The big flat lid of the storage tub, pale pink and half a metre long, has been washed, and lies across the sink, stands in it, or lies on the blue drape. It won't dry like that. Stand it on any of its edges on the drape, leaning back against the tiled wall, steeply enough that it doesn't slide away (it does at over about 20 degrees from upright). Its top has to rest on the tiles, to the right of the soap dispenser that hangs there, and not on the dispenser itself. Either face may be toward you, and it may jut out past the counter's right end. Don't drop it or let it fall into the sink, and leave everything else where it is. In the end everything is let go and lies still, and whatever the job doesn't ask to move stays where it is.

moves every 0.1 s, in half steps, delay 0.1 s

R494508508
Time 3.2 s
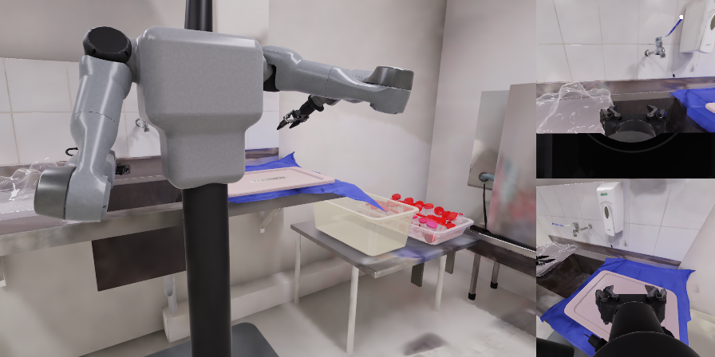C512 R515522590436558550560498580090e580486463 L356558538466523591594501535090e414535388

R491514516498502499500
R487518520496504498500e516460522
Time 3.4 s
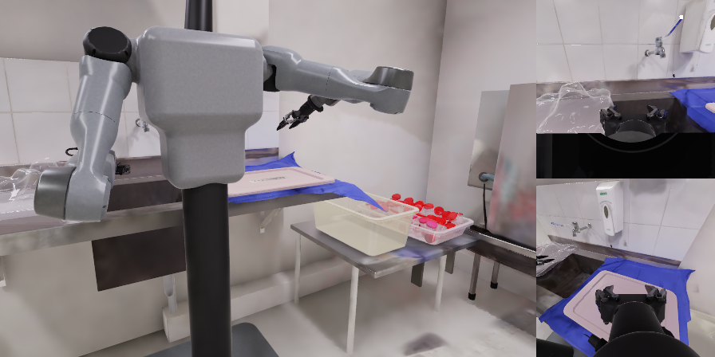C512 R514524591437559550561498579090e580485464 L356558538466523591594501535090e414535388

R484518521e520446524
R485526513494500498500
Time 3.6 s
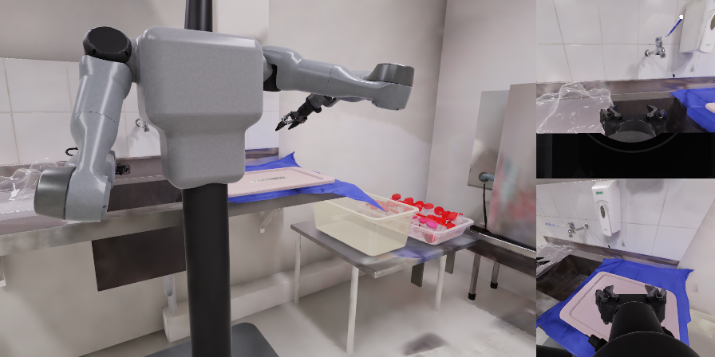C512 R513525594437559551562498578090e582482466 L356558538466523591594501535090e414535388

R485524513494502498500
R488520519496504498500e513460530
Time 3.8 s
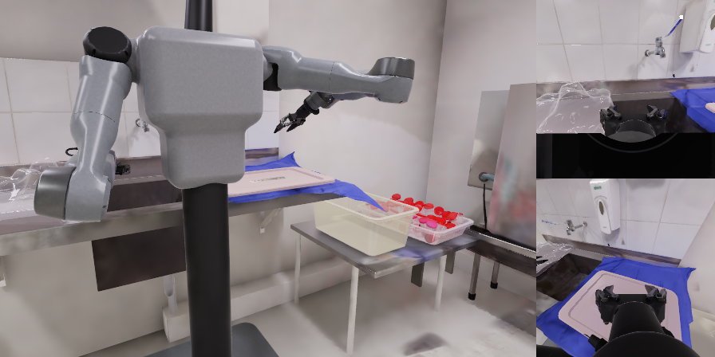C512 R511527596439560551563499577090e583478469 L356558538466523591594501535090e414535388

R483518519496502498500e515448531
R485526513494500498500
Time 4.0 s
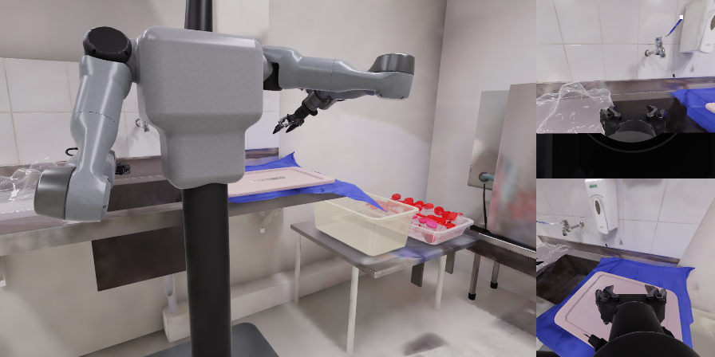C512 R510529598439561551564499577090e584476472 L356558538466523591594501535090e414535388

R485522515496502498500
R488522519496504498500e509464534
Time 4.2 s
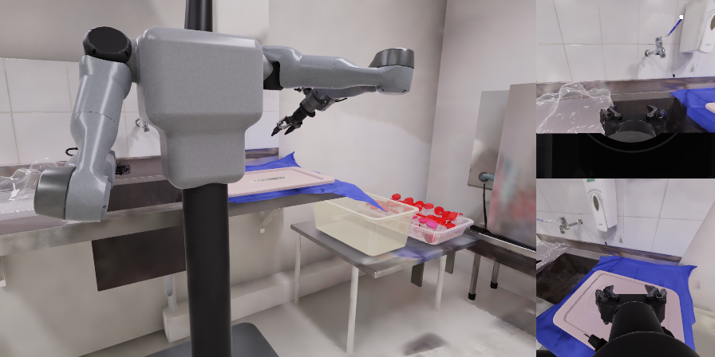C512 R509531600440562551565500576090e586472475 L356558538466523591594501535090e414535388

R483518519e509456539
R488522512495500496500
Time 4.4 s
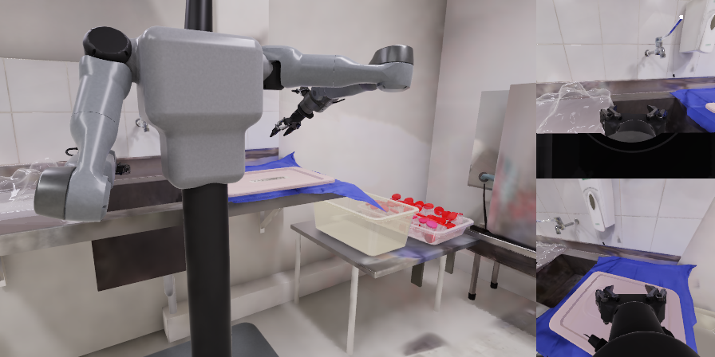C512 R507532601441562551565500576090e586470478 L356558538466523591594501535090e414535388

R489522515494502498500
R486518518496504498500e506474537
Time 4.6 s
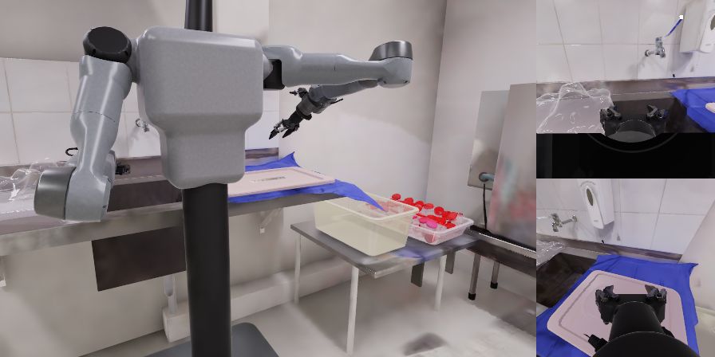C512 R507534603442563551566501575090e587468481 L356558538466523591594501535090e414535388

R486520518e505468539
R485524513497502497500
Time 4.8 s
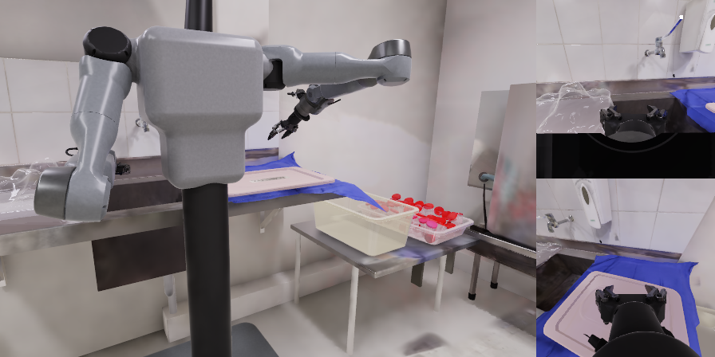C512 R505536605443564552568501574090e588465486 L356558538466523591594501535090e414535388

R487524516494504498500
R484522517
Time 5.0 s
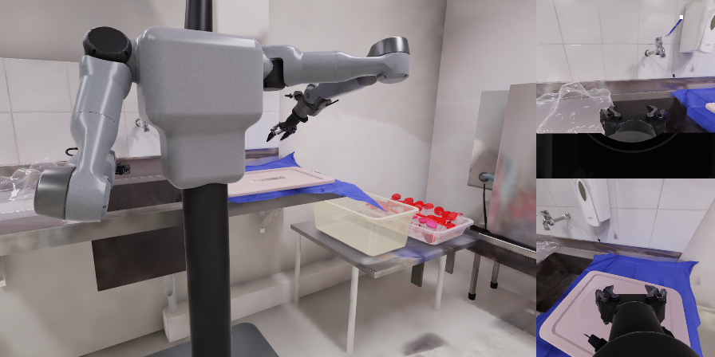C512 R504538606444565551569501573090e588465488 L356558538466523591594501535090e414535388

R485520520496502498500e501478544
R489512515e501472533
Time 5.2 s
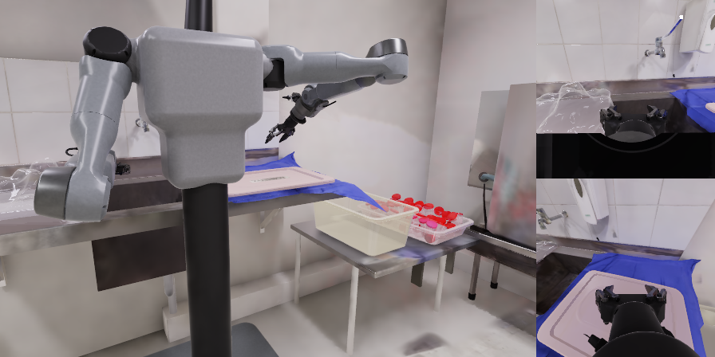C512 R502540609445566551569502572090e588463493 L356558538466523591594501535090e414535388

R489516510497502497500
R489520515
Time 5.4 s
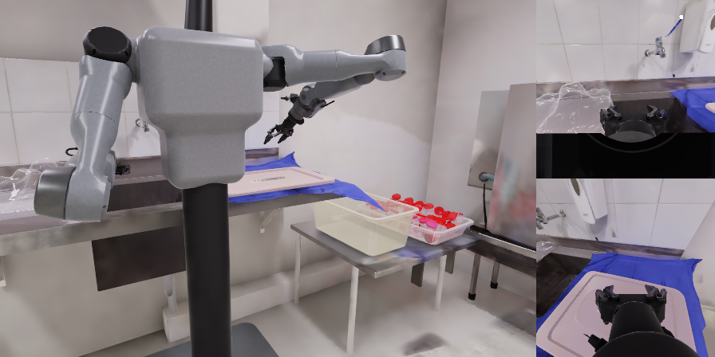C512 R502541610446567552570502571090e588462495 L356558538466523591594501535090e414535388

R484522517496502498500
R486522518496504498500e497488542
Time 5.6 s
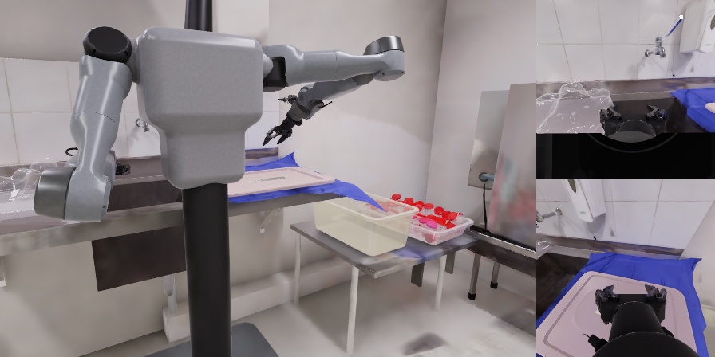C512 R501543611447568551571502571090e588462499 L356558538466523591594501535090e414535388

R483518519496504498500e497486542
R485522515
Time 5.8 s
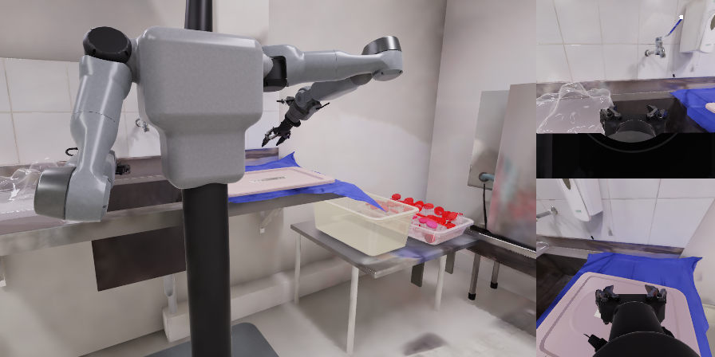C512 R499545614448568551572502569090e588461504 L356558538466523591594501535090e414535388

R486522518496504498500
R490518513
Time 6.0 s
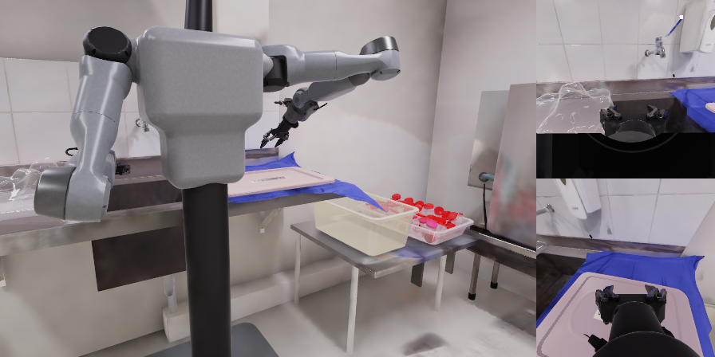C512 R498547615449569552573502568090e587461506 L356558538466523591594501535090e414535388

R486516511498502499500
R486518518496504498500e492494538
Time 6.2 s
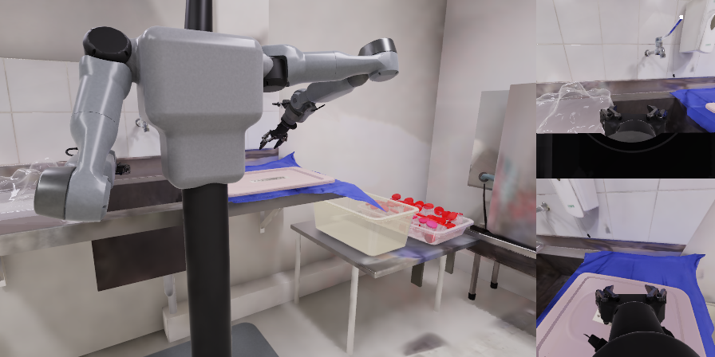C512 R496548617450570552574503567090e587461510 L356558538466523591594501535090e414535388

R483520519e492494544
R484522517497502497500
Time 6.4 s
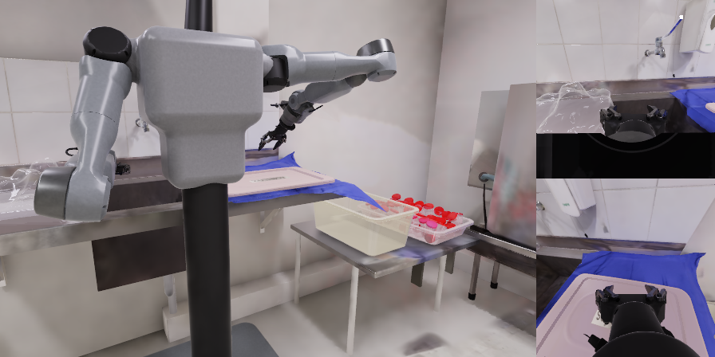C512 R495550618451570552574503567090e586461513 L356558538466523591594501535090e414535388

R486522518497504497500
R481518518496504498500
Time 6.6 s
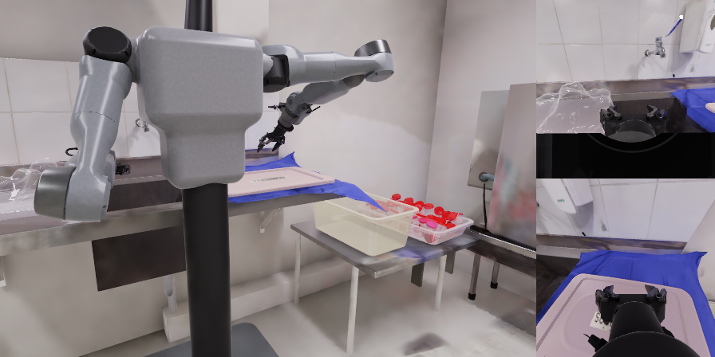C512 R494552620453571552576503565090e585462516 L356558538466523591594501535090e414535388

R484520517496504498500
R487516514
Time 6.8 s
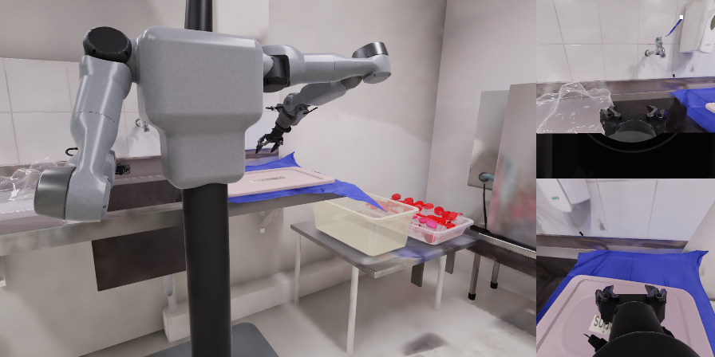C512 R493553622454572552577503564090e585463520 L356558538466523591594501535090e414535388

R485518513497504497500
R487520516497506497500
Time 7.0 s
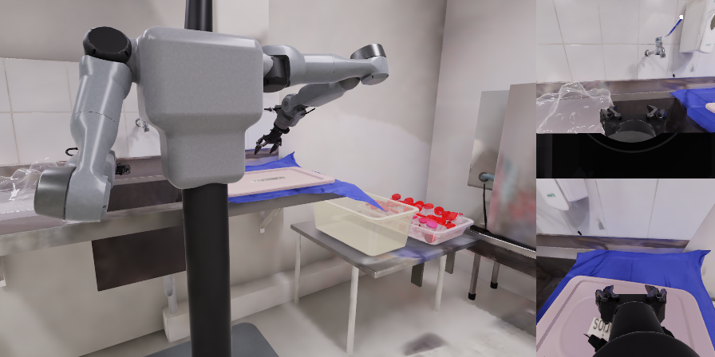C512 R492555623456573552578502563090e584464523 L356558538466523591594501535090e414535388

R480518515
R483518519496504498500
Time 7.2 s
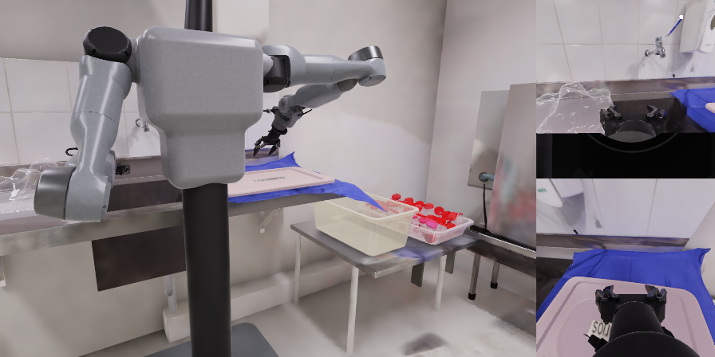C512 R490557624456574552578502562090e583465526 L356558538466523591594501535090e414535388

R483520519496506498500
R479518517496504498500
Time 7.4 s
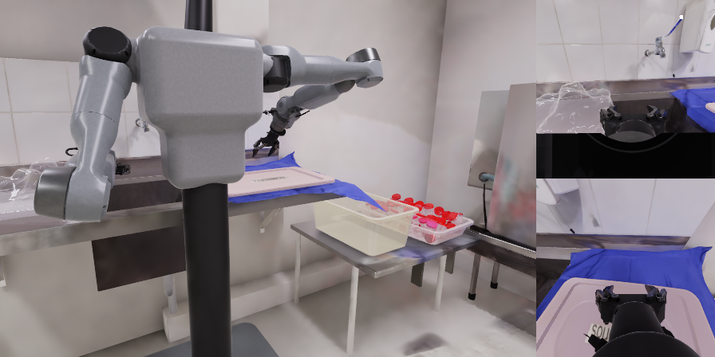C512 R489559626458575552580503560090e581466529 L356558538466523591594501535090e414535388

R481520518
R487514514499502497500
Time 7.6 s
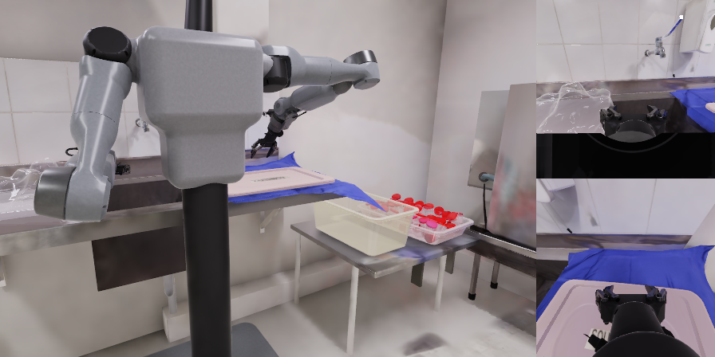C512 R487560628459575551580503559090e580467532 L356558538466523591594501535090e414535388

R488516512499504497500
R484518513497504497500
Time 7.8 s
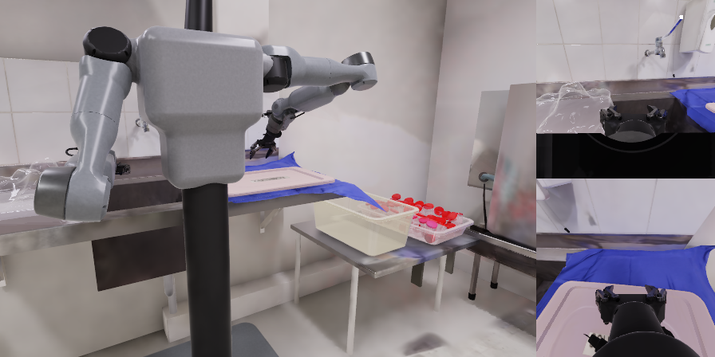C512 R486562630461576552582502558090e578468536 L356558538466523591594501535090e414535388

R482520516496504498500
R481520518496504498500
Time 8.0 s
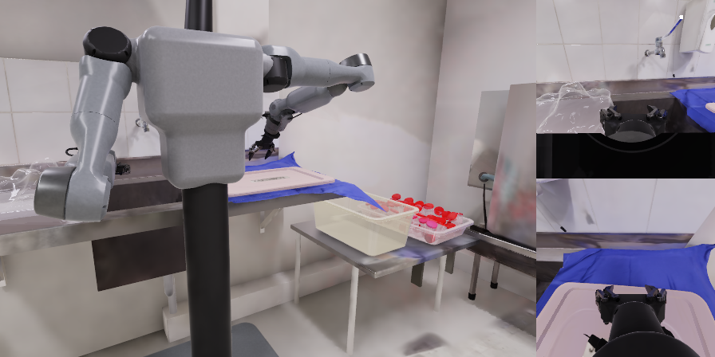C512 R484564631463577552583502556090e577469539 L356558538466523591594501535090e414535388

R484520517497506497500
R483520514497504497500
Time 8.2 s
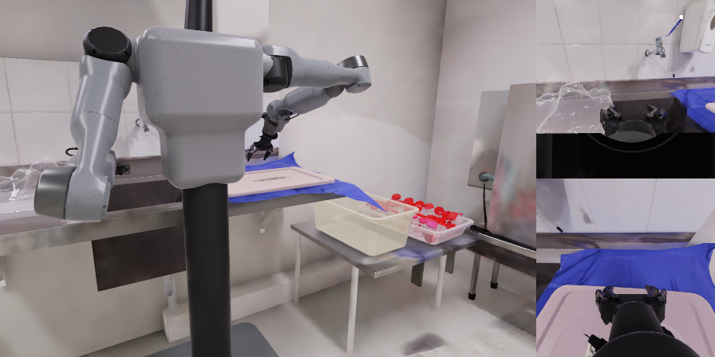C512 R483565633464578552584502555090e575470541 L356558538466523591594501535090e414535388

R482520512496502498500
R489516510
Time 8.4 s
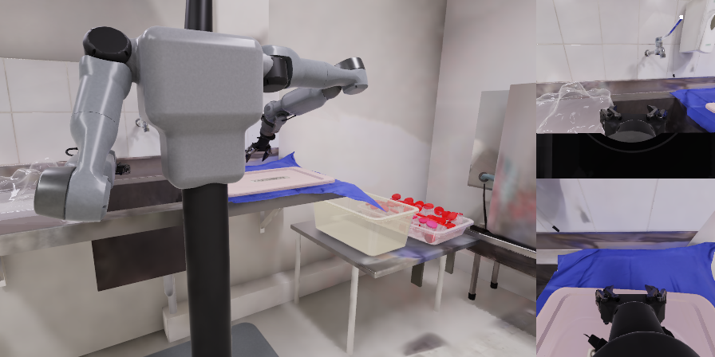C512 R481566634465578551584502554090e574470544 L356558538466523591594501535090e414535388

R492514509497504497500
R492514508497504497500
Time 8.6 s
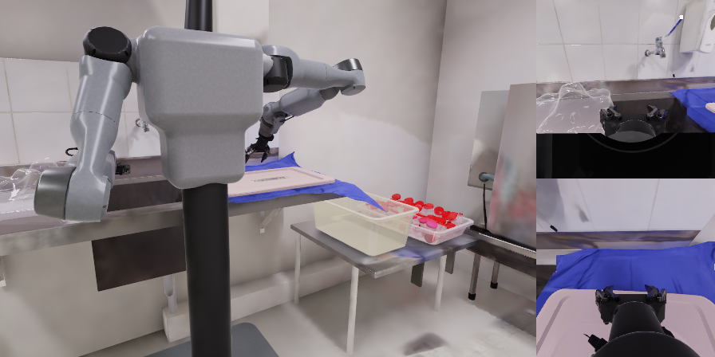C512 R481568635467579551585501553090e572471546 L356558538466523591594501535090e414535388

R488512508
R492510509498502499500
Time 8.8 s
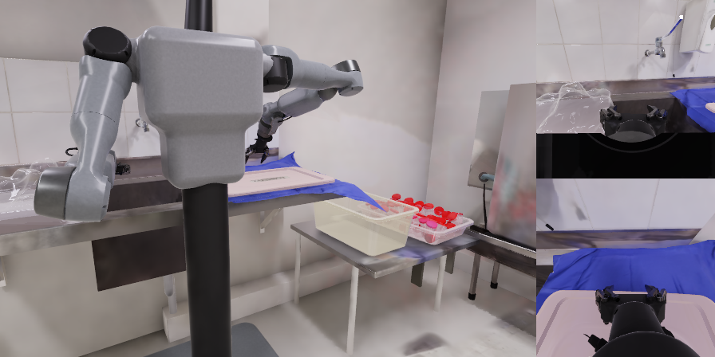C512 R479569636467580551585501553090e571472547 L356558538466523591594501535090e414535388

R494512508499504497500
R493510506
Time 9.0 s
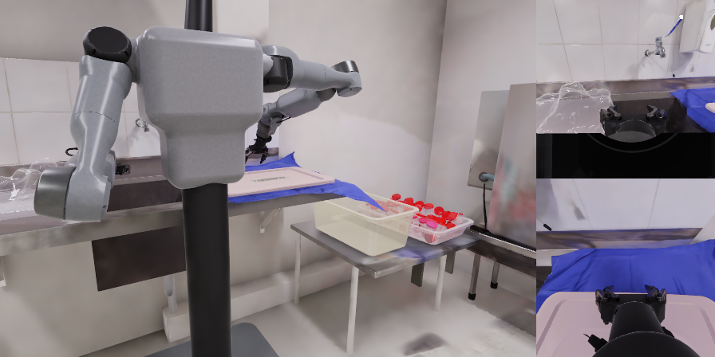C512 R479570637469580551586501552090e570472549 L356558538466523591594501535090e414535388

R491510505
R496510505498502499500
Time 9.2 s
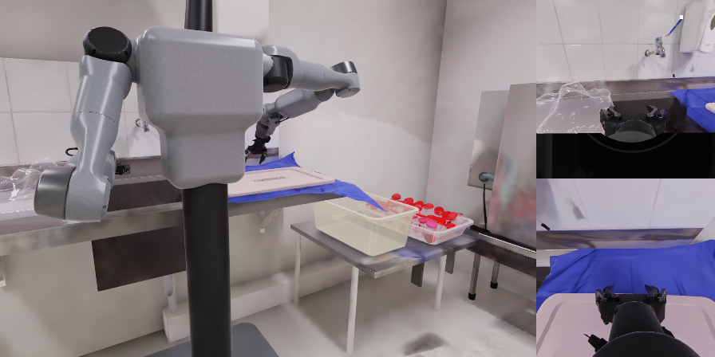C512 R478570637469580551586501551090e569473550 L356558538466523591594501535090e414535388

R496510505
R496508505498504499500
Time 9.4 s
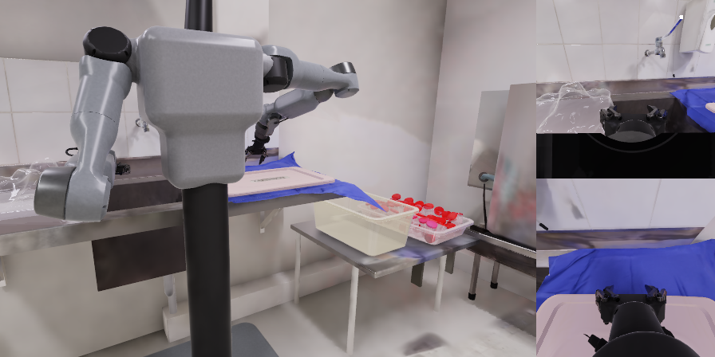C512 R477571638469580551586501551090e568473551 L356558538466523591594501535090e414535388

R496508505
R493508506
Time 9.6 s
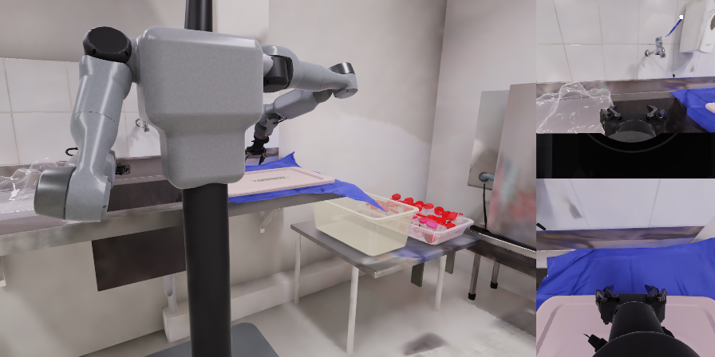C512 R477571638470581551587501550090e567473552 L356558538466523591594501535090e414535388

R495508507499502497500
R498510506
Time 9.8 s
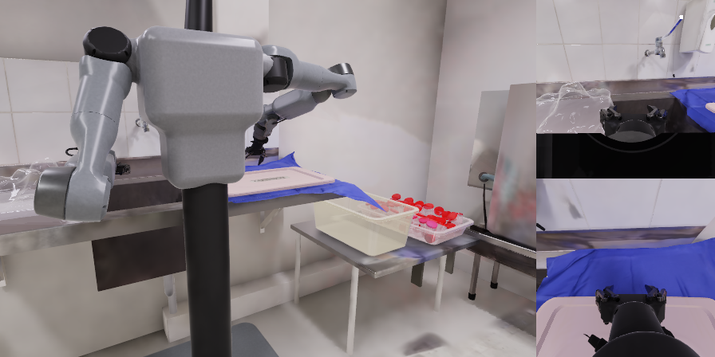C512 R477572639471581551587500549090e567474553 L356558538466523591594501535090e414535388

R494508504
R496508505498502499500
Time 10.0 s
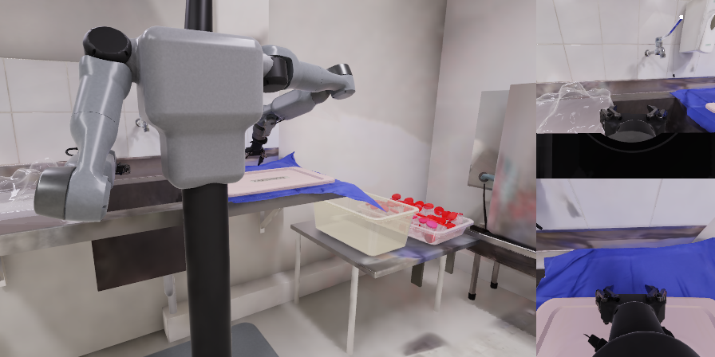C512 R476573639471581551587500549090e566474554 L356558538466523591594501535090e414535388

R496508505
R498504504
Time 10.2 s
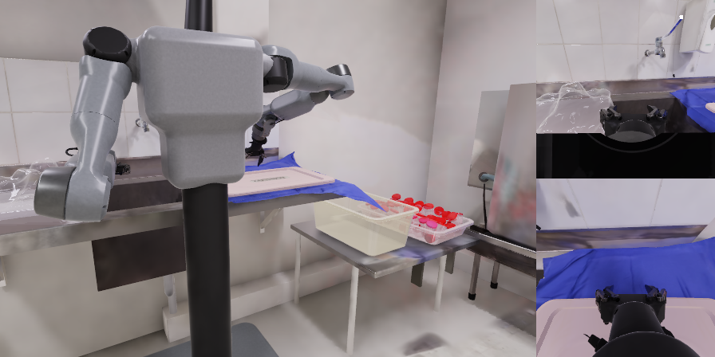C512 R475573639472581551587500549090e565474554 L356558538466523591594501535090e414535388

hold
hold
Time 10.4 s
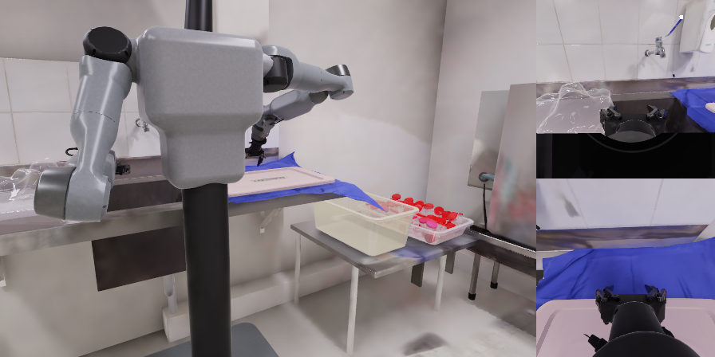C512 R475573640472582551587500548090e565475555 L356558538466523591594501535090e414535388

hold
R503514497
R507524494
R508532491
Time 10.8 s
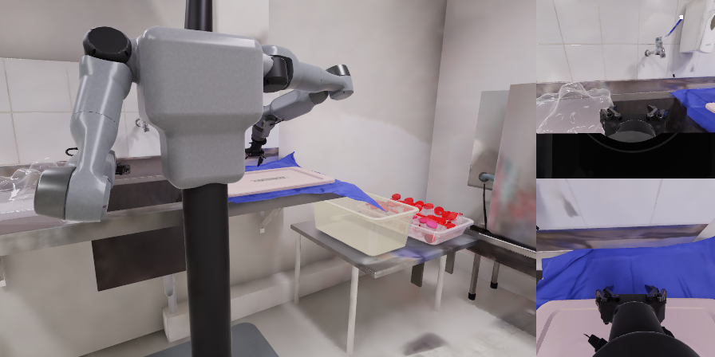C512 R476575639472581551588500548090e565475555 L356558538466523591594501535090e414535388

R508532492
R505524493
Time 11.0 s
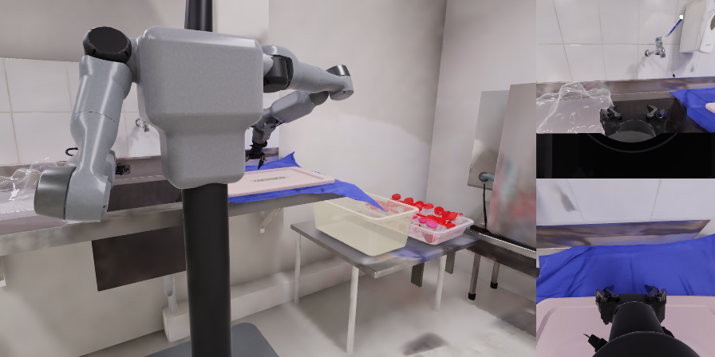C512 R477578639472581551588500548090e565475555 L356558538466523591594501535090e414535388

R506518492
R507516490
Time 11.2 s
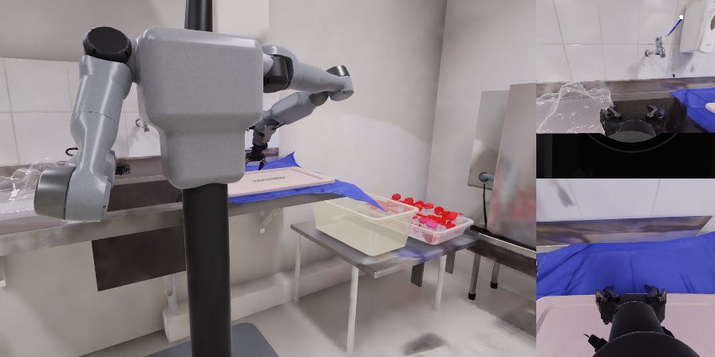C512 R477580638472581551588500548090e565475555 L356558538466523591594501535090e414535388

R511512479
R513506471
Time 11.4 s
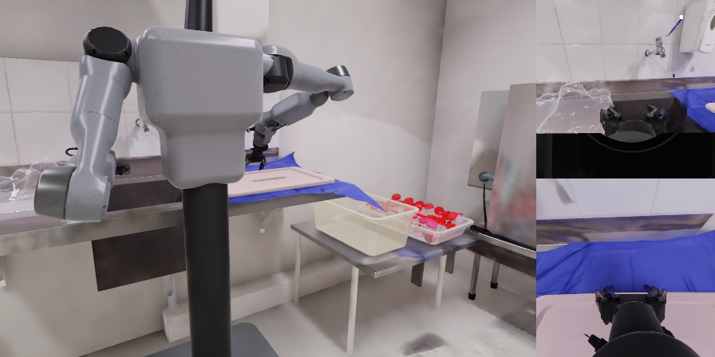C512 R478580636472581551588500548090e566475554 L356558538466523591594501535090e414535388

R515502470
R518504469
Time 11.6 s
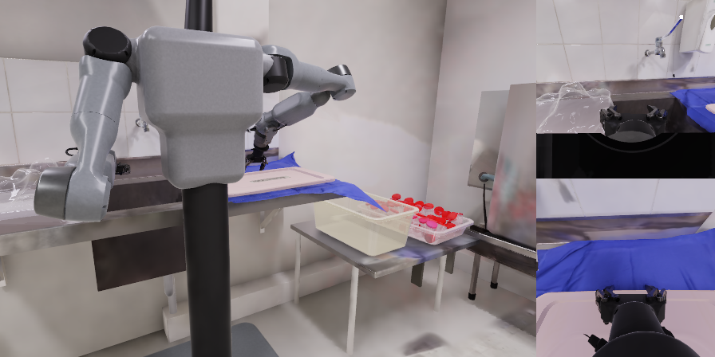C512 R479580635472581551588500548090e567475552 L356558538466523591594501535090e414535388

R518506469
R519508467
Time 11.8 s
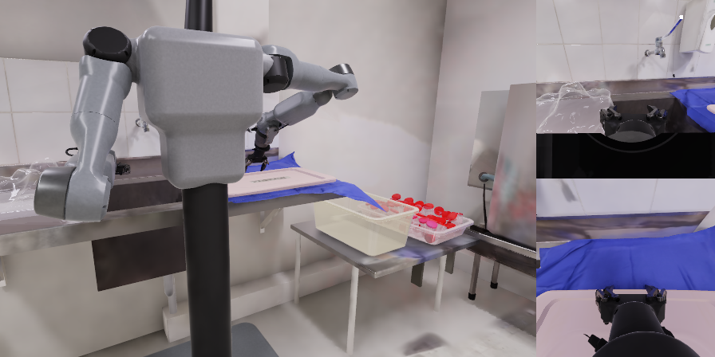C512 R480580632471581551588500548090e569474551 L356558538466523591594501535090e414535388

R517508470
R518508469
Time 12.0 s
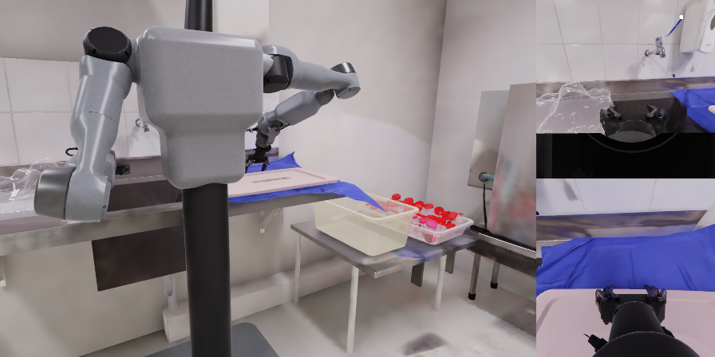C512 R481580630471581551588500548090e570473549 L356558538466523591594501535090e414535388

R519508467
R520508465
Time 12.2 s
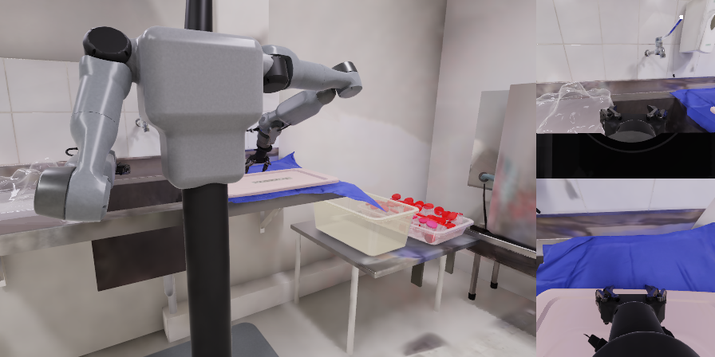C512 R482580627471581551588500548090e571472547 L356558538466523591594501535090e414535388

R520508465
R520508465
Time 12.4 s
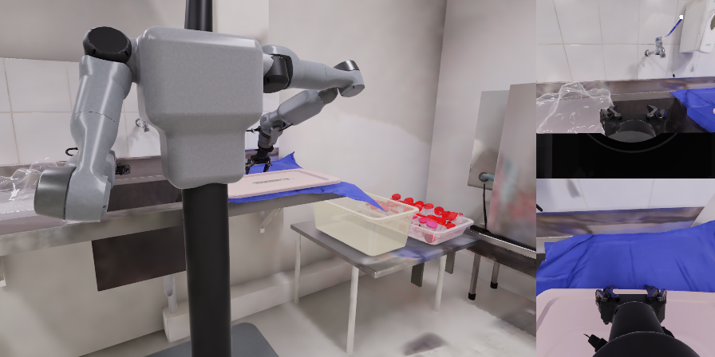C512 R484580625471581551588500548090e573472545 L356558538466523591594501535090e414535388

R517508470
R516508472
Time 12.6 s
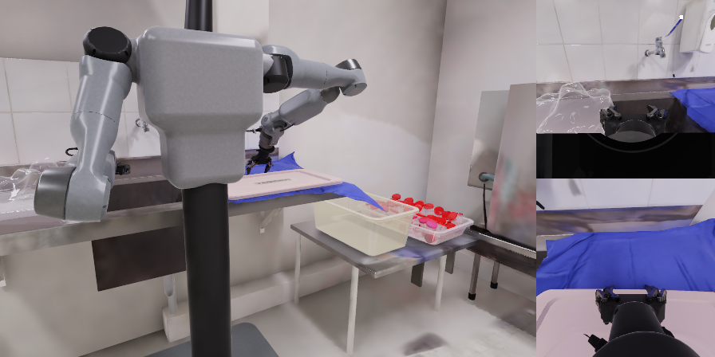C512 R485580622471581551588500548090e574471544 L356558538466523591594501535090e414535388

R518506469
R520506465
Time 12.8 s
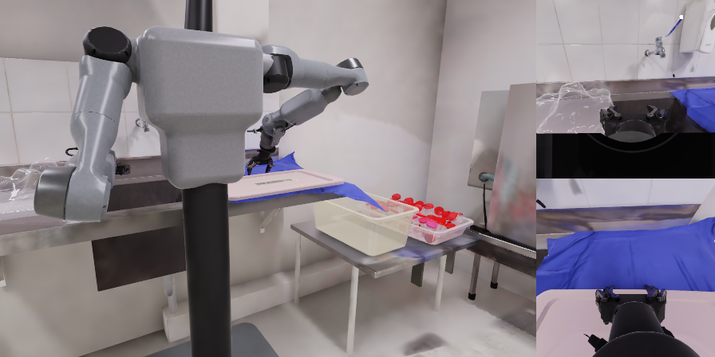C512 R486580619471581551588500548090e575470542 L356558538466523591594501535090e414535388

R520506465
R515506476
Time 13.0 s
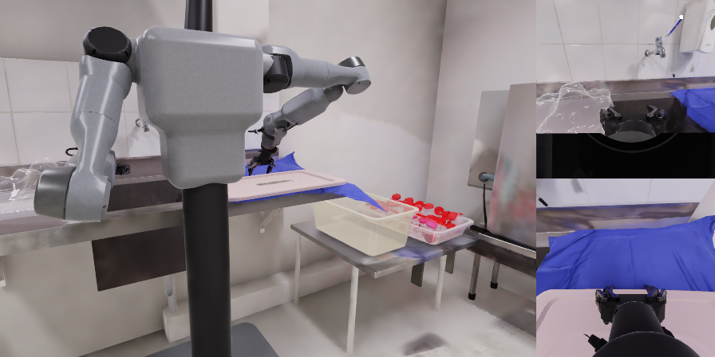C512 R488580617471581551588500548090e576469540 L356558538466523591594501535090e414535388

R511506479
R512506477
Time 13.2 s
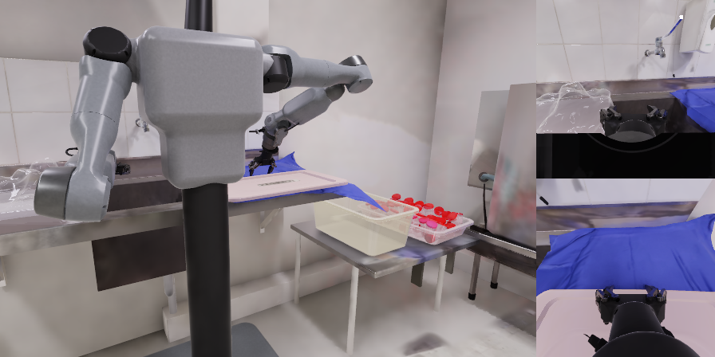C512 R488580616472581551588500548090e577468539 L356558538466523591594501535090e414535388

R506486485
R502466496
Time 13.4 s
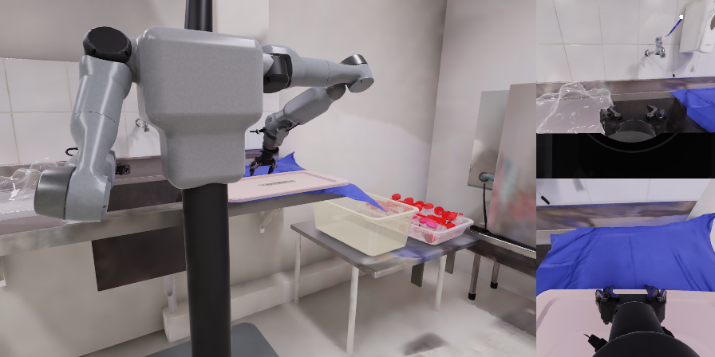C512 R490580614472582550587500548090e577468538 L356558538466523591594501535090e414535388

R502442494
R509428484
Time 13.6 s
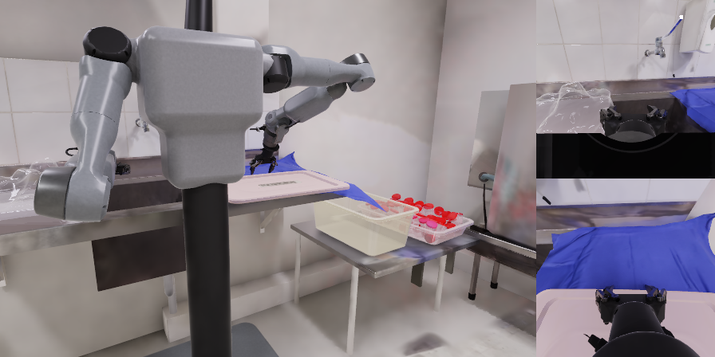C512 R490573612472582550587500549090e579466534 L356558538466523591594501535090e414535388

R519450482507500499500
R524476489514496497500
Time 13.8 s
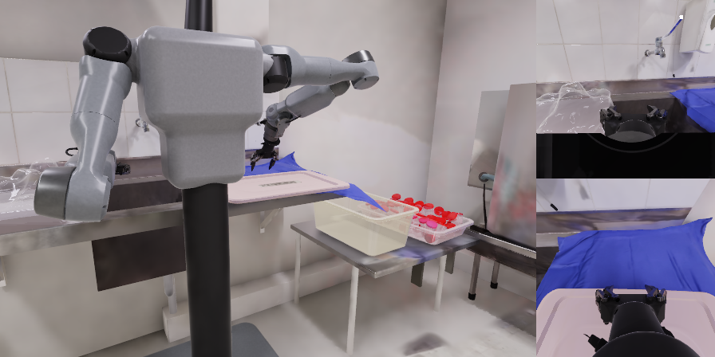C512 R491569612472581552587499549090e581465531 L356558538466523591594501535090e414535388

R527496483513494495500
R530504476511494496500
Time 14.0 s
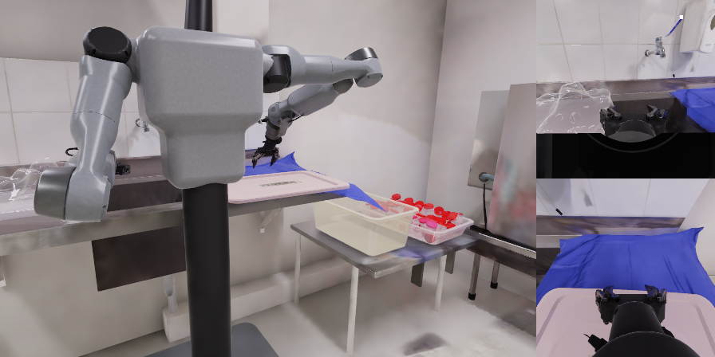C512 R494568611472578556586494551090e582463527 L356558538466523591594501535090e414535388

R527502477511494496500
R521504483506498496500
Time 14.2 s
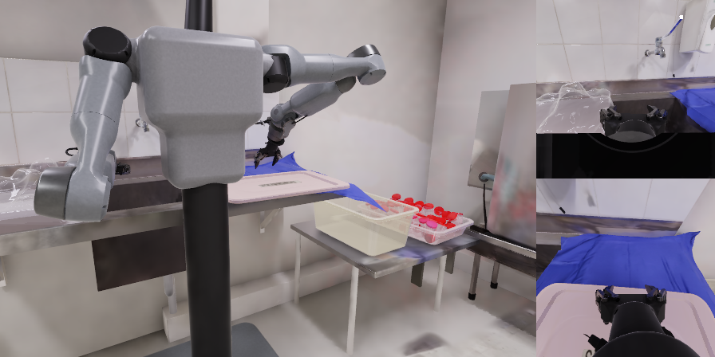C512 R497568609472576559585491552090e583461524 L356558538466523591594501535090e414535388

R516500483506496496500
R521496483511494496500
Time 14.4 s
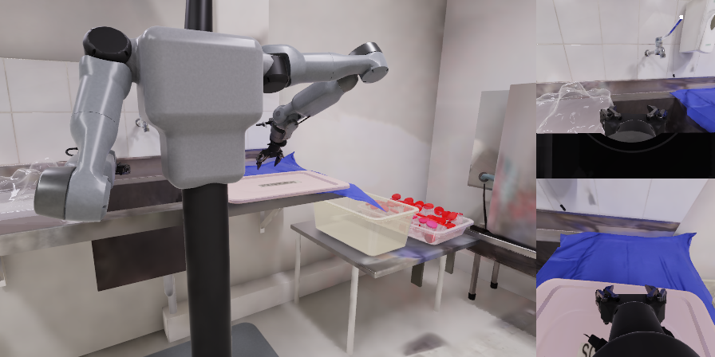C512 R498568609472575560584489553090e584460522 L356558538466523591594501535090e414535388

R527498477511494496500
R528500475511494496500
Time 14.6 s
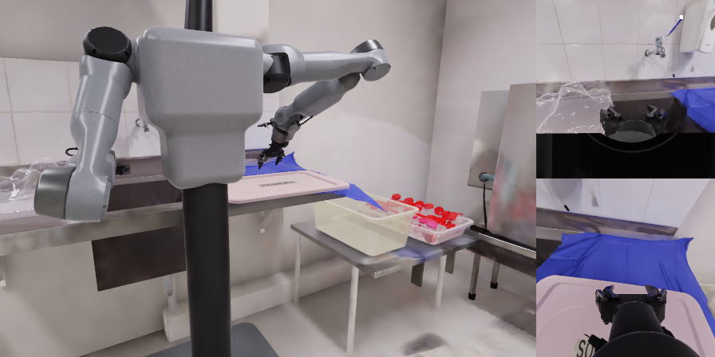C512 R501567607471572564582484555090e585458519 L356558538466523591594501535090e414535388

R527500477511494494500
R519504482506496496500e505494474
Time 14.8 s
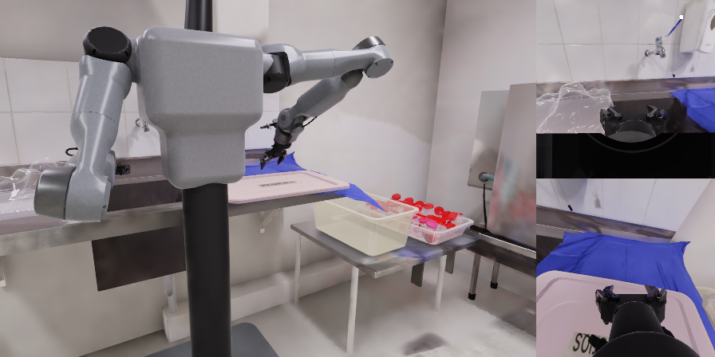C512 R503566606471570566581481556090e585457517 L356558538466523591594501535090e414535388

R517502481504496495500e505494474
R519492482509494495500
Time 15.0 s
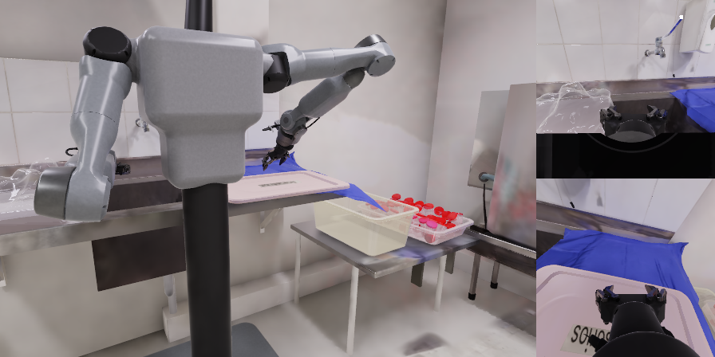C512 R505566604471569567579478557090e585456513 L356558538466523591594501535090e414535388

R522494479511494496500
R526500474509494493500
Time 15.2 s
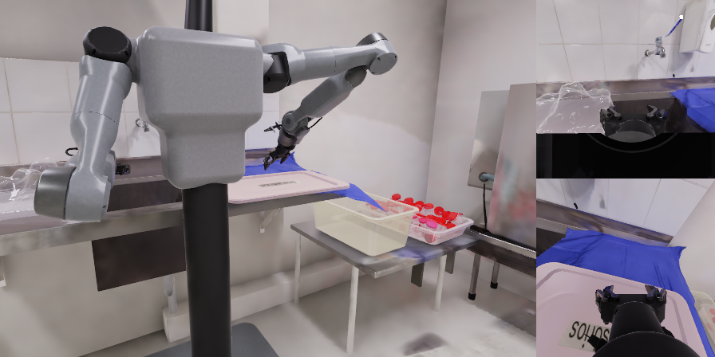C512 R507566603471566569577474558090e586454511 L356558538466523591594501535090e414535388

R525500474508494492500
R521500476507496494500
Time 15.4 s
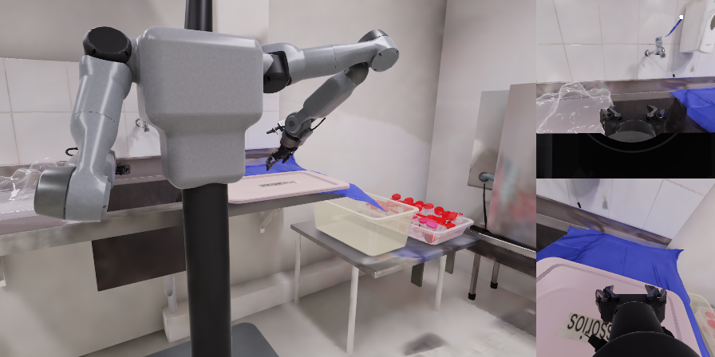C512 R509565601471565570575471559090e586452509 L356558538466523591594501535090e414535388

R520498478507496494500
R522498475507496494500
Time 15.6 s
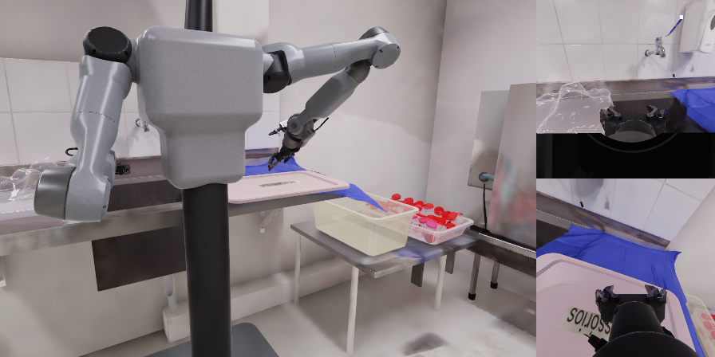C512 R510565600471563572574468559090e586450508 L356558538466523591594501535090e414535388

R522498475507496494500
R523500473508494492500
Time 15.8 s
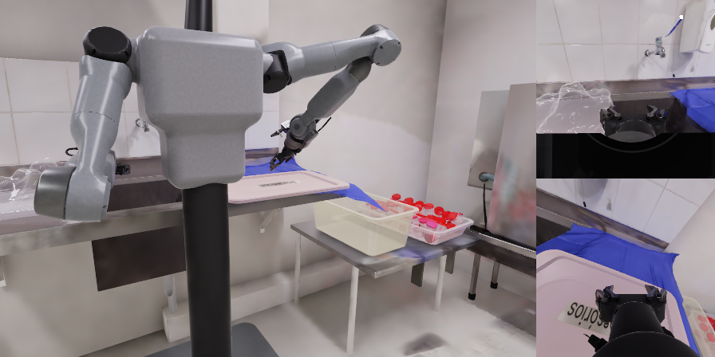C512 R513564598471562573572464559090e585449506 L356558538466523591594501535090e414535388

R523498473508494492500
R523500473507496494500
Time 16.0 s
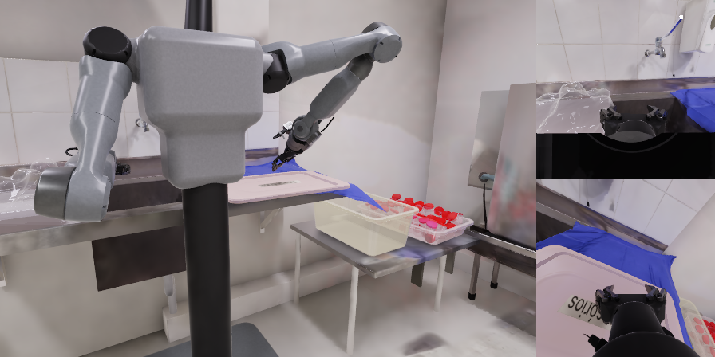C512 R515564595470559575569459560090e585446504 L356558538466523591594501535090e414535388

R517500481504498495500
R516500479502496494500
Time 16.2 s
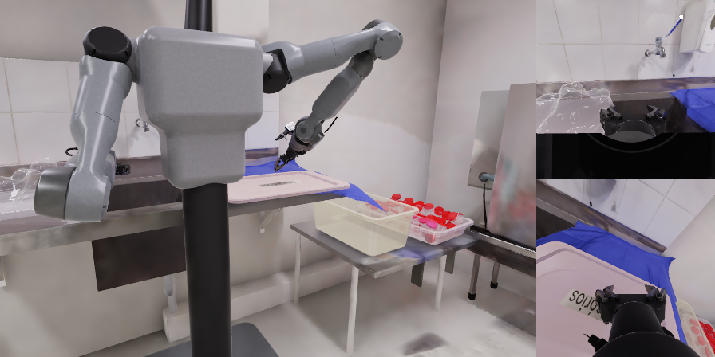C512 R517564594471559575568458560090e585445503 L356558538466523591594501535090e414535388

R515496476505494493500
R519498471506496492500
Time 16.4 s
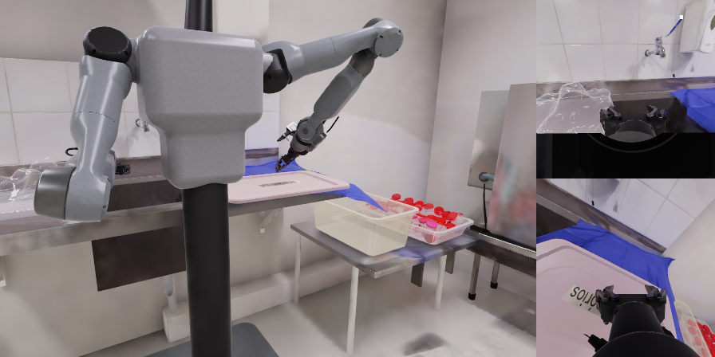C512 R518563592470558576566455560090e584444502 L356558538466523591594501535090e414535388

R519498471508496492500
R517496470507496494500
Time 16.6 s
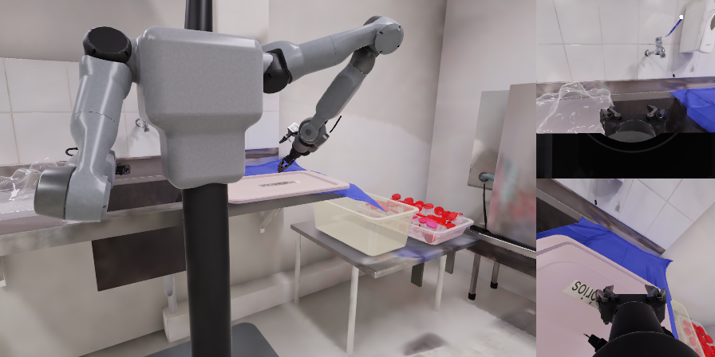C512 R520562590470556577563451560090e584442501 L356558538466523591594501535090e414535388

R521498472505496493500
R520498474505496493500
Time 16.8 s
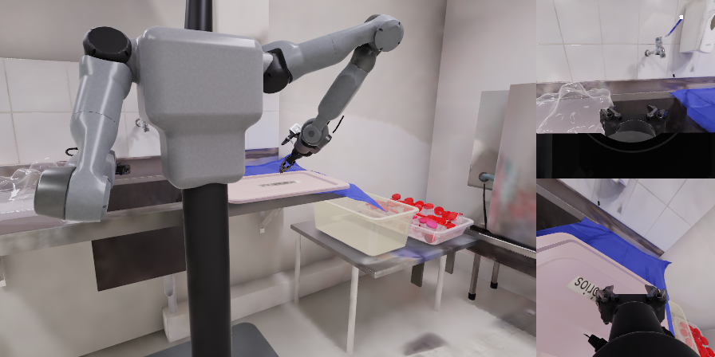C512 R521562588470555578561448560090e584441500 L356558538466523591594501535090e414535388

R518498473503496493500
R519498471503496493500e496488479
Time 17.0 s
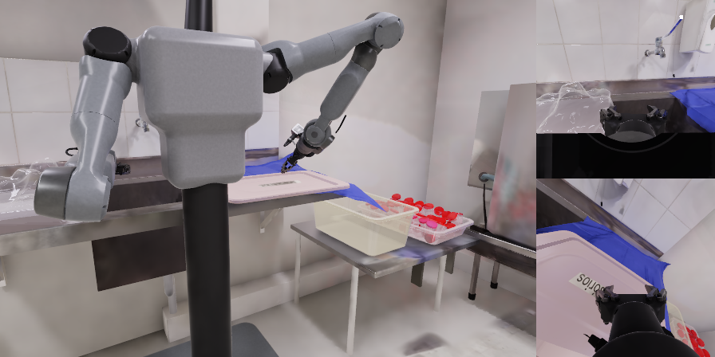C512 R523561585470555578559446560090e583439499 L356558538466523591594501535090e414535388

R518496473506496492500e497488477
R517494475505496493500
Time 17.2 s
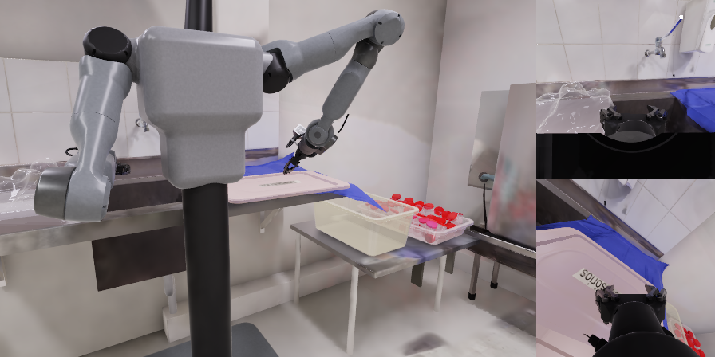C512 R525561582470553579555442560090e583438497 L356558538466523591594501535090e414535388

R516494474505496493500
R520496474506496492500
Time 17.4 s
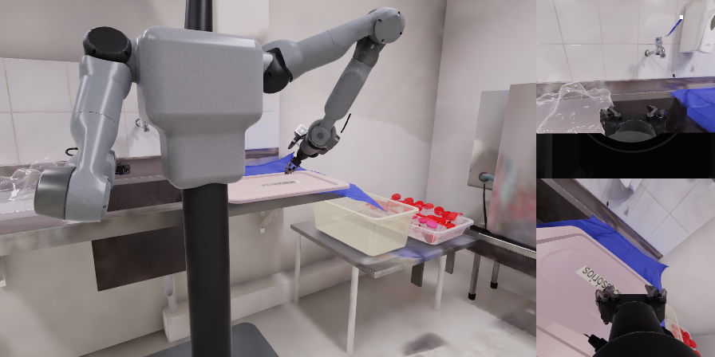C512 R526560581470553580553440560090e582437496 L356558538466523591594501535090e414535388

R519498471505496493500
R517500477502498494500
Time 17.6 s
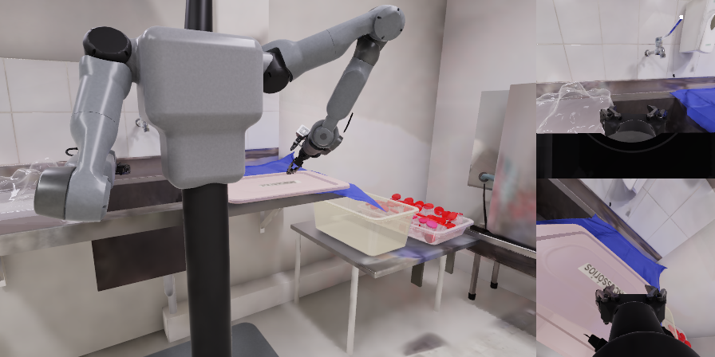C512 R527559578470551580551438559090e582436495 L356558538466523591594501535090e414535388

R517500477503498493500
R513496475506496492500
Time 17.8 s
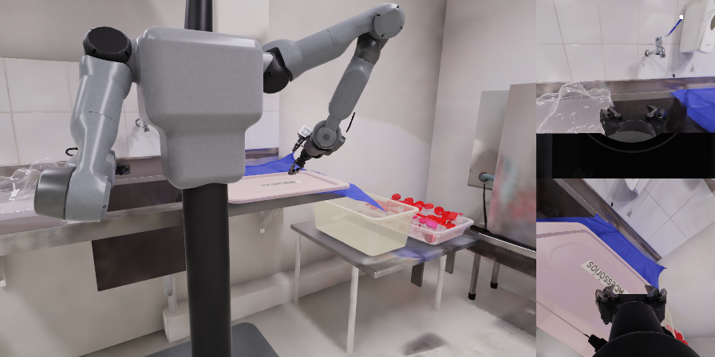C512 R529559576470551581548435559090e582435494 L356558538466523591594501535090e414535388

R517498470503496493500
R517498470503496493500
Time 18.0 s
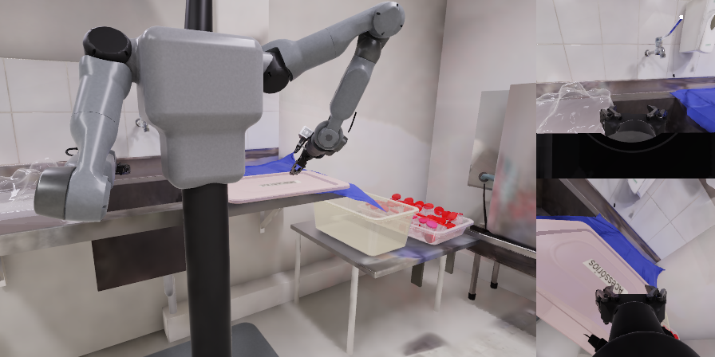C512 R530558574470550581546434559090e581434493 L356558538466523591594501535090e414535388

R517496470504496491500
R515498470504496491500
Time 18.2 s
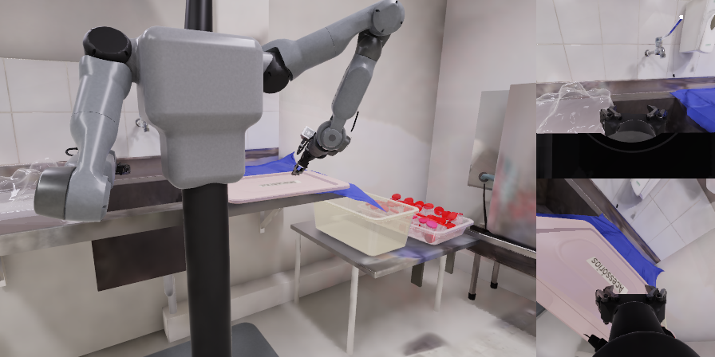C512 R531557570470549581542430558090e581433492 L356558538466523591594501535090e414535388

R517498470503496493500
R516498474503498493500e496494479
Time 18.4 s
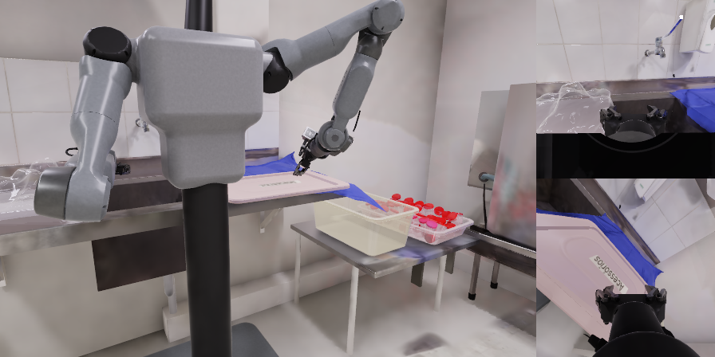C512 R533557568470549581539429558090e580432491 L356558538466523591594501535090e414535388

R515498476503498493500e497496477
R513496475505498493500
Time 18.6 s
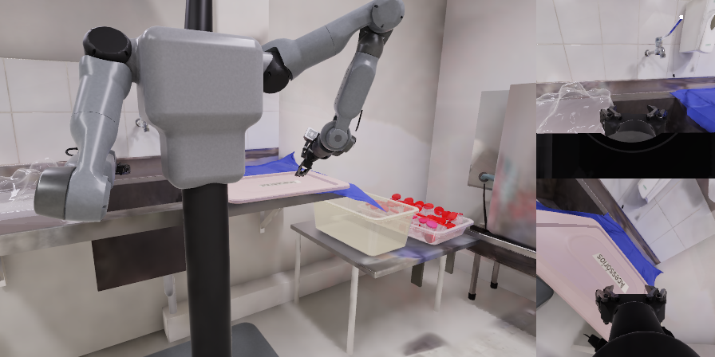C512 R533557566470549582538427558090e580431490 L356558538466523591594501535090e414535388

R514496473506496492500
R513498471506496492500
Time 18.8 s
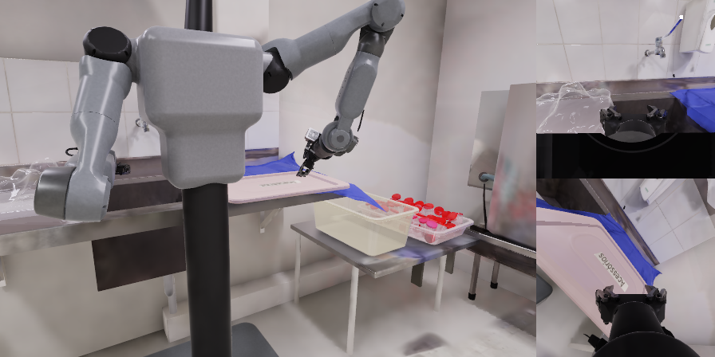C512 R534556563470548582534425556090e580431488 L356558538466523591594501535090e414535388

R512498472504496491500
R512500472504496491500
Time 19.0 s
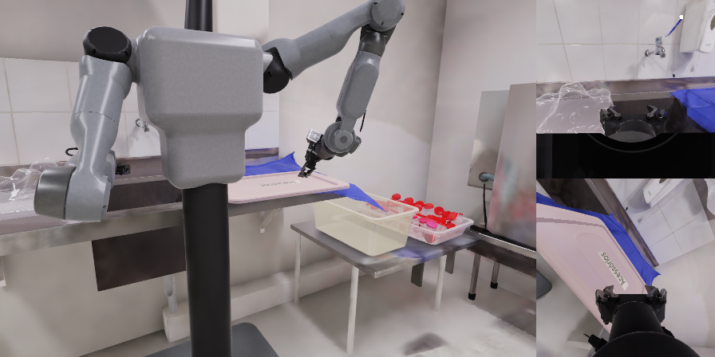C512 R536556560470547583530422555090e579431487 L356558538466523591594501535090e414535388

R513498471506496492500
R509500480502498494500
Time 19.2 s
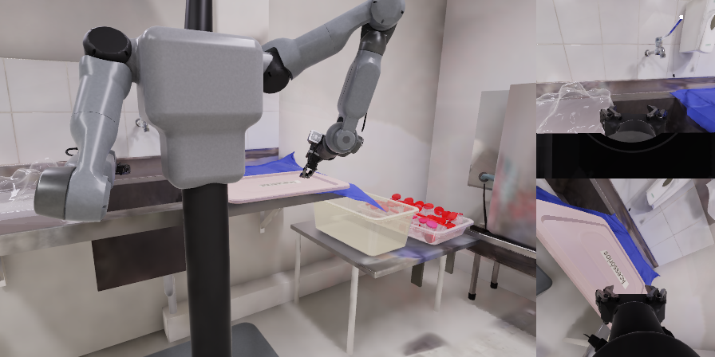C512 R537555558470547583528421554090e579431486 L356558538466523591594501535090e414535388

R506502481503498493500
R504502476506496492500
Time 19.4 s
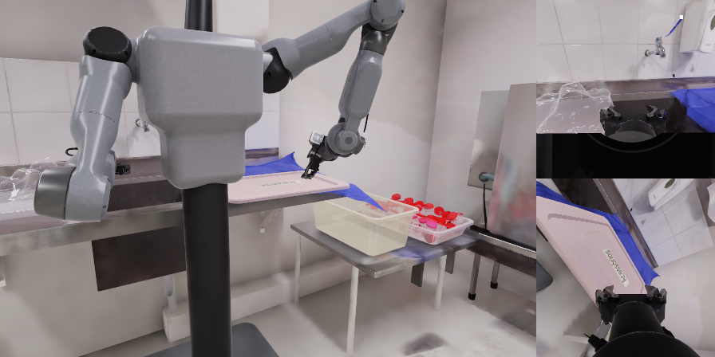C512 R537555556470546583524419554090e579431485 L356558538466523591594501535090e414535388

R506504470506496492500
R508504471507496490500
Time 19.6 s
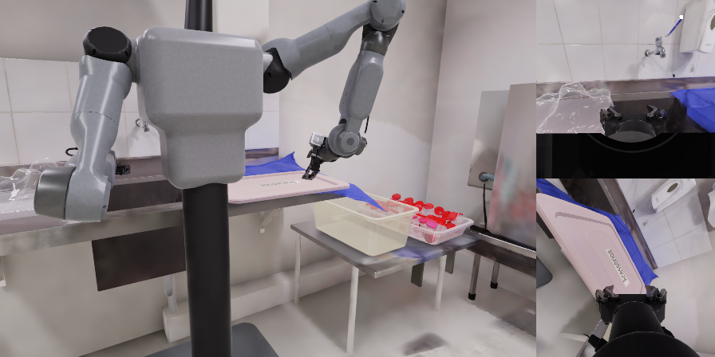C512 R538555553470545584520417552090e580432484 L356558538466523591594501535090e414535388

R508502471507496490500e499508473
R506502472504498491500e498506471
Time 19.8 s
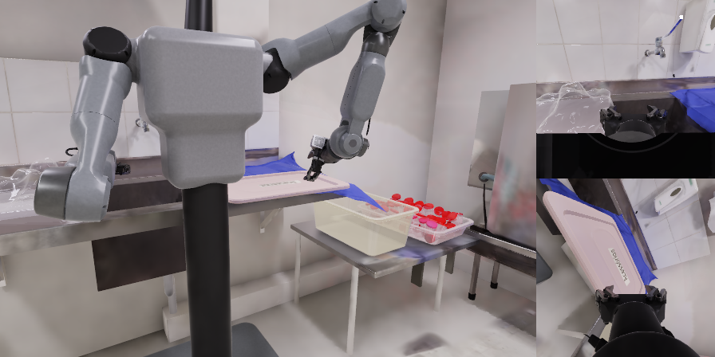C512 R538556551470545584517416551090e580433482 L356558538466523591594501535090e414535388

R505506474507498490500
R502510475507496488500
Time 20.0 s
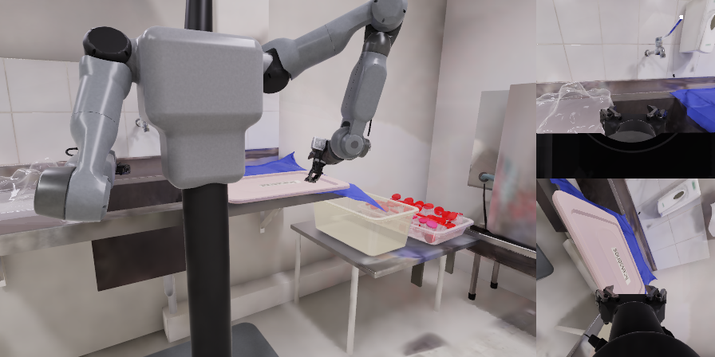C512 R539556548471544585513414549090e580434480 L356558538466523591594501535090e414535388

R501514472507496488500
R499512473509494489500
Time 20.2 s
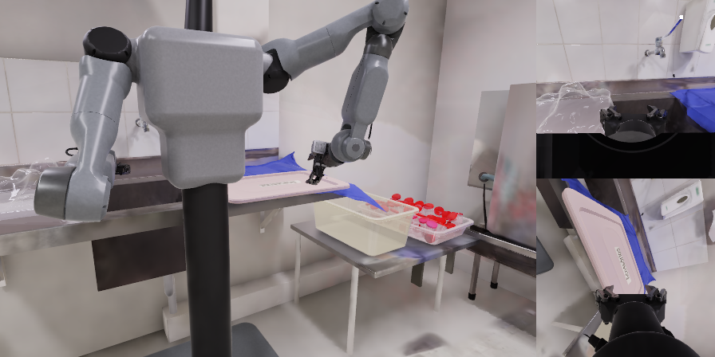C512 R539557545472543586508412547090e580436478 L356558538466523591594501535090e414535388

R500512476508496491500
R497516481507496490500
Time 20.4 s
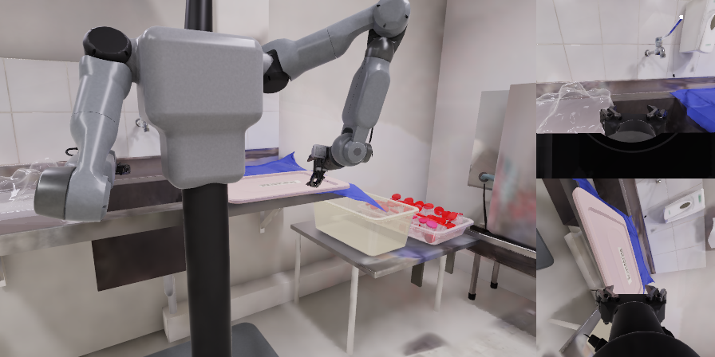C512 R539558543471542586503411544090e581439476 L356558538466523591594501535090e414535388

R494518484507496490500
R493518486508496492500
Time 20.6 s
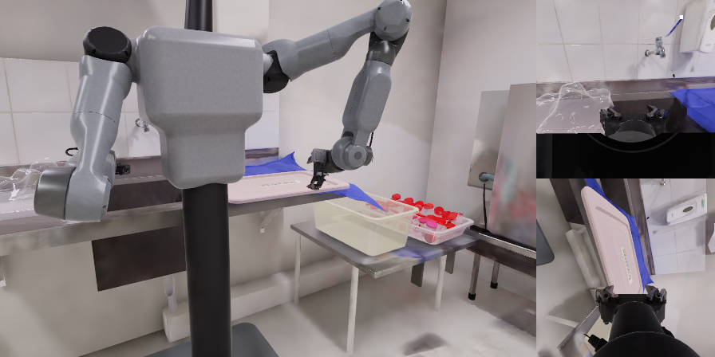C512 R538560541472541587498409542090e581442473 L356558538466523591594501535090e414535388

R495516487508496492500
R496514489506498492500
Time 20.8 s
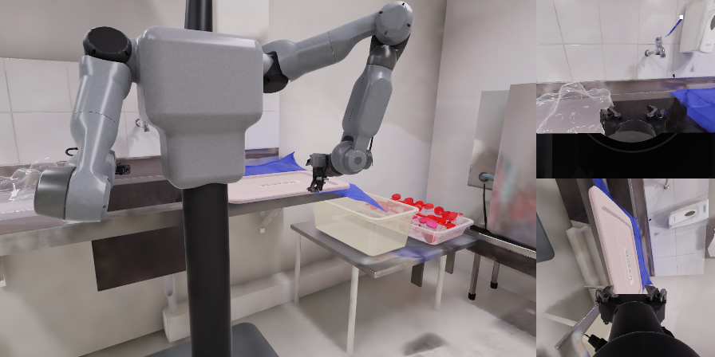C512 R538561540471540587495409540090e581444472 L356558538466523591594501535090e414535388

R495512491505498493500
R494510493
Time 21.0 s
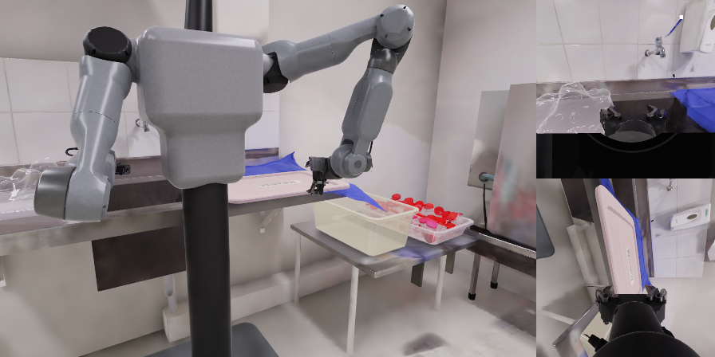C512 R537562539472539588493408538090e582446470 L356558538466523591594501535090e414535388

R495510496503498497500
R495510496504498495500
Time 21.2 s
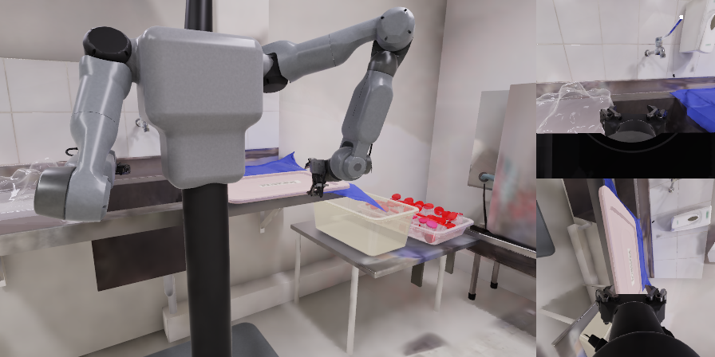C512 R537563538472538588491408537090e582448469 L356558538466523591594501535090e414535388

R495510496504498495500
R494510498e494514473
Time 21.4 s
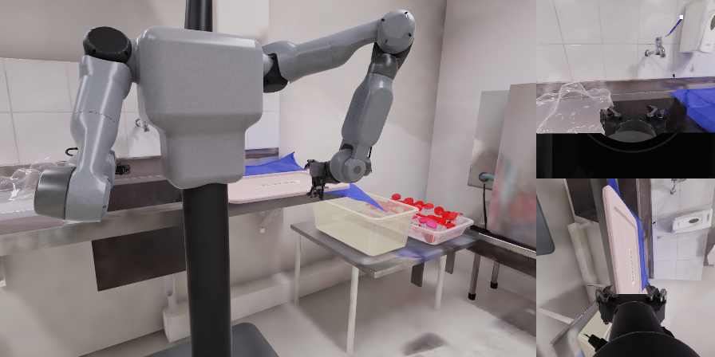C512 R536564538472538588489407536090e581449468 L356558538466523591594501535090e414535388

R496510498503498497500e492514473
R500508500
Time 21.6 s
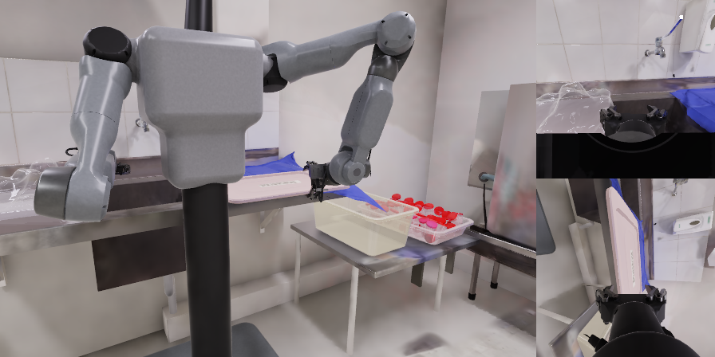C512 R536565538471537588488407535090e581451466 L356558538466523591594501535090e414535388

R498508499503500497500
R494508498502498496500
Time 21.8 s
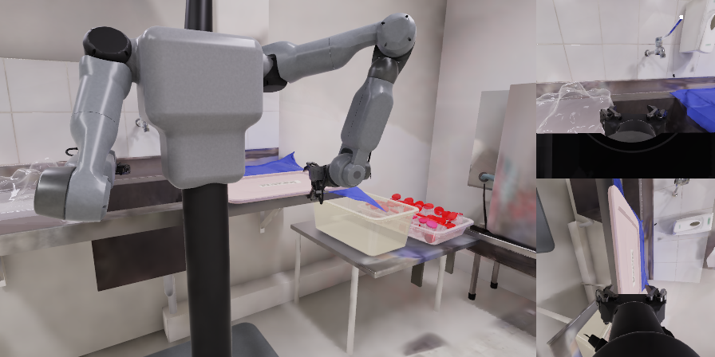C512 R536565538472536589487407534090e581452464 L356558538466523591594501535090e414535388

R494510498502498496500
R494510498503498497500e491514474
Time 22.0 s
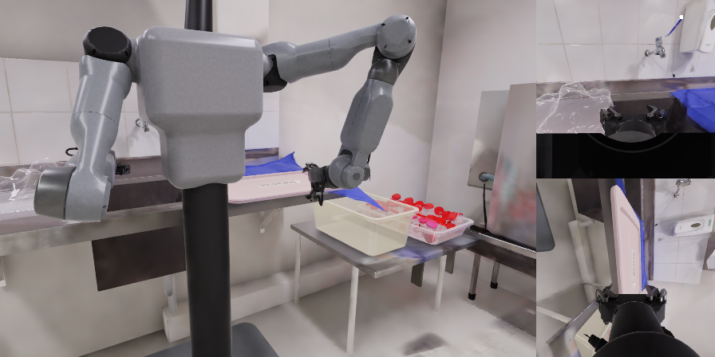C512 R535566538471536589485407533090e581453463 L356558538466523591594501535090e414535388

R494510498e489514469
R501508498503500497500
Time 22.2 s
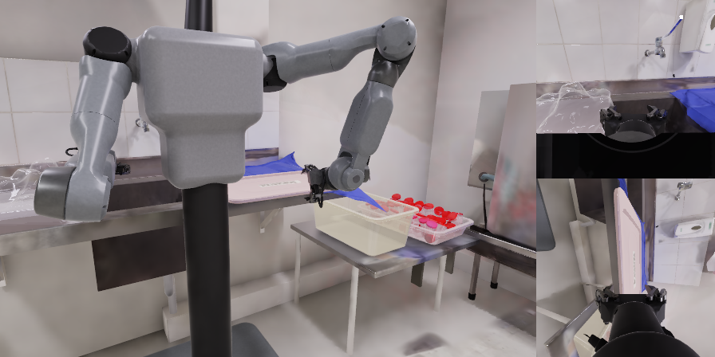C512 R535567537471536589484407532090e580455461 L356558538466523591594501535090e414535388

R498506499504500495500
R496508498
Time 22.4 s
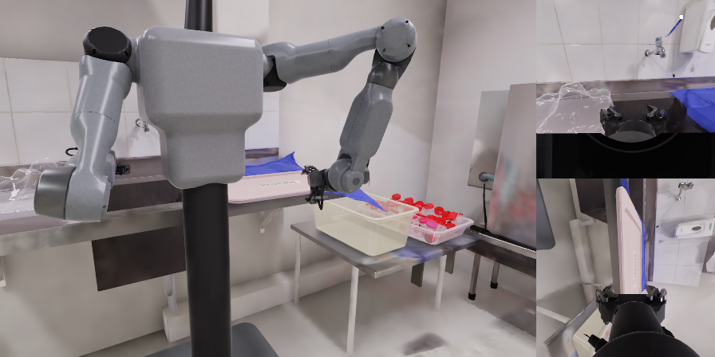C512 R535568537472535589483407531090e579456459 L356558538466523591594501535090e414535388

R496504498
Re496500489
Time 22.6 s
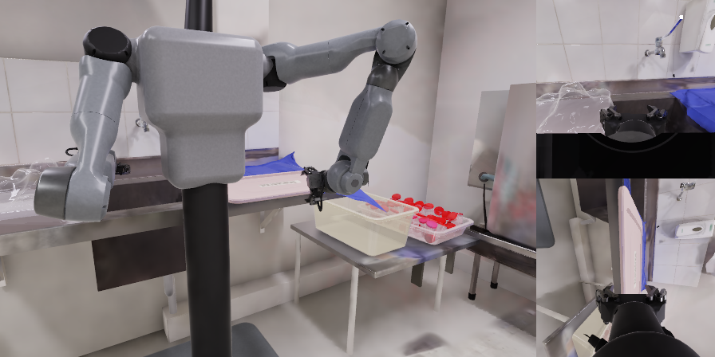C512 R534568537472535589483407531090e579456459 L356558538466523591594501535090e414535388

hold
hold
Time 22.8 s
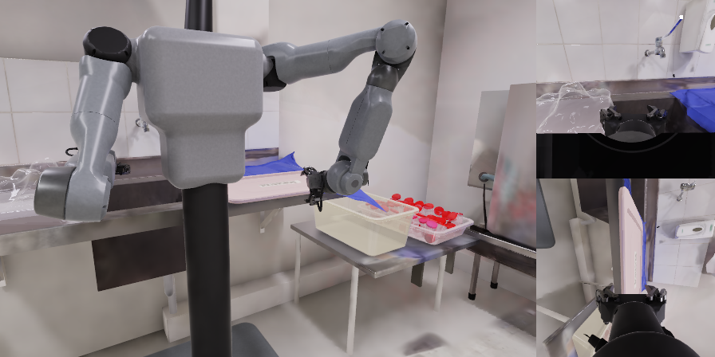C512 R534568537472535589483407531090e579456458 L356558538466523591594501535090e414535388

hold
hold
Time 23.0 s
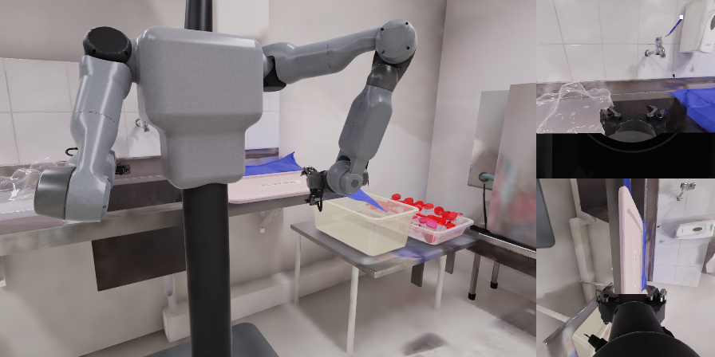C512 R534568537472535589482407531090e579456458 L356558538466523591594501535090e414535388

R488500497
R477500492500504500500
R474500491499506502500
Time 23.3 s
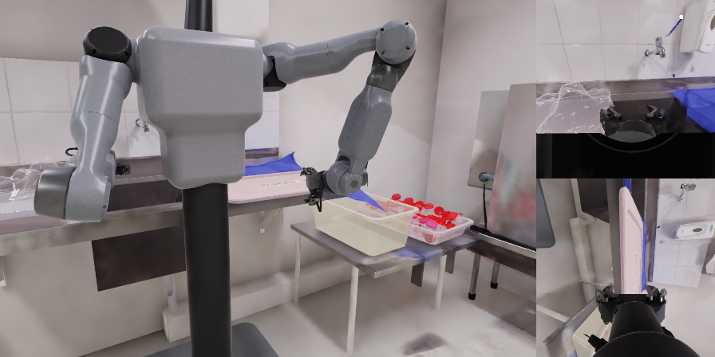C512 R533568536473535590482407531090e578457457 L356558538466523591594501535090e414535388

R479500504e483508469
R483500519e487508475
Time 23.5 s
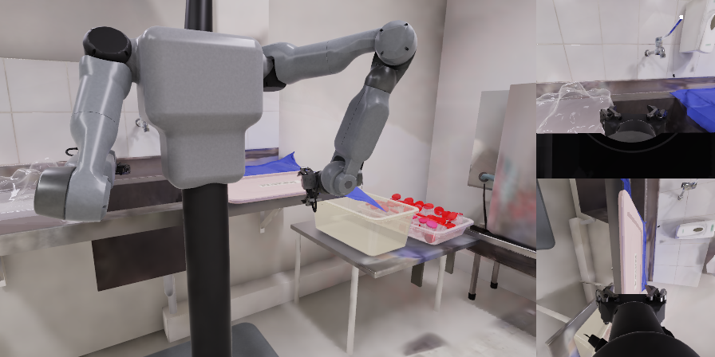C512 R530569536473536589483407532090e577458455 L356558538466523591594501535090e414535388

R489496530
R486498531
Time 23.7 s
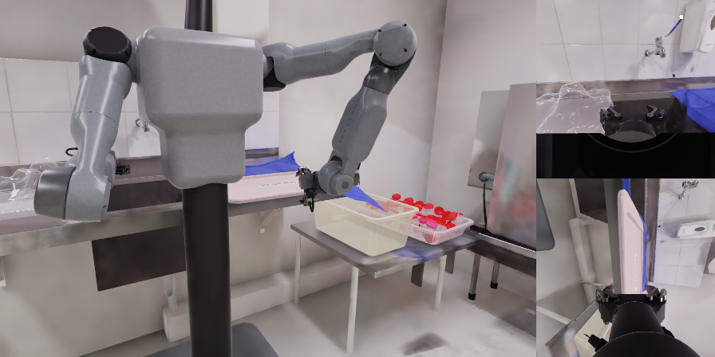C512 R529569538474536590483407532090e577459453 L356558538466523591594501535090e414535388

R485500530
R485498529e496512489
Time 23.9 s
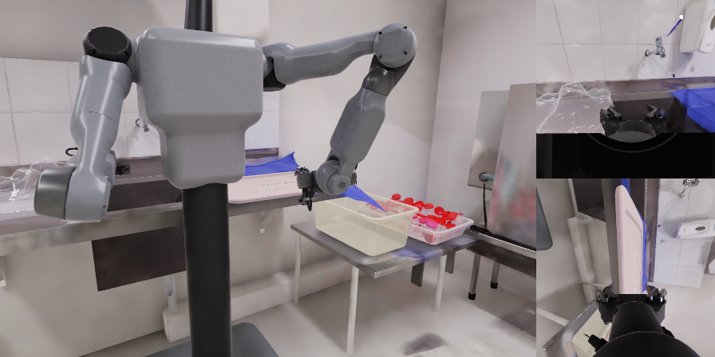C512 R528570542474536590483407532090e577460453 L356558538466523591594501535090e414535388

R485498529e495512487
R487500529
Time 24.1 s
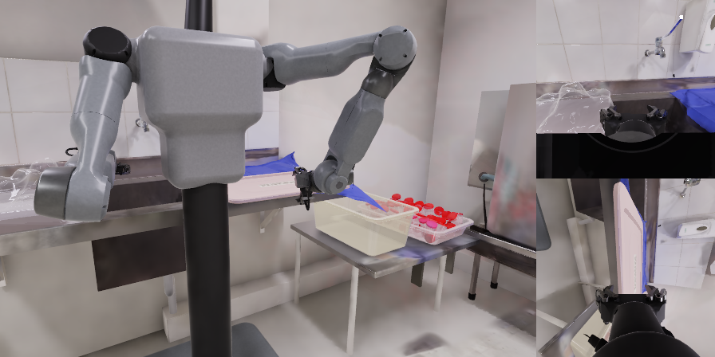C512 R527570544474536590483407532090e577462453 L356558538466523591594501535090e414535388

R487500529
R488500523
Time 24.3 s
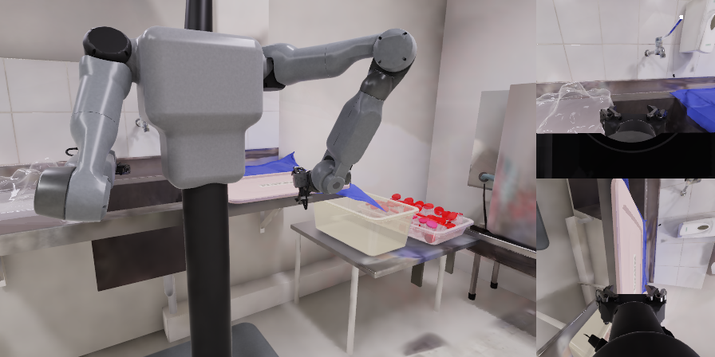C512 R526570546474536590484407532090e577463453 L356558538466523591594501535090e414535388

R489498519
R490498518
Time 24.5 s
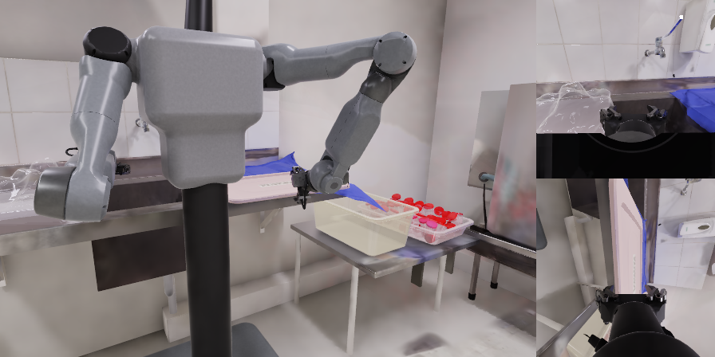C512 R525570548474535590484407532090e577464453 L356558538466523591594501535090e414535388

R495486511504500502500e491500485
R498474504506500502500e489492480
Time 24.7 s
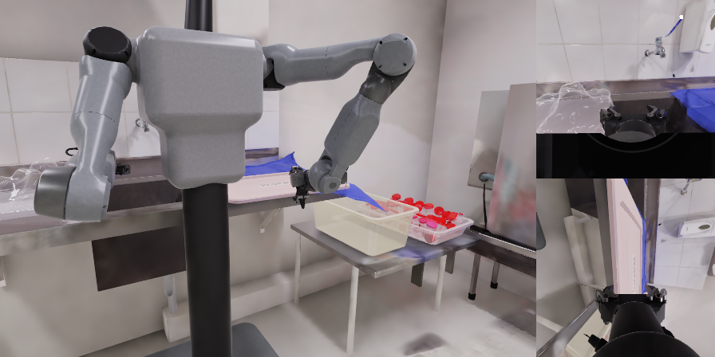C512 R524569549473534590484406531090e577464452 L356558538466523591594501535090e414535388

R503476497507502503487
R503482493507500503487
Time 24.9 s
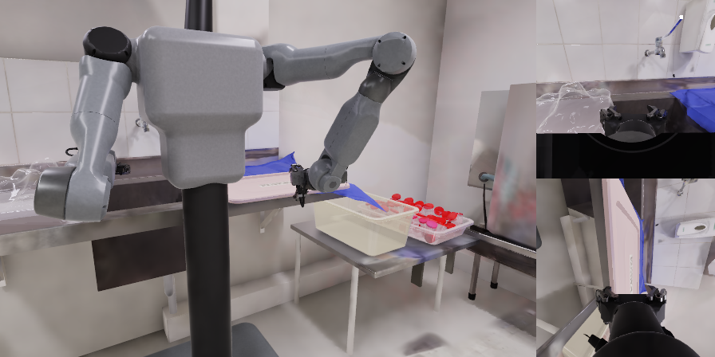C512 R524566549473532591485405529087e576463451 L356558538466523591594501535090e414535388

R503482493506500502473
R502474494506500502480
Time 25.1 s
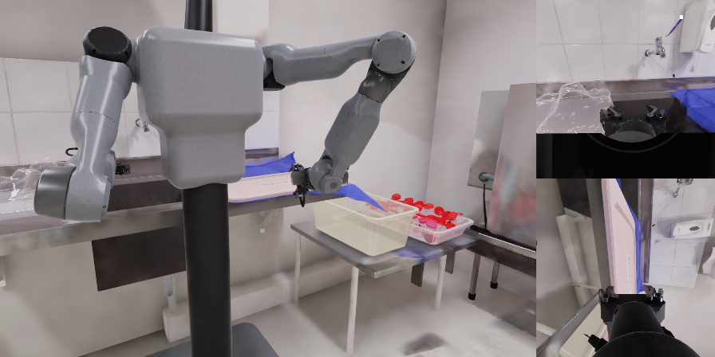C512 R525565549473530592486405527073e575463450 L356558538466523591594501535090e414535388

R502464496506500502469
R501460498504500502479
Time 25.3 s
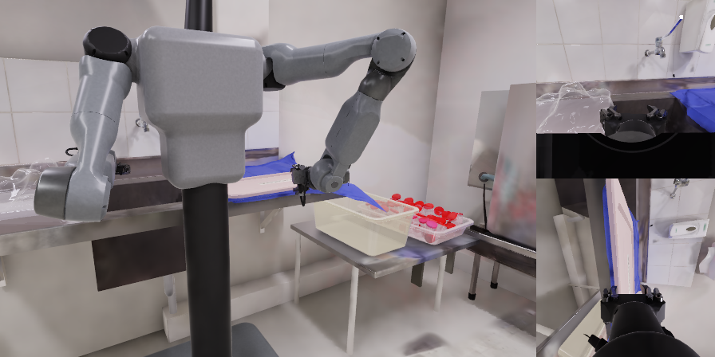C512 R525561548473528592487404525050e575460450 L356558538466523591594501535090e414535388

R498462499502500501469
R497464501502500501478
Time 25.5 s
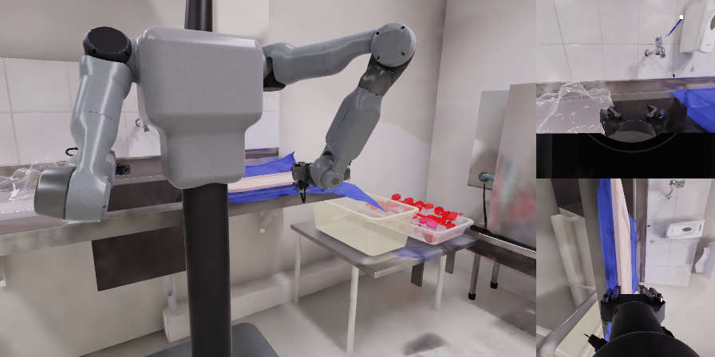C512 R525558548473527592487404524032e574457450 L356558538466523591594501535090e414535388

R499472502500500500463
R499480502500500500473
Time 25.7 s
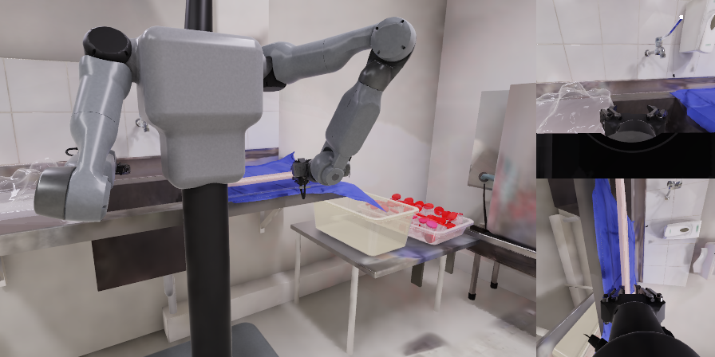C512 R525556548473527592487404524015e574455450 L356558538466523591594501535090e414535388

R499482502500500500486
R500480500500500500492
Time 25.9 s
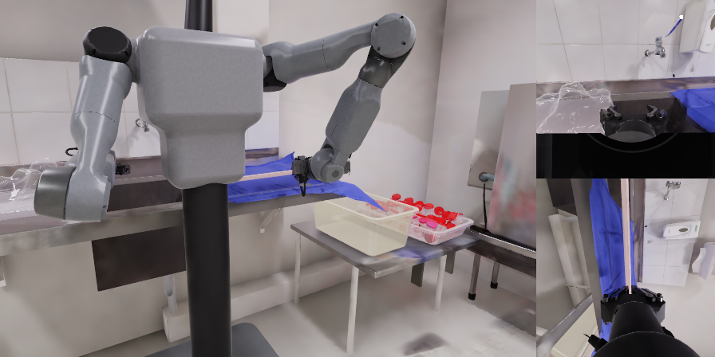C512 R525554548473527592487404524009e574453450 L356558538466523591594501535090e414535388

R495466507499500502492
R491454516501502503492
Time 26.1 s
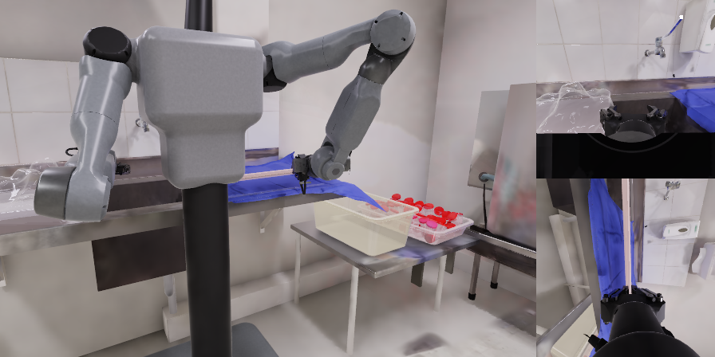C512 R524551549473528592487404525009e574450451 L356558538466523591594501535090e414535388

R492466514
R495484507
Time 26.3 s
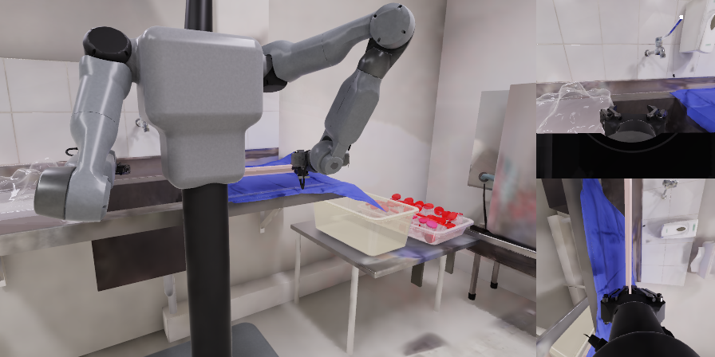C512 R524549550473527592488404525009e573448451 L356558538466523591594501535090e414535388

R499494502
R499492502
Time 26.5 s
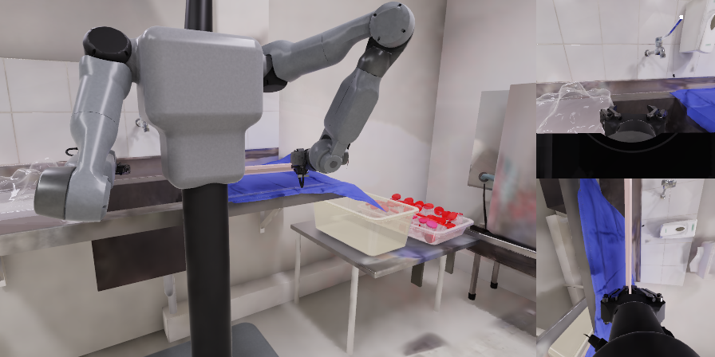C512 R524549550473528592487404525009e573448451 L356558538466523591594501535090e414535388

R499492502
R498492504
R497494503
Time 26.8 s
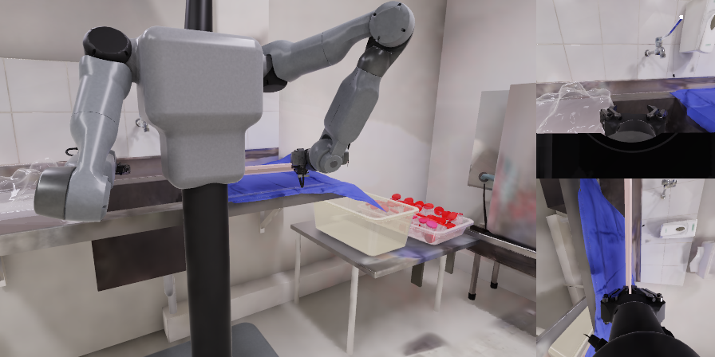C512 R524548550473527592488404525009e573448451 L356558538466523591594501535090e414535388

R499496502
hold
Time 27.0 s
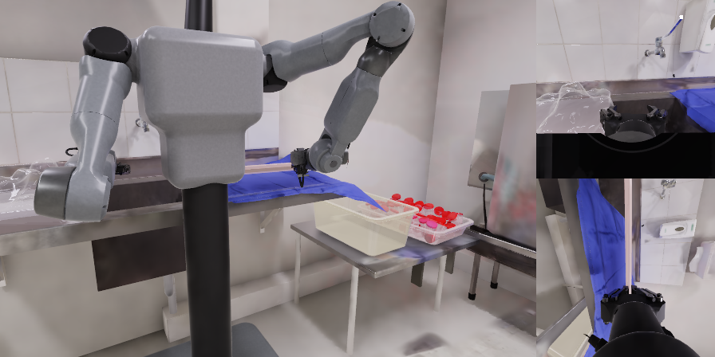C512 R524548550473527592488404524009e573448451 L356558538466523591594501535090e414535388

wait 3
R502496512500498500492
R503494523
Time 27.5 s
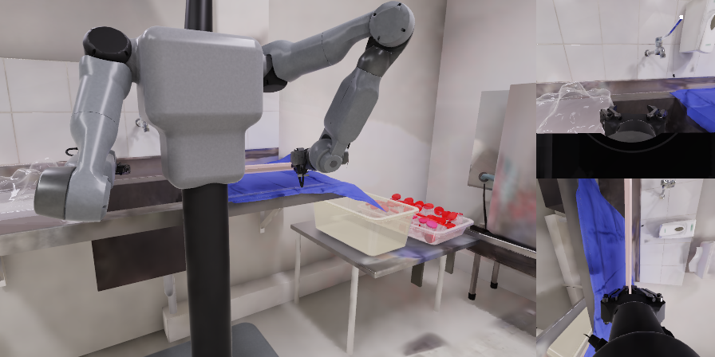C512 R524548551473527593488404524009e573448452 L356558538466523591594501535090e414535388

R502494529
R501494529499498497492
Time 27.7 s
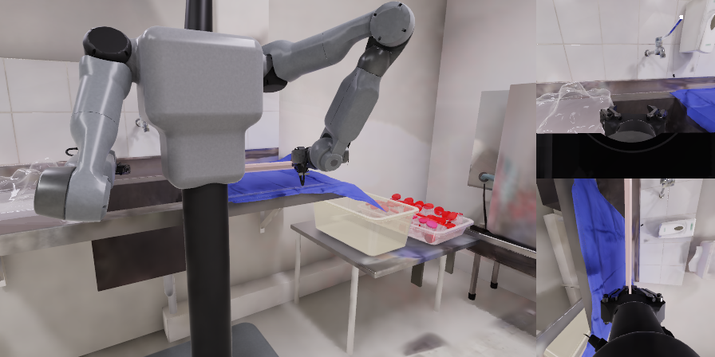C512 R525547554473527592488404524009e574447453 L356558538466523591594501535090e414535388

R501494527
R503494528
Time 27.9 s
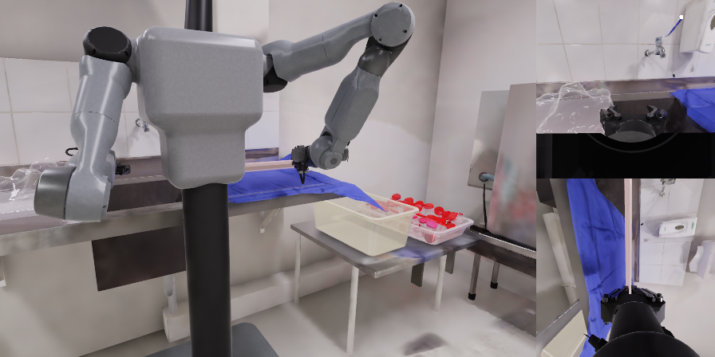C512 R525546557473527592487404524009e575447454 L356558538466523591594501535090e414535388

R502498520498496499492
R499496522
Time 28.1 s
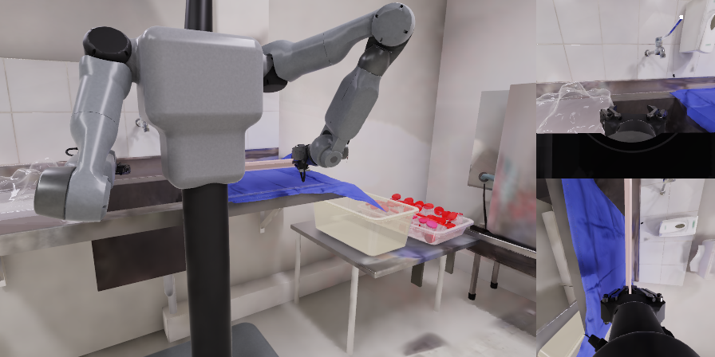C512 R525546559472527592487404524009e575447455 L356558538466523591594501535090e414535388

R502496525
R502494529
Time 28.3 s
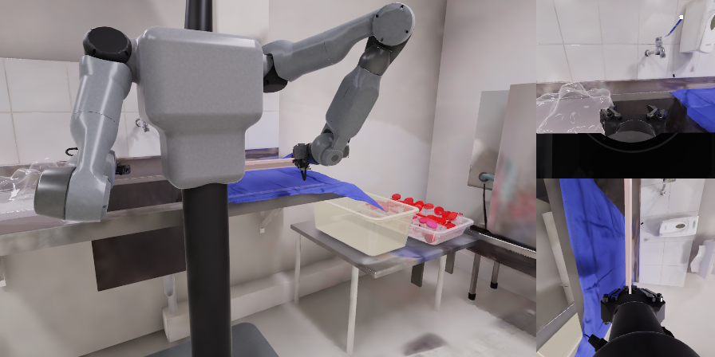C512 R526545563471528592486404525009e576447456 L356558538466523591594501535090e414535388

R501494529501498498492
R501494527
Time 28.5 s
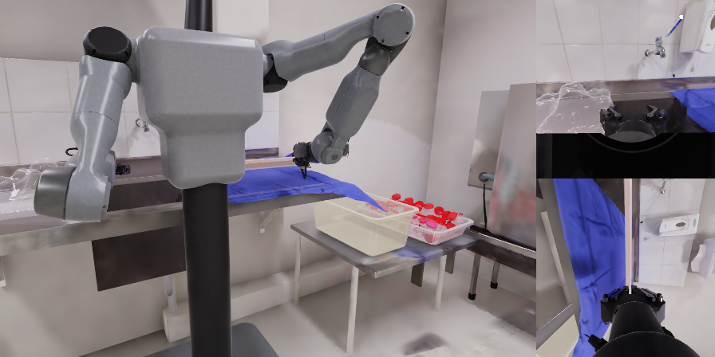C512 R526544565471528592486404524009e576447457 L356558538466523591594501535090e414535388

R502494529
R502494529499498497492
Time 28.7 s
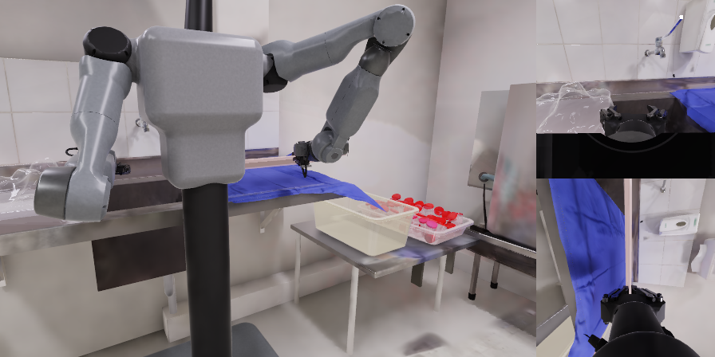C512 R526544567471528592485404525009e577447458 L356558538466523591594501535090e414535388

R498496519
R499496517
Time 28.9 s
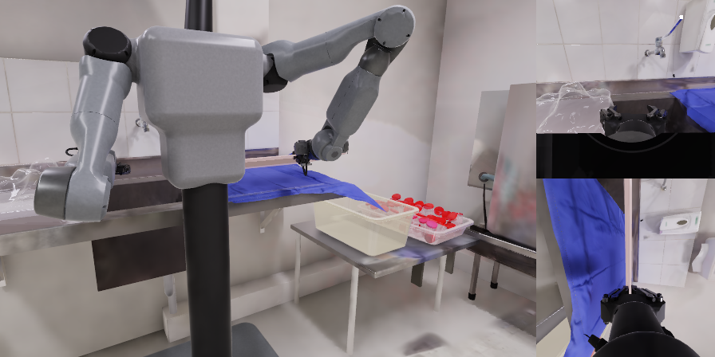C512 R526543570471528591484404524009e577447459 L356558538466523591594501535090e414535388

R503498523
R502494529
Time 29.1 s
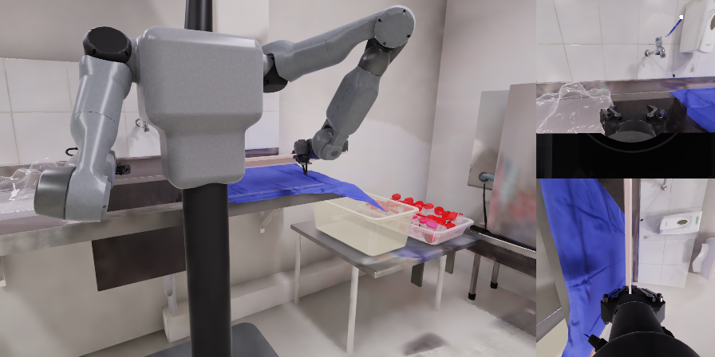C512 R527543572471528591484404525009e578447460 L356558538466523591594501535090e414535388

R500494530499498497492
R500494530
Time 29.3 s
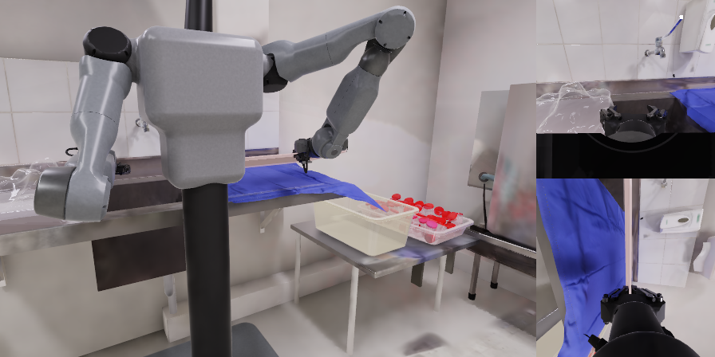C512 R527542576471529591484405525009e578447461 L356558538466523591594501535090e414535388

R500494530
R501494529499498497492
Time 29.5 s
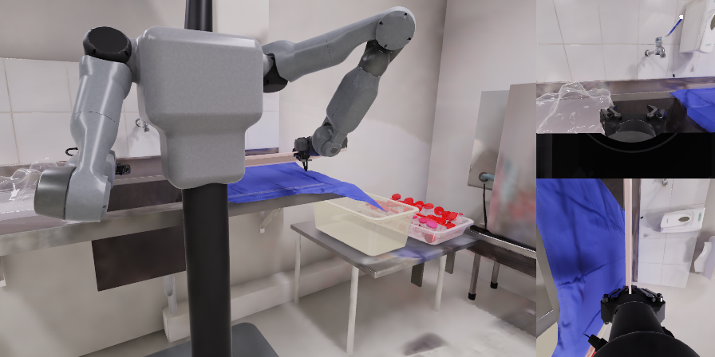C512 R527542578471529591483405525009e579447462 L356558538466523591594501535090e414535388

R499494523
R499494523
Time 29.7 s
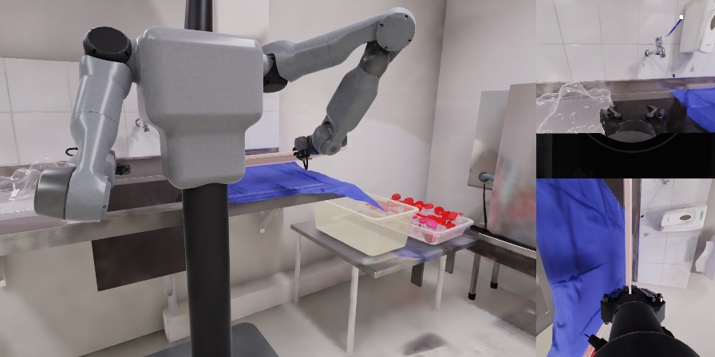C512 R527541581471530591482405525009e579447463 L356558538466523591594501535090e414535388

R500496526
R500494530499500497492
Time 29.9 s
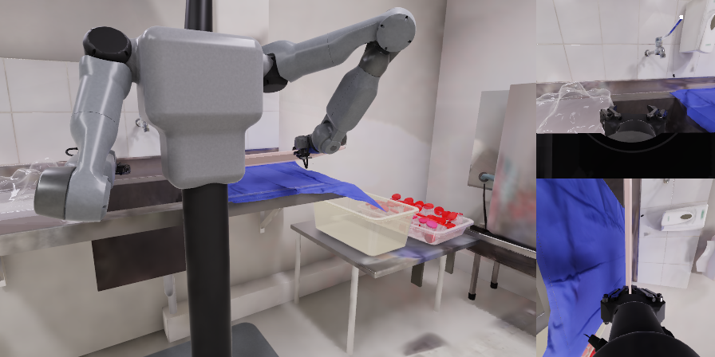C512 R527541583471530591482405526009e580448464 L356558538466523591594501535090e414535388

R500494530
R500492530
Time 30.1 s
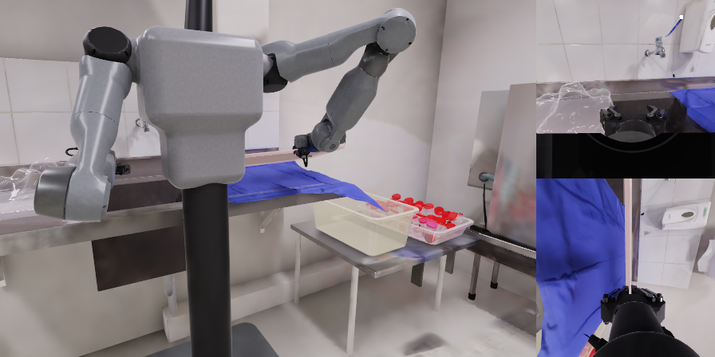C512 R528540585471531591481405526009e580448465 L356558538466523591594501535090e414535388

R500492530501498498492
R500492530
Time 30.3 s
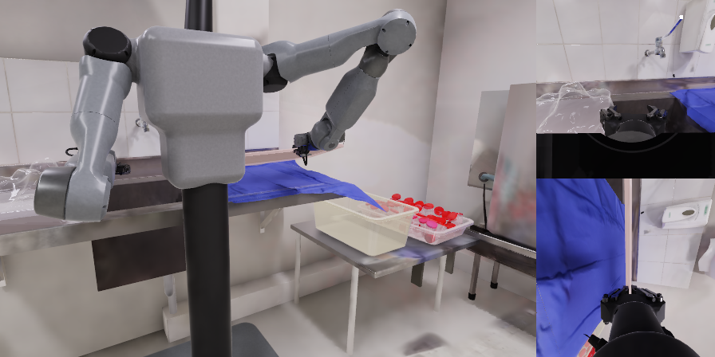C512 R527539589471531590481405526009e581449466 L356558538466523591594501535090e414535388

R501494527499498497492
R501496527
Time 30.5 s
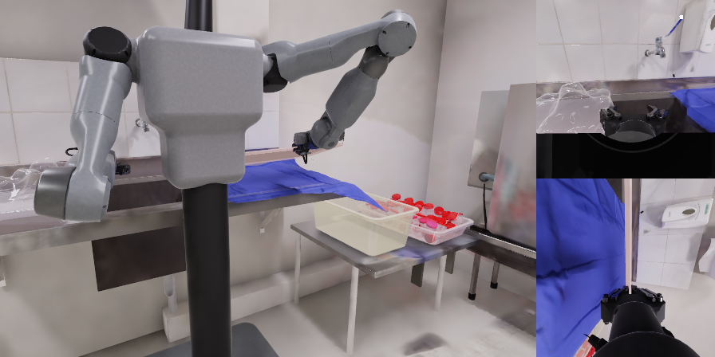C512 R527538592470531590480406526009e581449467 L356558538466523591594501535090e414535388

R501496529497500497492
R502496531
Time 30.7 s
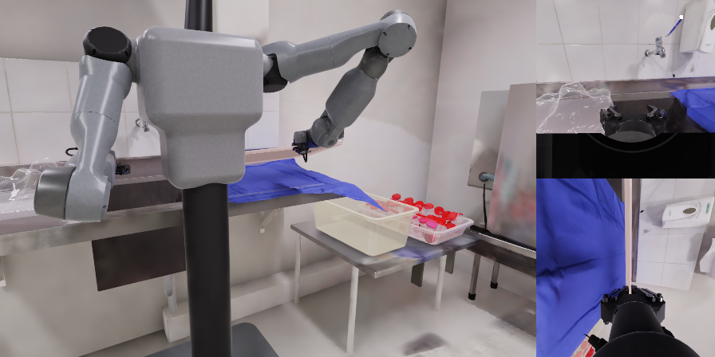C512 R528539594471533590480406528009e582449468 L356558538466523591594501535090e414535388

R497490531499500497492
R497490531
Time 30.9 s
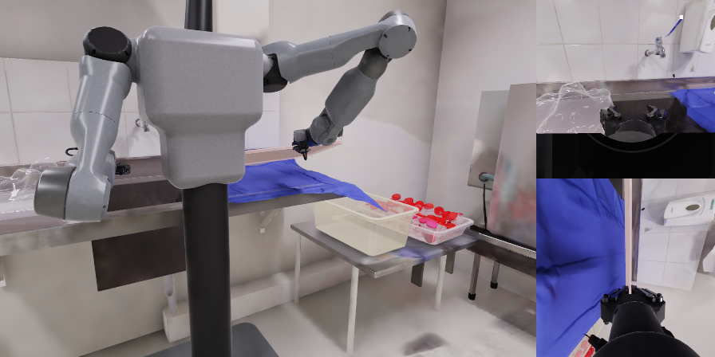C512 R527538596471534590479406528009e582450469 L356558538466523591594501535090e414535388

R497490531499498497492
R497492531
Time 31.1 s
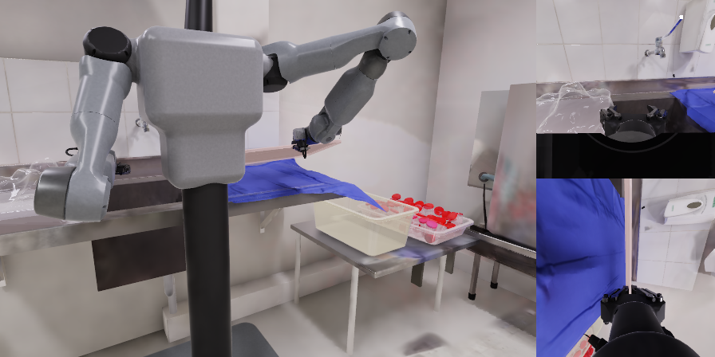C512 R527537599471534589478407529009e583451470 L356558538466523591594501535090e414535388

R501494529499500497492
R501494529496500498492
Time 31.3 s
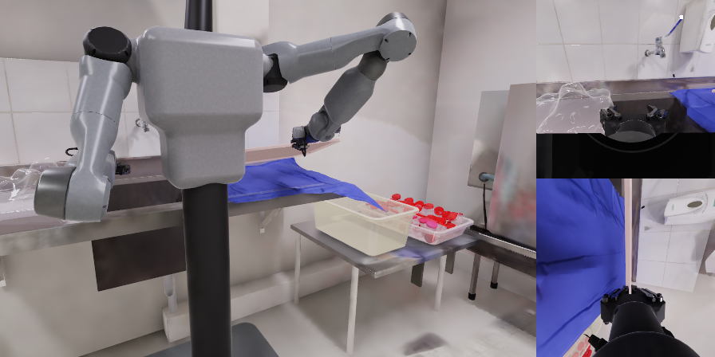C512 R527536602471535589478407529009e583451472 L356558538466523591594501535090e414535388

R500490530496500498492
R499488532497498497492
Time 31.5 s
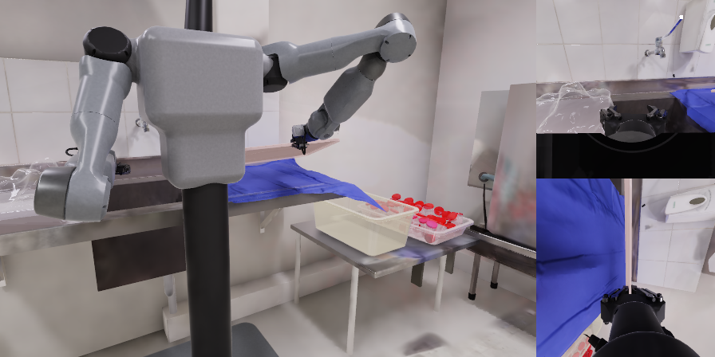C512 R526536604471537588478408531009e584451473 L356558538466523591594501535090e414535388

R499490532
R499490532497500497492
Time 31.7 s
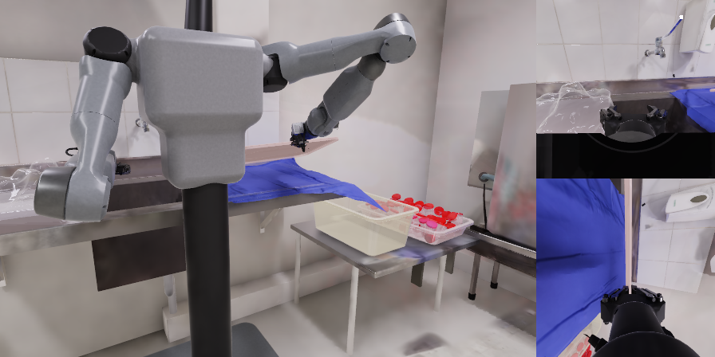C512 R526535607471538588477408532009e584452475 L356558538466523591594501535090e414535388

R499490532
R499486532497500497492
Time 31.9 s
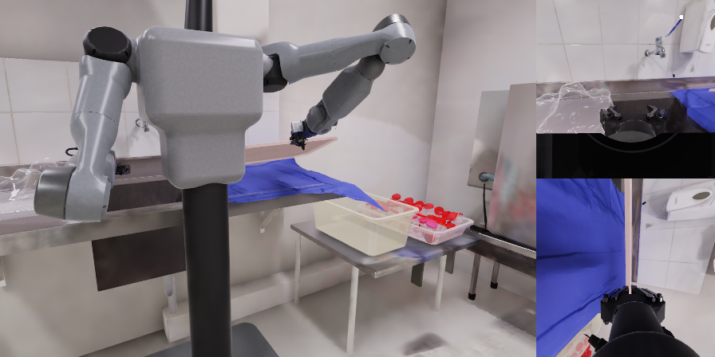C512 R525534610471539587476409533009e585452476 L356558538466523591594501535090e414535388

R501490529
R501488529499498497492
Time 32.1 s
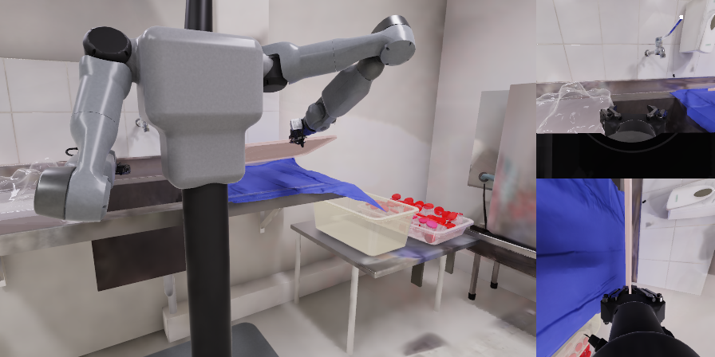C512 R525533613471541587475409534009e585453478 L356558538466523591594501535090e414535388

R501488529497500497492
R501486533495500496492
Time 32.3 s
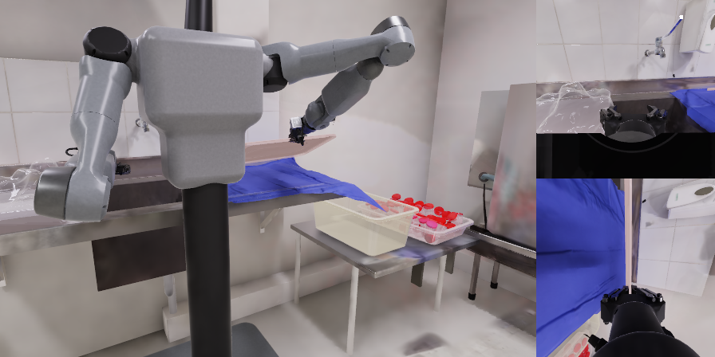C512 R525532616471543586474411536009e585453480 L356558538466523591594501535090e414535388

R497484531495500496492
R497482531
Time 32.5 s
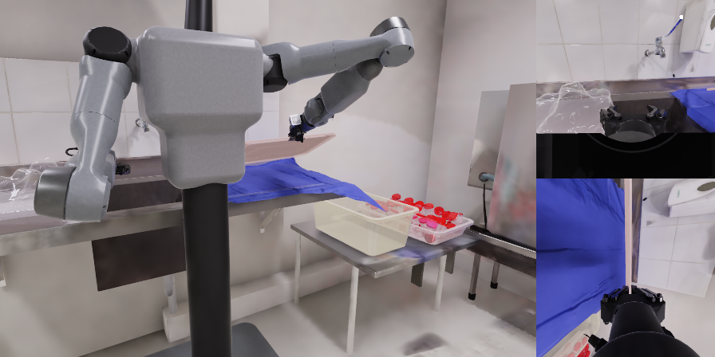C512 R524531618472545585473411538009e586454481 L356558538466523591594501535090e414535388

R499484532497500497492
R501486533495500496492
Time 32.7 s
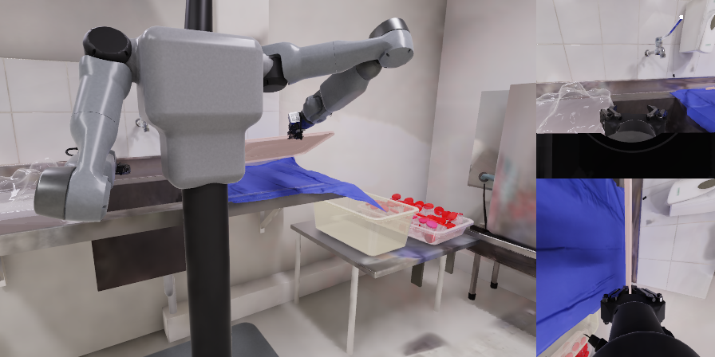C512 R524530620472546584472412539009e586454483 L356558538466523591594501535090e414535388

R500484530
R494464554490500493492
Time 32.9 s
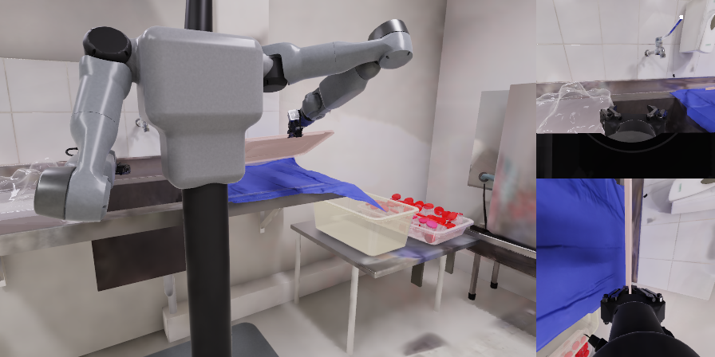C512 R524528623472547584471413540009e587455485 L356558538466523591594501535090e414535388

R491446581480500487492
R479412598482498486492
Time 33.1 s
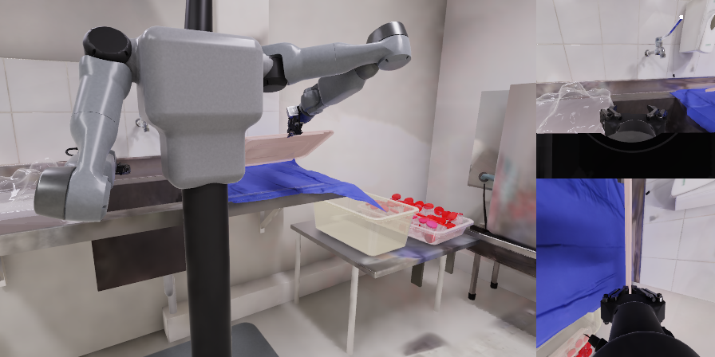C512 R524526629476557578467419549009e587456492 L356558538466523591594501535090e414535388

R470408594481500488492
R461416585479500489492
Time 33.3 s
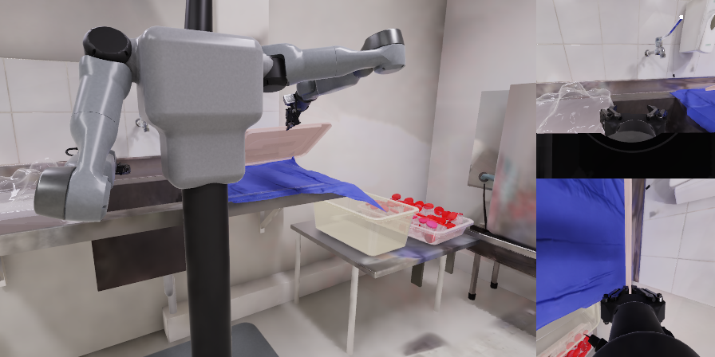C512 R522518637479565573463425556009e587459503 L356558538466523591594501535090e414535388

R450420579476498490492
R446436564474498489492
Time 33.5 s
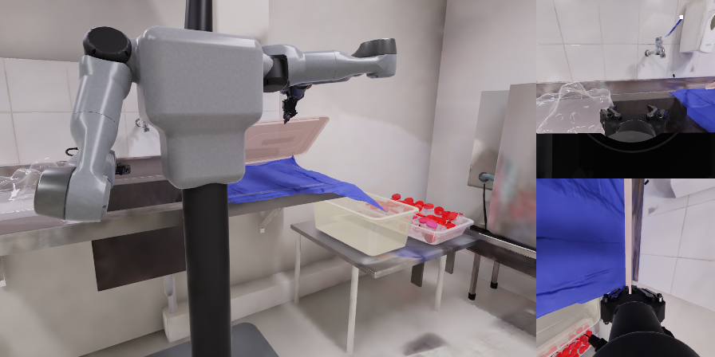C512 R518510645484575564459436564009e584463521 L356558538466523591594501535090e414535388

R447448556477500488492
R451466538479500489492
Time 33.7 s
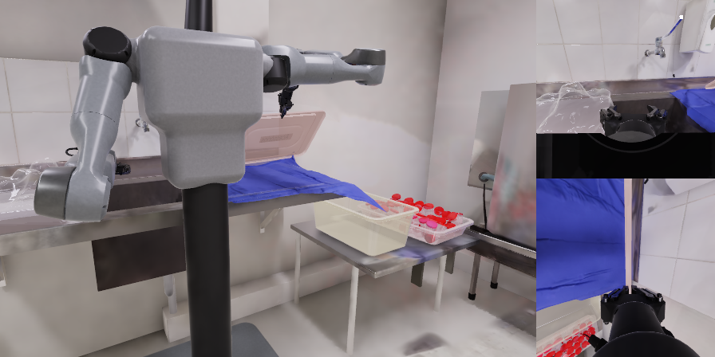C512 R516507648488580559456442569009e580466531 L356558538466523591594501535090e414535388

R455474528478500490492
R466490518480500491492
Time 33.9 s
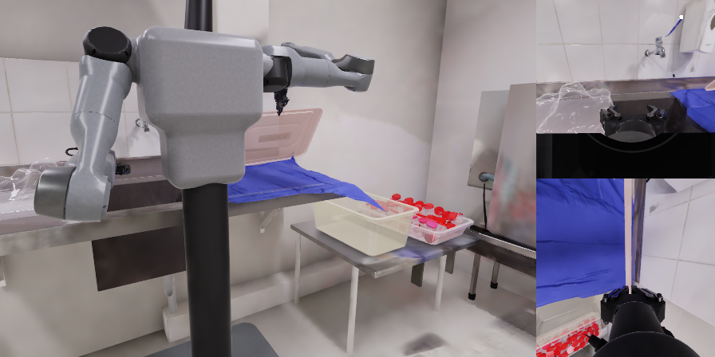C512 R513506650492585552454451574009e574470543 L356558538466523591594501535090e414535388

R471500511483502493492
R481498514491502496514
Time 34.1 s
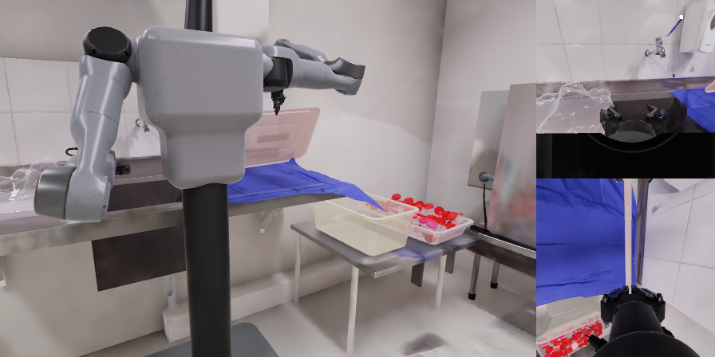C512 R509507651494588547452456576009e570469550 L356558538466523591594501535090e414535388

R489482521496502498514e481466524
R490478524500502500515
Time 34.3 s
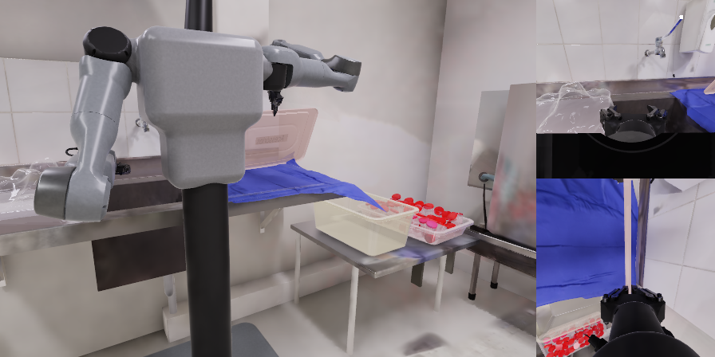C512 R508506653495589546452457577019e568467551 L356558538466523591594501535090e414535388

R489482526502500501507
R487488525
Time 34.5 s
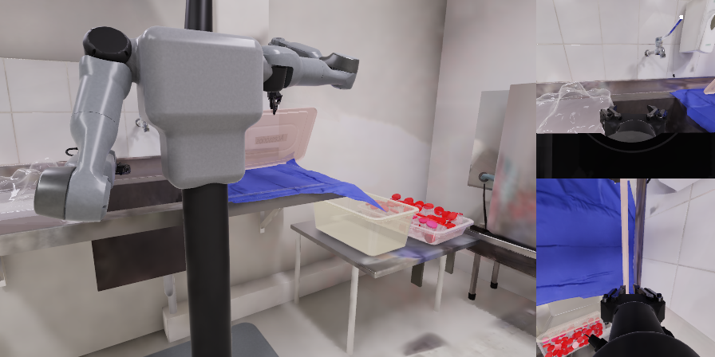C512 R506503656494588547453456576025e566465553 L356558538466523591594501535090e414535388

R490492524500502500500
R488492523
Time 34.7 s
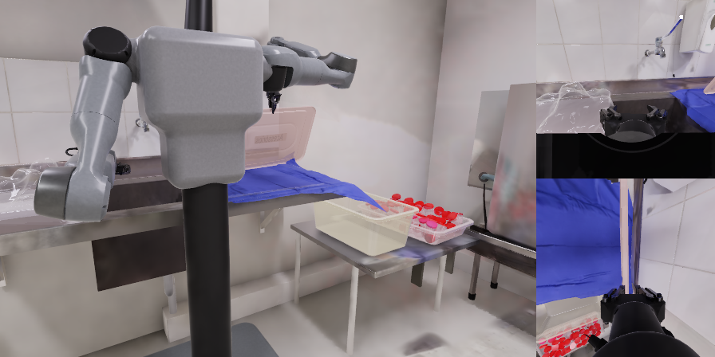C512 R505502658494588548453455576025e565464555 L356558538466523591594501535090e414535388

R494496513
R494498515502500501506e497486503
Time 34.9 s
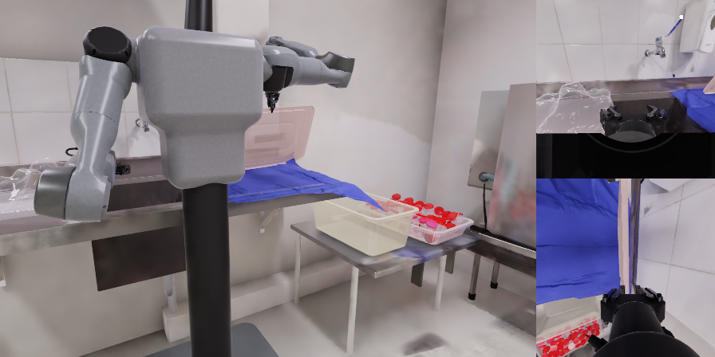C512 R504501660494587548453455576026e564463556 L356558538466523591594501535090e414535388

R491498520504500502506e496482505
R492496523
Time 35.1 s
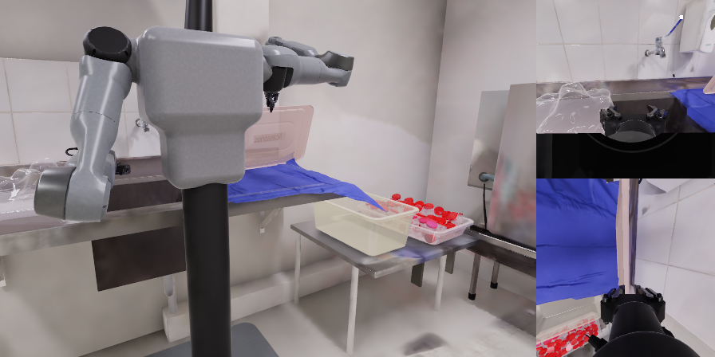C512 R503501662493587550453453575030e563462556 L356558538466523591594501535090e414535388

R490494524501502503500
R488494523501500503500
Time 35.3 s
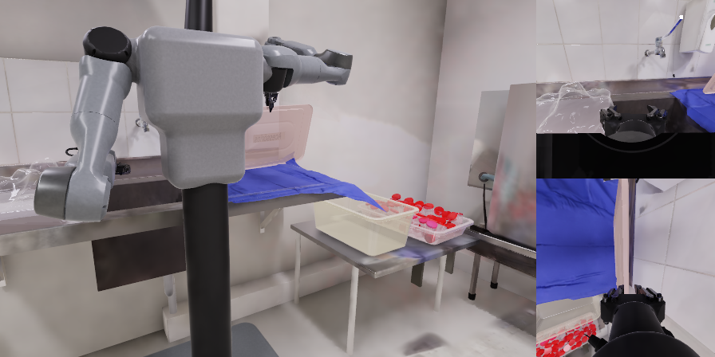C512 R501500664492586551453452574031e562461557 L356558538466523591594501535090e414535388

R490498522502500501500
R490498524
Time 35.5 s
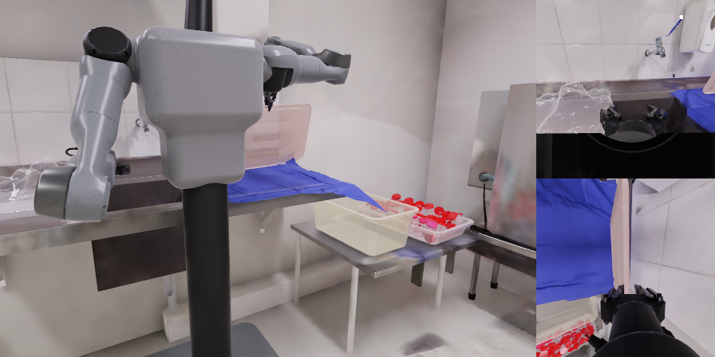C512 R500499667491585552454450573031e561461559 L356558538466523591594501535090e414535388

R490502524502502501508
R488502523504502502508e491484505
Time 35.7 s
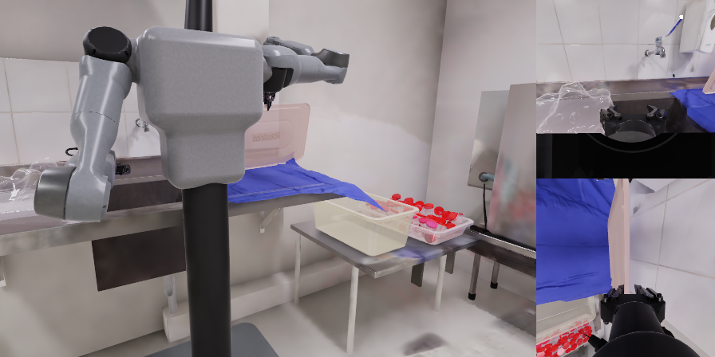C512 R498498670490584554454448572035e560460560 L356558538466523591594501535090e414535388

R490506522504500502506e491482505
R491500525502500501500
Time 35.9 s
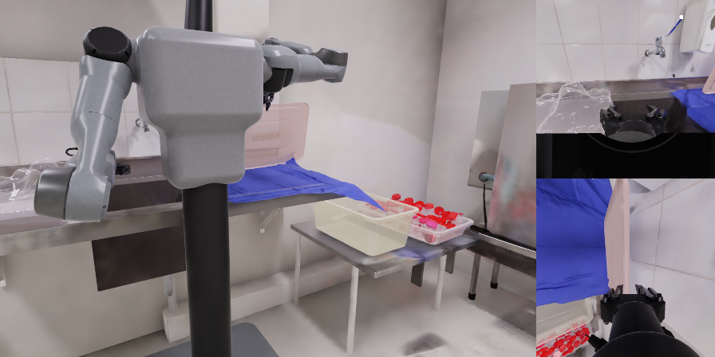C512 R497498672490583555454447571038e559459560 L356558538466523591594501535090e414535388

R491500525501502503500
R490500524503502503500
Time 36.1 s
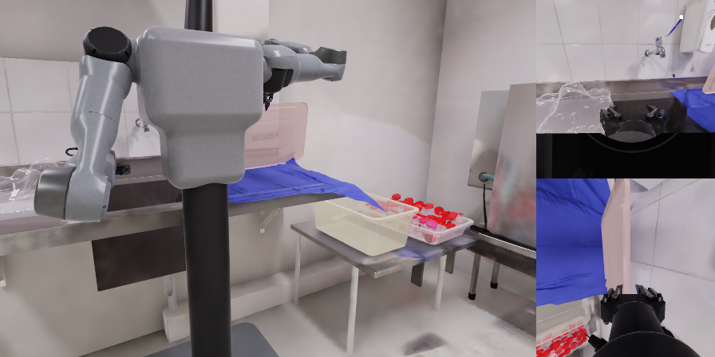C512 R495497675489582556455445571039e558458561 L356558538466523591594501535090e414535388

R490504522504502502500
R496506514
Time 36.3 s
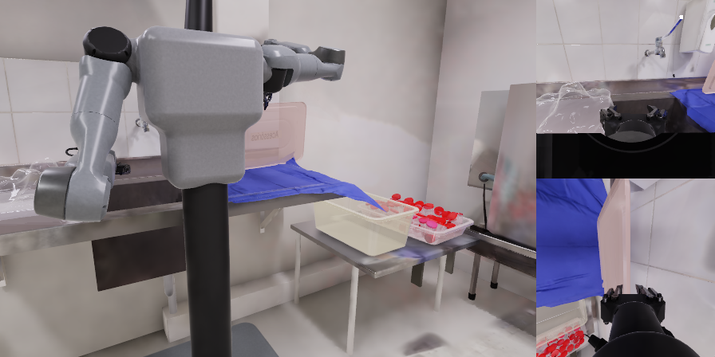C512 R494497677488580558456443569039e557457562 L356558538466523591594501535090e414535388

R494508515500500500508
R492508523502500501508
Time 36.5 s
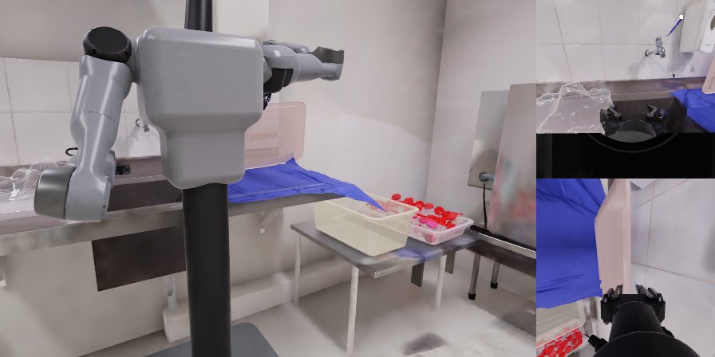C512 R493497679487580559456442569041e556457562 L356558538466523591594501535090e414535388

R490508524503500503506
R490508524503502503500e491490505
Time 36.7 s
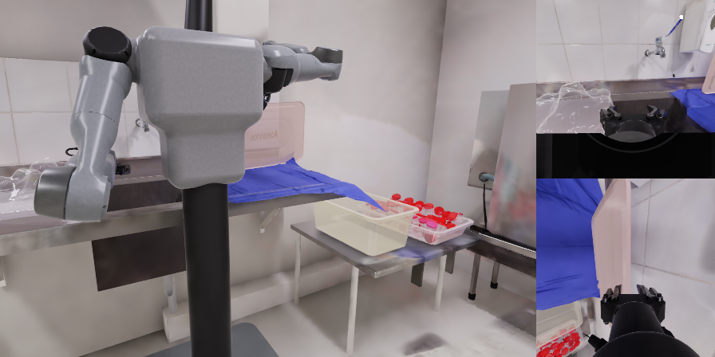C512 R491496682486578560456440567046e556457563 L356558538466523591594501535090e414535388

R492510523504502502500e491490505
R492506523504500502500
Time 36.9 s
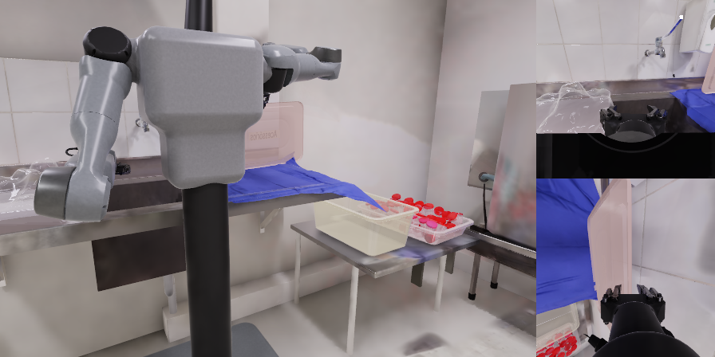C512 R490497684485577562457438566046e555457563 L356558538466523591594501535090e414535388

R495506517
R495510517502502501506
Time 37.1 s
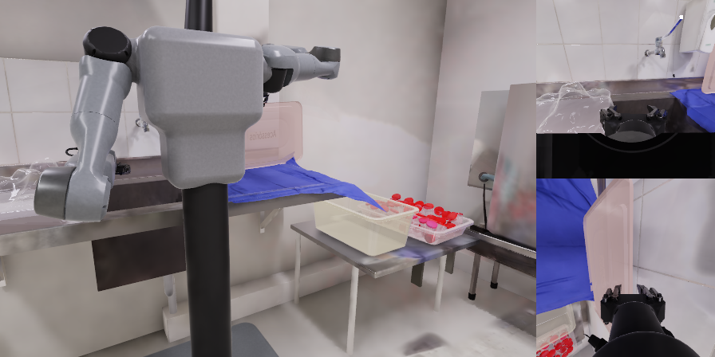C512 R489497686484576563458437565046e554456564 L356558538466523591594501535090e414535388

R490510522504502502506
R490512524506500502500
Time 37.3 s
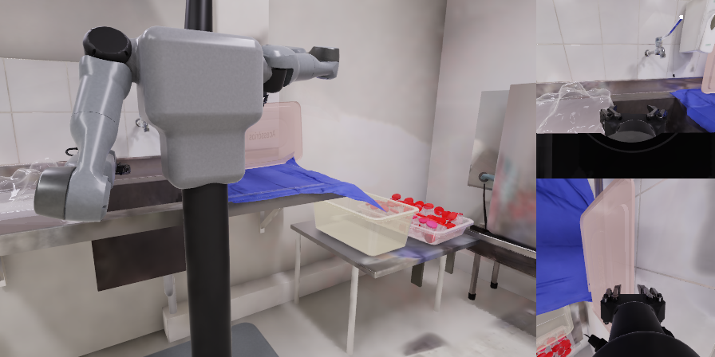C512 R487496689483573566458434563051e553456565 L356558538466523591594501535090e414535388

R491512525505500504500
R499514513
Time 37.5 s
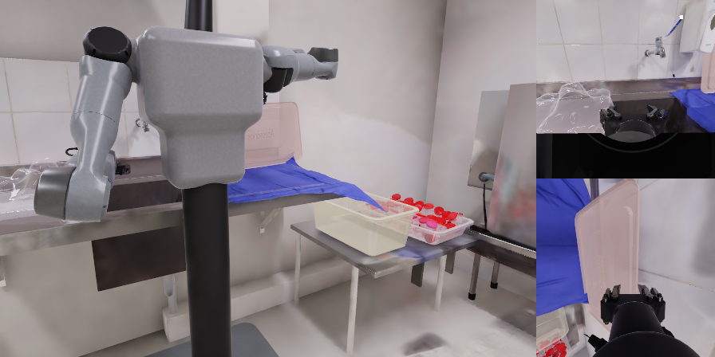C512 R486496691482572567459432561052e553457565 L356558538466523591594501535090e414535388

R504486500
R506458492
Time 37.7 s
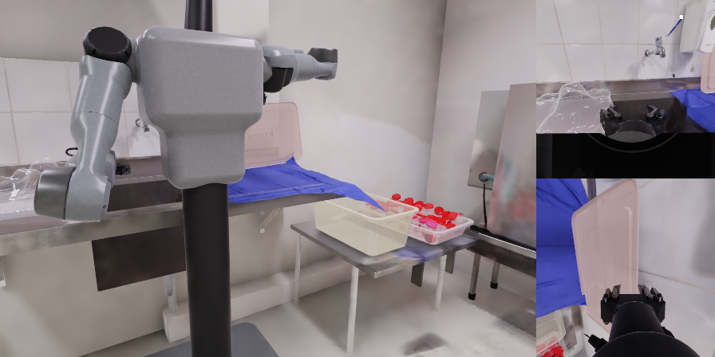C512 R486495691482572567459433562052e552456565 L356558538466523591594501535090e414535388

R510458487500502500527
R513476480502502501527
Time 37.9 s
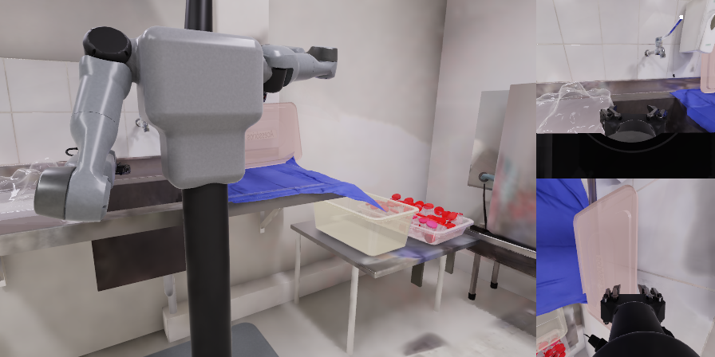C512 R486490691481572567460432561060e553456565 L356558538466523591594501535090e414535388

R520496474502502501519
R520496474502502501505
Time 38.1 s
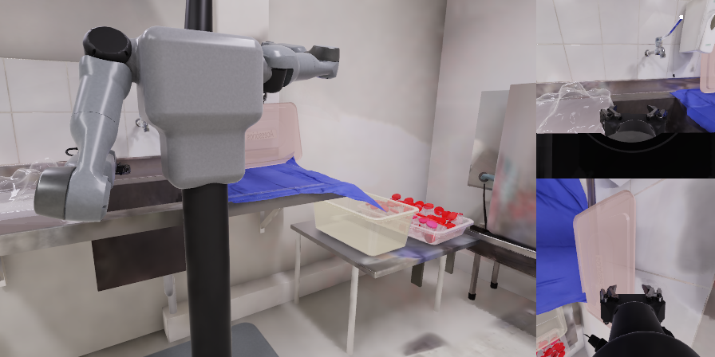C512 R487490687481571568460431560079e556456563 L356558538466523591594501535090e414535388

R520496474
R520496474502500501500
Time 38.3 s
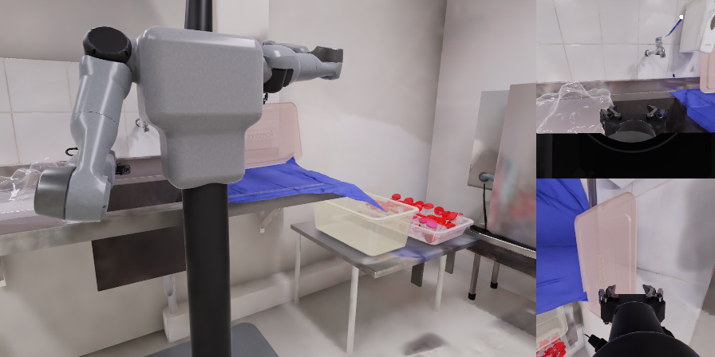C512 R489489685481570569460430560079e558457561 L356558538466523591594501535090e414535388

R520496474
R522496475501502503500
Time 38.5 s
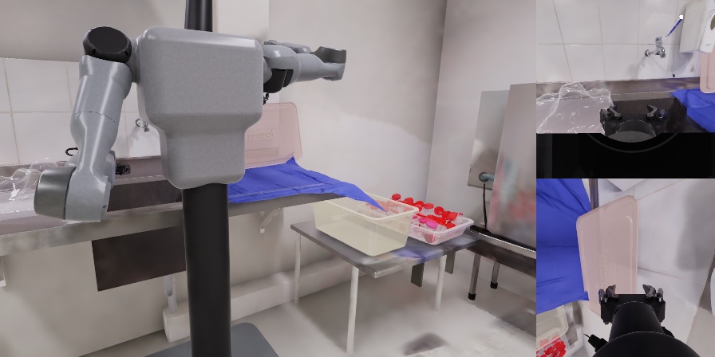C512 R490488683481569570460430559079e560458559 L356558538466523591594501535090e414535388

R516498483
R515502485500500500511
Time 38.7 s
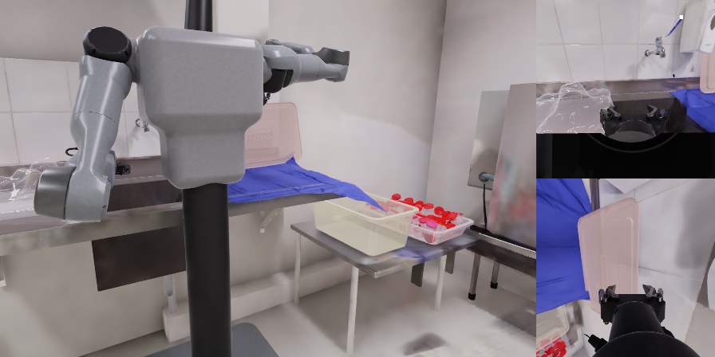C512 R491487681480568570461429558079e562459558 L356558538466523591594501535090e414535388

R514502482500500500511
R515502480500502500508
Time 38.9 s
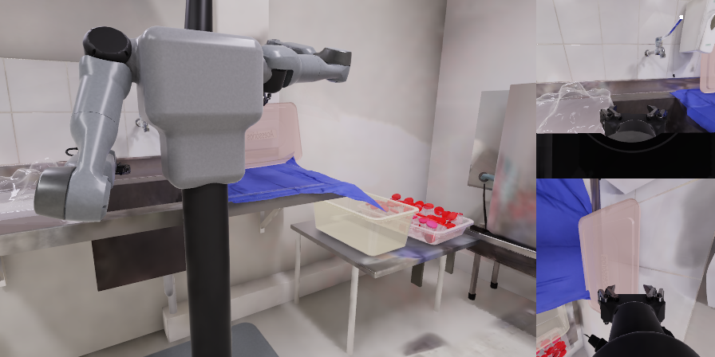C512 R492487679480568571461428558088e564460556 L356558538466523591594501535090e414535388

R516502483
R513502484500500500500
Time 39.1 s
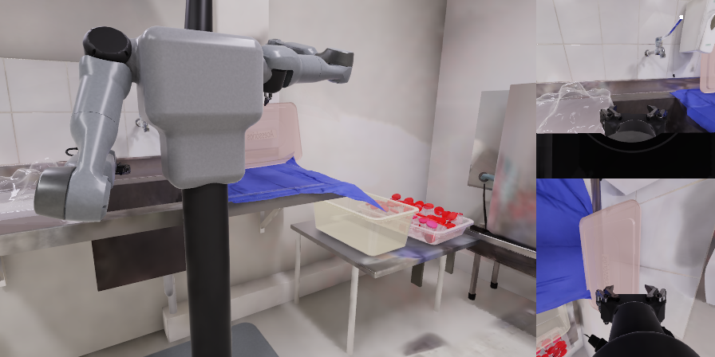C512 R493487678480568571461428558089e565461555 L356558538466523591594501535090e414535388

R513502486
R513504486499502502500
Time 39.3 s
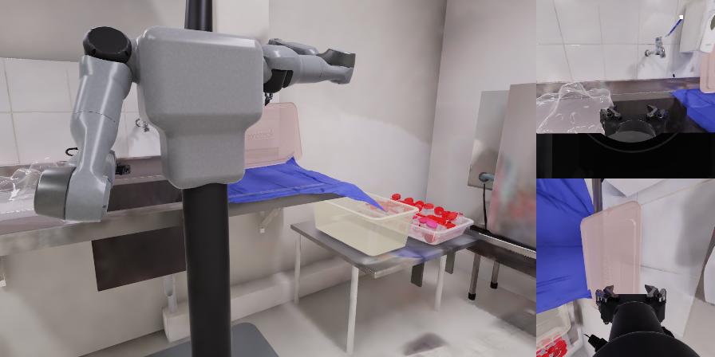C512 R493487677479567571461427557089e566461554 L356558538466523591594501535090e414535388

R512502488
R511502490500500500500
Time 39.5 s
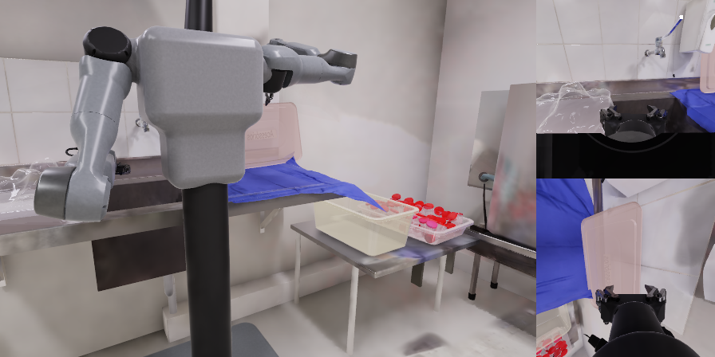C512 R494487676479567572462427557089e567462553 L356558538466523591594501535090e414535388

R510504491
R510504491
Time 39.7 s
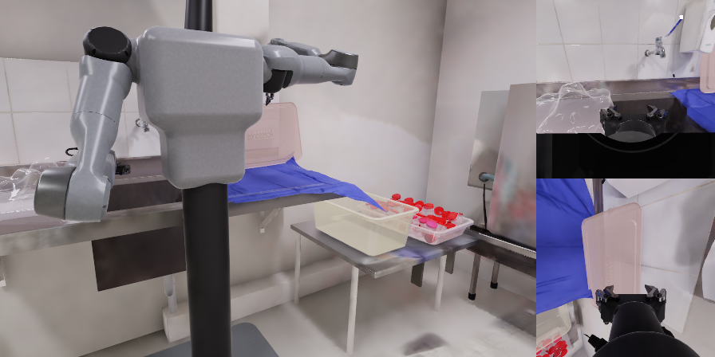C512 R495486675479566572462427556089e568463552 L356558538466523591594501535090e414535388

R508502491
R508502491500502500500
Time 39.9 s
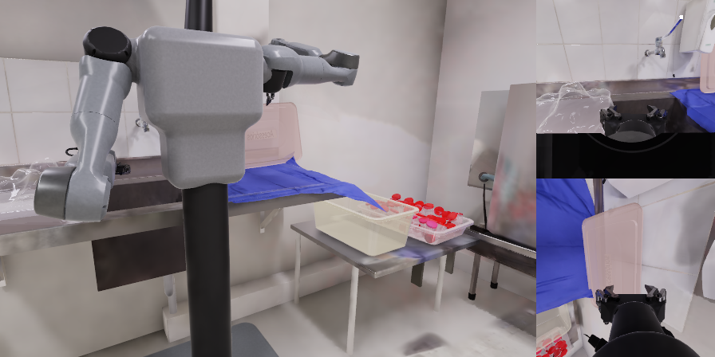C512 R495486674479566572462427556089e568463551 L356558538466523591594501535090e414535388

R510504491
R511504490
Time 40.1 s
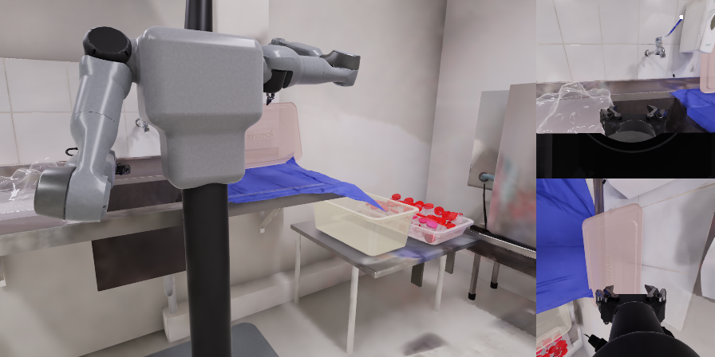C512 R495486673479565573462426556089e569463550 L356558538466523591594501535090e414535388

R511504490
R508504491499502502500
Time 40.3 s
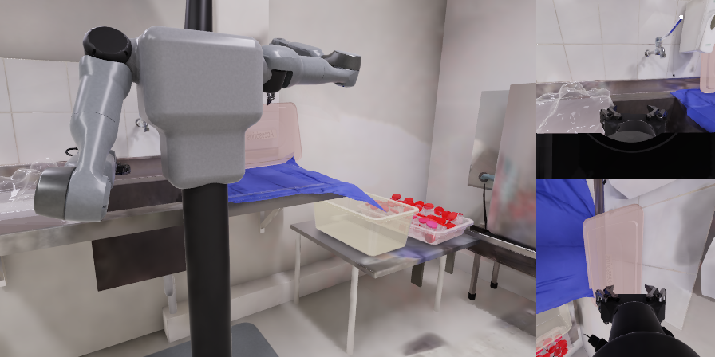C512 R496486672479565573463426555089e570464549 L356558538466523591594501535090e414535388

R510504491
R510504491
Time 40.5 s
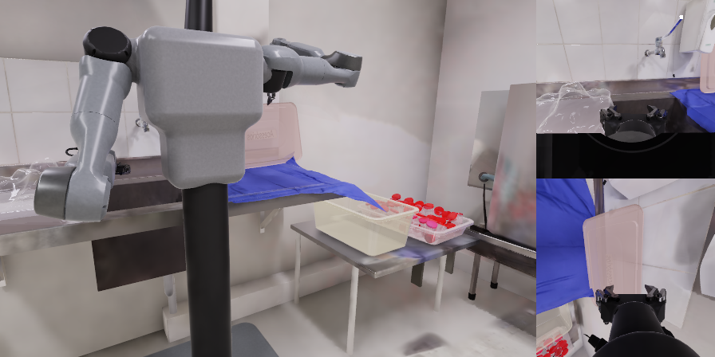C512 R496486672479565573463425555089e570464549 L356558538466523591594501535090e414535388

R507504494
R503504497
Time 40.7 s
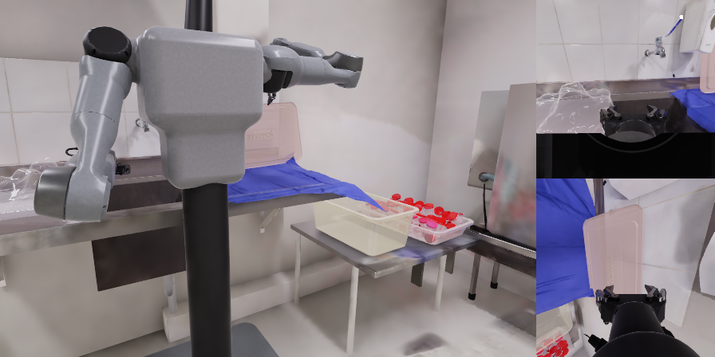C512 R497486671478565573463425555089e570465548 L356558538466523591594501535090e414535388

R503504497
R503506497
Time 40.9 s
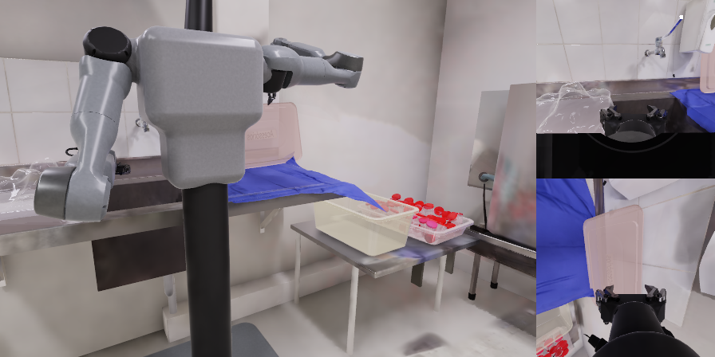C512 R497486671479565573463425556089e570465548 L356558538466523591594501535090e414535388

R503504499
hold
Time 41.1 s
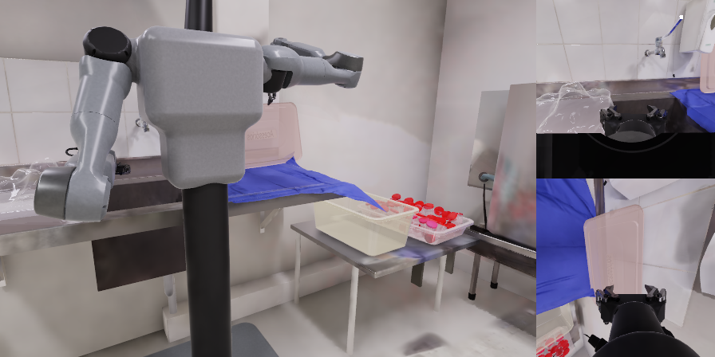C512 R497486671479565573463426556089e570465548 L356558538466523591594501535090e414535388

hold
hold
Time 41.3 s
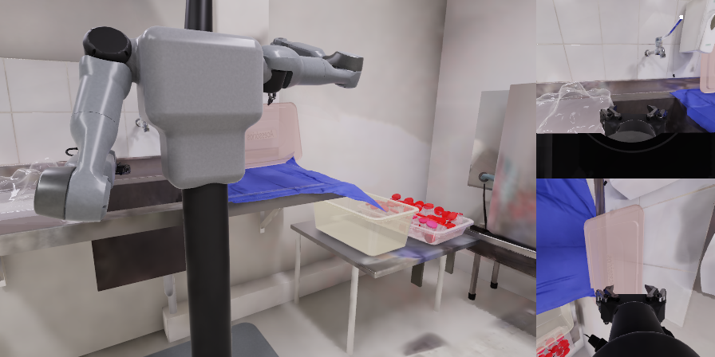C512 R497486671479565573463426556089e570465548 L356558538466523591594501535090e414535388

hold
hold
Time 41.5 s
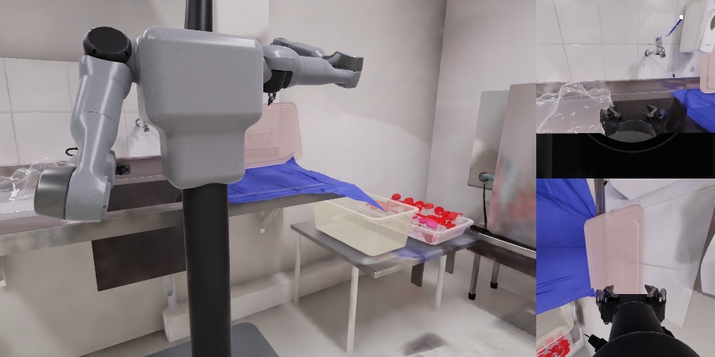C512 R497486671479565573463426556089e570465548 L356558538466523591594501535090e414535388

hold
hold
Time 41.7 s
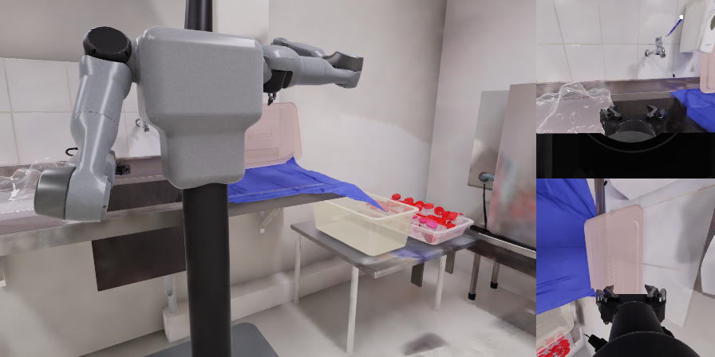C512 R497486671479565573463426556089e570465548 L356558538466523591594501535090e414535388

hold
hold
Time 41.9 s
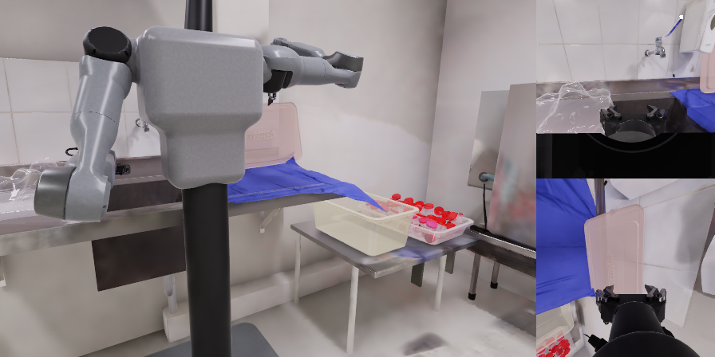C512 R497486671479565573463426556089e570465548 L356558538466523591594501535090e414535388

hold
hold
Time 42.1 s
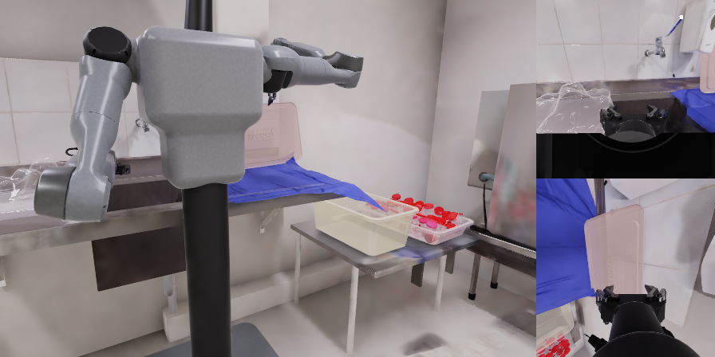C512 R497486671479565573463426556089e570465548 L356558538466523591594501535090e414535388

done
